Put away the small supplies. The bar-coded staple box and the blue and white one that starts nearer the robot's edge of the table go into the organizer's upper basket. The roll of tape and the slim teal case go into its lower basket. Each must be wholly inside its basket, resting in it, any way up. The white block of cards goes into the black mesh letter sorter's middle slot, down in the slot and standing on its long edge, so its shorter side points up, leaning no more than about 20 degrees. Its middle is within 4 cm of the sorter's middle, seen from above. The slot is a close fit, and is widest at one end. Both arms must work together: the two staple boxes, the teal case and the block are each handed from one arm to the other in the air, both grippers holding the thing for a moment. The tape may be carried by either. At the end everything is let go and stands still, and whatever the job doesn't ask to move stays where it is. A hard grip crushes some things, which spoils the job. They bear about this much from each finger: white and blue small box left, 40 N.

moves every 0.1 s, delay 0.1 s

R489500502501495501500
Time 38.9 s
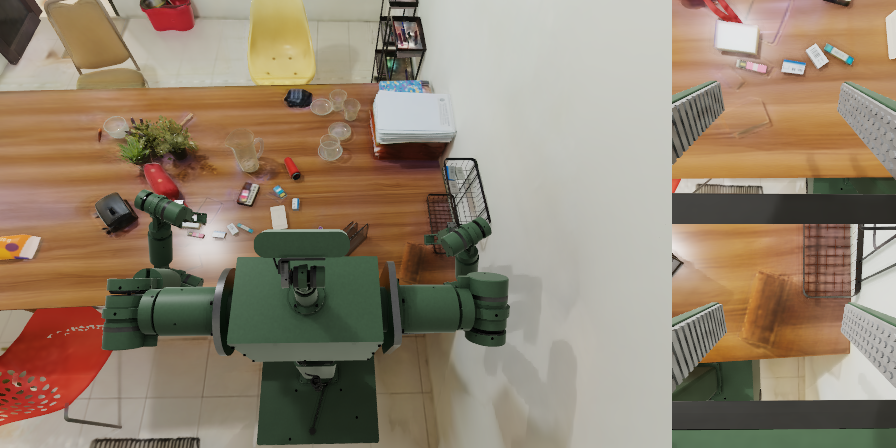C562 R599787379501595532600499499087e605775331 L377786398498595531600502502085e373770340

R477500503501490501500
R461501505502484502494
R447501507503478503494e507499498
R440502507503475503491e513497500
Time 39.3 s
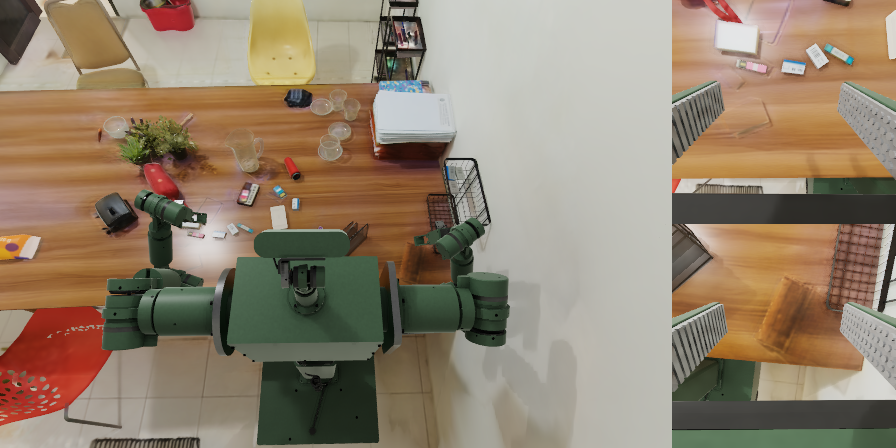C562 R585787381492594534598502519084e602775331 L377786398498595531600502502085e373770340

R441502507503474502500
R438502507503474503495
R437502508504474503500e506493511
R437504507504474503494e512490514
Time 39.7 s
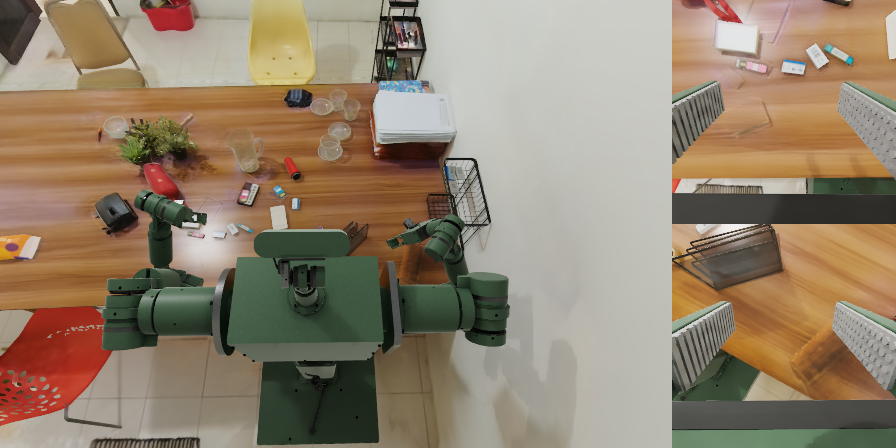C562 R557788385473591532582504557076e604773333 L377786398498595531600502502085e373770340

R441506506503474502500
R440511505503476502495
R439516505503477503500e542463535
R447525503503479501500e547449542
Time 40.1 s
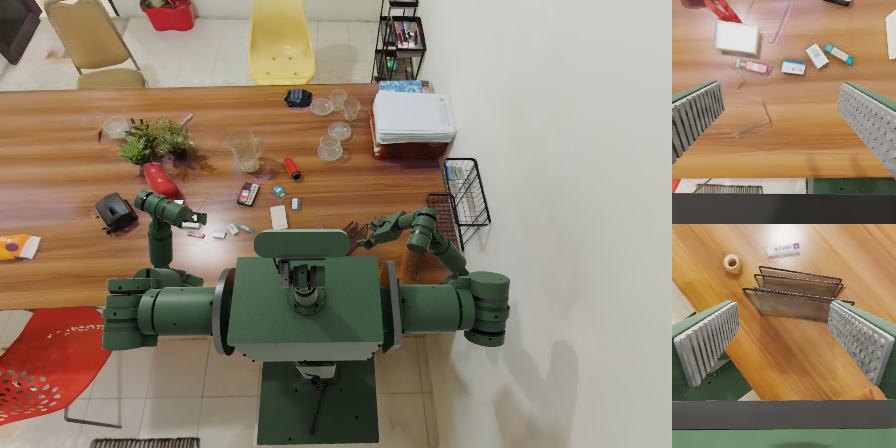C562 R524792387455587521549504587069e611764343 L377786398498595531600502502085e373770340

R452531503503482500500
R455537501502485500500
R458543499502487500500e494457535
R461546497502489500500e483466530
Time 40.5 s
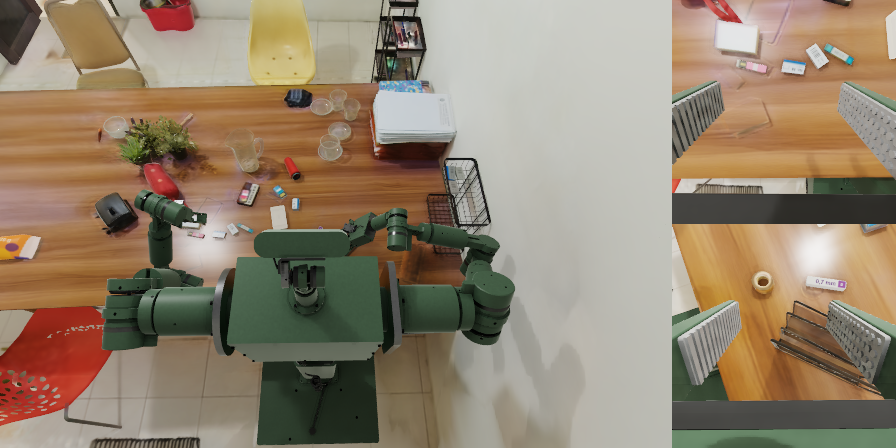C562 R501808386449585512526502597069e617745360 L377786398498595531600502502085e373770340

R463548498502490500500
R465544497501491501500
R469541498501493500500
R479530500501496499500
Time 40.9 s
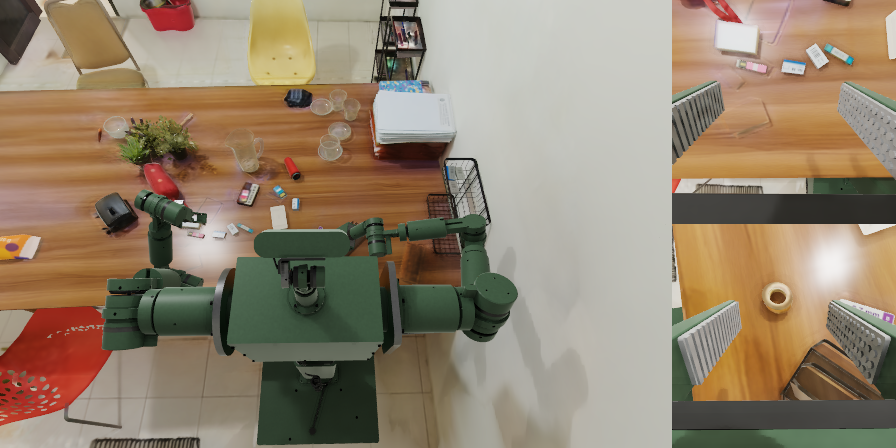C562 R486828385447585507513501599069e606736369 L377786398498595531600502502085e373770340

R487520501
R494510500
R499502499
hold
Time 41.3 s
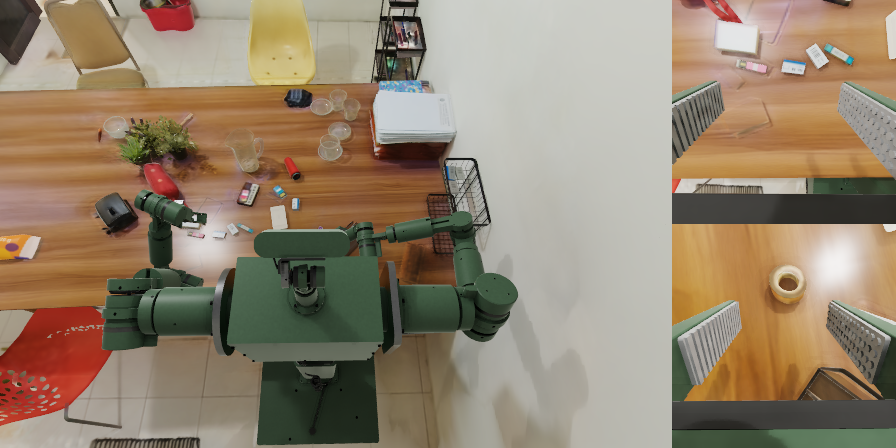C562 R482833385448585506512500599069e600736370 L377786398498595531600502502085e373770340

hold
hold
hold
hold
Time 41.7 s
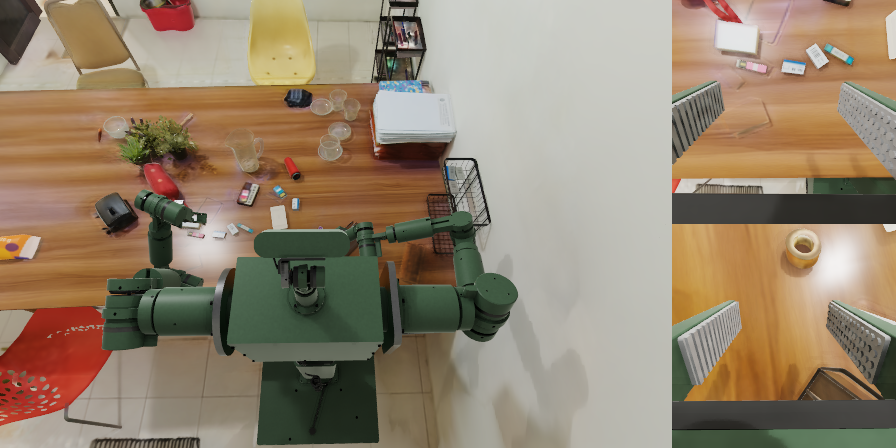C562 R482833385448585506512500599069e599736370 L377786398498595531600502502085e373770340

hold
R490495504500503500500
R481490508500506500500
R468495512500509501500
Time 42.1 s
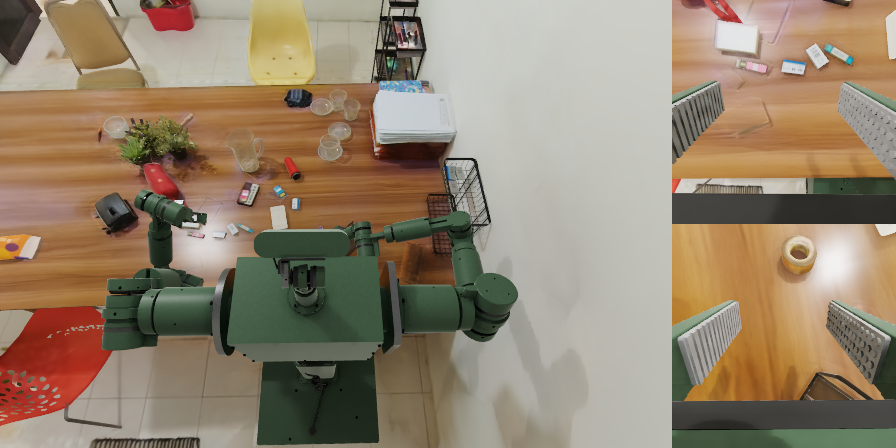C562 R478831387448585509517500599069e595737370 L377786398498595531600502502085e373770340

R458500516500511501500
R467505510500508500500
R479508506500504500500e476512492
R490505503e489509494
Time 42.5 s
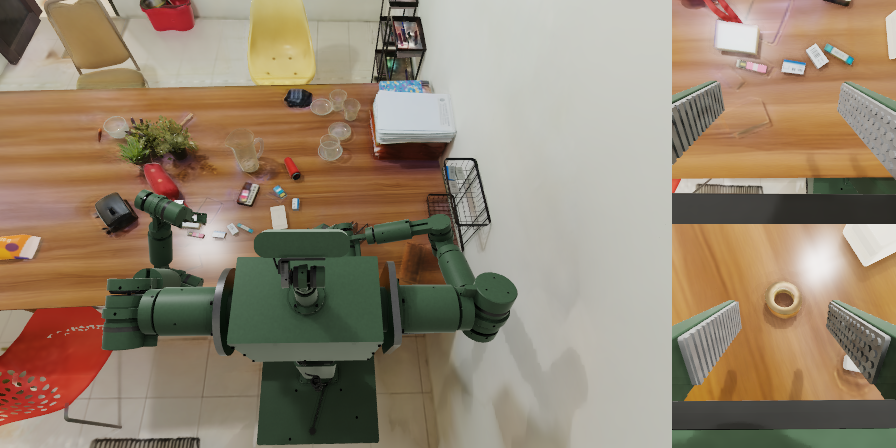C562 R466832392449585515529500596069e583739369 L377786398498595531600502502085e373770340

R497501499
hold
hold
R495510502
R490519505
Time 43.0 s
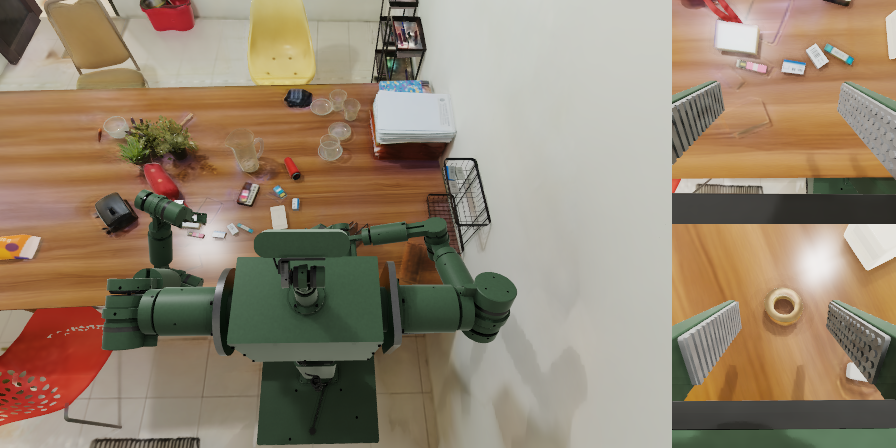C562 R464834393449585516529500596069e580741367 L377786398498595531600502502085e373770340

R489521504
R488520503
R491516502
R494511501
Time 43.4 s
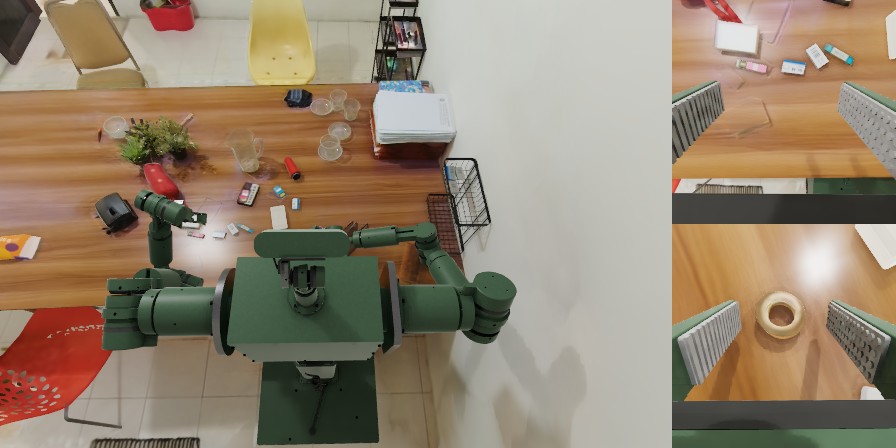C562 R459843395449585516529500596069e573744365 L377786398498595531600502502085e373770340

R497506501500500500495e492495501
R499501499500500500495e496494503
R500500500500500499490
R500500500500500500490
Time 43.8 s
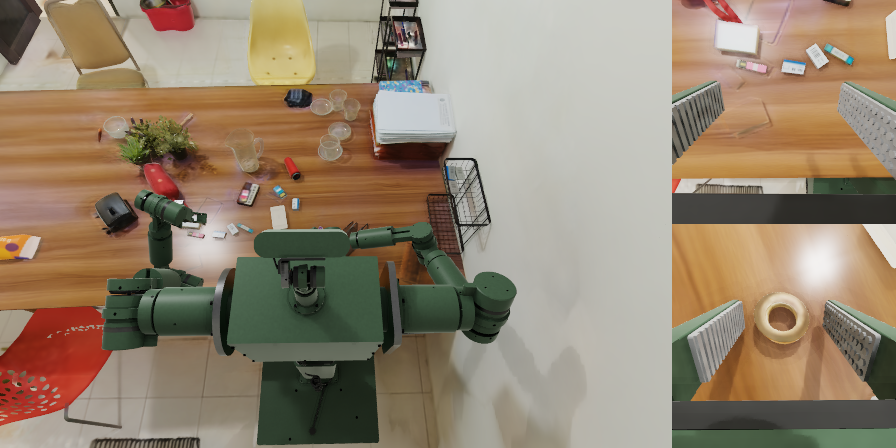C562 R458844395449585515530500596062e571743364 L377786398498595531600502502085e373770340

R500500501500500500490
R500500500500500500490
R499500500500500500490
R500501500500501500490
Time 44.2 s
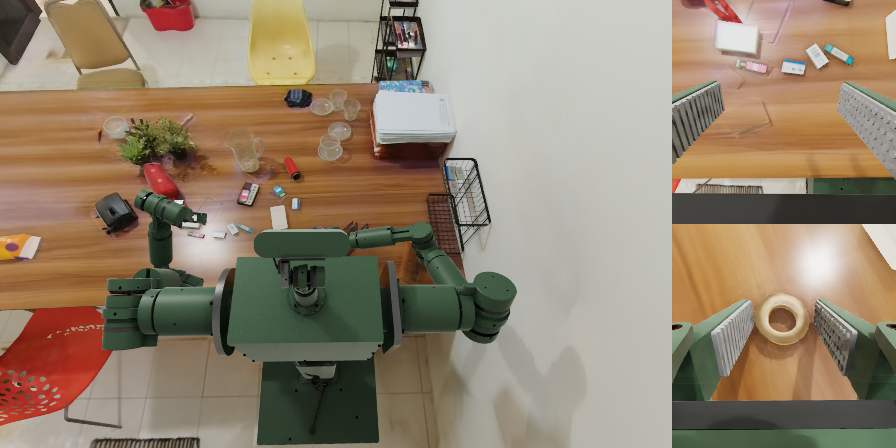C562 R458844395449585515530500595045e571743364 L377786398498595531600502502085e373770340

R500500500500500500490
R500500500500500500495
R500500500500500500495
R500500500500500500495
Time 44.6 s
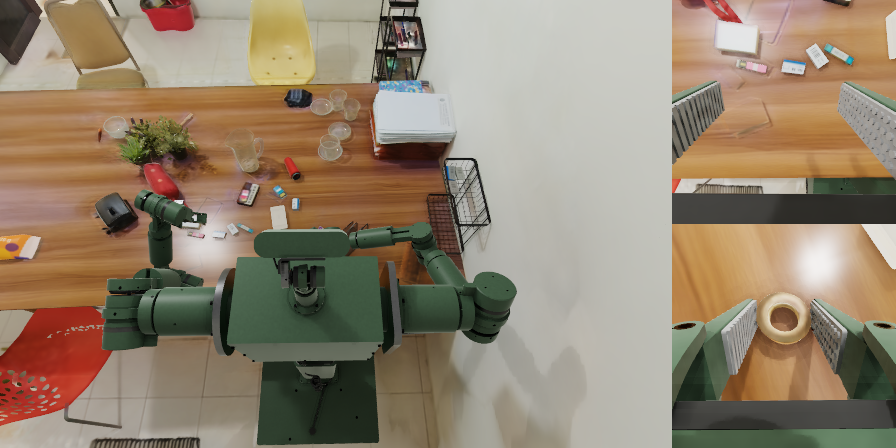C562 R458844395449585515530500596044e570743364 L377786398498595531600502502085e373770340

R500500501501500500505
hold
hold
hold
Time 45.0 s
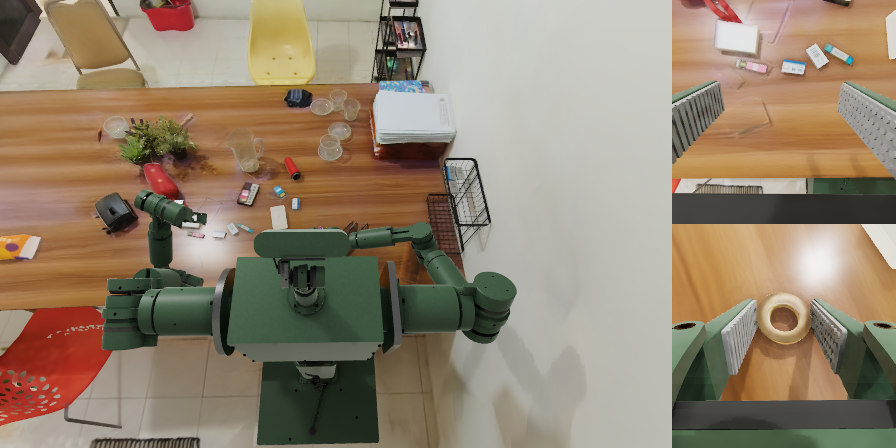C562 R458844395449585516530500596044e571742365 L377786398498595531600502502085e373770340

R500489500
R500479500
R504464501
R507451501
R511444503
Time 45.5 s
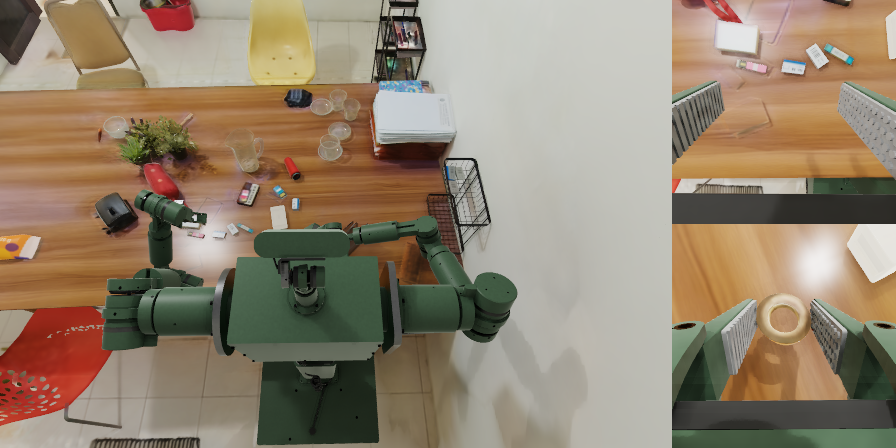C562 R459829394450585516530500596044e576738368 L377786398498595531600502502085e373770340

R516441503500501500500e525492507
R529449506500510500500e532509499
R539458506500517501500
R549472508501521501500
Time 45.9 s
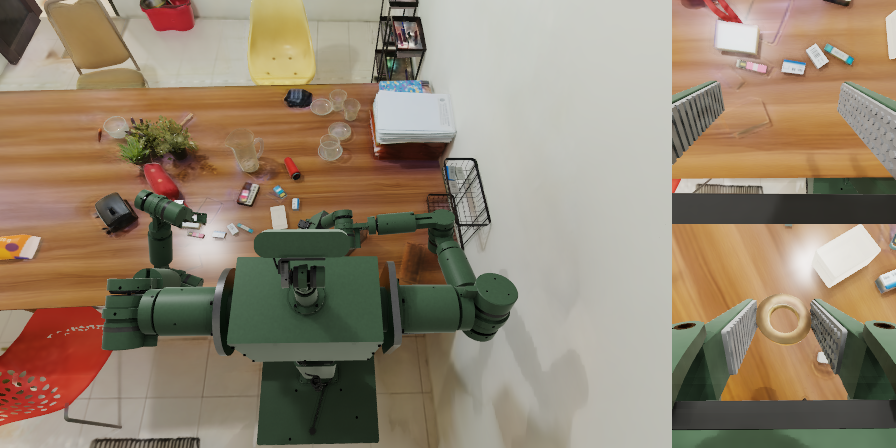C562 R472807396453585522543500590044e588737370 L377786398498595531600502502085e373770340

R555483510501525501500e530532482
R555492510501527501500e522542475 L500503501500497500500
R552498507500527501500 L500507501499495499500
R553497507500526500500 L501512502498491498495
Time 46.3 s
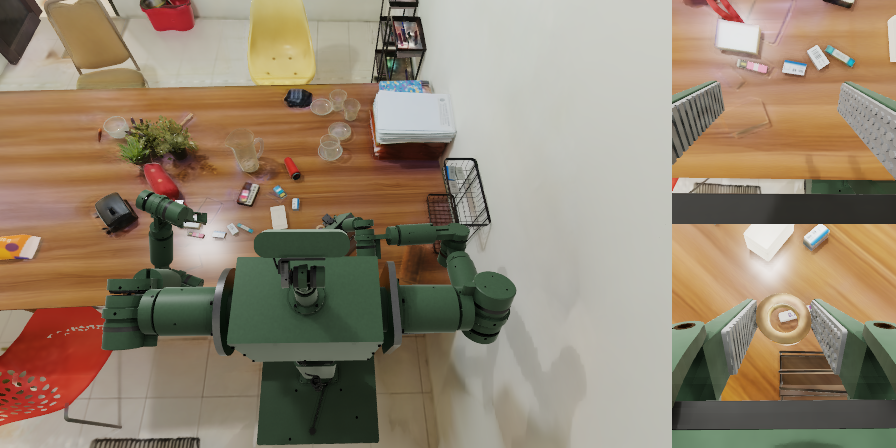C562 R497803401466585541575499566044e599747364 L377787398497595531600501506085e374771339

R553497508500527500500e510523481 L501514503498488498495
R554497509501527501500e507524479 L501519503497485497491
R552498507501526501500 L500522504496483497494
R553500509500527500500 L501523504496482497491
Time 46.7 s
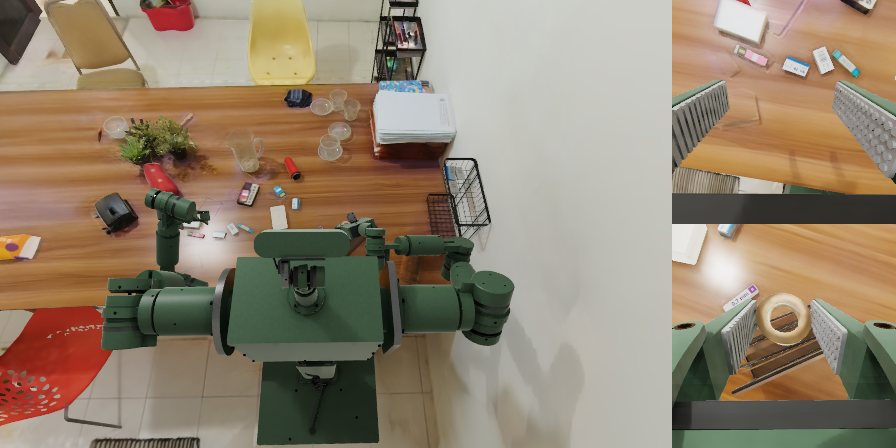C562 R521801405486584552596498529044e604754357 L377795400494597525596498529077e378773337

R552501511500527501500 L501523505497481497494
R551502512501527500500 L501524505497482497491
R551504512501527500500e501511489 L502524504496482496495
R550507513501526501500e502511488 L502523504496481496491
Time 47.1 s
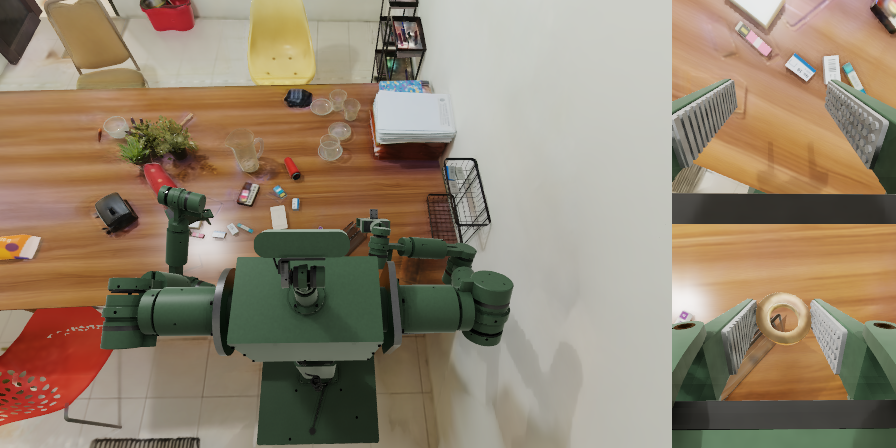C562 R545802410508584554599498487044e606758354 L378806402493598519583495556067e384774335

R550509514500527500500 L501522506497481497494
R549512517500527500500 L501522506497482497492
R548514519501527500500 L502522506496482497495
R548517520501527500500 L502522507496481497492
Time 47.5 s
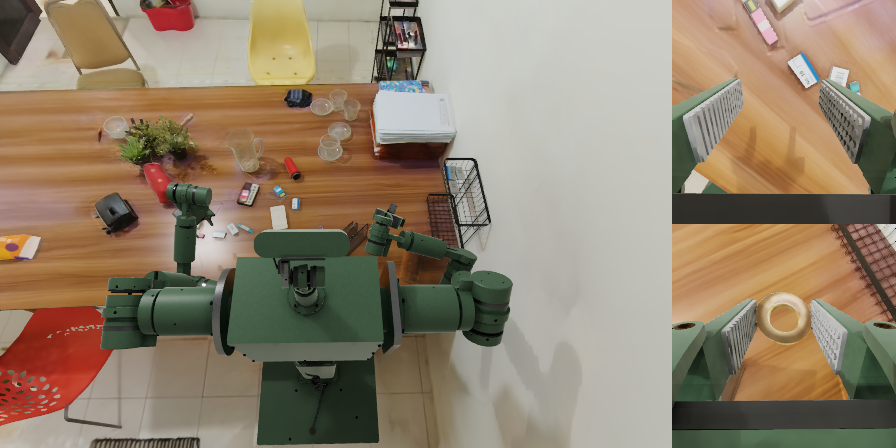C562 R567808418530583546585499447044e606760351 L378816405493599511563495578058e390774336

R546519522501527500500 L502521507497481496494
R548521522501527500500 L502520508497482496493
R548521522501527500500e491498505 L502520509496482497495
R552520519501524500500e495497504 L502517513496482497500
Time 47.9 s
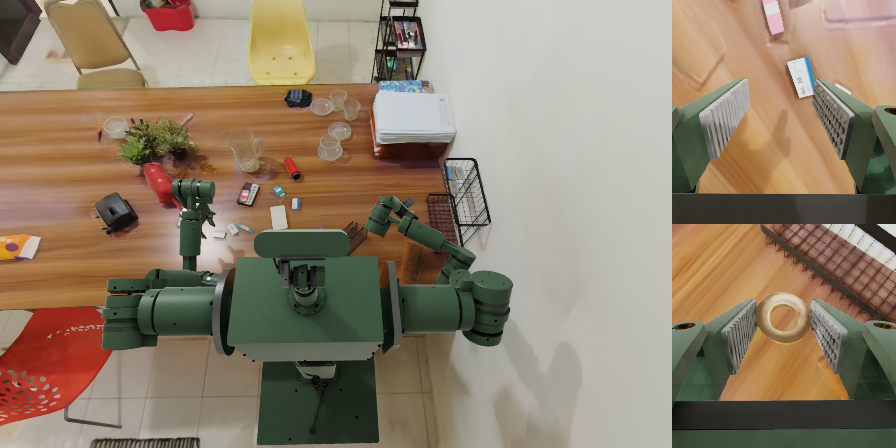C562 R586816426545583533560499420044e605759352 L379824408496600505540497591051e394772339

R553520516501520500500 L503514516497483497500
R552516511500514500500 L503513515498486498500
R547512507500508500500 L502514513498488498500
R535509504500505499500 L501512507499494499500
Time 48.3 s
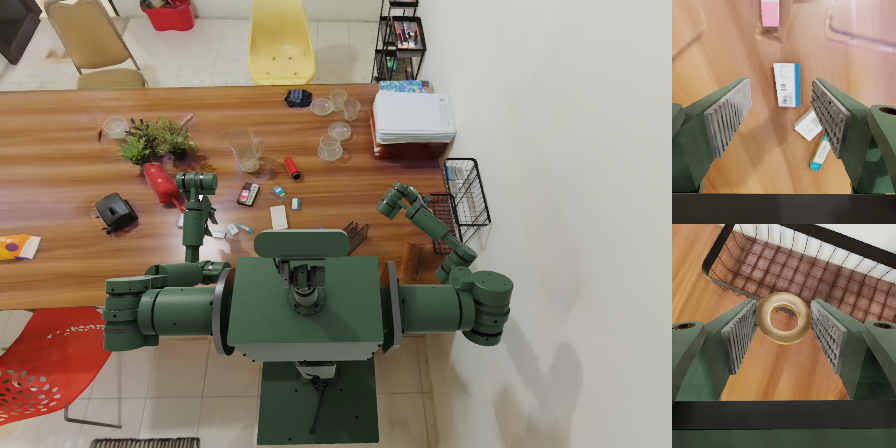C562 R610825433552583520536500407044e607757354 L380832415500600500514500599049e396768344

R523505502500503499500 L501510502
R510502501 L500506500
R503500500
hold
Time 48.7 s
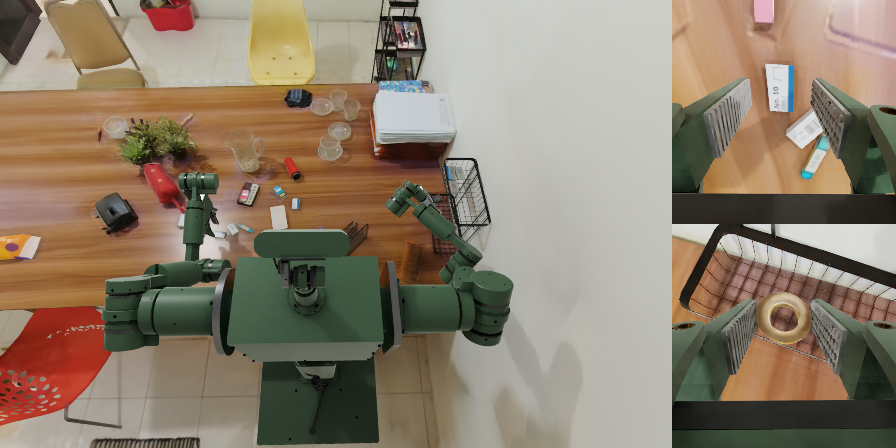C562 R616826433553583519534500406044e609757353 L380834416500600500514500599049e396767345

hold
R505508500501500500507 L503506499500499500500
R511516499 L506512499
R516523496 L505517498
R518527495 L504520498
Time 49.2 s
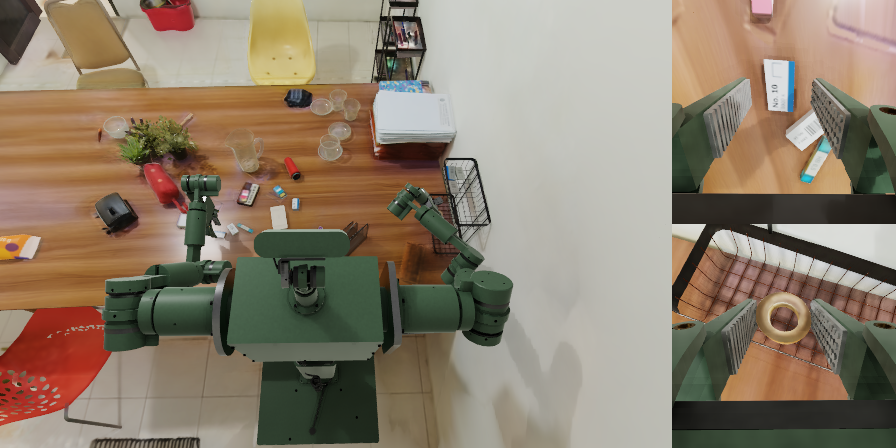C562 R620833433552583520534501406044e611758351 L381839415500600500513500599049e396768344

R515522495 L503516498
R511516497 L501512499
R509513499 L500510499
R507510500 L500508499
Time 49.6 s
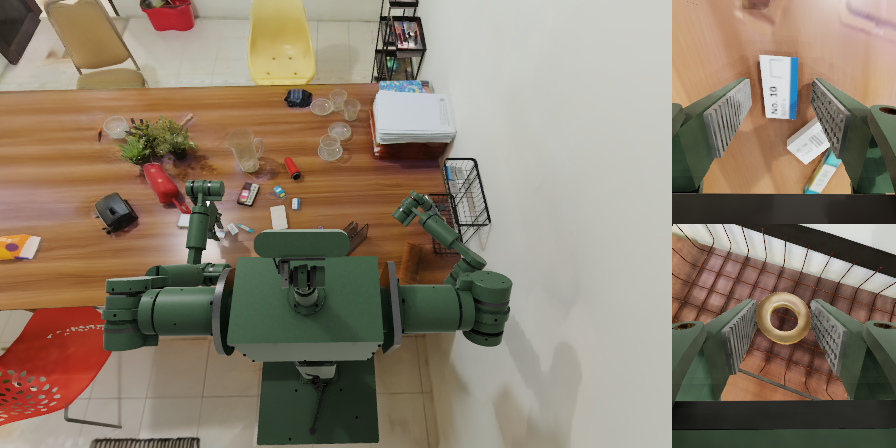C562 R625841432552583519534500406044e613760349 L382844415500600500513500599049e396769342

R504505500500500500516 L500504500500499500495
R501501500500500500516 L500501500500499500495
R501500500500500500513 L500500500500500500493
R501499500500500500505 L500500500500500500493
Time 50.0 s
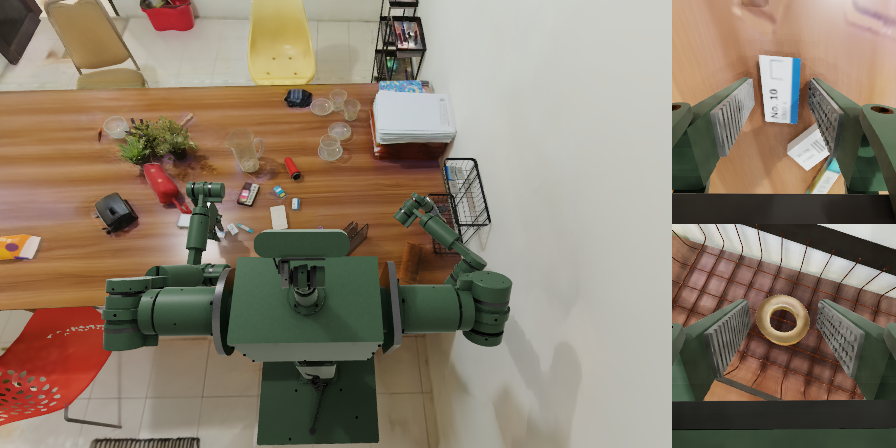C562 R626843432552583519534500406058e613760348 L382846415500600500512500599044e396769342

L500500500500500500495
L500500500500500500493
L500500500500500500493
L500500500500500500495
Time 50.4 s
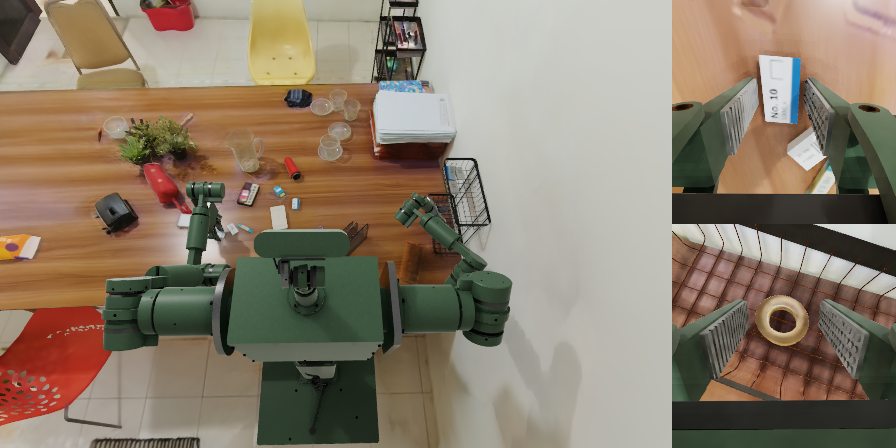C562 R626842432552583519534500406058e613760348 L382846415500600500512500599036e396769342

L500500500500500500493
L500500500500500500493
L500500500500500500495
L500500500500500500493
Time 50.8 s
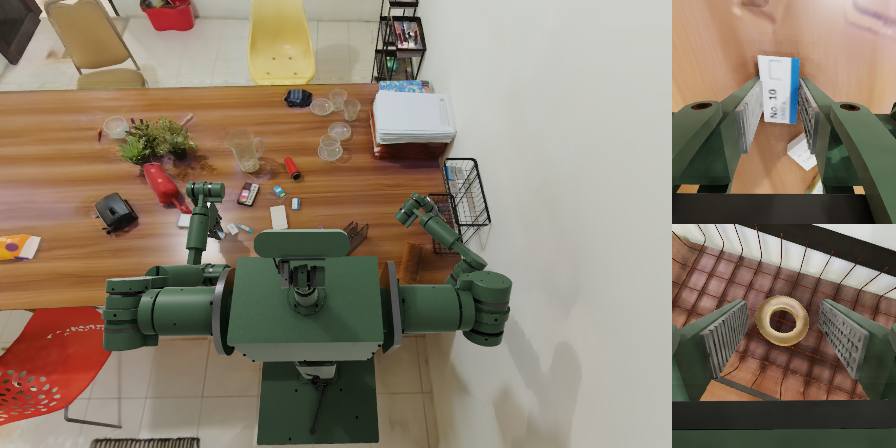C562 R626842432552583519534500406058e613760348 L382846415500600500512500599027e396769342

L500500500500500500495
L500500500500500500495
L500500500500500500507
hold
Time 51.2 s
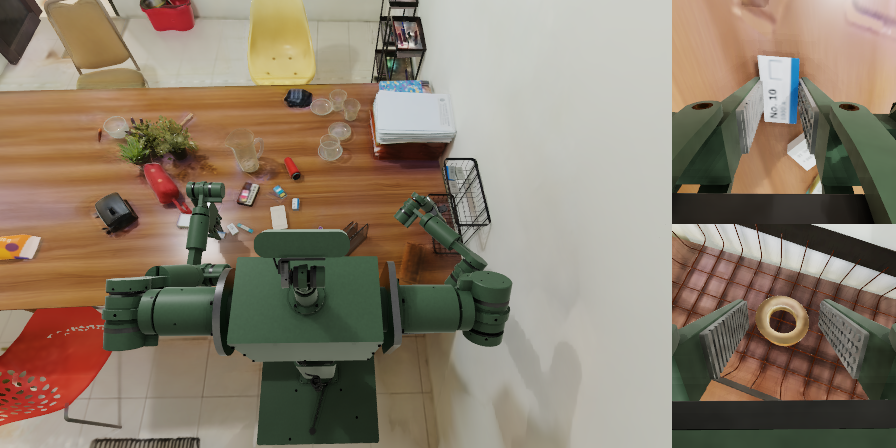C562 R626842432552583519534500406058e613760348 L382846415500600500512500599027e396769342

hold
hold
R494493500 L500490500
R489485500 L500480500
R481473500 L510468501
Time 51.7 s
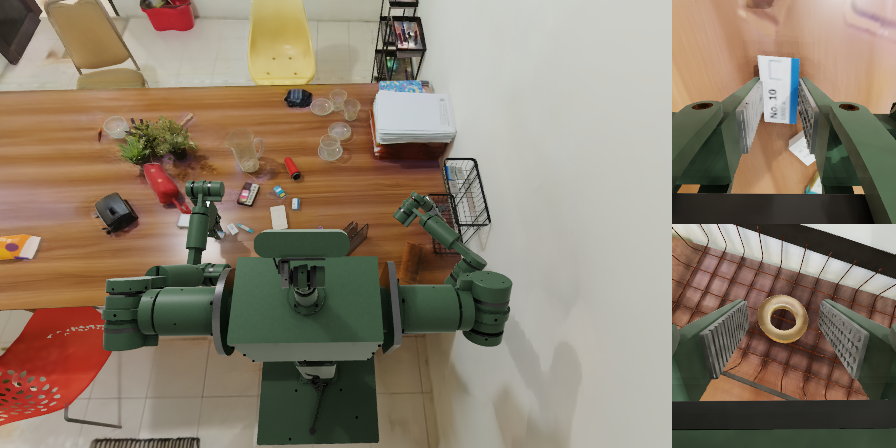C562 R625840431553583519534500406058e613760349 L382843415500600500512500599027e397769343

R474464500 L519458500
R462467500500500502500 L528454501501502499500
R452472499500501503500 L536454501502504498500
R446477498500501505500 L544462501505509497500
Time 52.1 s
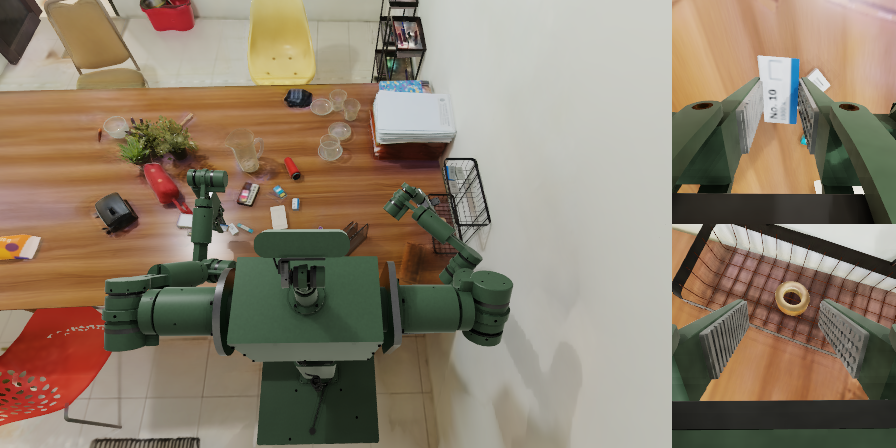C562 R611826431552584518534500406058e608758353 L392825414501600500515500599027e403766345

R444481497500500507500 L550469500508514495500
R445478494500501510500 L554477498509518494500
R447475491500502513500 L557483498510521493500
R450473489500502515500e482500503 L558484497510522492500
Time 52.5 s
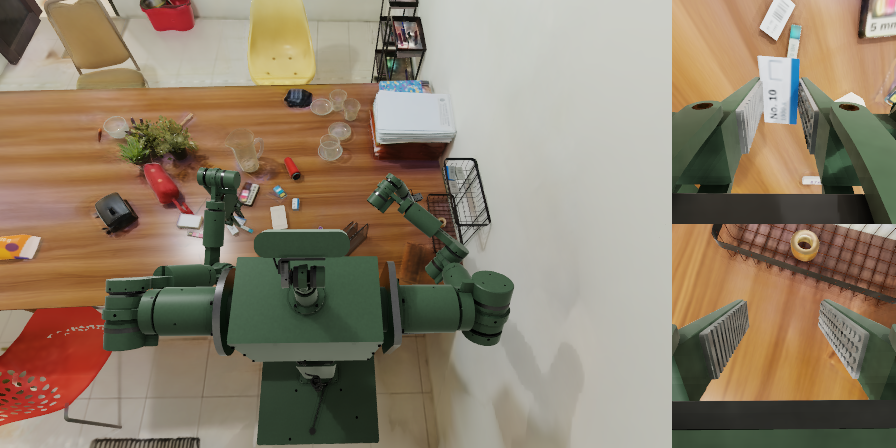C562 R588816428541590517532503405058e598756357 L414812414510599511537486592027e412765342

R451471487499502516500e482500502 L558484497510522493500
R450471486499502516500 L558485497510522493500e500508489
R450470487500502516500 L558485496510522492500e494508492
R450471488499502517500 L555485497511522493500
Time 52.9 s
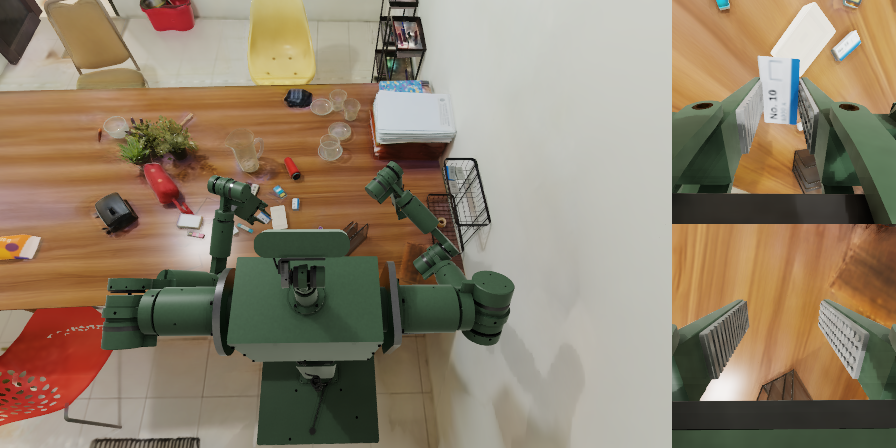C562 R566803421519597514527509404058e590755359 L441805414527594521563466570027e416768337

R450471488499502518500 L556485497511522493500
R449471488499502519505 L558484496510523493500
R449473488499502518505 L557484496510522493500e494500505
R447474489499502519508e474503495 L557484497510522493500e491500508
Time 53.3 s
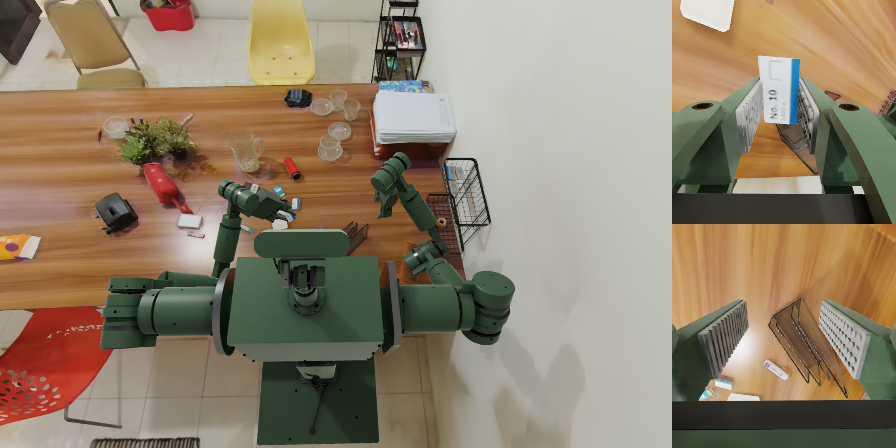C562 R544791416492599512521514403059e583754359 L467797412545586524577449538027e416769335

R446475489499502521506e474505492 L556484497511523493500
R446478489498503522510 L548485498509519494500
R446479491498503522508 L542488497507516495500
R451487493499503519510 L532491498506512496500
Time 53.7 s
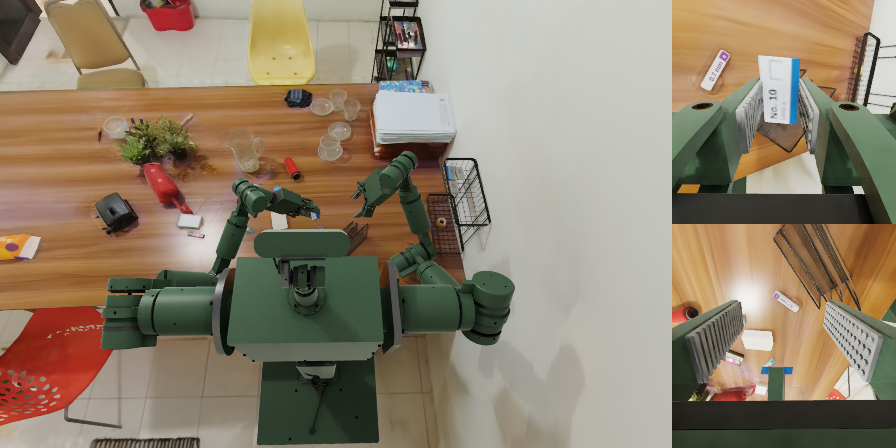C562 R517779411457590511510517402069e573757355 L492790411562577518578437501027e415767339

R456494494499502517507 L522494499504509497500e492497510
R472504497499501511505 L511497500502505499500e489498510
R485512500499501505500
R494508500
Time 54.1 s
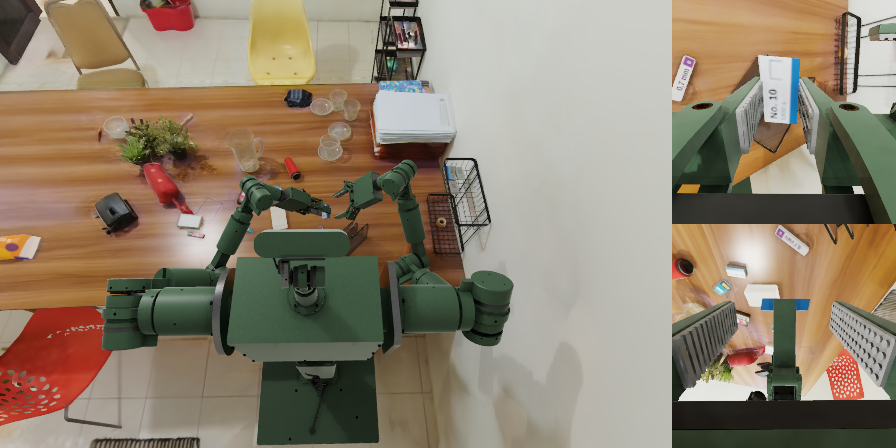C562 R504779410443581512505518402074e569761350 L498789411565575516576436492027e413766342

R499502499
hold
hold
R495507501
R490514503
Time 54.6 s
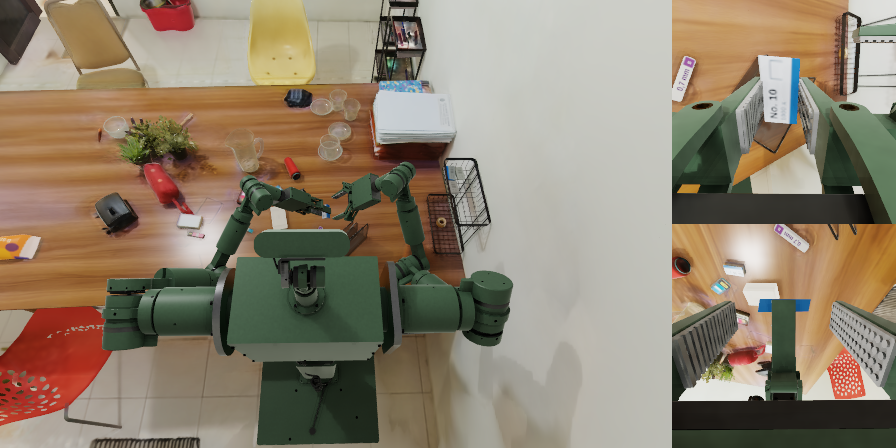C562 R502781410442581512505518402074e568762348 L498789411565575516576436492027e413766342

R488518503
R486520503
R489516502
R492511501
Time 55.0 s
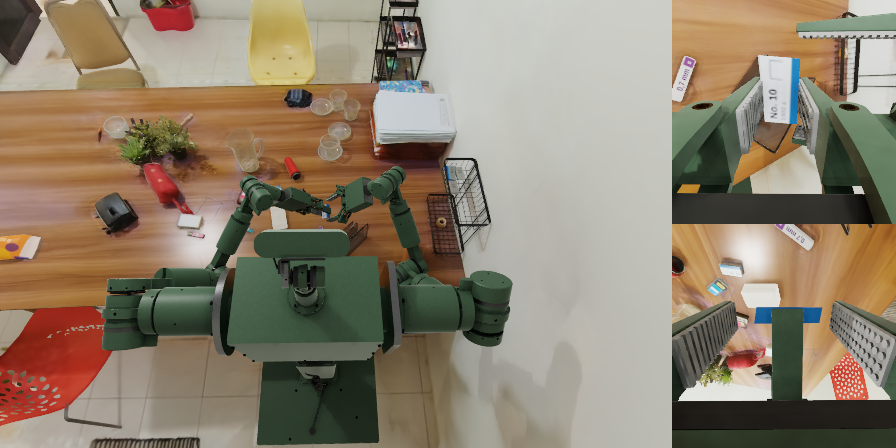C562 R497789412442581512505518402074e568764346 L498789411565575516576436492027e413766342

R496505500500500500495
R499502499500500500495
R500501500500500500495
R500500500500500500493
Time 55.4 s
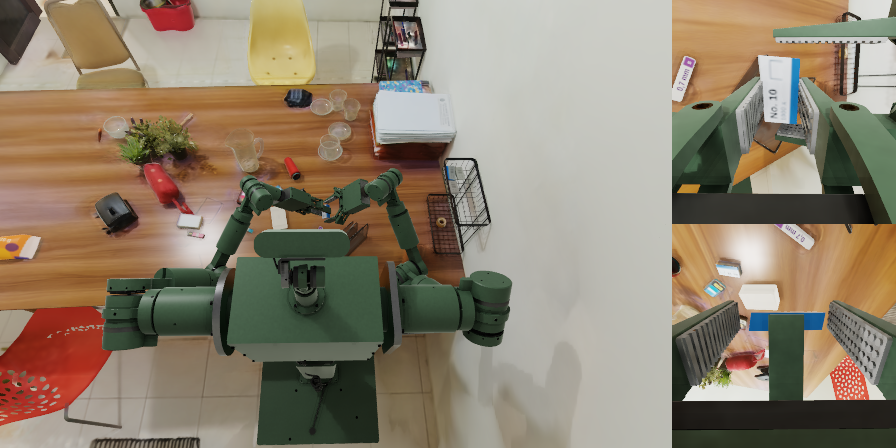C562 R496790412442581512505517402069e567764345 L498789411565575516576436492027e413766342

R500500500500500500493
R500500500500500500493
R500500500500500500493
R500500500500500500493
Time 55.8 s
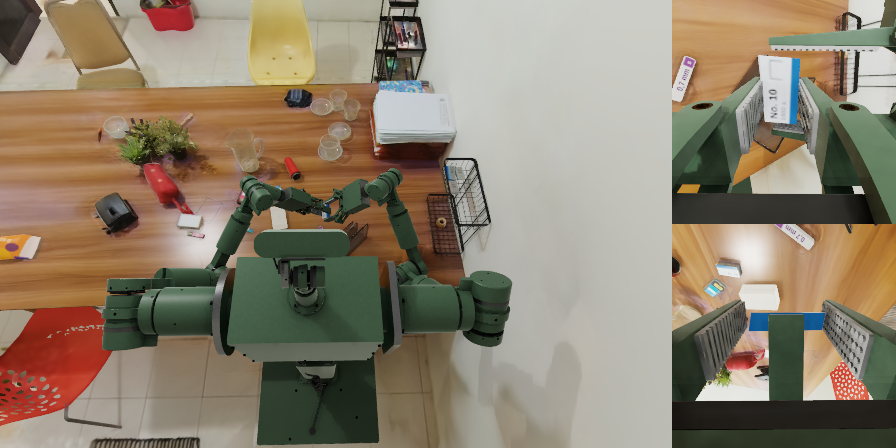C562 R496791412442581512505517402060e567764345 L498789411565575516576436492027e413766342

R500500500500500500493
R500500500500500500493
R500500500500500500495
R500500501500500500493
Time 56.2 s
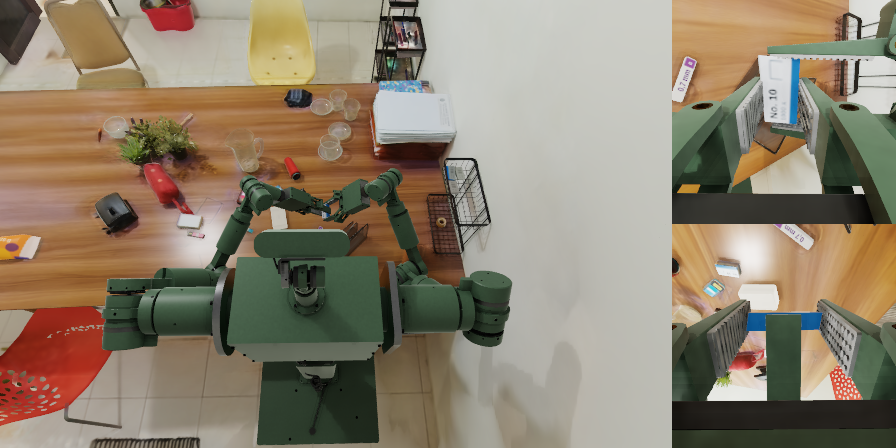C562 R496791411442581511505517402053e567764345 L498789411564575516576436493027e413766342

R500500501500500500495
R500499500500500500495
R500499500500500500507
hold
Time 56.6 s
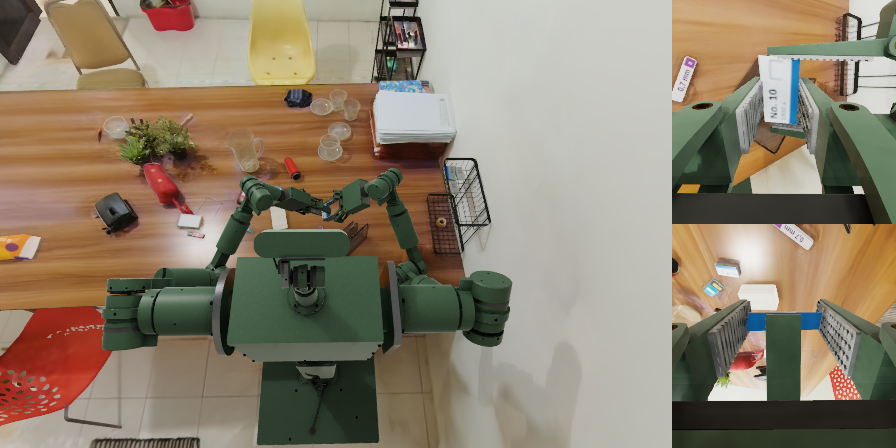C562 R496791411442581511505517402053e567764345 L498789411565575516576436493027e413766342

hold
hold
L500500499500500500526
L500500499500500500526
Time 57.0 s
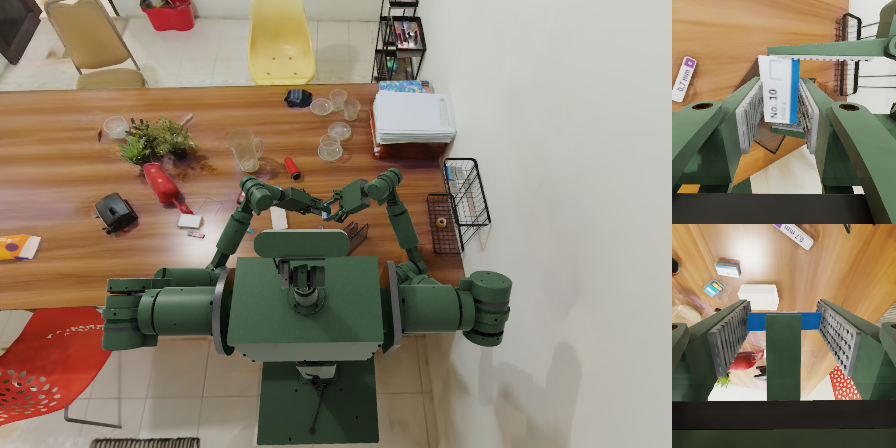C562 R496790411442581511505517402053e567764345 L498789411565575516576436493029e413766342

L500500500500500500520
L500500500500500500506
hold
hold
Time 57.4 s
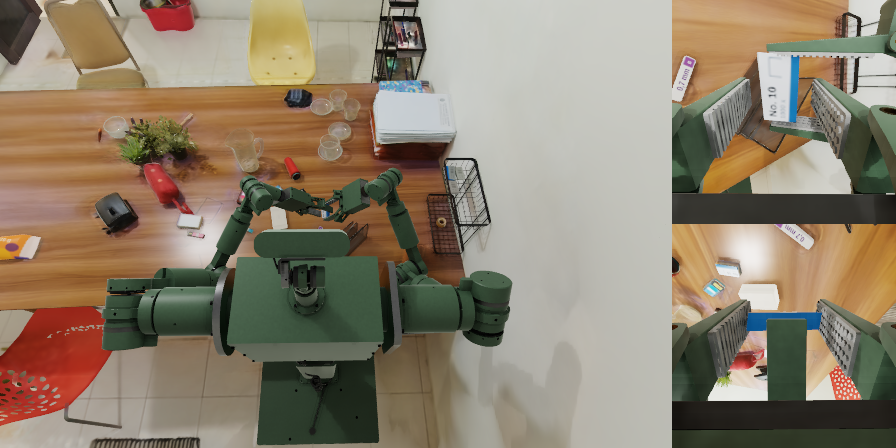C562 R496790412442581511505517402053e568764345 L498789411565575516576436493049e413766342

hold
R508507502 L495494499
R515514504 L490488497
R531505505499501494500 L480482497500498500500
R545494506498501488500 L472478497499497501500
R551484509499501486500 L463491501495490505500
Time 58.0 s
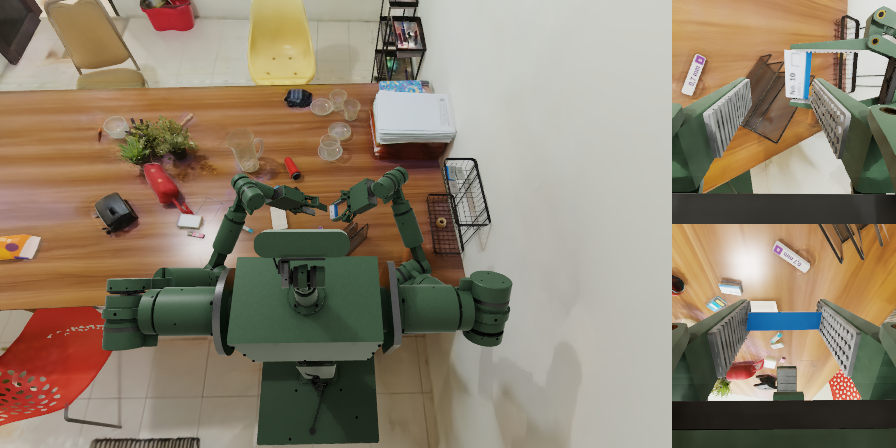C562 R509792414450586510506515401053e572762349 L489781409563575517577436495049e412766343

R555478510499502484500 L455504505492484508500
R555476510499502484500 L457512507491483509496e492499505
R555475510499502484500 L460517508491482509500e493499504
R555477509498502484500 L460519508491482509495
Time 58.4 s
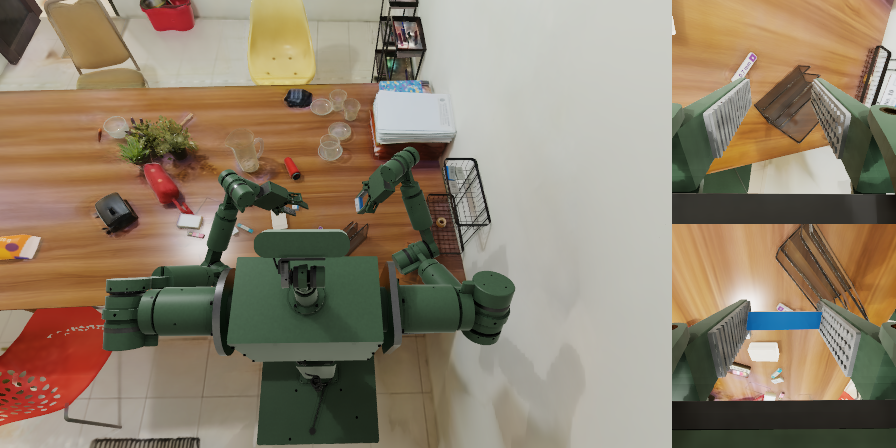C562 R534783417473596509507511401053e577752360 L470786412547586520582449525048e409765345

R555477509498502485500 L460520508491482509495
R556478508499501485500e509476517 L460520508491482509494
R556480507499501485500e510479514 L460521508491482509495
R557481506498502486500 L458523508491481510495
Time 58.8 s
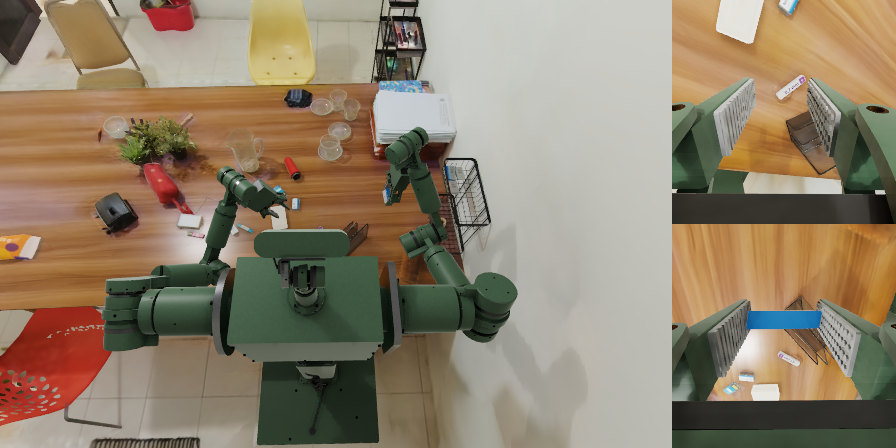C562 R559774420497600506506507400053e583741369 L452796415529594518577466554041e408764347

R558482506499502486500 L458524508491482509500
R560484505499502487500 L458527508491483509495
R560486503498501488500 L457529508491483509500
R559488502499501489500 L460530507493486507500
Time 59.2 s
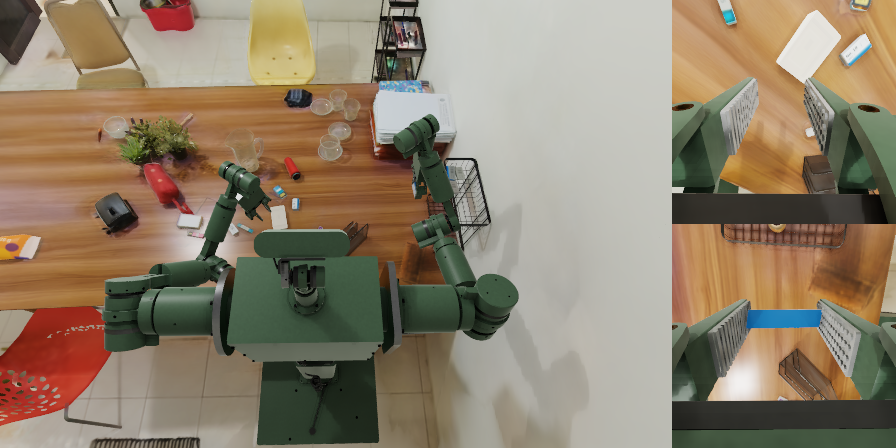C562 R585767422517598504505503400053e592734372 L433808418511599509562485577036e404763350

R560489502499502489500 L461532507494488506500
R561492501499501490500 L464535506494489506500
R561494500499501491500 L466536506495490505500
R555497500499501493500 L475534504497493503500
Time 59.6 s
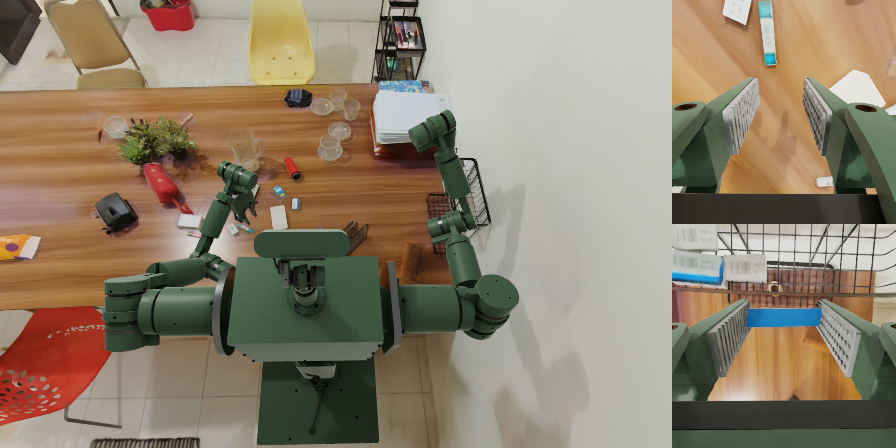C562 R609763423531595503504501400053e602732372 L419821421503600503550496586036e400762351

R549499500499501495500 L482531502497496502500
R535500499499501497500 L490523500498498501500
R522500499e506503497 L498515500
R511500500e499504499 L500508499
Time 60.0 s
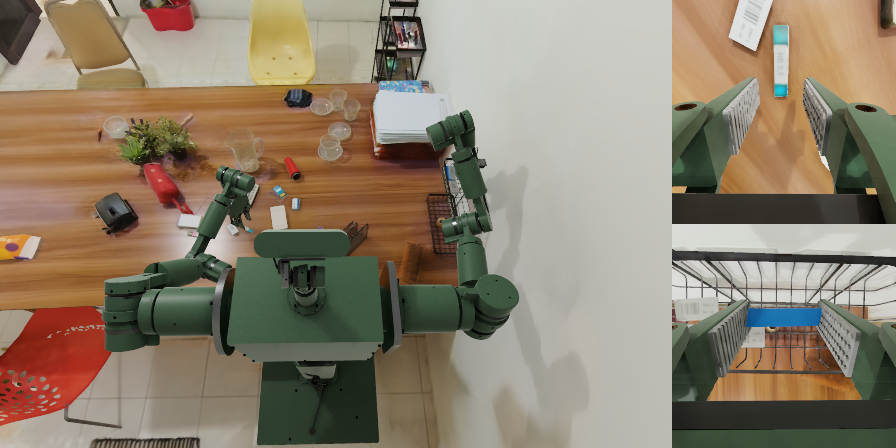C562 R628762423537593501503500400053e612731370 L413834422501600500545500589036e397763351

L499502500
hold
hold
hold
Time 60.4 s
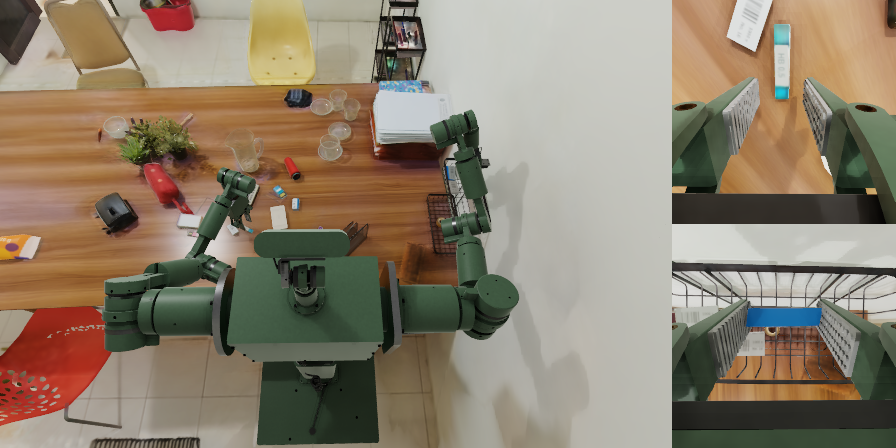C562 R628762423537593501503500400053e612732370 L412834421500600500545500589036e397764350

R502510500 L501506500
R504519500 L501512499
R506527499 L501517498
R506532500500500499500 L501520499
R505526499 L500516499
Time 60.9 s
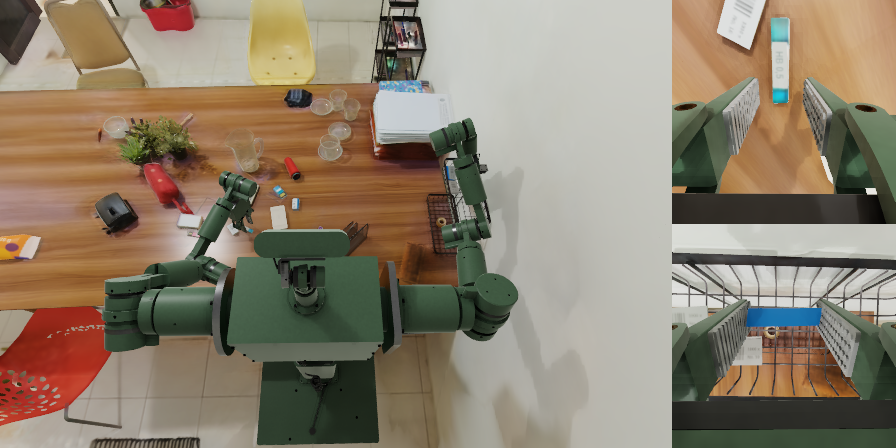C562 R631774424537593501503500400053e613738367 L413841421501600500545500589036e396764349

R504520499 L499511499
R503515500 L500509499
R503512499 L500508499
R502507499500500500517e496506498 L499505500500500501495
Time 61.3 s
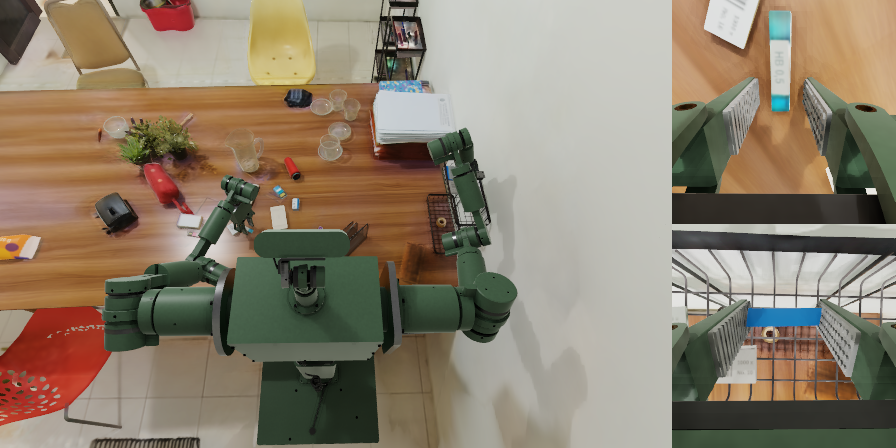C562 R632780424538593501504500400053e614742364 L413845421501600500545500589036e396765349

R500501500500500500517e495504500 L500501500500500501495
R499500500500500500513 L500500500500500500492
L500500500500500500492
L500500500500500500492
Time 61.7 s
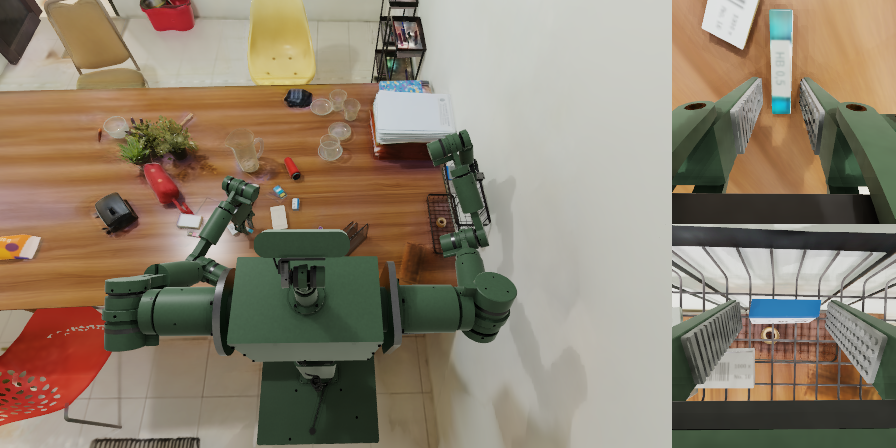C562 R632781423538593501504500400068e613743364 L413846421500600500545500589026e396765348

L500500500500500500492
L500500500500500500492
L500500500500500500492
L500500500500500500493
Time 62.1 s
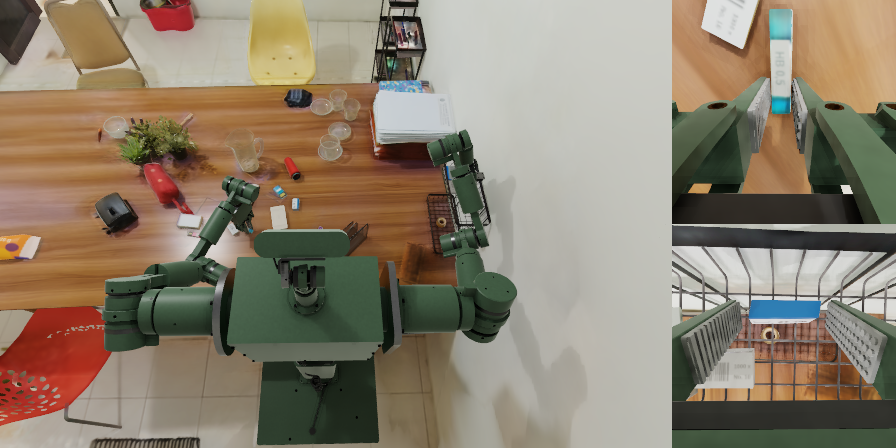C562 R632781423538593501503500400068e613743364 L413846421500600500545500589017e396765348

L500500500500500500493
L500500500500500500495
L500500500500500500495
L500500500500500500506
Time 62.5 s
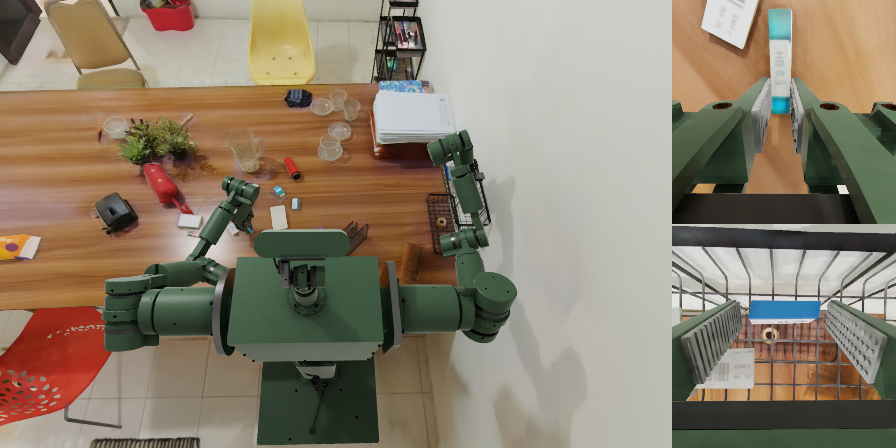C562 R632781423538593501503500400068e613743364 L413846421500600500545500589015e396765348

hold
hold
hold
R498491500 L500493500
R497482500 L500486500
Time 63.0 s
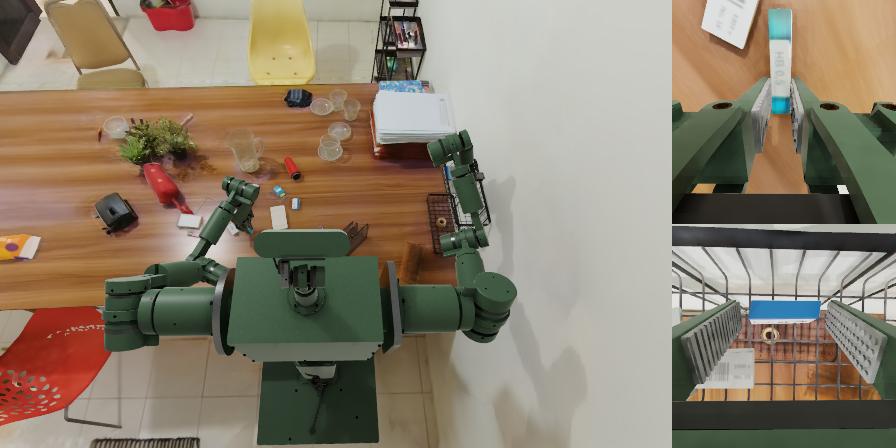C562 R632779423538593501503500400068e613742365 L413845421500600500545500589015e397765349

R494467501 L504476500
R492456500 L507468499
R476460499501496502500 L514462499
R461467496502492504500 L520458498
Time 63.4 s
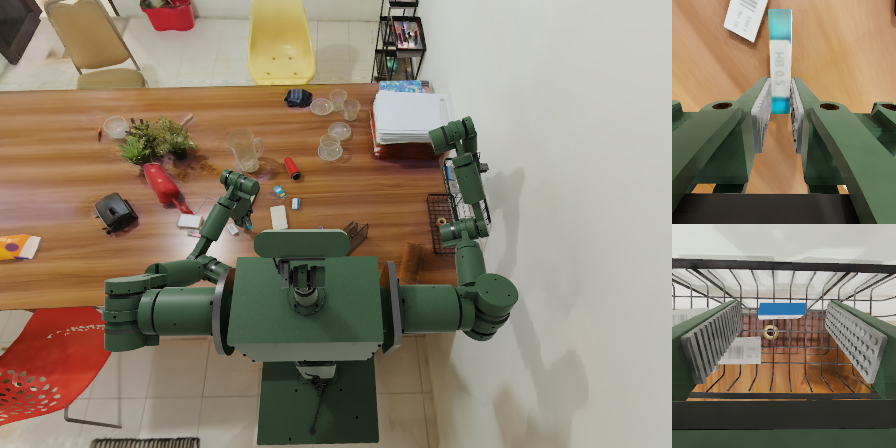C562 R628766423537593501504500400068e610736369 L415834420500600499545501589015e398764350

R450483496502489506500 L527461497503504497500
R444497498503486507500 L533465496505508494500
R442504500504484507500 L537472493507512492500
R442508502504483507500e470516496 L541476493509514491500
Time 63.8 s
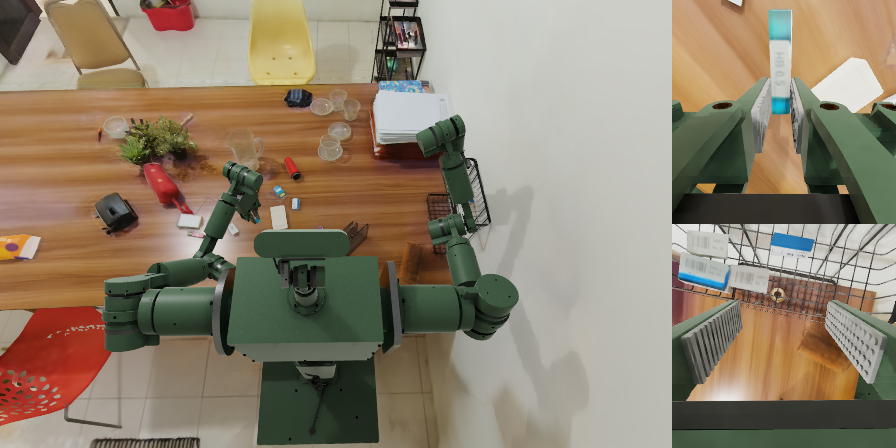C562 R603760421526596513525506403068e599736371 L430815419508599507555490583015e404763349

R442509502504481507500e470516494 L541481492509515490500
R442509502504481508500 L541485492509516490500
R442510500504480508500 L540487491509516490500
R442510499504479508500 L540486491509516489500
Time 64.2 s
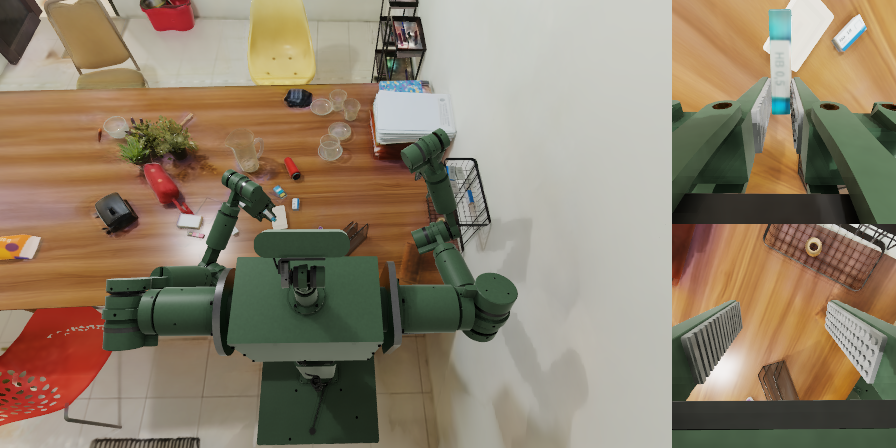C562 R580763422511597523548515414068e590742368 L446808416524596516569472567015e406767344

R443510498504478509495 L539486491509516490500
R445510497505477510495 L539486492510516490500
R447510495505477509495 L540486492510515490500
R450509494504477509493 L539487491509515490500
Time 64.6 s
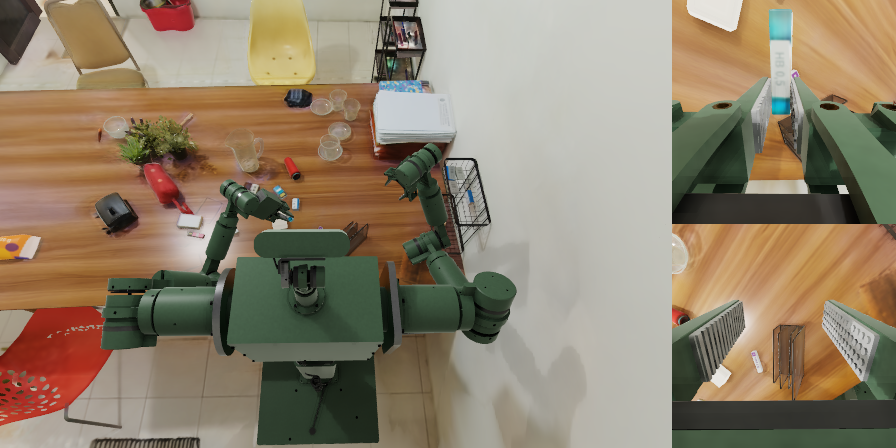C562 R552768421485594531573531440062e584750363 L467801412546586523577449539015e406771337

R452509494504477510492 L539486491509516490500
R454509494505477510492 L539486491509516490500
R455508493505477509492 L538486492509516490500
R455509493504477509492e493512488 L537486492509516490500e504501495
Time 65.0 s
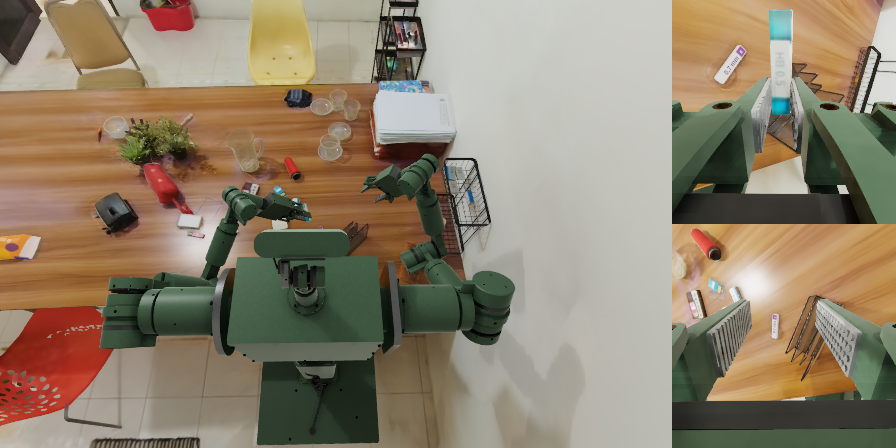C562 R531771418460588527584547472052e582757357 L484794409564574520574433511015e406773334

R455509493504477509492e492510489 L530489493507512492500e505501496
R455508492505477510492 L524492494505509494500
R460511494504480509492 L519494496505508495500
R464514496503483507492 L514495497504506496500
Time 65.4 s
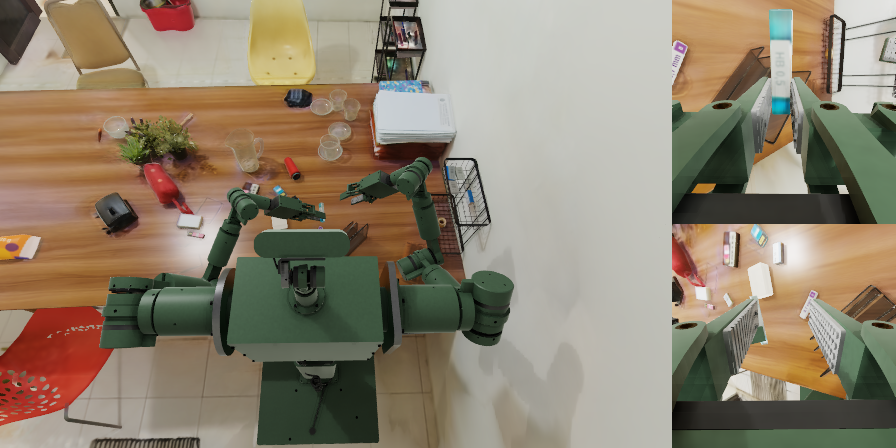C562 R513775416442580517581559502040e580760354 L495790407574566516567426494015e407773334

R475514498502489504495 L506497498501503498500
R486513500501494502500
R493507500
hold
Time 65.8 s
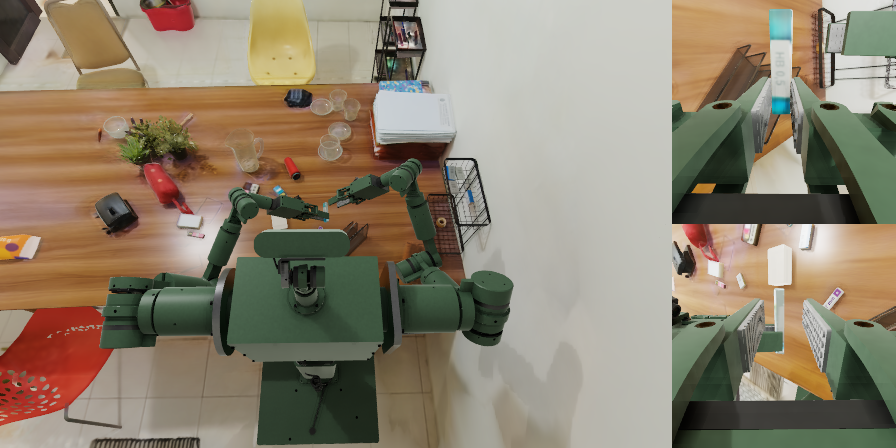C562 R504780415435575510576563515032e579762352 L498789406576563515565424490015e407773334

hold
hold
R494504500
R488508500
R487511501
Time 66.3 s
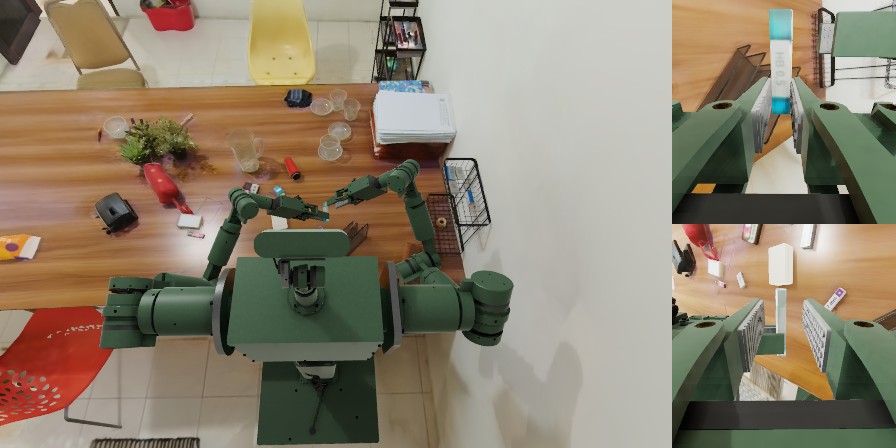C562 R501782415435575510576563515032e578762351 L498789406576563515565424490015e407773334

R487514501
R490512501
R493508501
R497504500500500500495
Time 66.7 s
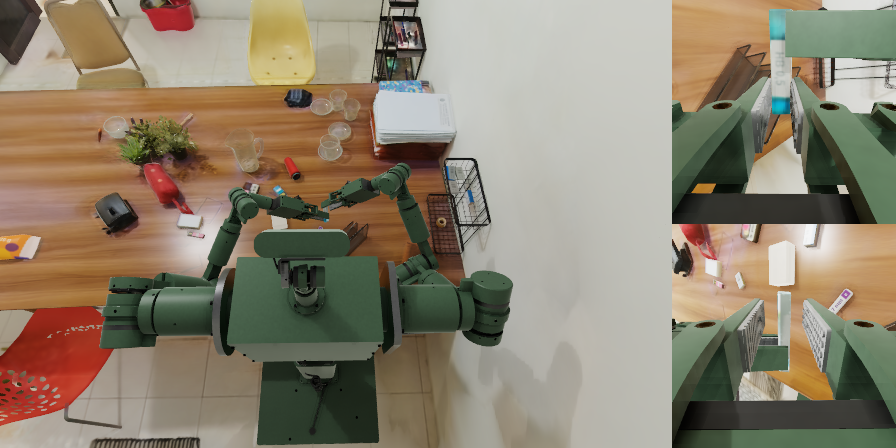C562 R496787416435575510576563515032e576763350 L498789406576563515565424490015e407773334

R499501500500500500495
R500500500500500500490
R500500500500500500490
R500500500500500500490
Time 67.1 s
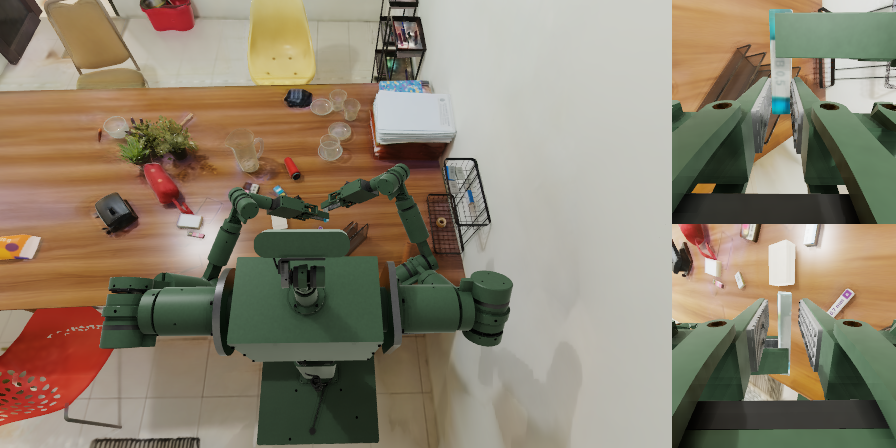C562 R496787416435575510576563515022e576763350 L498789406576563515565424490015e407773334

R500500500500500500491
R500500500500500500492
R500500500500500500493
R500500500500500500495
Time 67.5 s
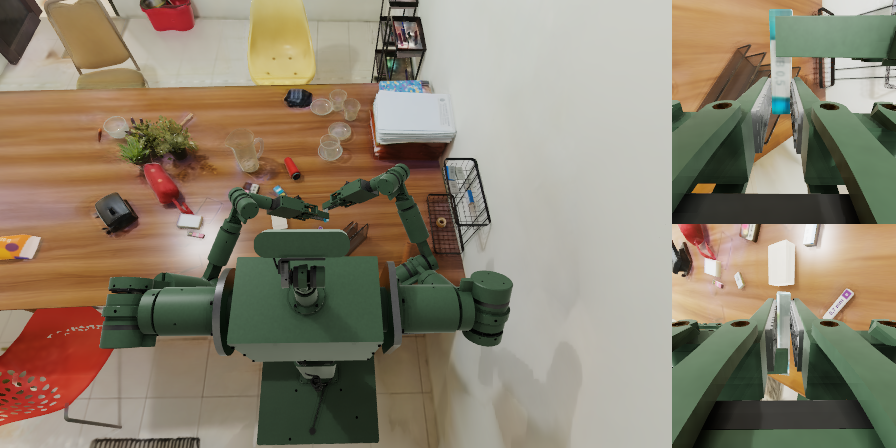C562 R496787416435575510576563515010e576763350 L498789406576563515565424490015e407773334

R500500500500500500495
R500500500500500500495
R500500500500500500505
hold
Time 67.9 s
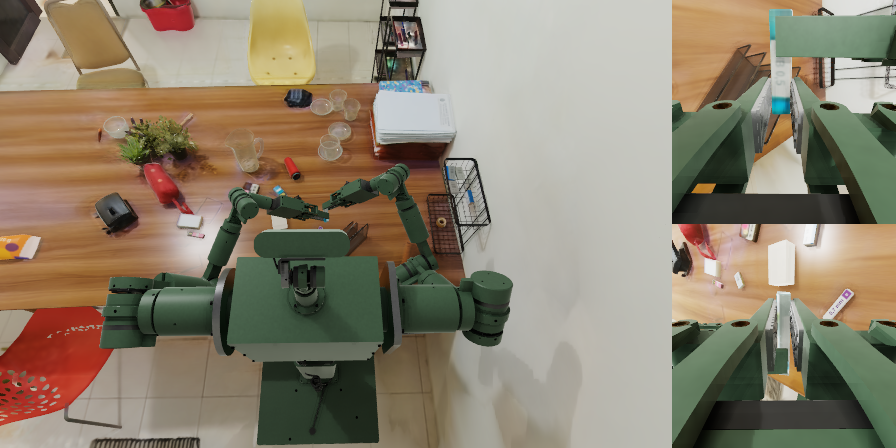C562 R496787416435575510576563515010e576763350 L498789406576563515565424490015e407773334

hold
hold
L501500500500500500526
L501500500500500500526
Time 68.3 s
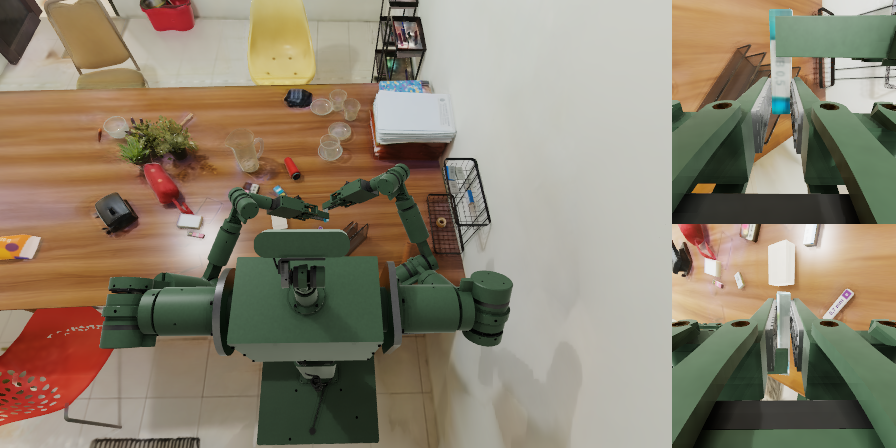C562 R496787416435575510576563515010e576763350 L498789406576563514565424490017e407773334

L500500500500500500520
L500500500500500500506
hold
hold
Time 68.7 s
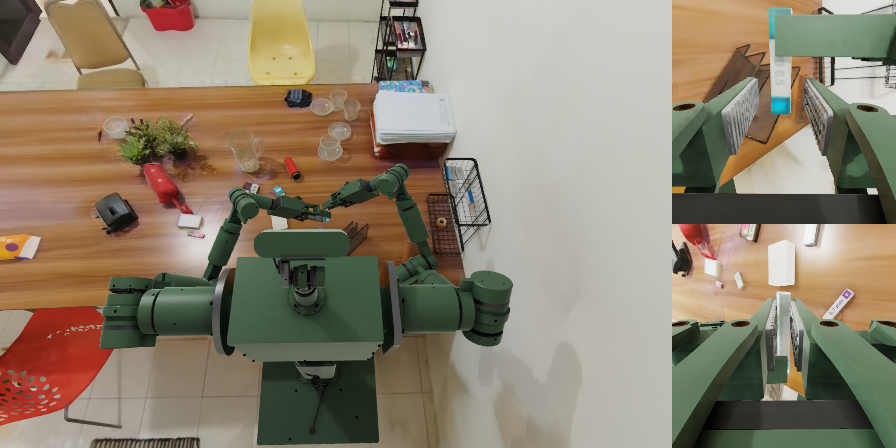C562 R496787416435575510576563515010e577763350 L498789406576563514565424490037e406773334

hold
R508506501 L492494499
R517512503500500499500 L484487497
R534513502499502490500 L470483498499498502500
R547512499498503481500 L458482499498496504500
R553509499498503477500 L449496505496492509500
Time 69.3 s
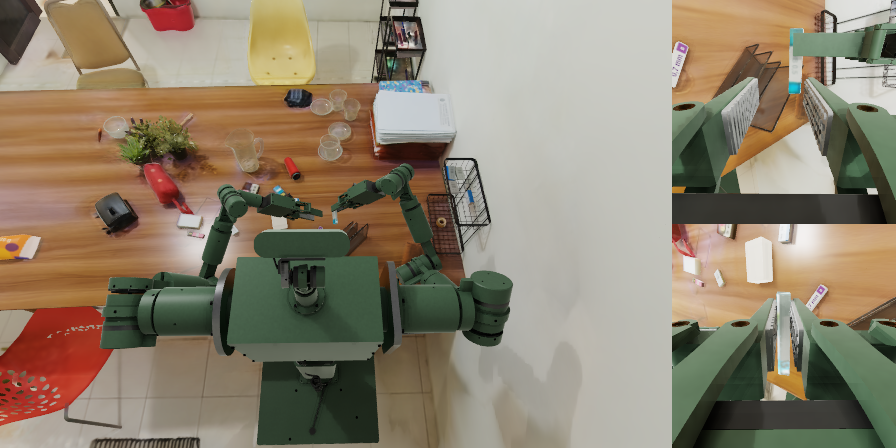C562 R510793416448585510585551513010e580761352 L485782405574566515567426494037e403772337

R555506499497503474500 L444511510493489513500
R557507498497503474500 L444516512492488513506
R559510498498503475500 L444518513492488514506
R559514497498503477500 L444519513492488514507
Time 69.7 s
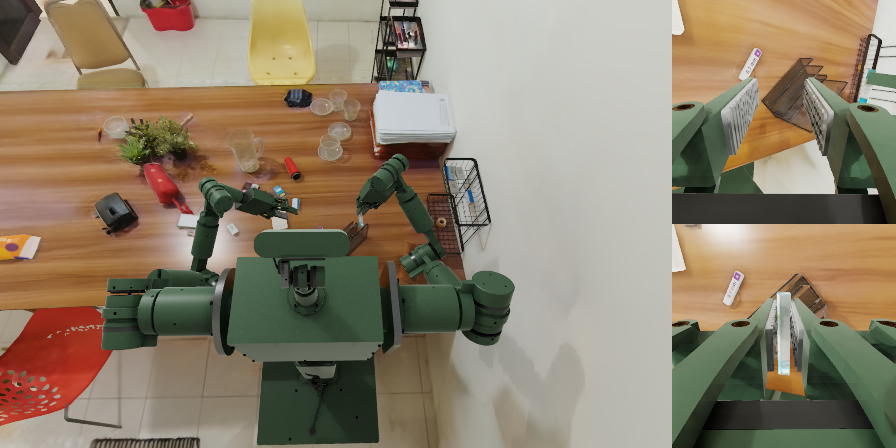C562 R536797415485599507599514507010e583756358 L460789409555582517581443515039e397770342

R559517496498503478500 L445518513492488514505
R559520496499503480500 L444520513492488515506
R558523496499502482500 L445520513492488514505
R557525495498502483500 L446522512492488513506e491492510
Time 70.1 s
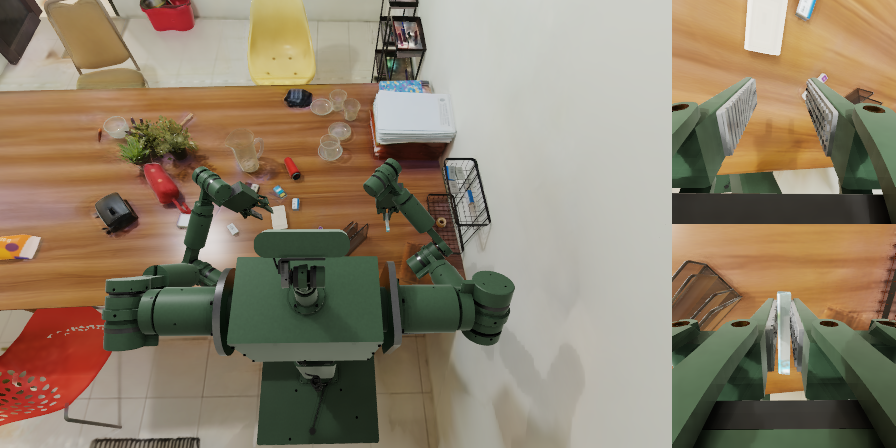C562 R562806413517598506598483503010e588756358 L435799414532594514586465537041e391766348

R556525494498502484500e514510490 L446525511492488513505e491493509
R557525494498502485500e515511488 L449529510492490512506
R557526494498502485500 L450531511493490512505
R557524497498502487500 L454536510494491510505
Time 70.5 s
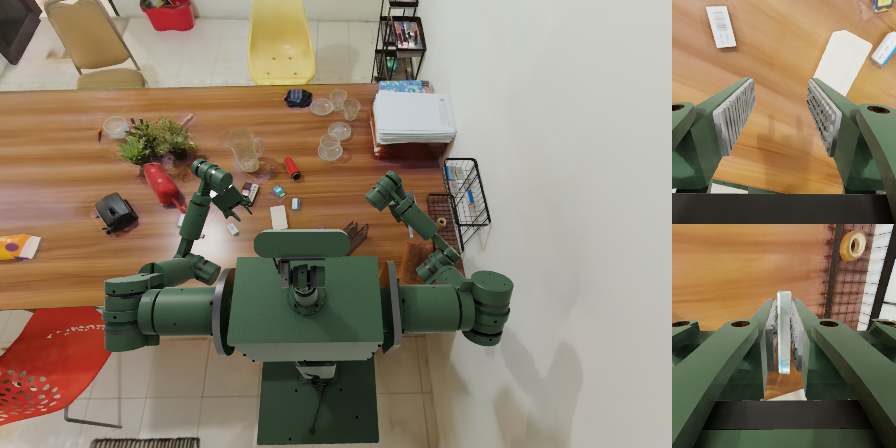C562 R588817411540592502592460501010e596760354 L411811419512599506583487555044e386763351

R558522499498501490500 L458541508495493509500
R555518500499501493500 L465540505496495507500
R551515501500501495500 L473540504497496505500
R535510502 L486530501498497503500
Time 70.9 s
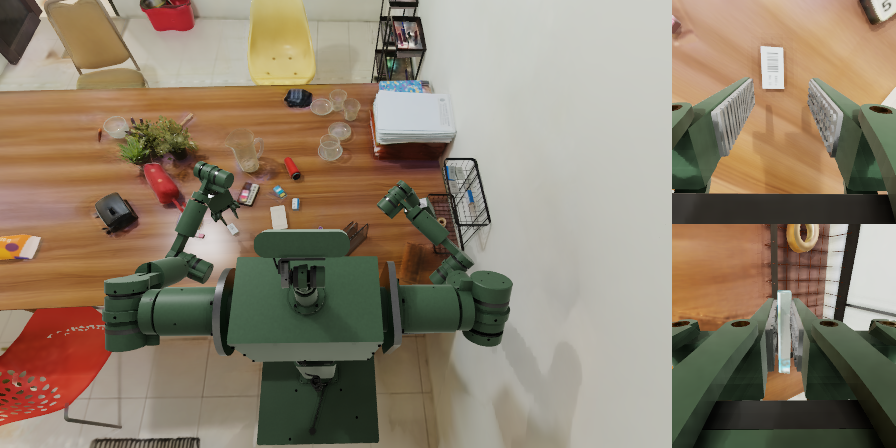C562 R608824412550587501587450500010e605761350 L398827422502600501579498562044e381763351

R523506501 L496521498
R511503500 L499511500
R503500499 L499503499
hold
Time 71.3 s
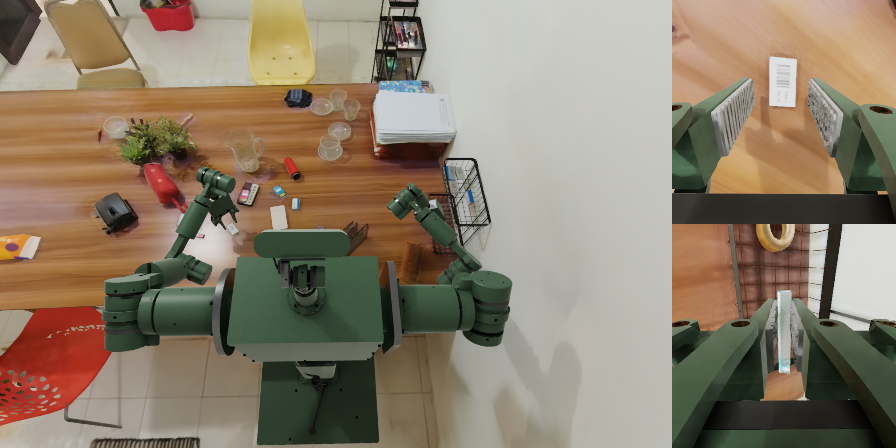C562 R617827412551586500586449500010e610762348 L395834422500600500577500563044e380764350

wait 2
R505509500 L501506499500501500500
R511517501 L502512499500502500500
R516523500 L501517499
R518528500 L501520499500502500500
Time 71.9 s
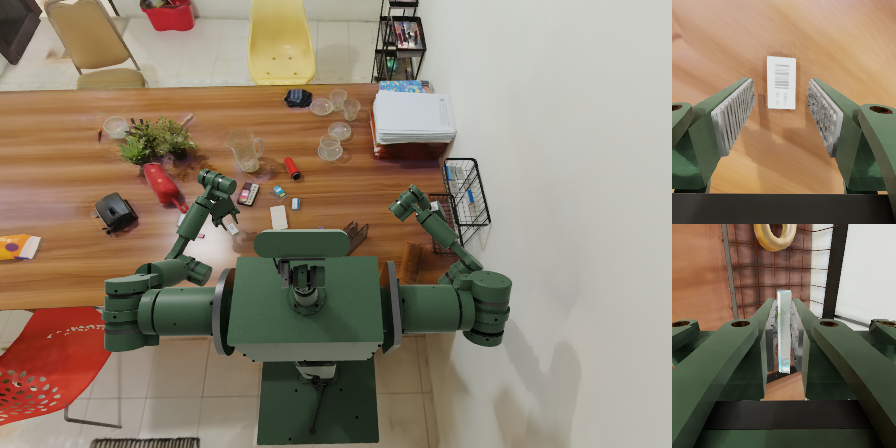C562 R621833413551586501586449500010e611762347 L396839422500600500578500562044e380764350

R516523499 L500516499
R512517499 L499511499
R509513500 L500509499
R508510500 L500508499
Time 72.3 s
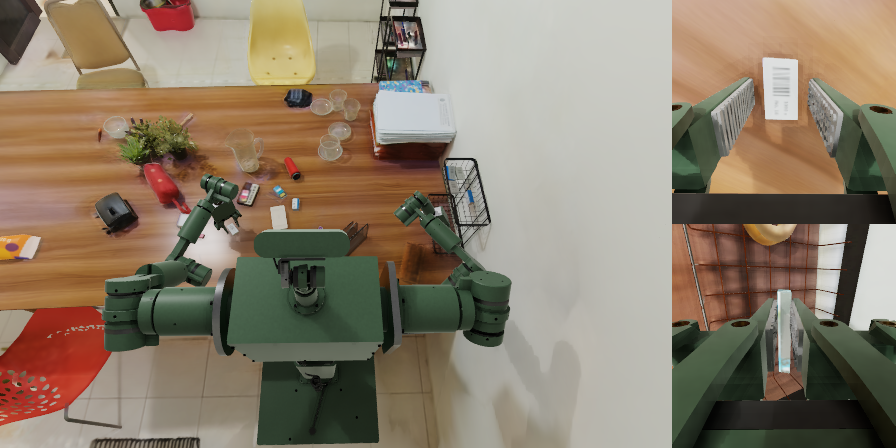C562 R626842413551586501586449500010e613763345 L396845422500600500579500561044e380765349

R504505500500500499514 L500505500500500500495
R501501499499500499514 L500501500500500500495
R500500500500500500512 L500500500500500500495
L500500500500500500490
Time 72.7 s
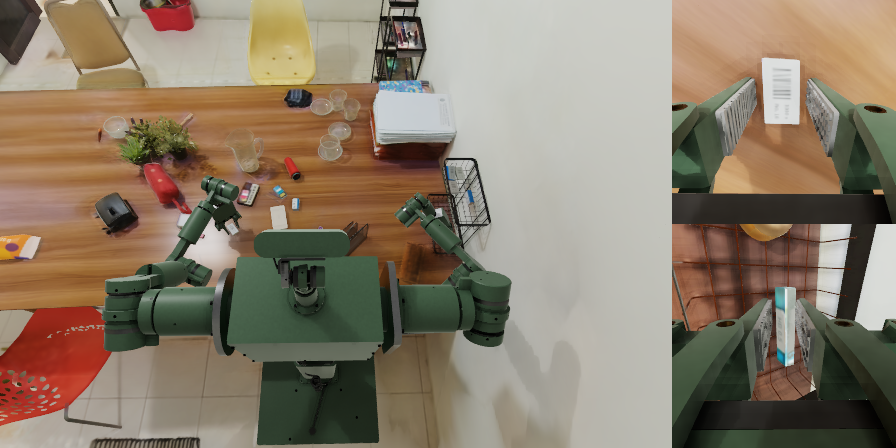C562 R627843413551586500586449500022e613763345 L396846422500600500579500561040e380765348

L500500500500500500490
L500500500500500500490
L500500500500500500490
L500500500500500500490
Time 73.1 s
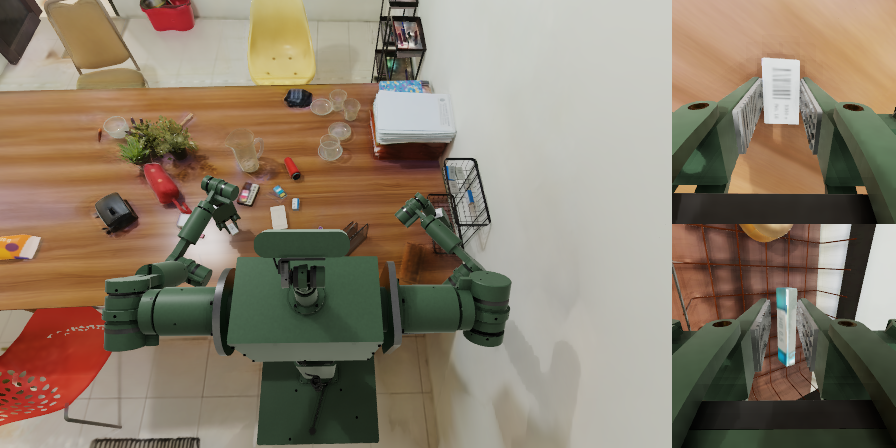C562 R627843413551586500586449500022e613763344 L396846422500600500579500561028e380765348

L500500500500500500490
L500500500500500500495
L500500500500500500495
L500500500500500500495
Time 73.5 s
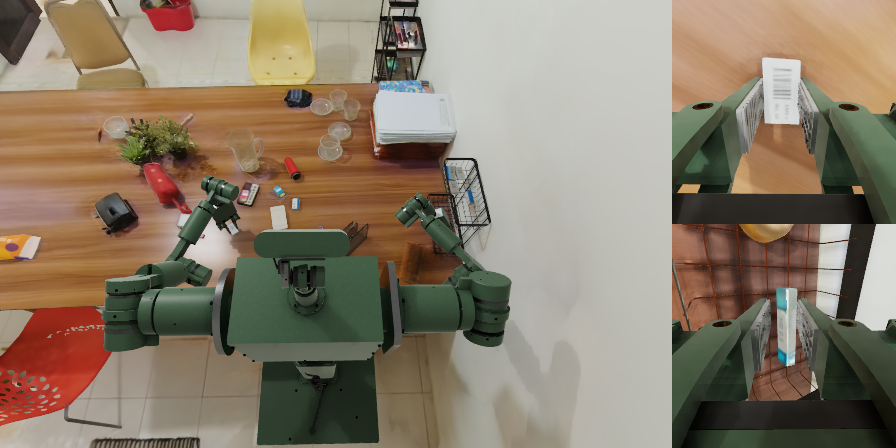C562 R627843413551586501586449500022e613763345 L396846422500600500579500561026e380765349

L500500500500500500505
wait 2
R495493499 L501492500
R490485499 L501484500
R481473500 L505474500
R474464500 L509467500
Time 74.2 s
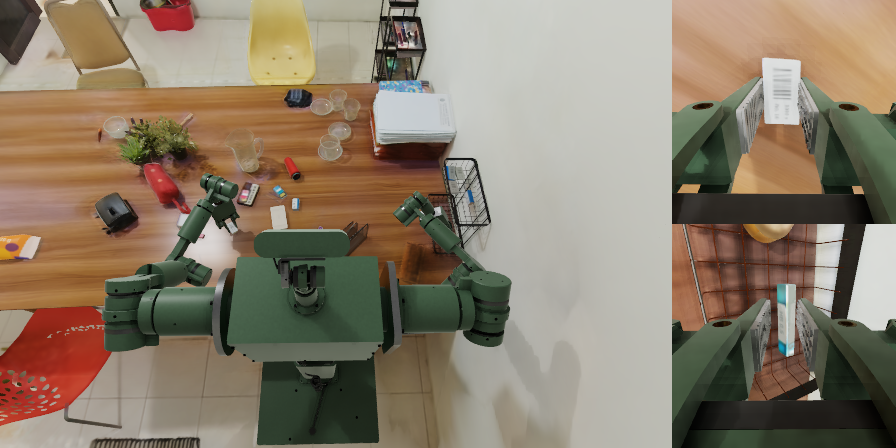C562 R623836412552586500586448500022e611763346 L396839421500600500579500561026e381764350

R463467500500502501500 L518461500
R453472500500503502500 L525457499
R447477500501505505500 L532462498502502497500
R444481500501507506500 L538466498503504495500
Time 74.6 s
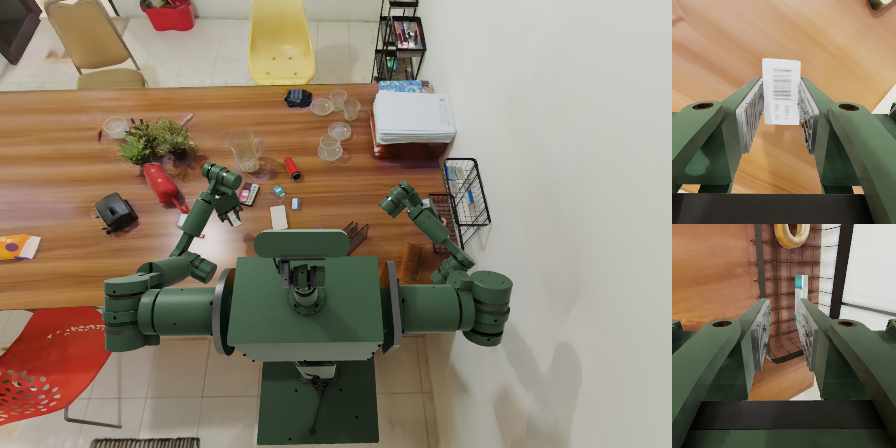C562 R604823411548587498587451495022e601760352 L407822420502600501580498560026e386762352

R445478501500511508500 L543471496504507494500
R447475502500515511500 L545477496505508492500
R447471504501517513500 L548482495506509491500
R449469505501519514500 L550484495507510490500
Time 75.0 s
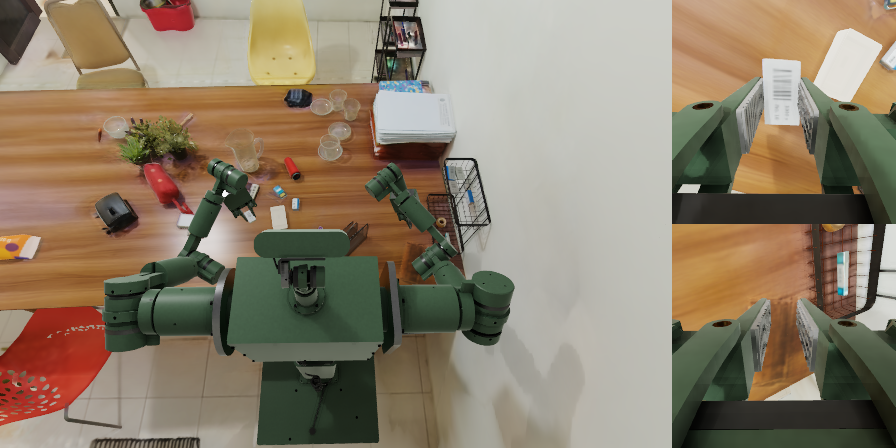C562 R583814411536593490590463478022e589754359 L424812419512599507585487551026e392762352

R450469505501520514500 L549485494506510490500
R450469504501520514500 L548485494506510491500
R451470504501520514505 L548485494506510491500
R451471503501520514505 L548485494506510490500
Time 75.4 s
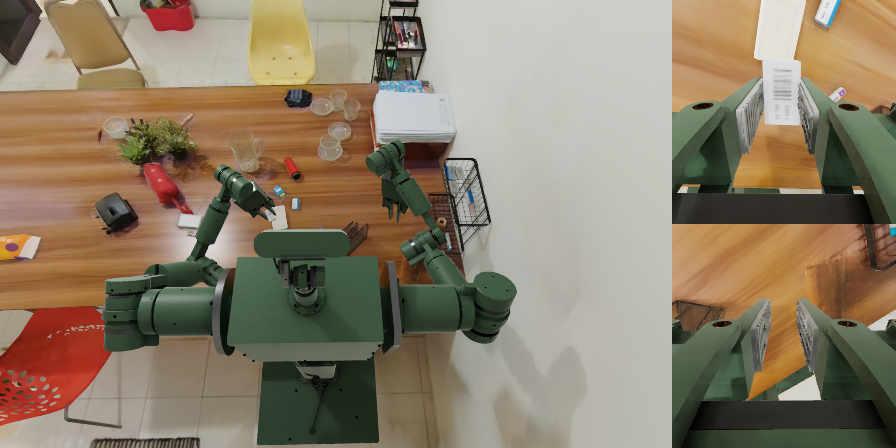C562 R561801413510598483584483449022e580746365 L446805417528595514589469535026e398765349

R452472501501520514509 L548485494506510490500
R453474500500520514507 L548485493506509490500e518502492
R454476499500520515514 L548485494506509490500e518502492
R454477498501520515511 L550485494506510490500
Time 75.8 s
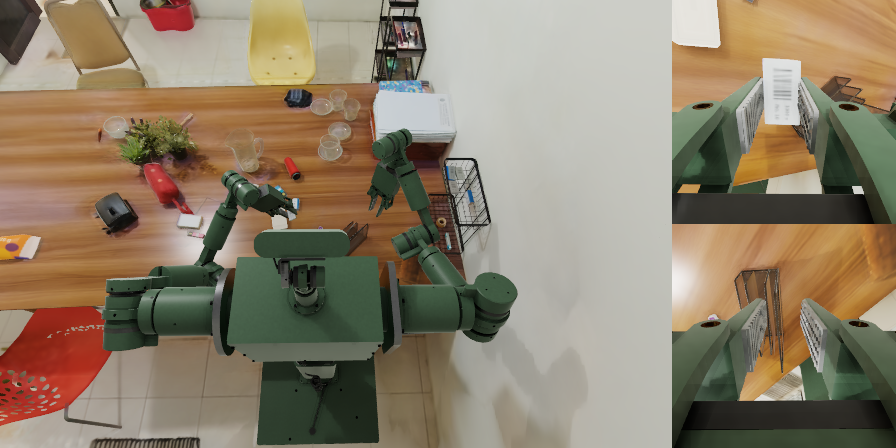C562 R540789413483597485565500424030e574744366 L467798415544588517586453518026e404766345

R456481496501520514520 L549485494506510491500
R458483495501520514515 L546485493505510491500
R459484494501520515523 L538487494504508492500
R459485493501520515516 L531490496504506494500
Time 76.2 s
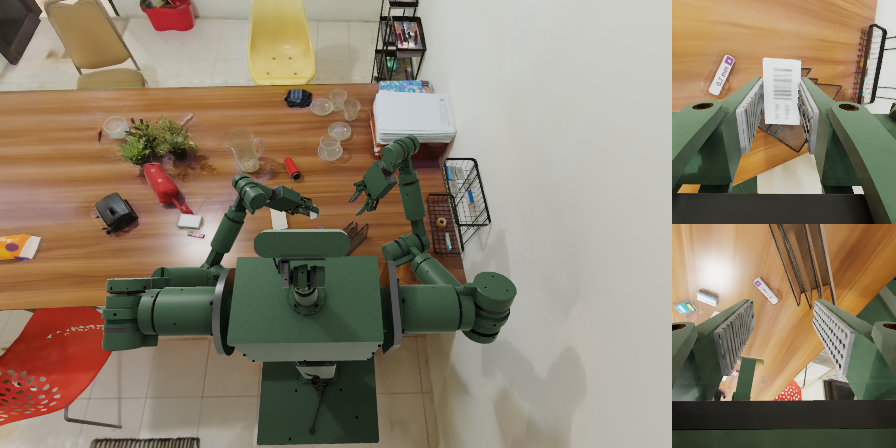C562 R519779411456590498532514406054e565751358 L490791412560578517579439499026e410766343

R463492494500518513519 L524493497503505496500
R466499496500515511511 L518495497502504497500
R477506498500510507508 L509497499
R487512499500505503500e506513488
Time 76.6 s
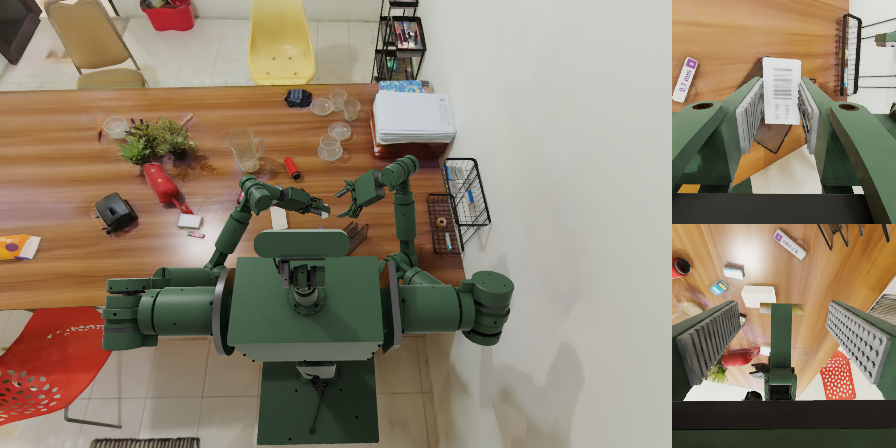C562 R505778410443581510507517402071e558758348 L498788411565575516576436492026e412766343

R494508500e509508496
R500503500
hold
hold
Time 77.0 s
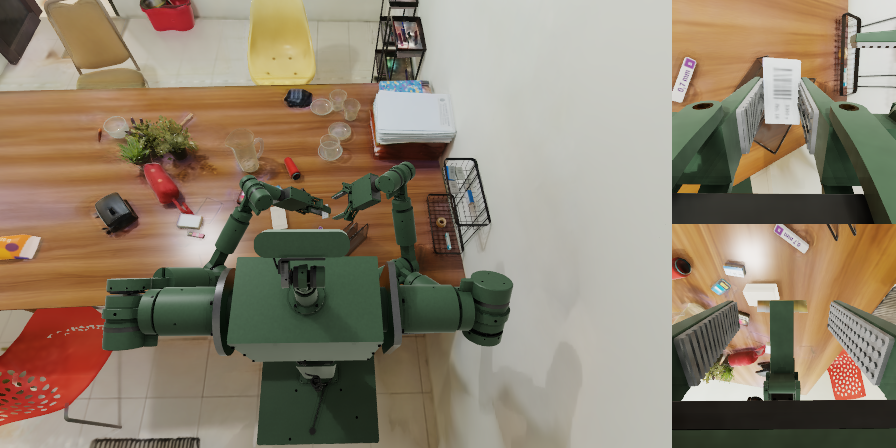C562 R504780410442581512505517402071e559761345 L498788411565575516576436492026e412766343

R495507501
R490514502
R488519502
R487520503e508507496
R490516501e510506499
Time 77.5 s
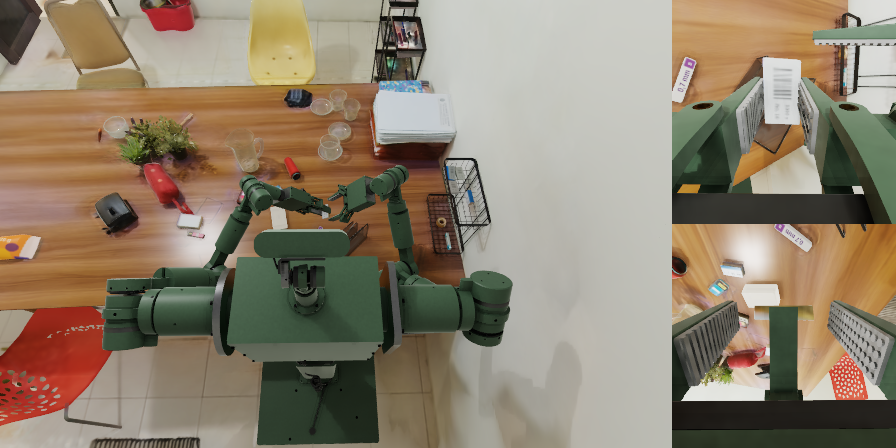C562 R498787411442581512505518402071e560762343 L498788411565575516576436492026e412766343

R494512500
R496506500499500500495
R499501500500500500495
R500500500500500500495
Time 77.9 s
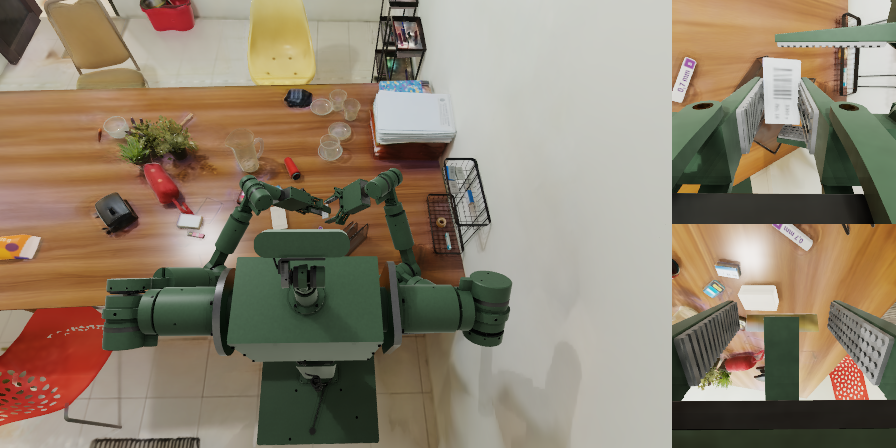C562 R496790411442581511505517402069e561763343 L498788411565575516576436492026e412766343

R500500500500500500490
R500500500500500500490
R500500500500500500490
R500500500500500500490
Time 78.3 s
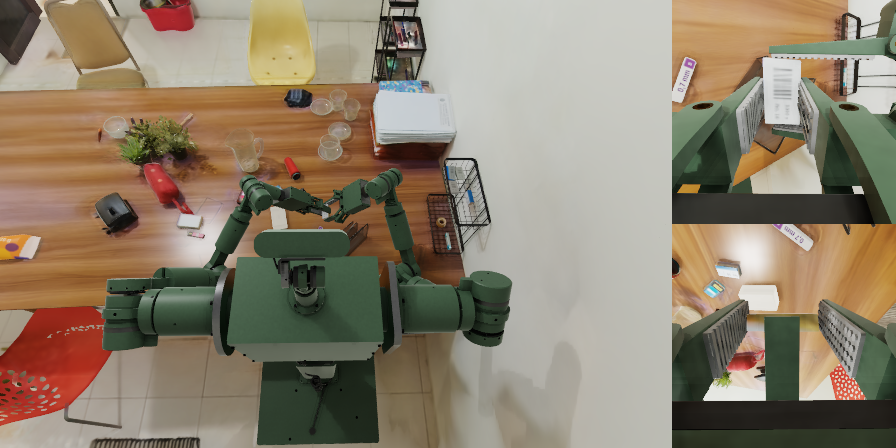C562 R496790411442581511505517402055e561763343 L498788411565575516576436492026e412766343

R500500500500500500490
R500500500500500500490
R500500500500500500490
R500500500500500500495
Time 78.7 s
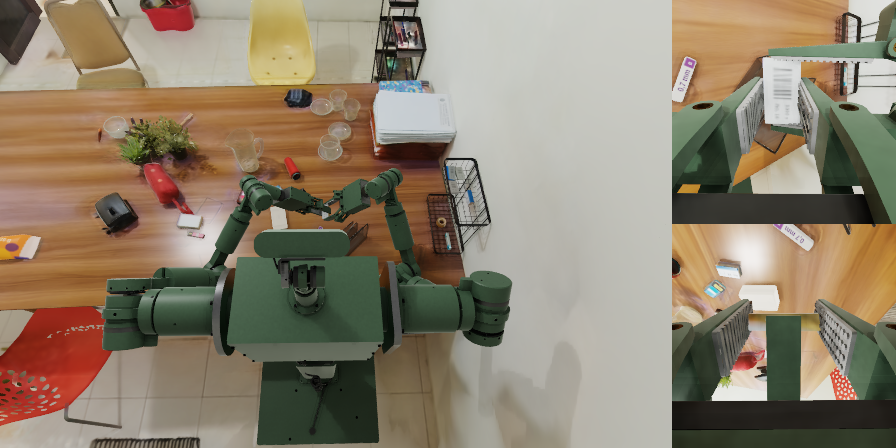C562 R496790411442581512505517402050e561763343 L498788411565575516576436492026e412766343

R500500500500500500495
R500500500500500500495
R500500500500500500505
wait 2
L500500500500500500525
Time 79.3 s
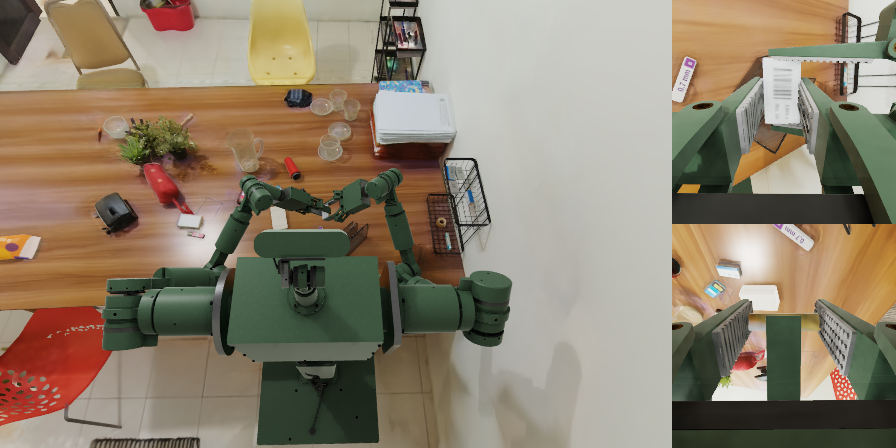C562 R496790411442581512505517402050e561763343 L498788411565575516576436492026e412766343

L500500500500500500525
L499500499500500500520
L499500499500500500506
hold
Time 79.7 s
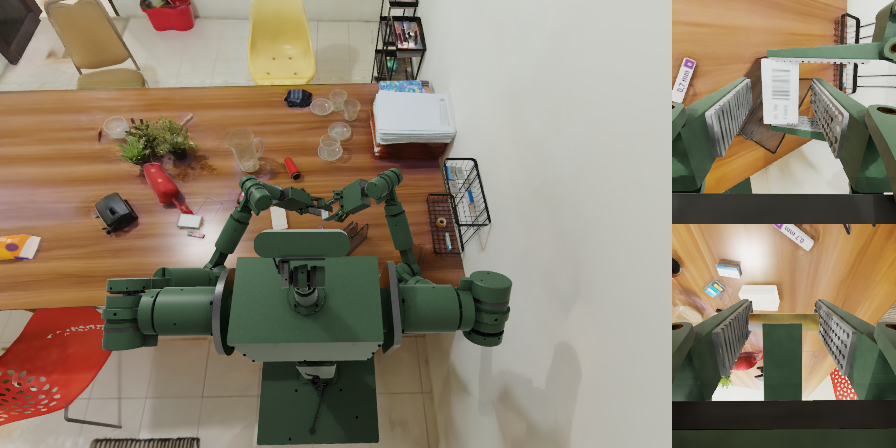C562 R496790411442581512505517402050e562764343 L498788411565574516576435492048e412766343

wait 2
R505505501 L494493498
R510511502 L487485497
R522508504500500497500 L473479498501502501500
R532503506499500494500 L461476498502505502500
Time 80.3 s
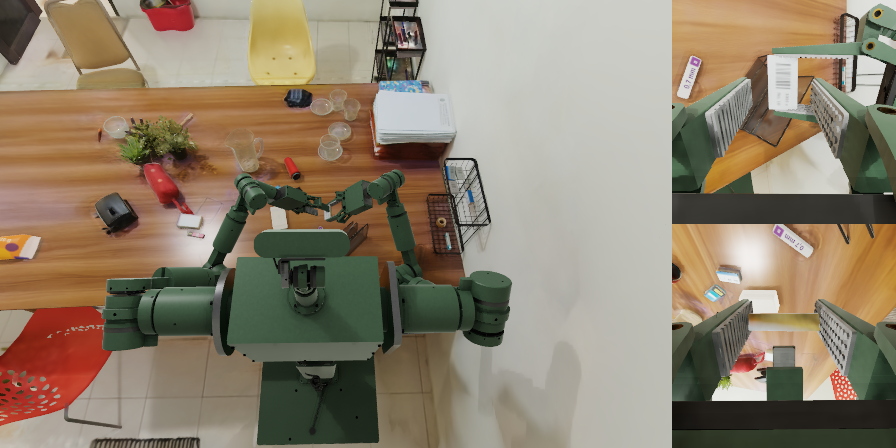C562 R500793412443582511505517402050e563764343 L493784410564575515576436492048e410765345

R539492507499501490500 L451489503504511504507
R545483507499501487500 L443504508505516507507
R546480509499501487500e514480528 L441510511505517508509
R545480509499502487500 L442511512505517508507
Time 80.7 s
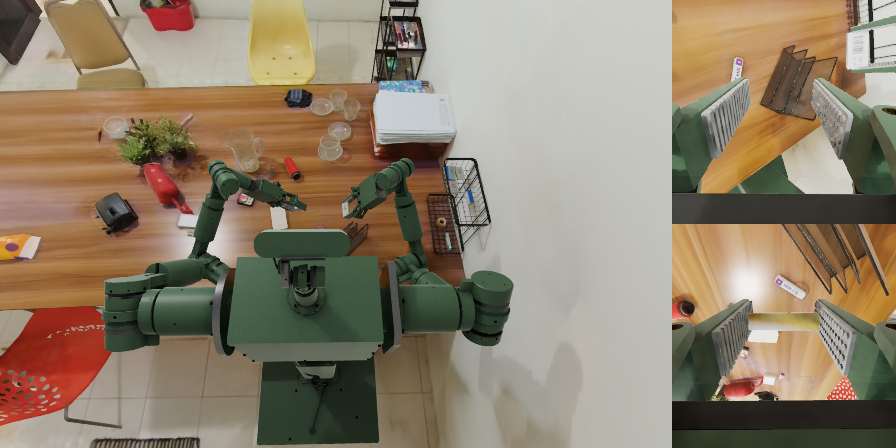C562 R521788415460591510507513401050e569758353 L467783411560580506577445469052e395761353

R546479509499502486500 L441513511506518508509
R546480509499501486500 L441513511506518508507
R546480509499502487500 L442513511505517508509
R546480508499502487500 L442513511505518508507
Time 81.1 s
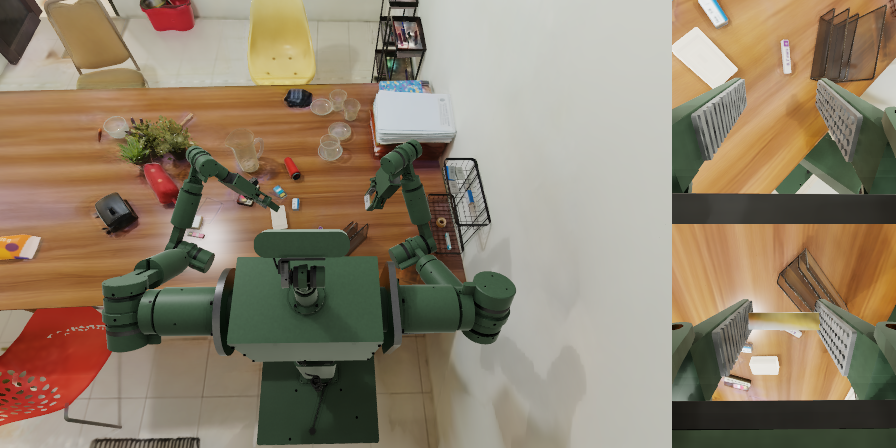C562 R539781418478597508507510401050e574750362 L445788415551586498572456446057e381755359

R546481508499501487500 L441513511505518509509
R547482507499501487500 L441512511506517509508
R547483507499501487500 L442512510506518508509
R547484507499501487500 L442513510505518508507
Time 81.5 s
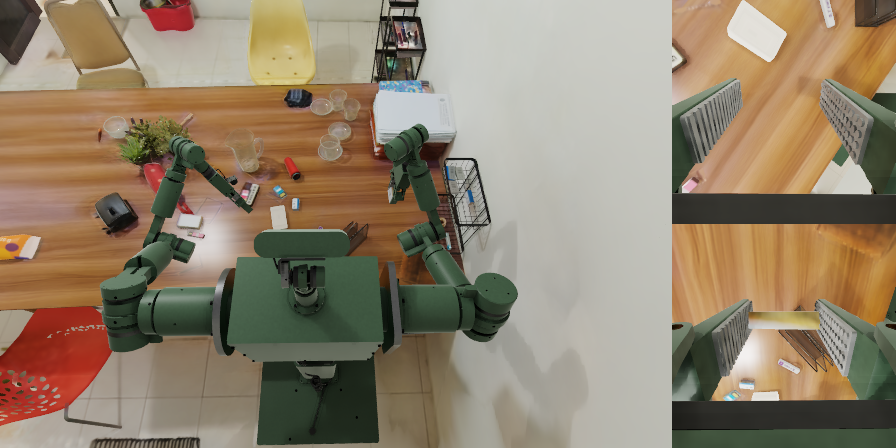C562 R560773421498600506506507400050e580741369 L418794419538592493558471424063e368748362

R549485506499501488500 L442514510505518508509
R549487505499502488500 L442515510505518508508
R549489504499502488500 L443517510505517508509
R549490503498501489500 L444519510506518508507
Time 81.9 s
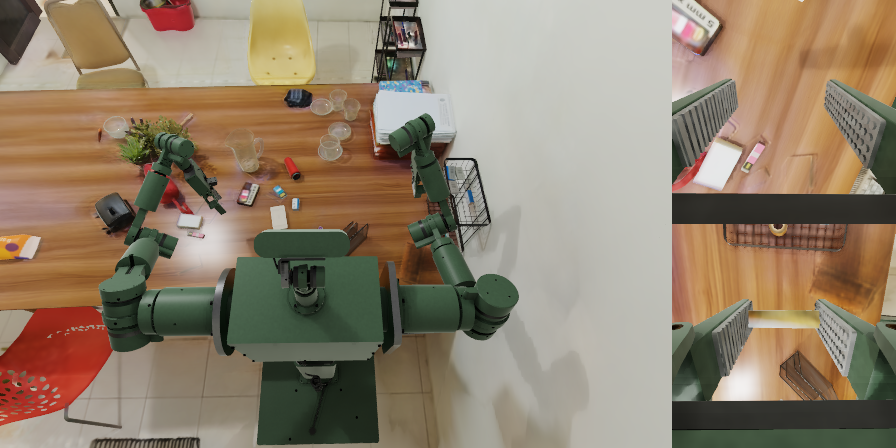C562 R581767423518598505505504400050e588735372 L393801423524597492536483408069e357741362

R550492499498501490500 L445524509505518509507
R550493494499501491500 L447528508505517509506
R547494488500501493500e520508495 L451534507505517508505
R545496483499501495500e520511493 L455539506504517507500
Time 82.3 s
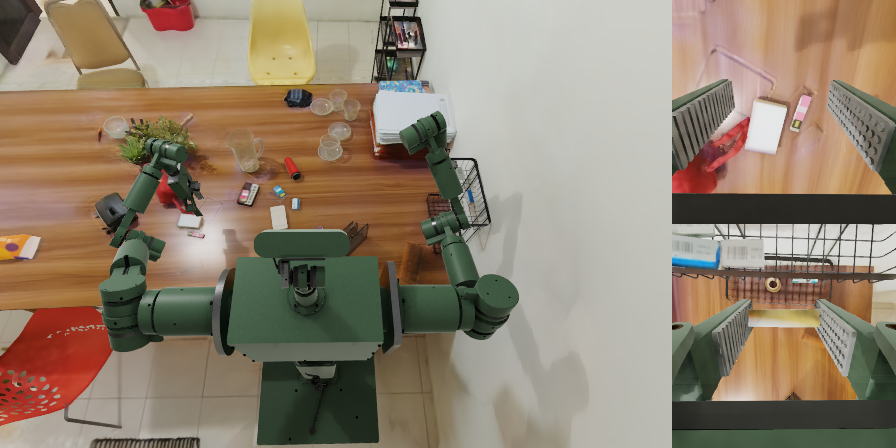C562 R606763421533594502504501400050e598734372 L367815428507600497507496400073e349740359

R537499482499500497500 L465540504503513506500
R530499483500500497500 L473539503503510505500
R521499487 L485530501501506503500
R514500492 L495521498
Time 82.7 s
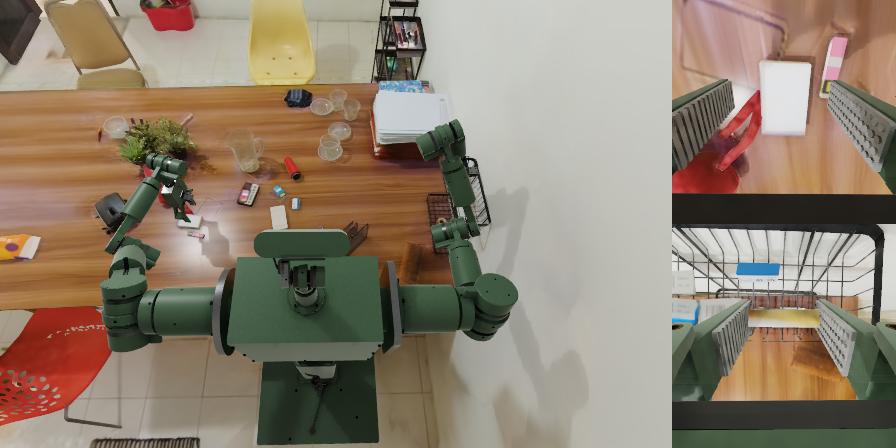C562 R618763414537593501503500400050e605737369 L355829430500600500492500400073e346742356

R507500496 L500510500
L500502499
hold
hold
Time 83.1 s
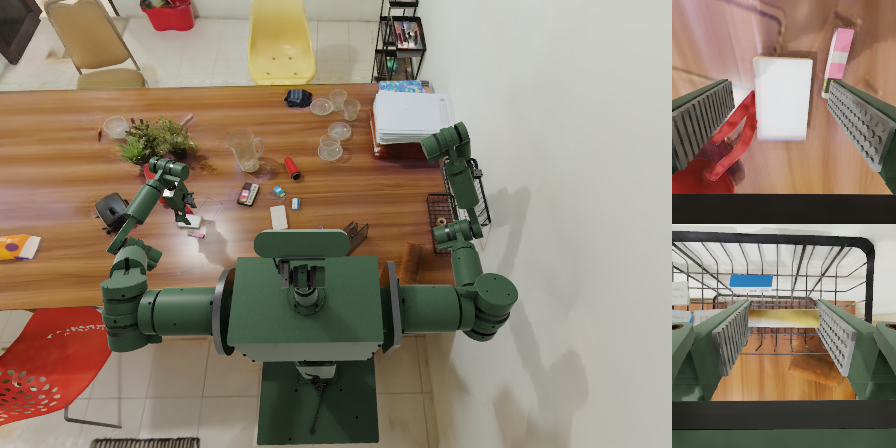C562 R621762413537593501503500400050e608739368 L354833430500600500491500400073e348743356

R501510499 L502507500
R501519497 L504514499500501500500
R502527495 L503519499
R502532495 L502522499
R502527494 L501518499
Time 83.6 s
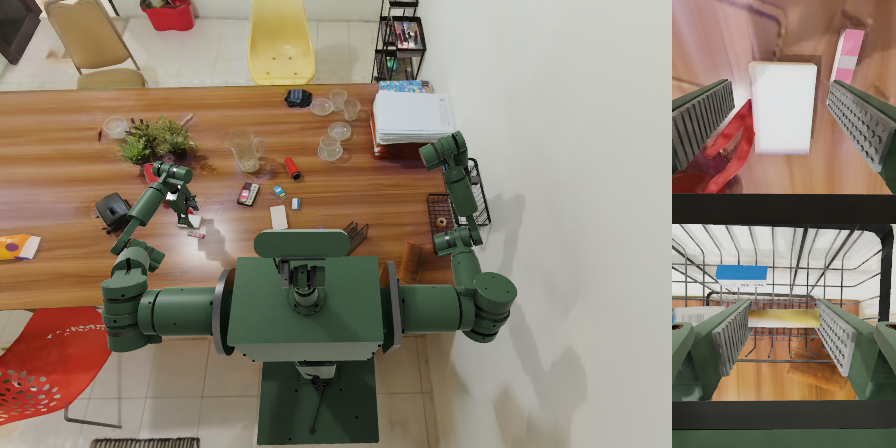C562 R621774411537593502504500400050e609745364 L355841430500600500491500400073e349745356

R502520495 L500514499
R501515497 L500511500
R501512498 L500509499
R501506499500500500517 L500504500500501500495
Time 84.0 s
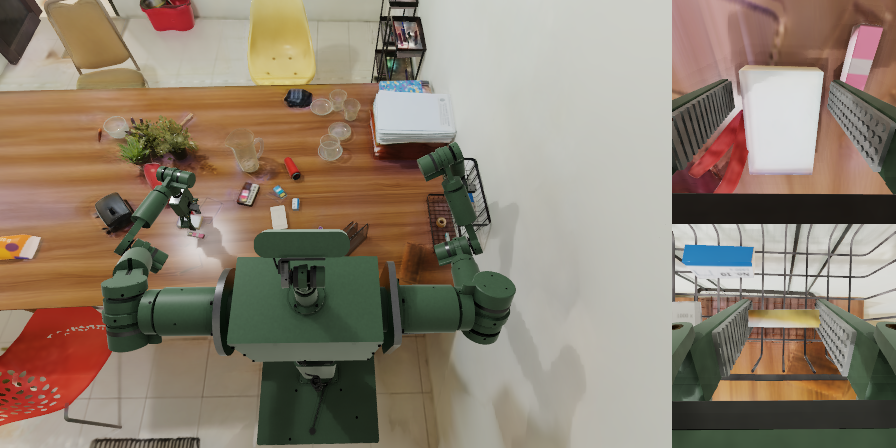C562 R622781410537593501504500400050e610750360 L355846430500600500491500400073e351746356

R500501499500500499517 L500501500500501500495
R500500500500500499514 L501500500500500500495
L501500500500500500489
L500500500500500500489
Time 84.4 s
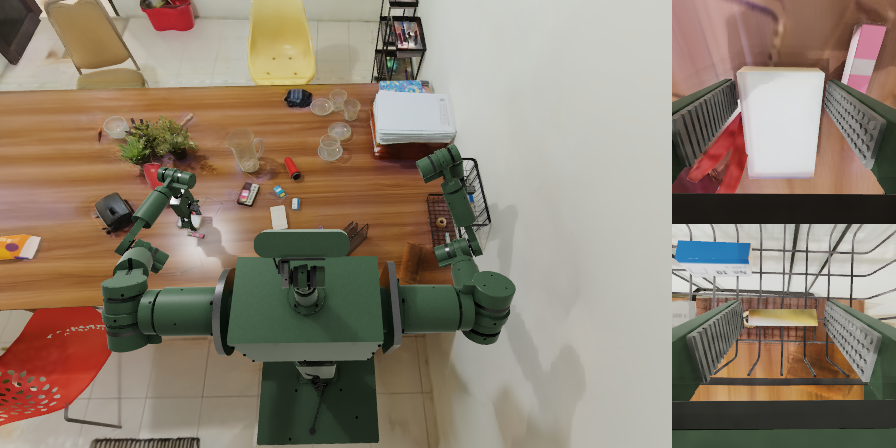C562 R622781410538593501504500400065e610751359 L355846430500600500490500401068e351746356

L500500500500500500489
L500500500500500500489
L500500500500500500495
L500500500500500500495
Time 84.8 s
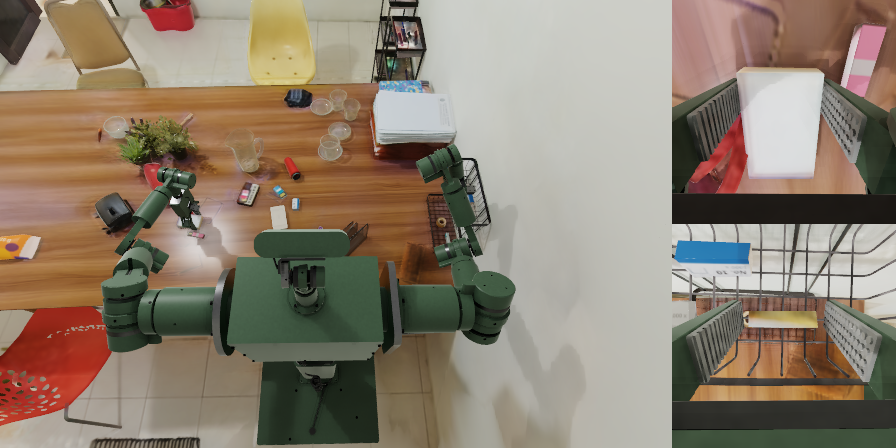C562 R622781410538593501504500400065e610751359 L355846430500600500490500401059e351746356

L500500500500500500495
L500500500500500500505
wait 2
R499492501 L501489500
R499483503 L501478500
R498471505 L513465501
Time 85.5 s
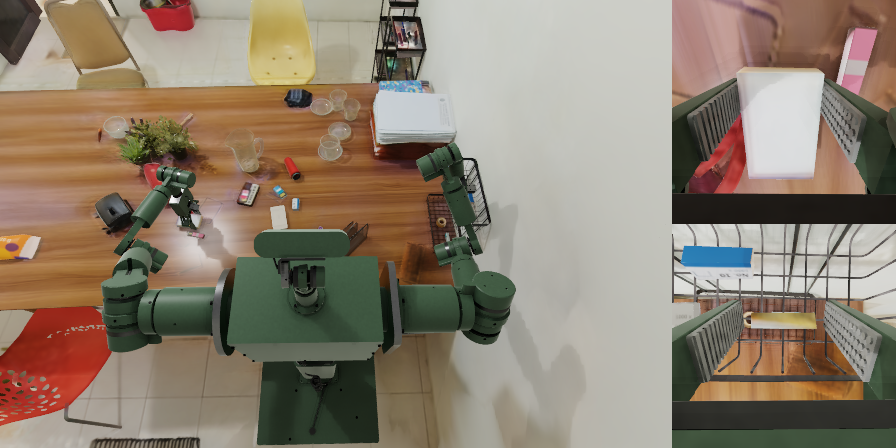C562 R622777410538592501503500400065e609748362 L356842429500600499490499401059e351745356

R497461507 L525455501
R486460514501499501500 L536454502500498499500
R476461519501498501500 L544455502499496498500
R463476521502495501500 L552463502497491495500
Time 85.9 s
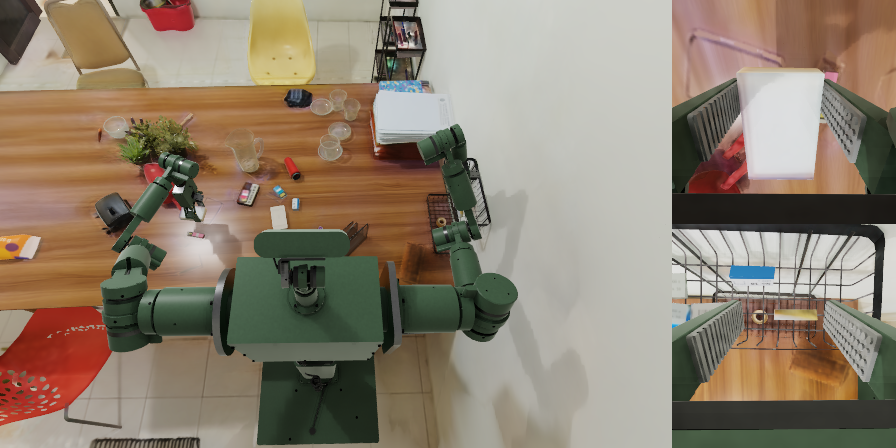C562 R618763415537593502504500400065e605739368 L368824429500600498493498400059e352743359

R453491524504493502500 L557470503495486493500
R449500517505489503500 L561477502493482491500
R447504510507485504500 L563482502492479490500
R446509505508482505500 L564483501491478490500
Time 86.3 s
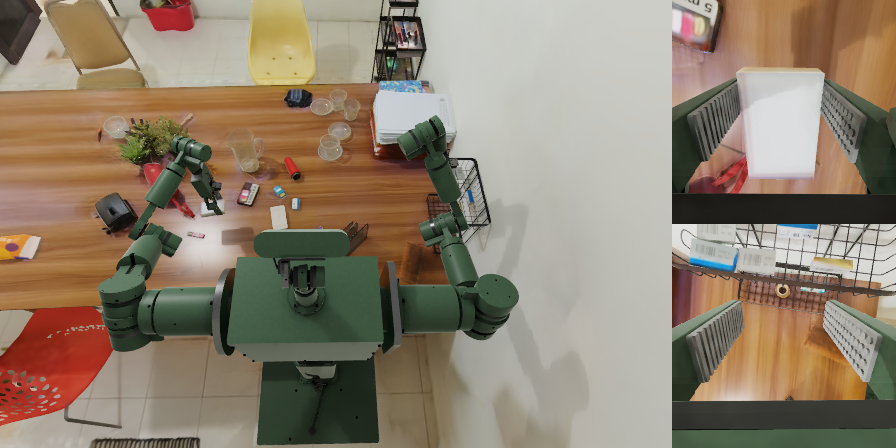C562 R597759423533594513518508402065e594735372 L393813430513599491517488402059e364739366

R447512500508480506500e477528486 L563483501491479489500
R447512496509479506500e478530482 L564483501491479489500
R447512494509479506500 L563484501491478490500
R449511492509479506500 L562484501491478490500
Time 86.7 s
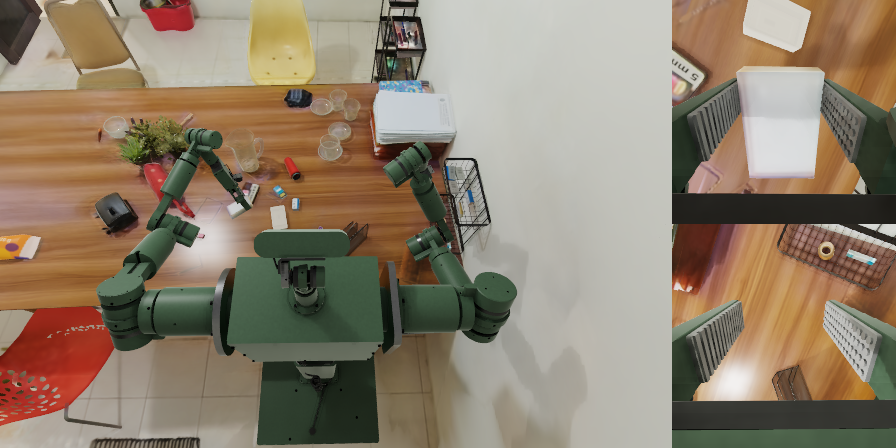C562 R574763423517592534545524414065e586746366 L421806430533593485545470416059e377736371

R450510490510479506500 L562484500491479490500
R452509489510479505495 L563484500491479489500
R453508487509479505495 L563485500491479489500
R454508486509479505495 L562485500491479490500e530517489
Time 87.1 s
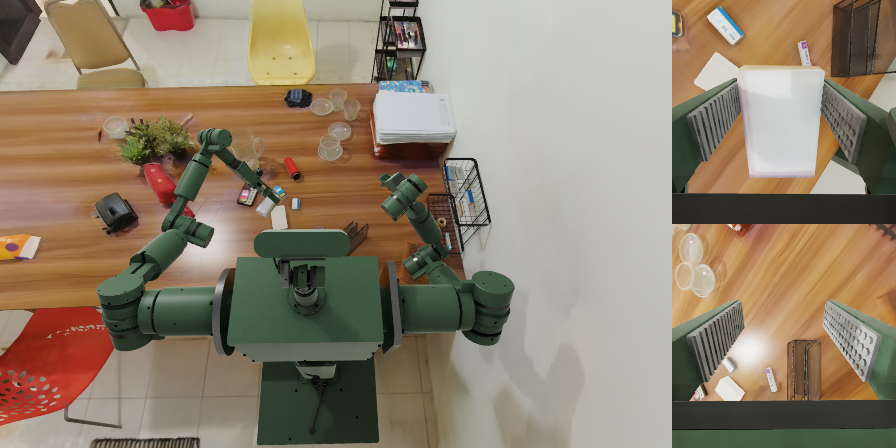C562 R548767418492585552569543441061e585759354 L453798431555583488565448445059e389740369

R454508485509479506494 L562485500490478490500e532520486
R455508484509479506491 L563485499490479489500
R456508484509479505492 L562485499491479489500
R457509484509479505493e509520468 L555488499492481491500
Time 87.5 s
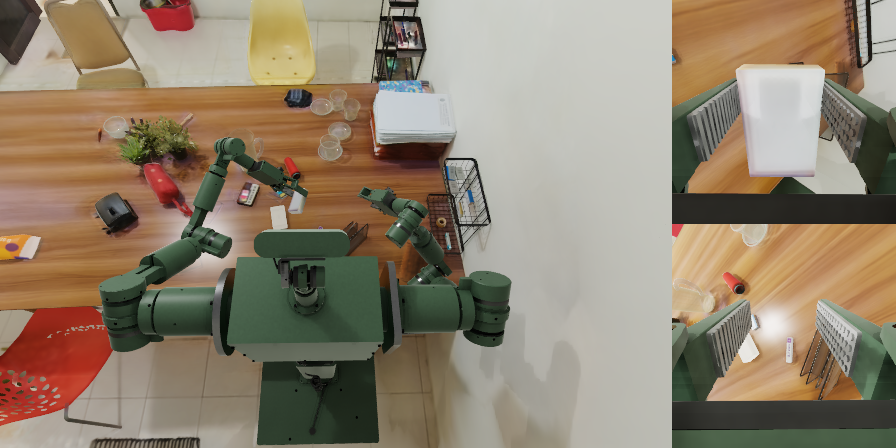C562 R530769413469576557578555470052e588768344 L477791432569573497569433473059e400747364

R457508485509479505500e510519467 L548490499493484492500
R462511490507482504495 L537491499494488494500
R467513496506485504500 L527494498496491496500
R479513501504491502500 L514497499498495498500
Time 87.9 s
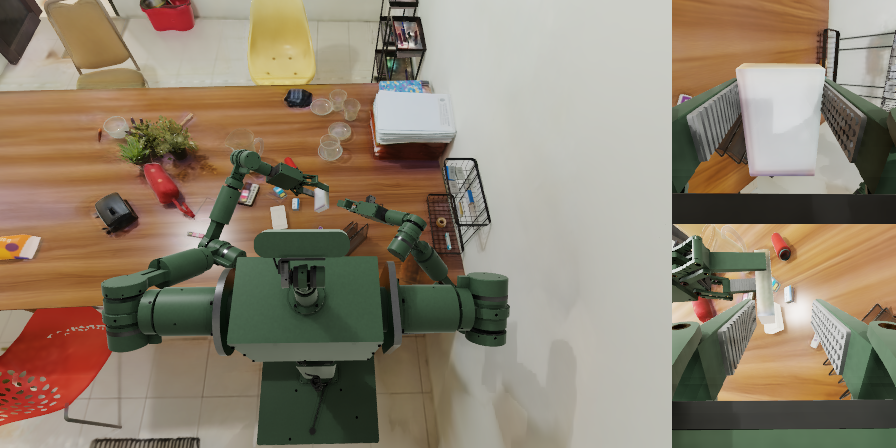C562 R509773408444564553577564505046e594775332 L497787432576565508565424497059e411752357

R490512505502496500500 L503500499
R495506504
hold
hold
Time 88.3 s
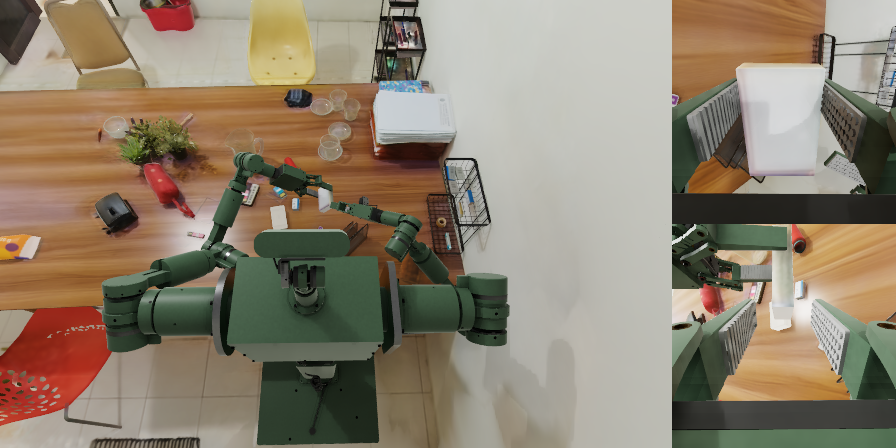C562 R507776409442563552576564508046e596776329 L498787432576564508565424498059e413753356

hold
R496504505
R492507510
R490510512
R488512512
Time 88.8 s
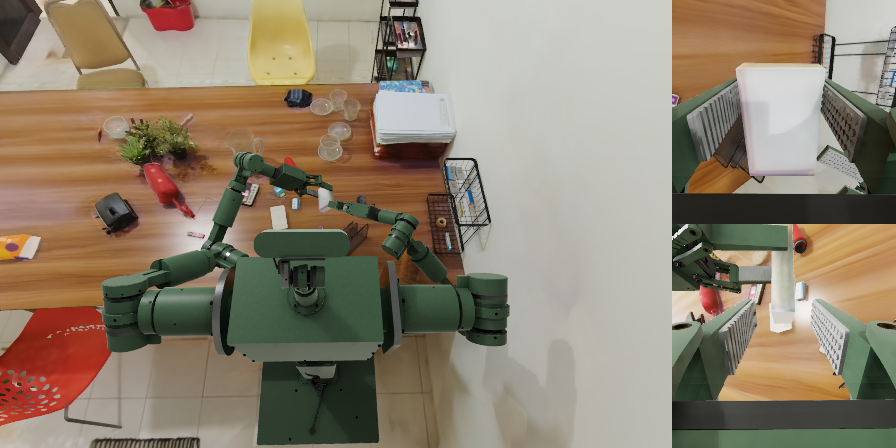C562 R504778412442563552576564509046e595776330 L498787432576564508565424498059e413753356

R490510509
R493507506
R497504503500500500493
R500501501500500500493
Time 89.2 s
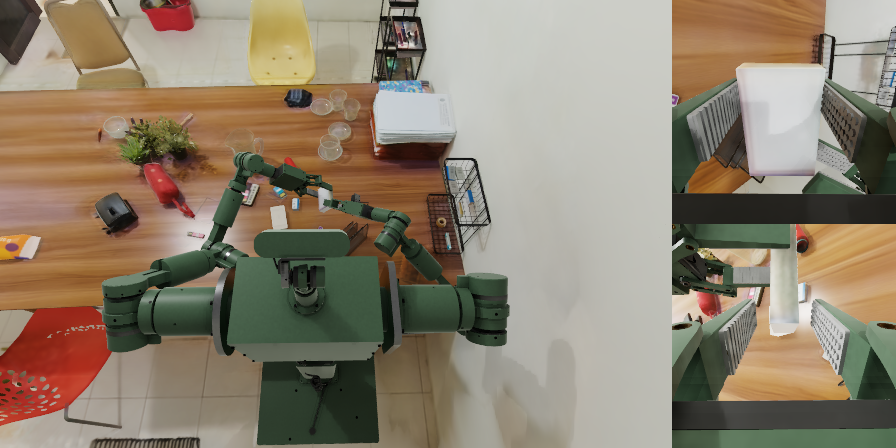C562 R500782416442563552576564509043e593775330 L498787432576564508565424498059e413753356

R500500500500500500485
R500500500500500500485
R500500500500500500485
R500500500500500500486
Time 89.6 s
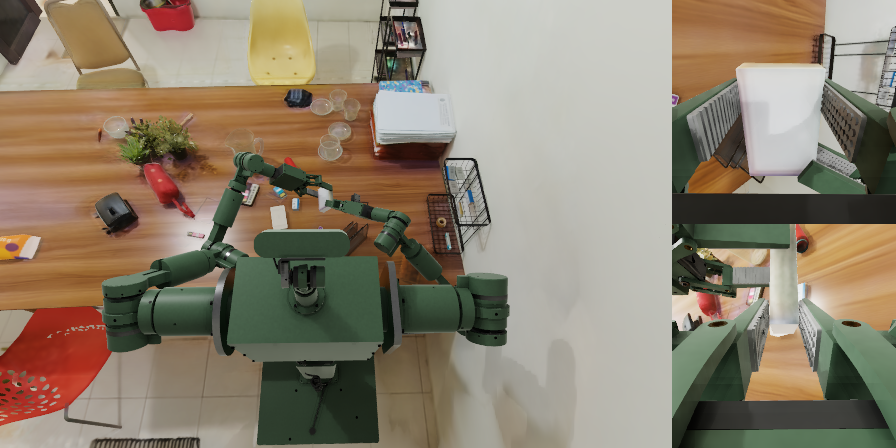C562 R500782416442563552576564508023e593775330 L498787432576564508565424498059e413753356

R500500500500500500486
R500500500500500500493
R500500500500500500493
R500500500500500500493
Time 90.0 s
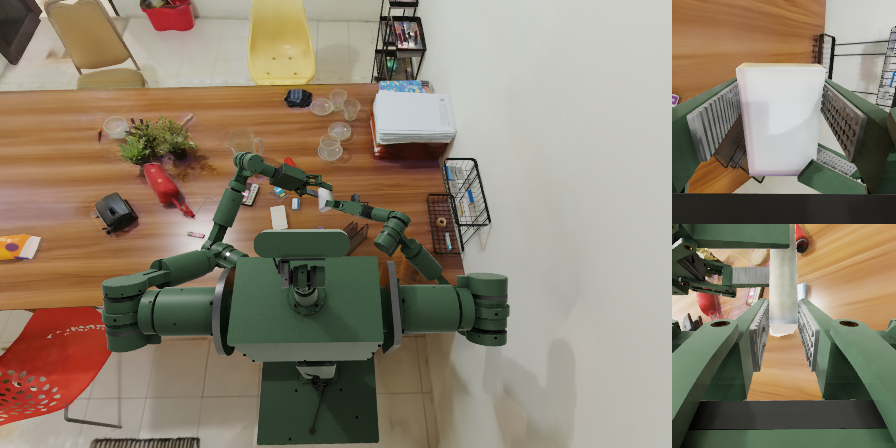C562 R500782416442563552576564508023e593775330 L498787432576564508565424498059e413753356

hold
hold
hold
L500500500500500500526
L500500500500500500526
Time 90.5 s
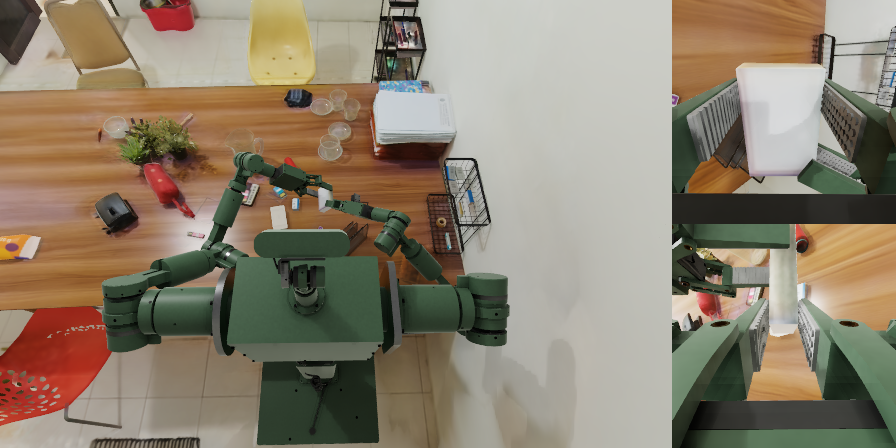C562 R500782416442563552576564509023e593775330 L498787432576564508565424498061e413753356

L500500500500500500521
L500500500500500500507
hold
hold
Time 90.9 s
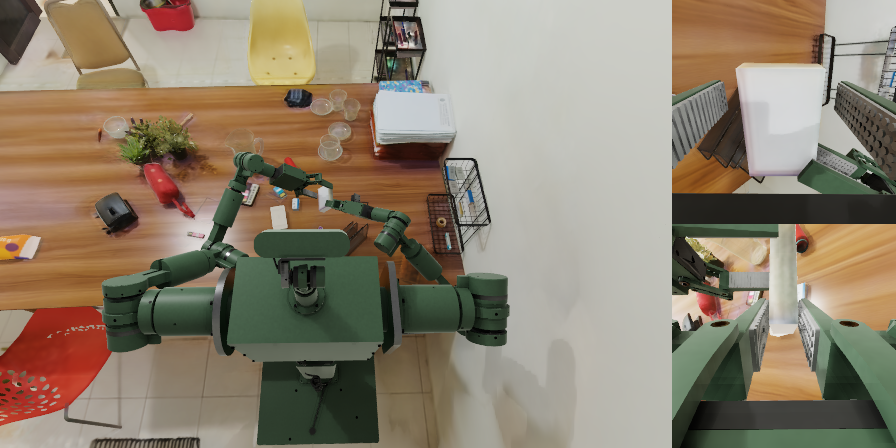C562 R500782416442563552576564509023e593775331 L498787432576564508565424498081e412753356

hold
R507505500499501500490 L492493499
R514510500498501499490 L485487498
R515505497492505496490 L471482496501500501500
R515498494487510493490 L459479493501500503500
R509488492486512492490 L450490487501499507500
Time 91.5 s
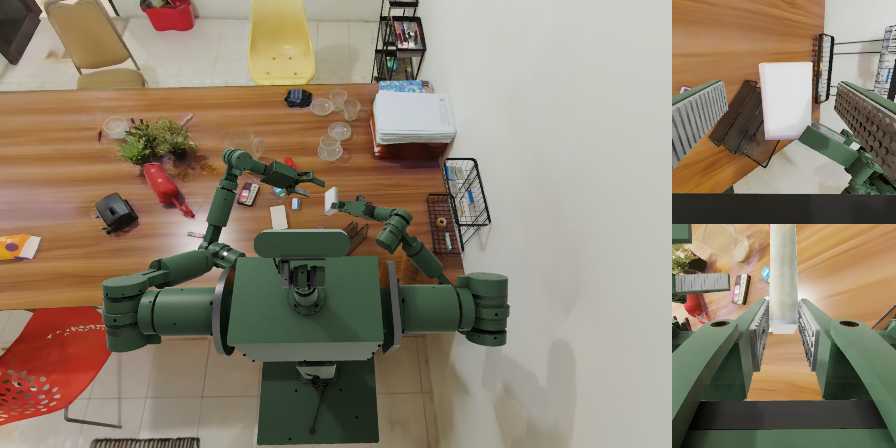C562 R507785415449570549580560497023e591773334 L488780430575566508566425498081e409755356

R505485491484512491490 L445499482502498510500
R503485491484512491490 L445506479502497512500
R504487491484513490490 L445508478502497513500
R504493490483513490490 L445508478502498512500
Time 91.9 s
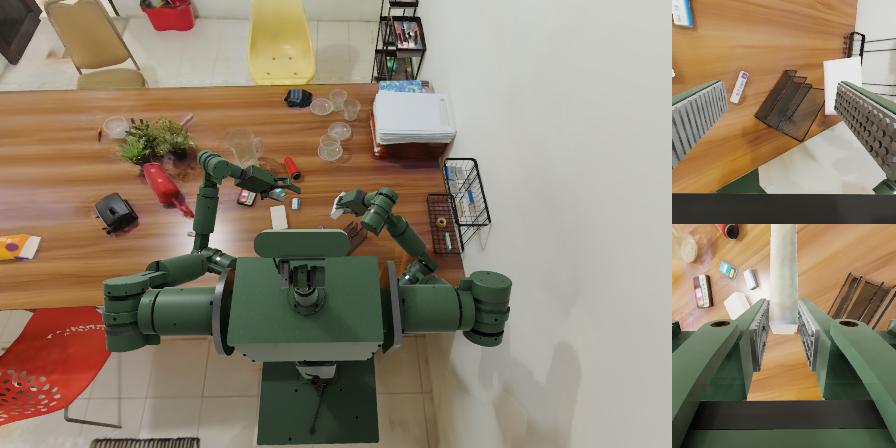C562 R511780409473590534584540464023e573761350 L461780420561578513579439499081e400760353

R505497488483513490490 L444508478502498512500
R504502488484513491490 L446508478502498512500
R506509488483513491490 L445508478503498513500
R506516489485511492490 L450508480502498512500
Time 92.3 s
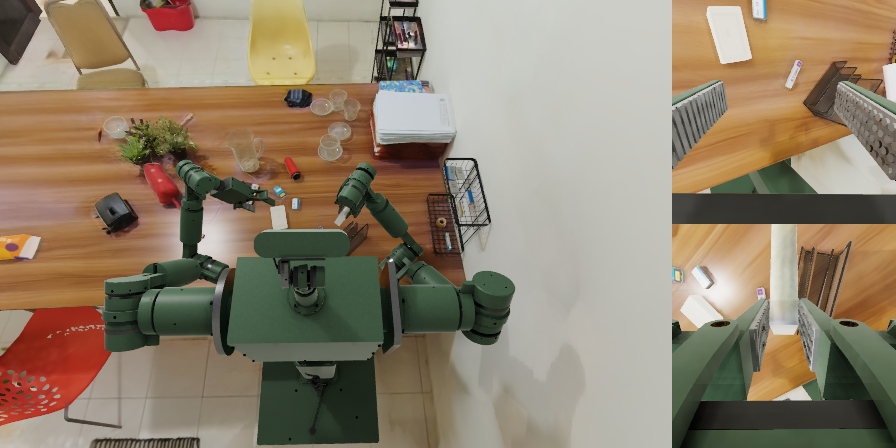C562 R514782404492599512578514439023e561749356 L436784410544588517589455499081e392765349

R505521490487510493490 L456507482501498510500
R503520493492506495490 L468504487501499507500
R501516497497502498490 L479503492501499504500
R501509499 L490502497
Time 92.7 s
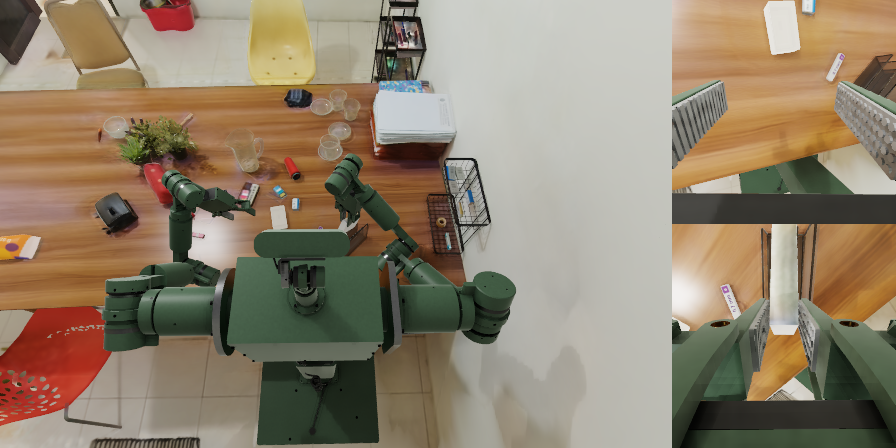C562 R515790401500600500573500432023e557746357 L423785404534592519594465500081e386767347

R501502500 L498501499
hold
hold
R505507505
R510513510501500499490
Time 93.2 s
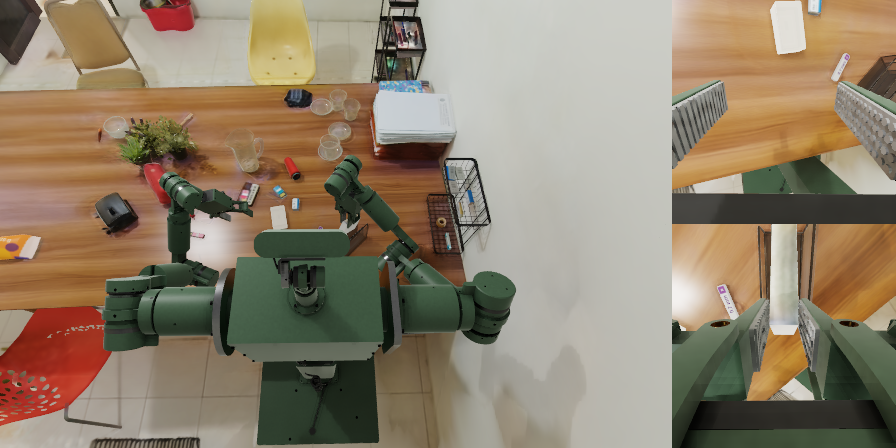C562 R516792401500600500573500431023e558747357 L421786404534592520594466501081e385767346

R513517512502501498490
R514519513
R512518510501500499490
R508516507
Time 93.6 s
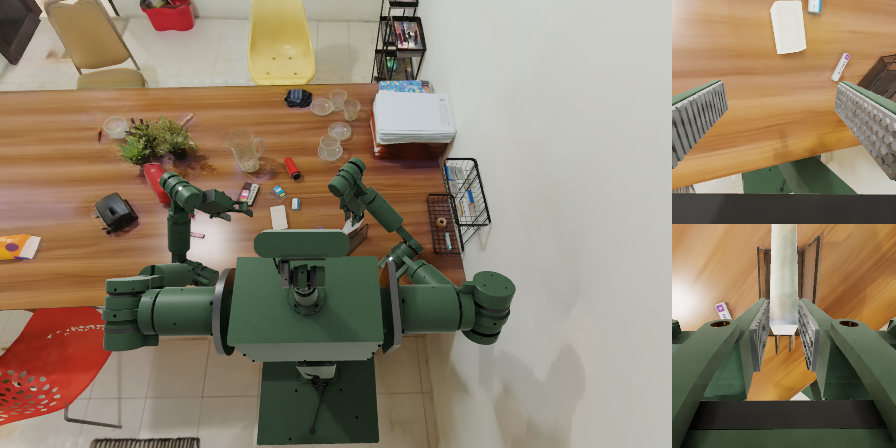C562 R521799407502600502572500431023e562749357 L421786404533592520594466501081e385767346

R504513503
R502511500
R500511500
R500511500
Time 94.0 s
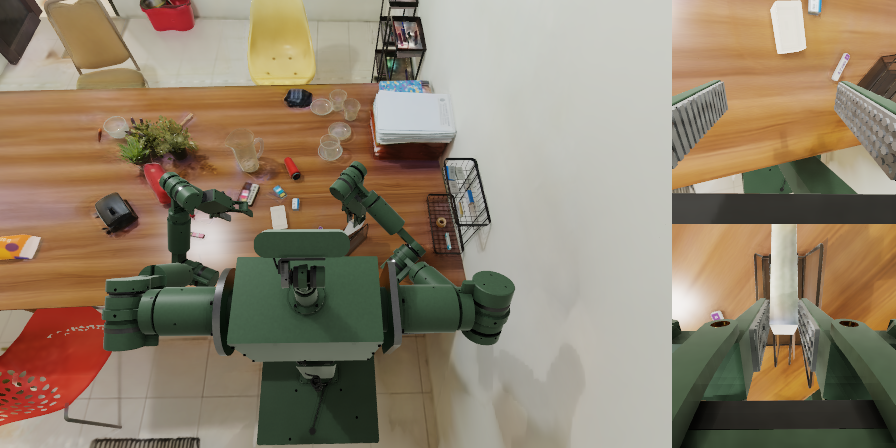C562 R523805408502600503572500431023e564752356 L421786404533592520594466501081e385767346

R501514499
R500516499
R500517499
R500518500
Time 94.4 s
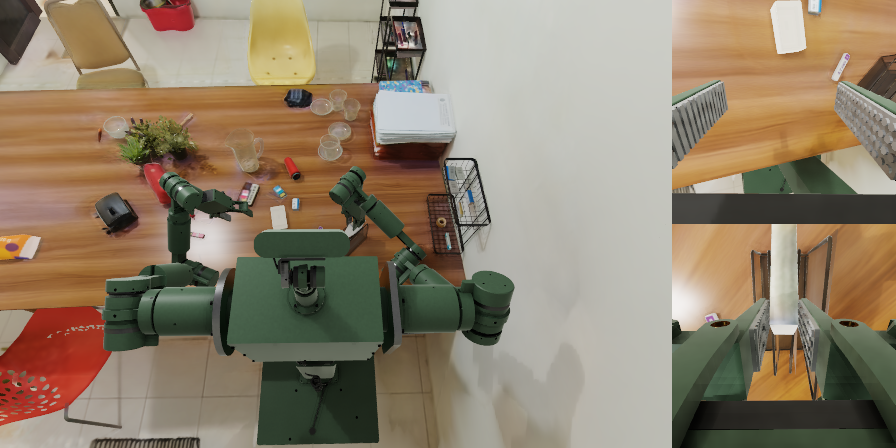C562 R522811408502600503572500431023e565754354 L421786404533592520594466501081e385767346

R501519500
R501518499
R500516499
R500514499
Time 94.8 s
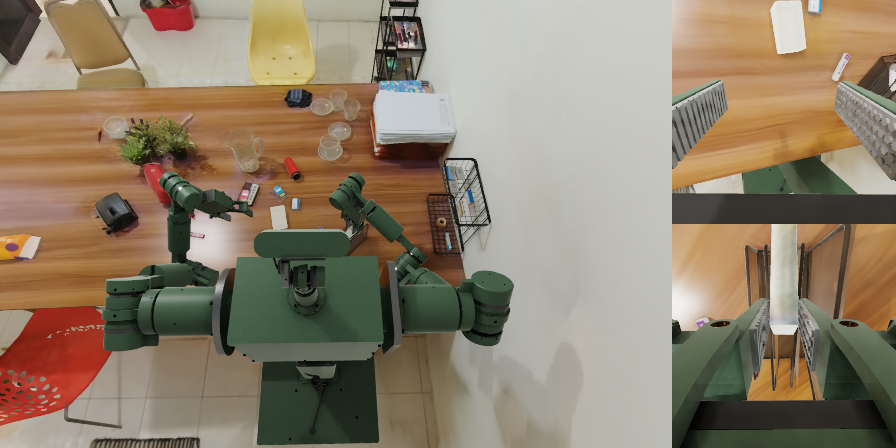C562 R522820408502600503572500431023e566757352 L421786404533592520594466501081e385767346

R500512499
R500510499
R500505500
hold
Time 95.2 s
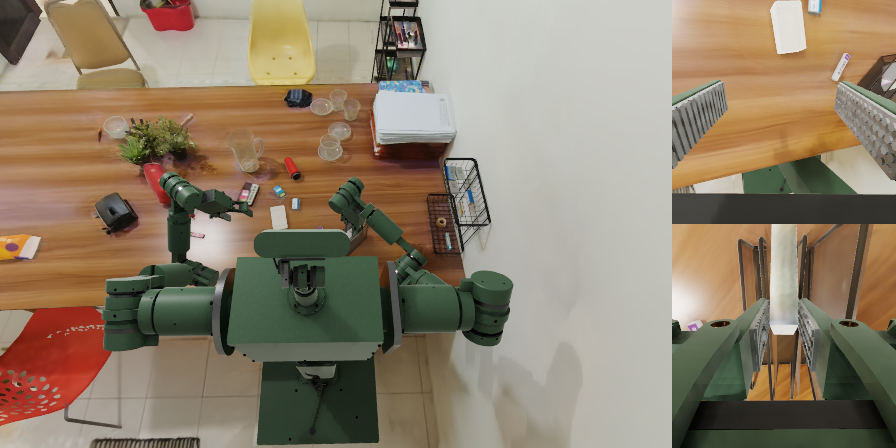C562 R522824408502600502572500431023e566758351 L421786404533592520594466501081e385767346

hold
hold
R500500500500500500514
R500500500500500500512
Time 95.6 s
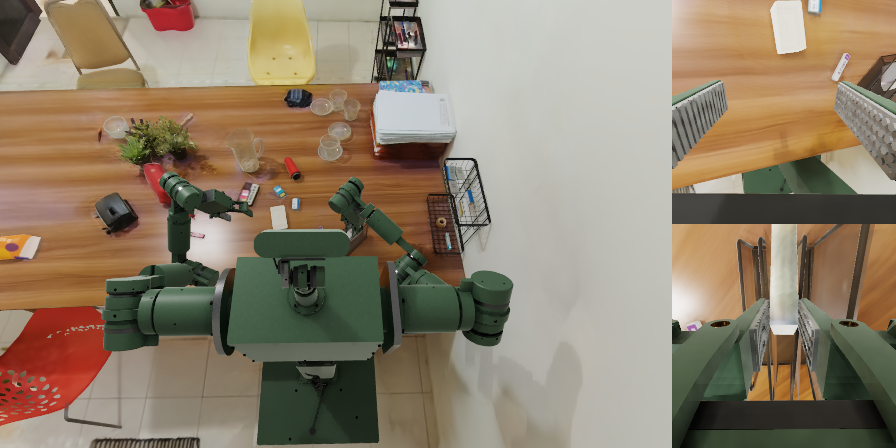C562 R522824408502600502572500431024e566758351 L421786404533592520594466501082e385767346

R500500500500500500510
hold
hold
hold
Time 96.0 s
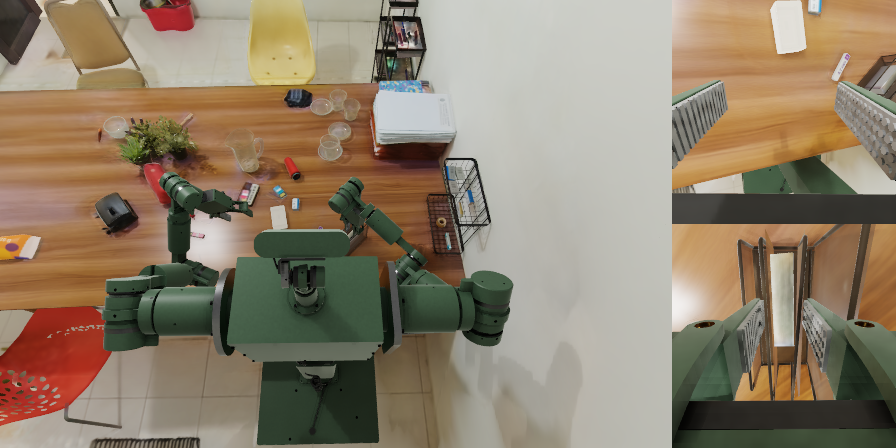C562 R522824408502600502572500431032e566758351 L421786404533592520594466501082e385767346

hold
R500491500
R500482500
R499468500
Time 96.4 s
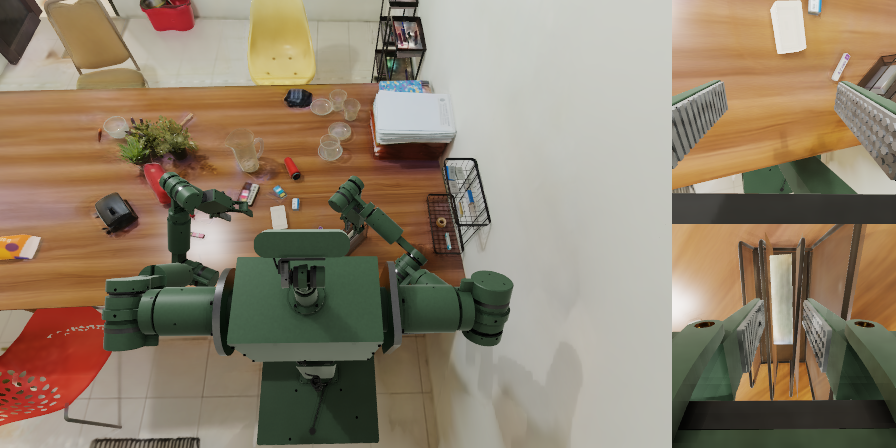C562 R523820407502600502572500431032e565756352 L421786404533592520594466501082e385767346

R499457500
R498456501
R498458501
R499470501
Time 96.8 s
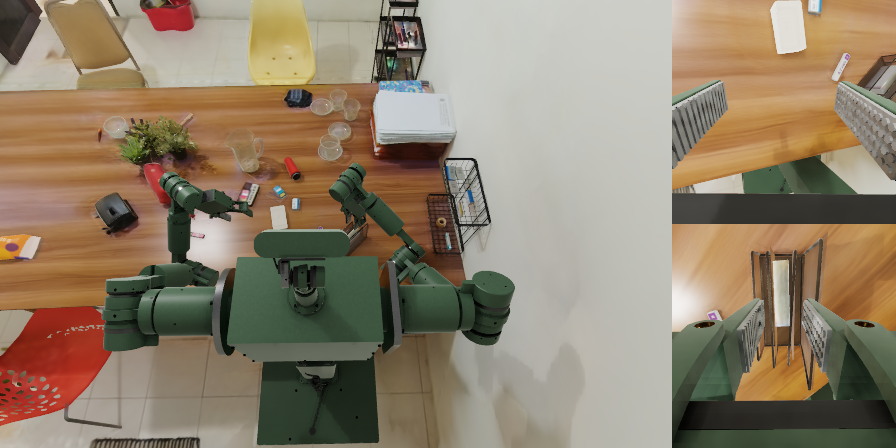C562 R522804407503600502572500431032e563752356 L421786404533592520594466501082e385767346

R499480501
R499490500
R499498500
hold
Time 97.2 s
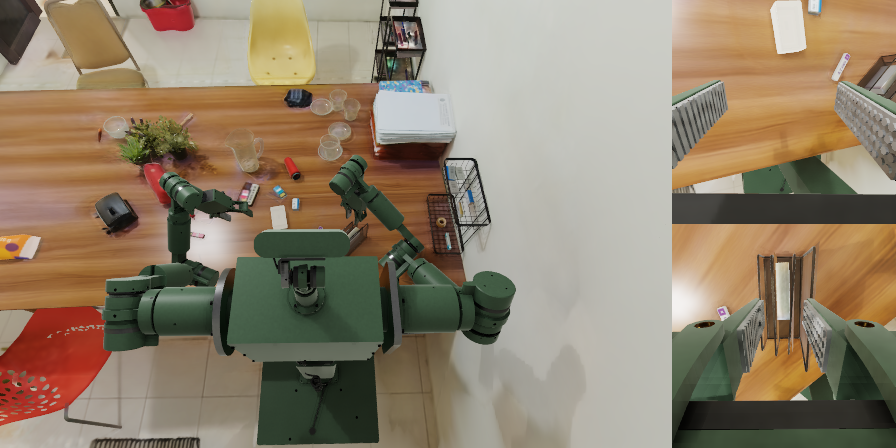C562 R522796407502600503572500431032e562748358 L421786404533592520594466501082e385767346

hold
hold
hold
hold
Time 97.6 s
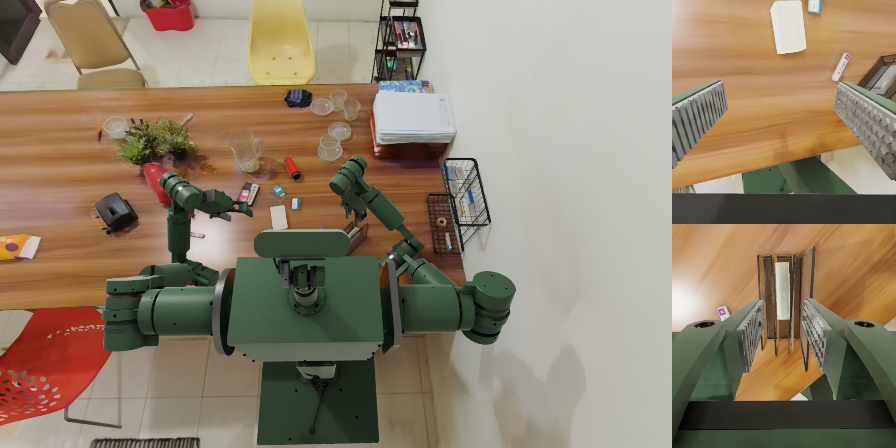C562 R522796407502600503572500431032e562748358 L421786404533592520594466501082e385767346

hold
hold
hold
hold
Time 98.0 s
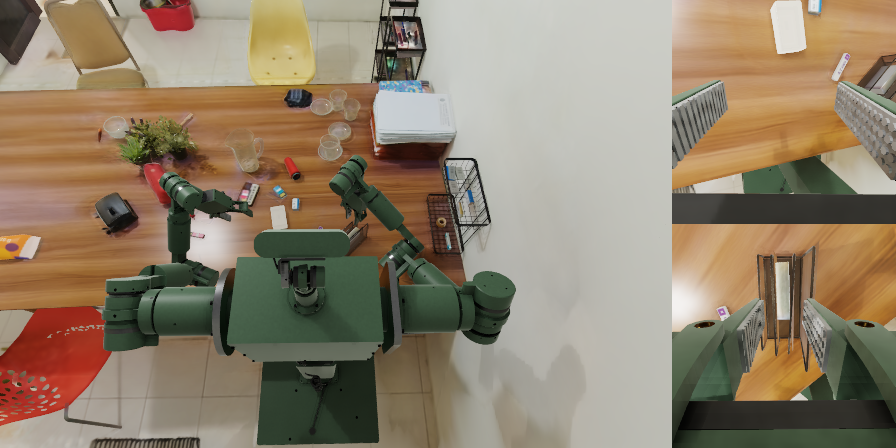C562 R522796407502600503572500431032e562748358 L421786404533592520594466501082e385767346

hold
hold
hold
hold
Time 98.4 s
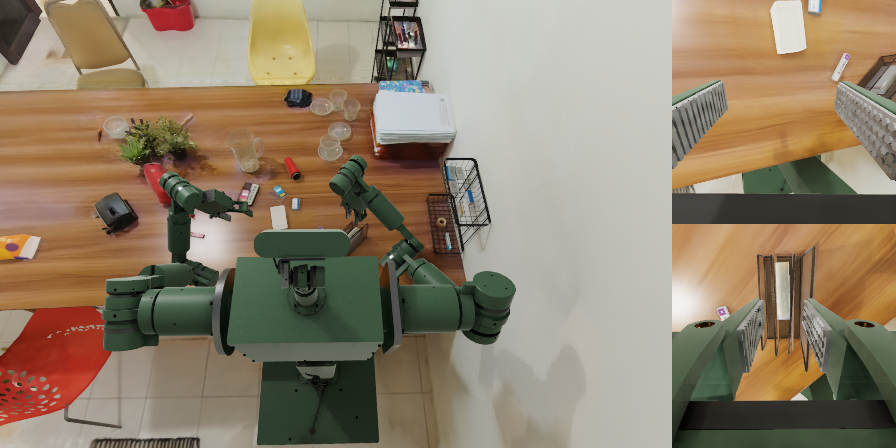C562 R522796407502600503572500431032e562748358 L421786404533592520594466501082e385767346

done
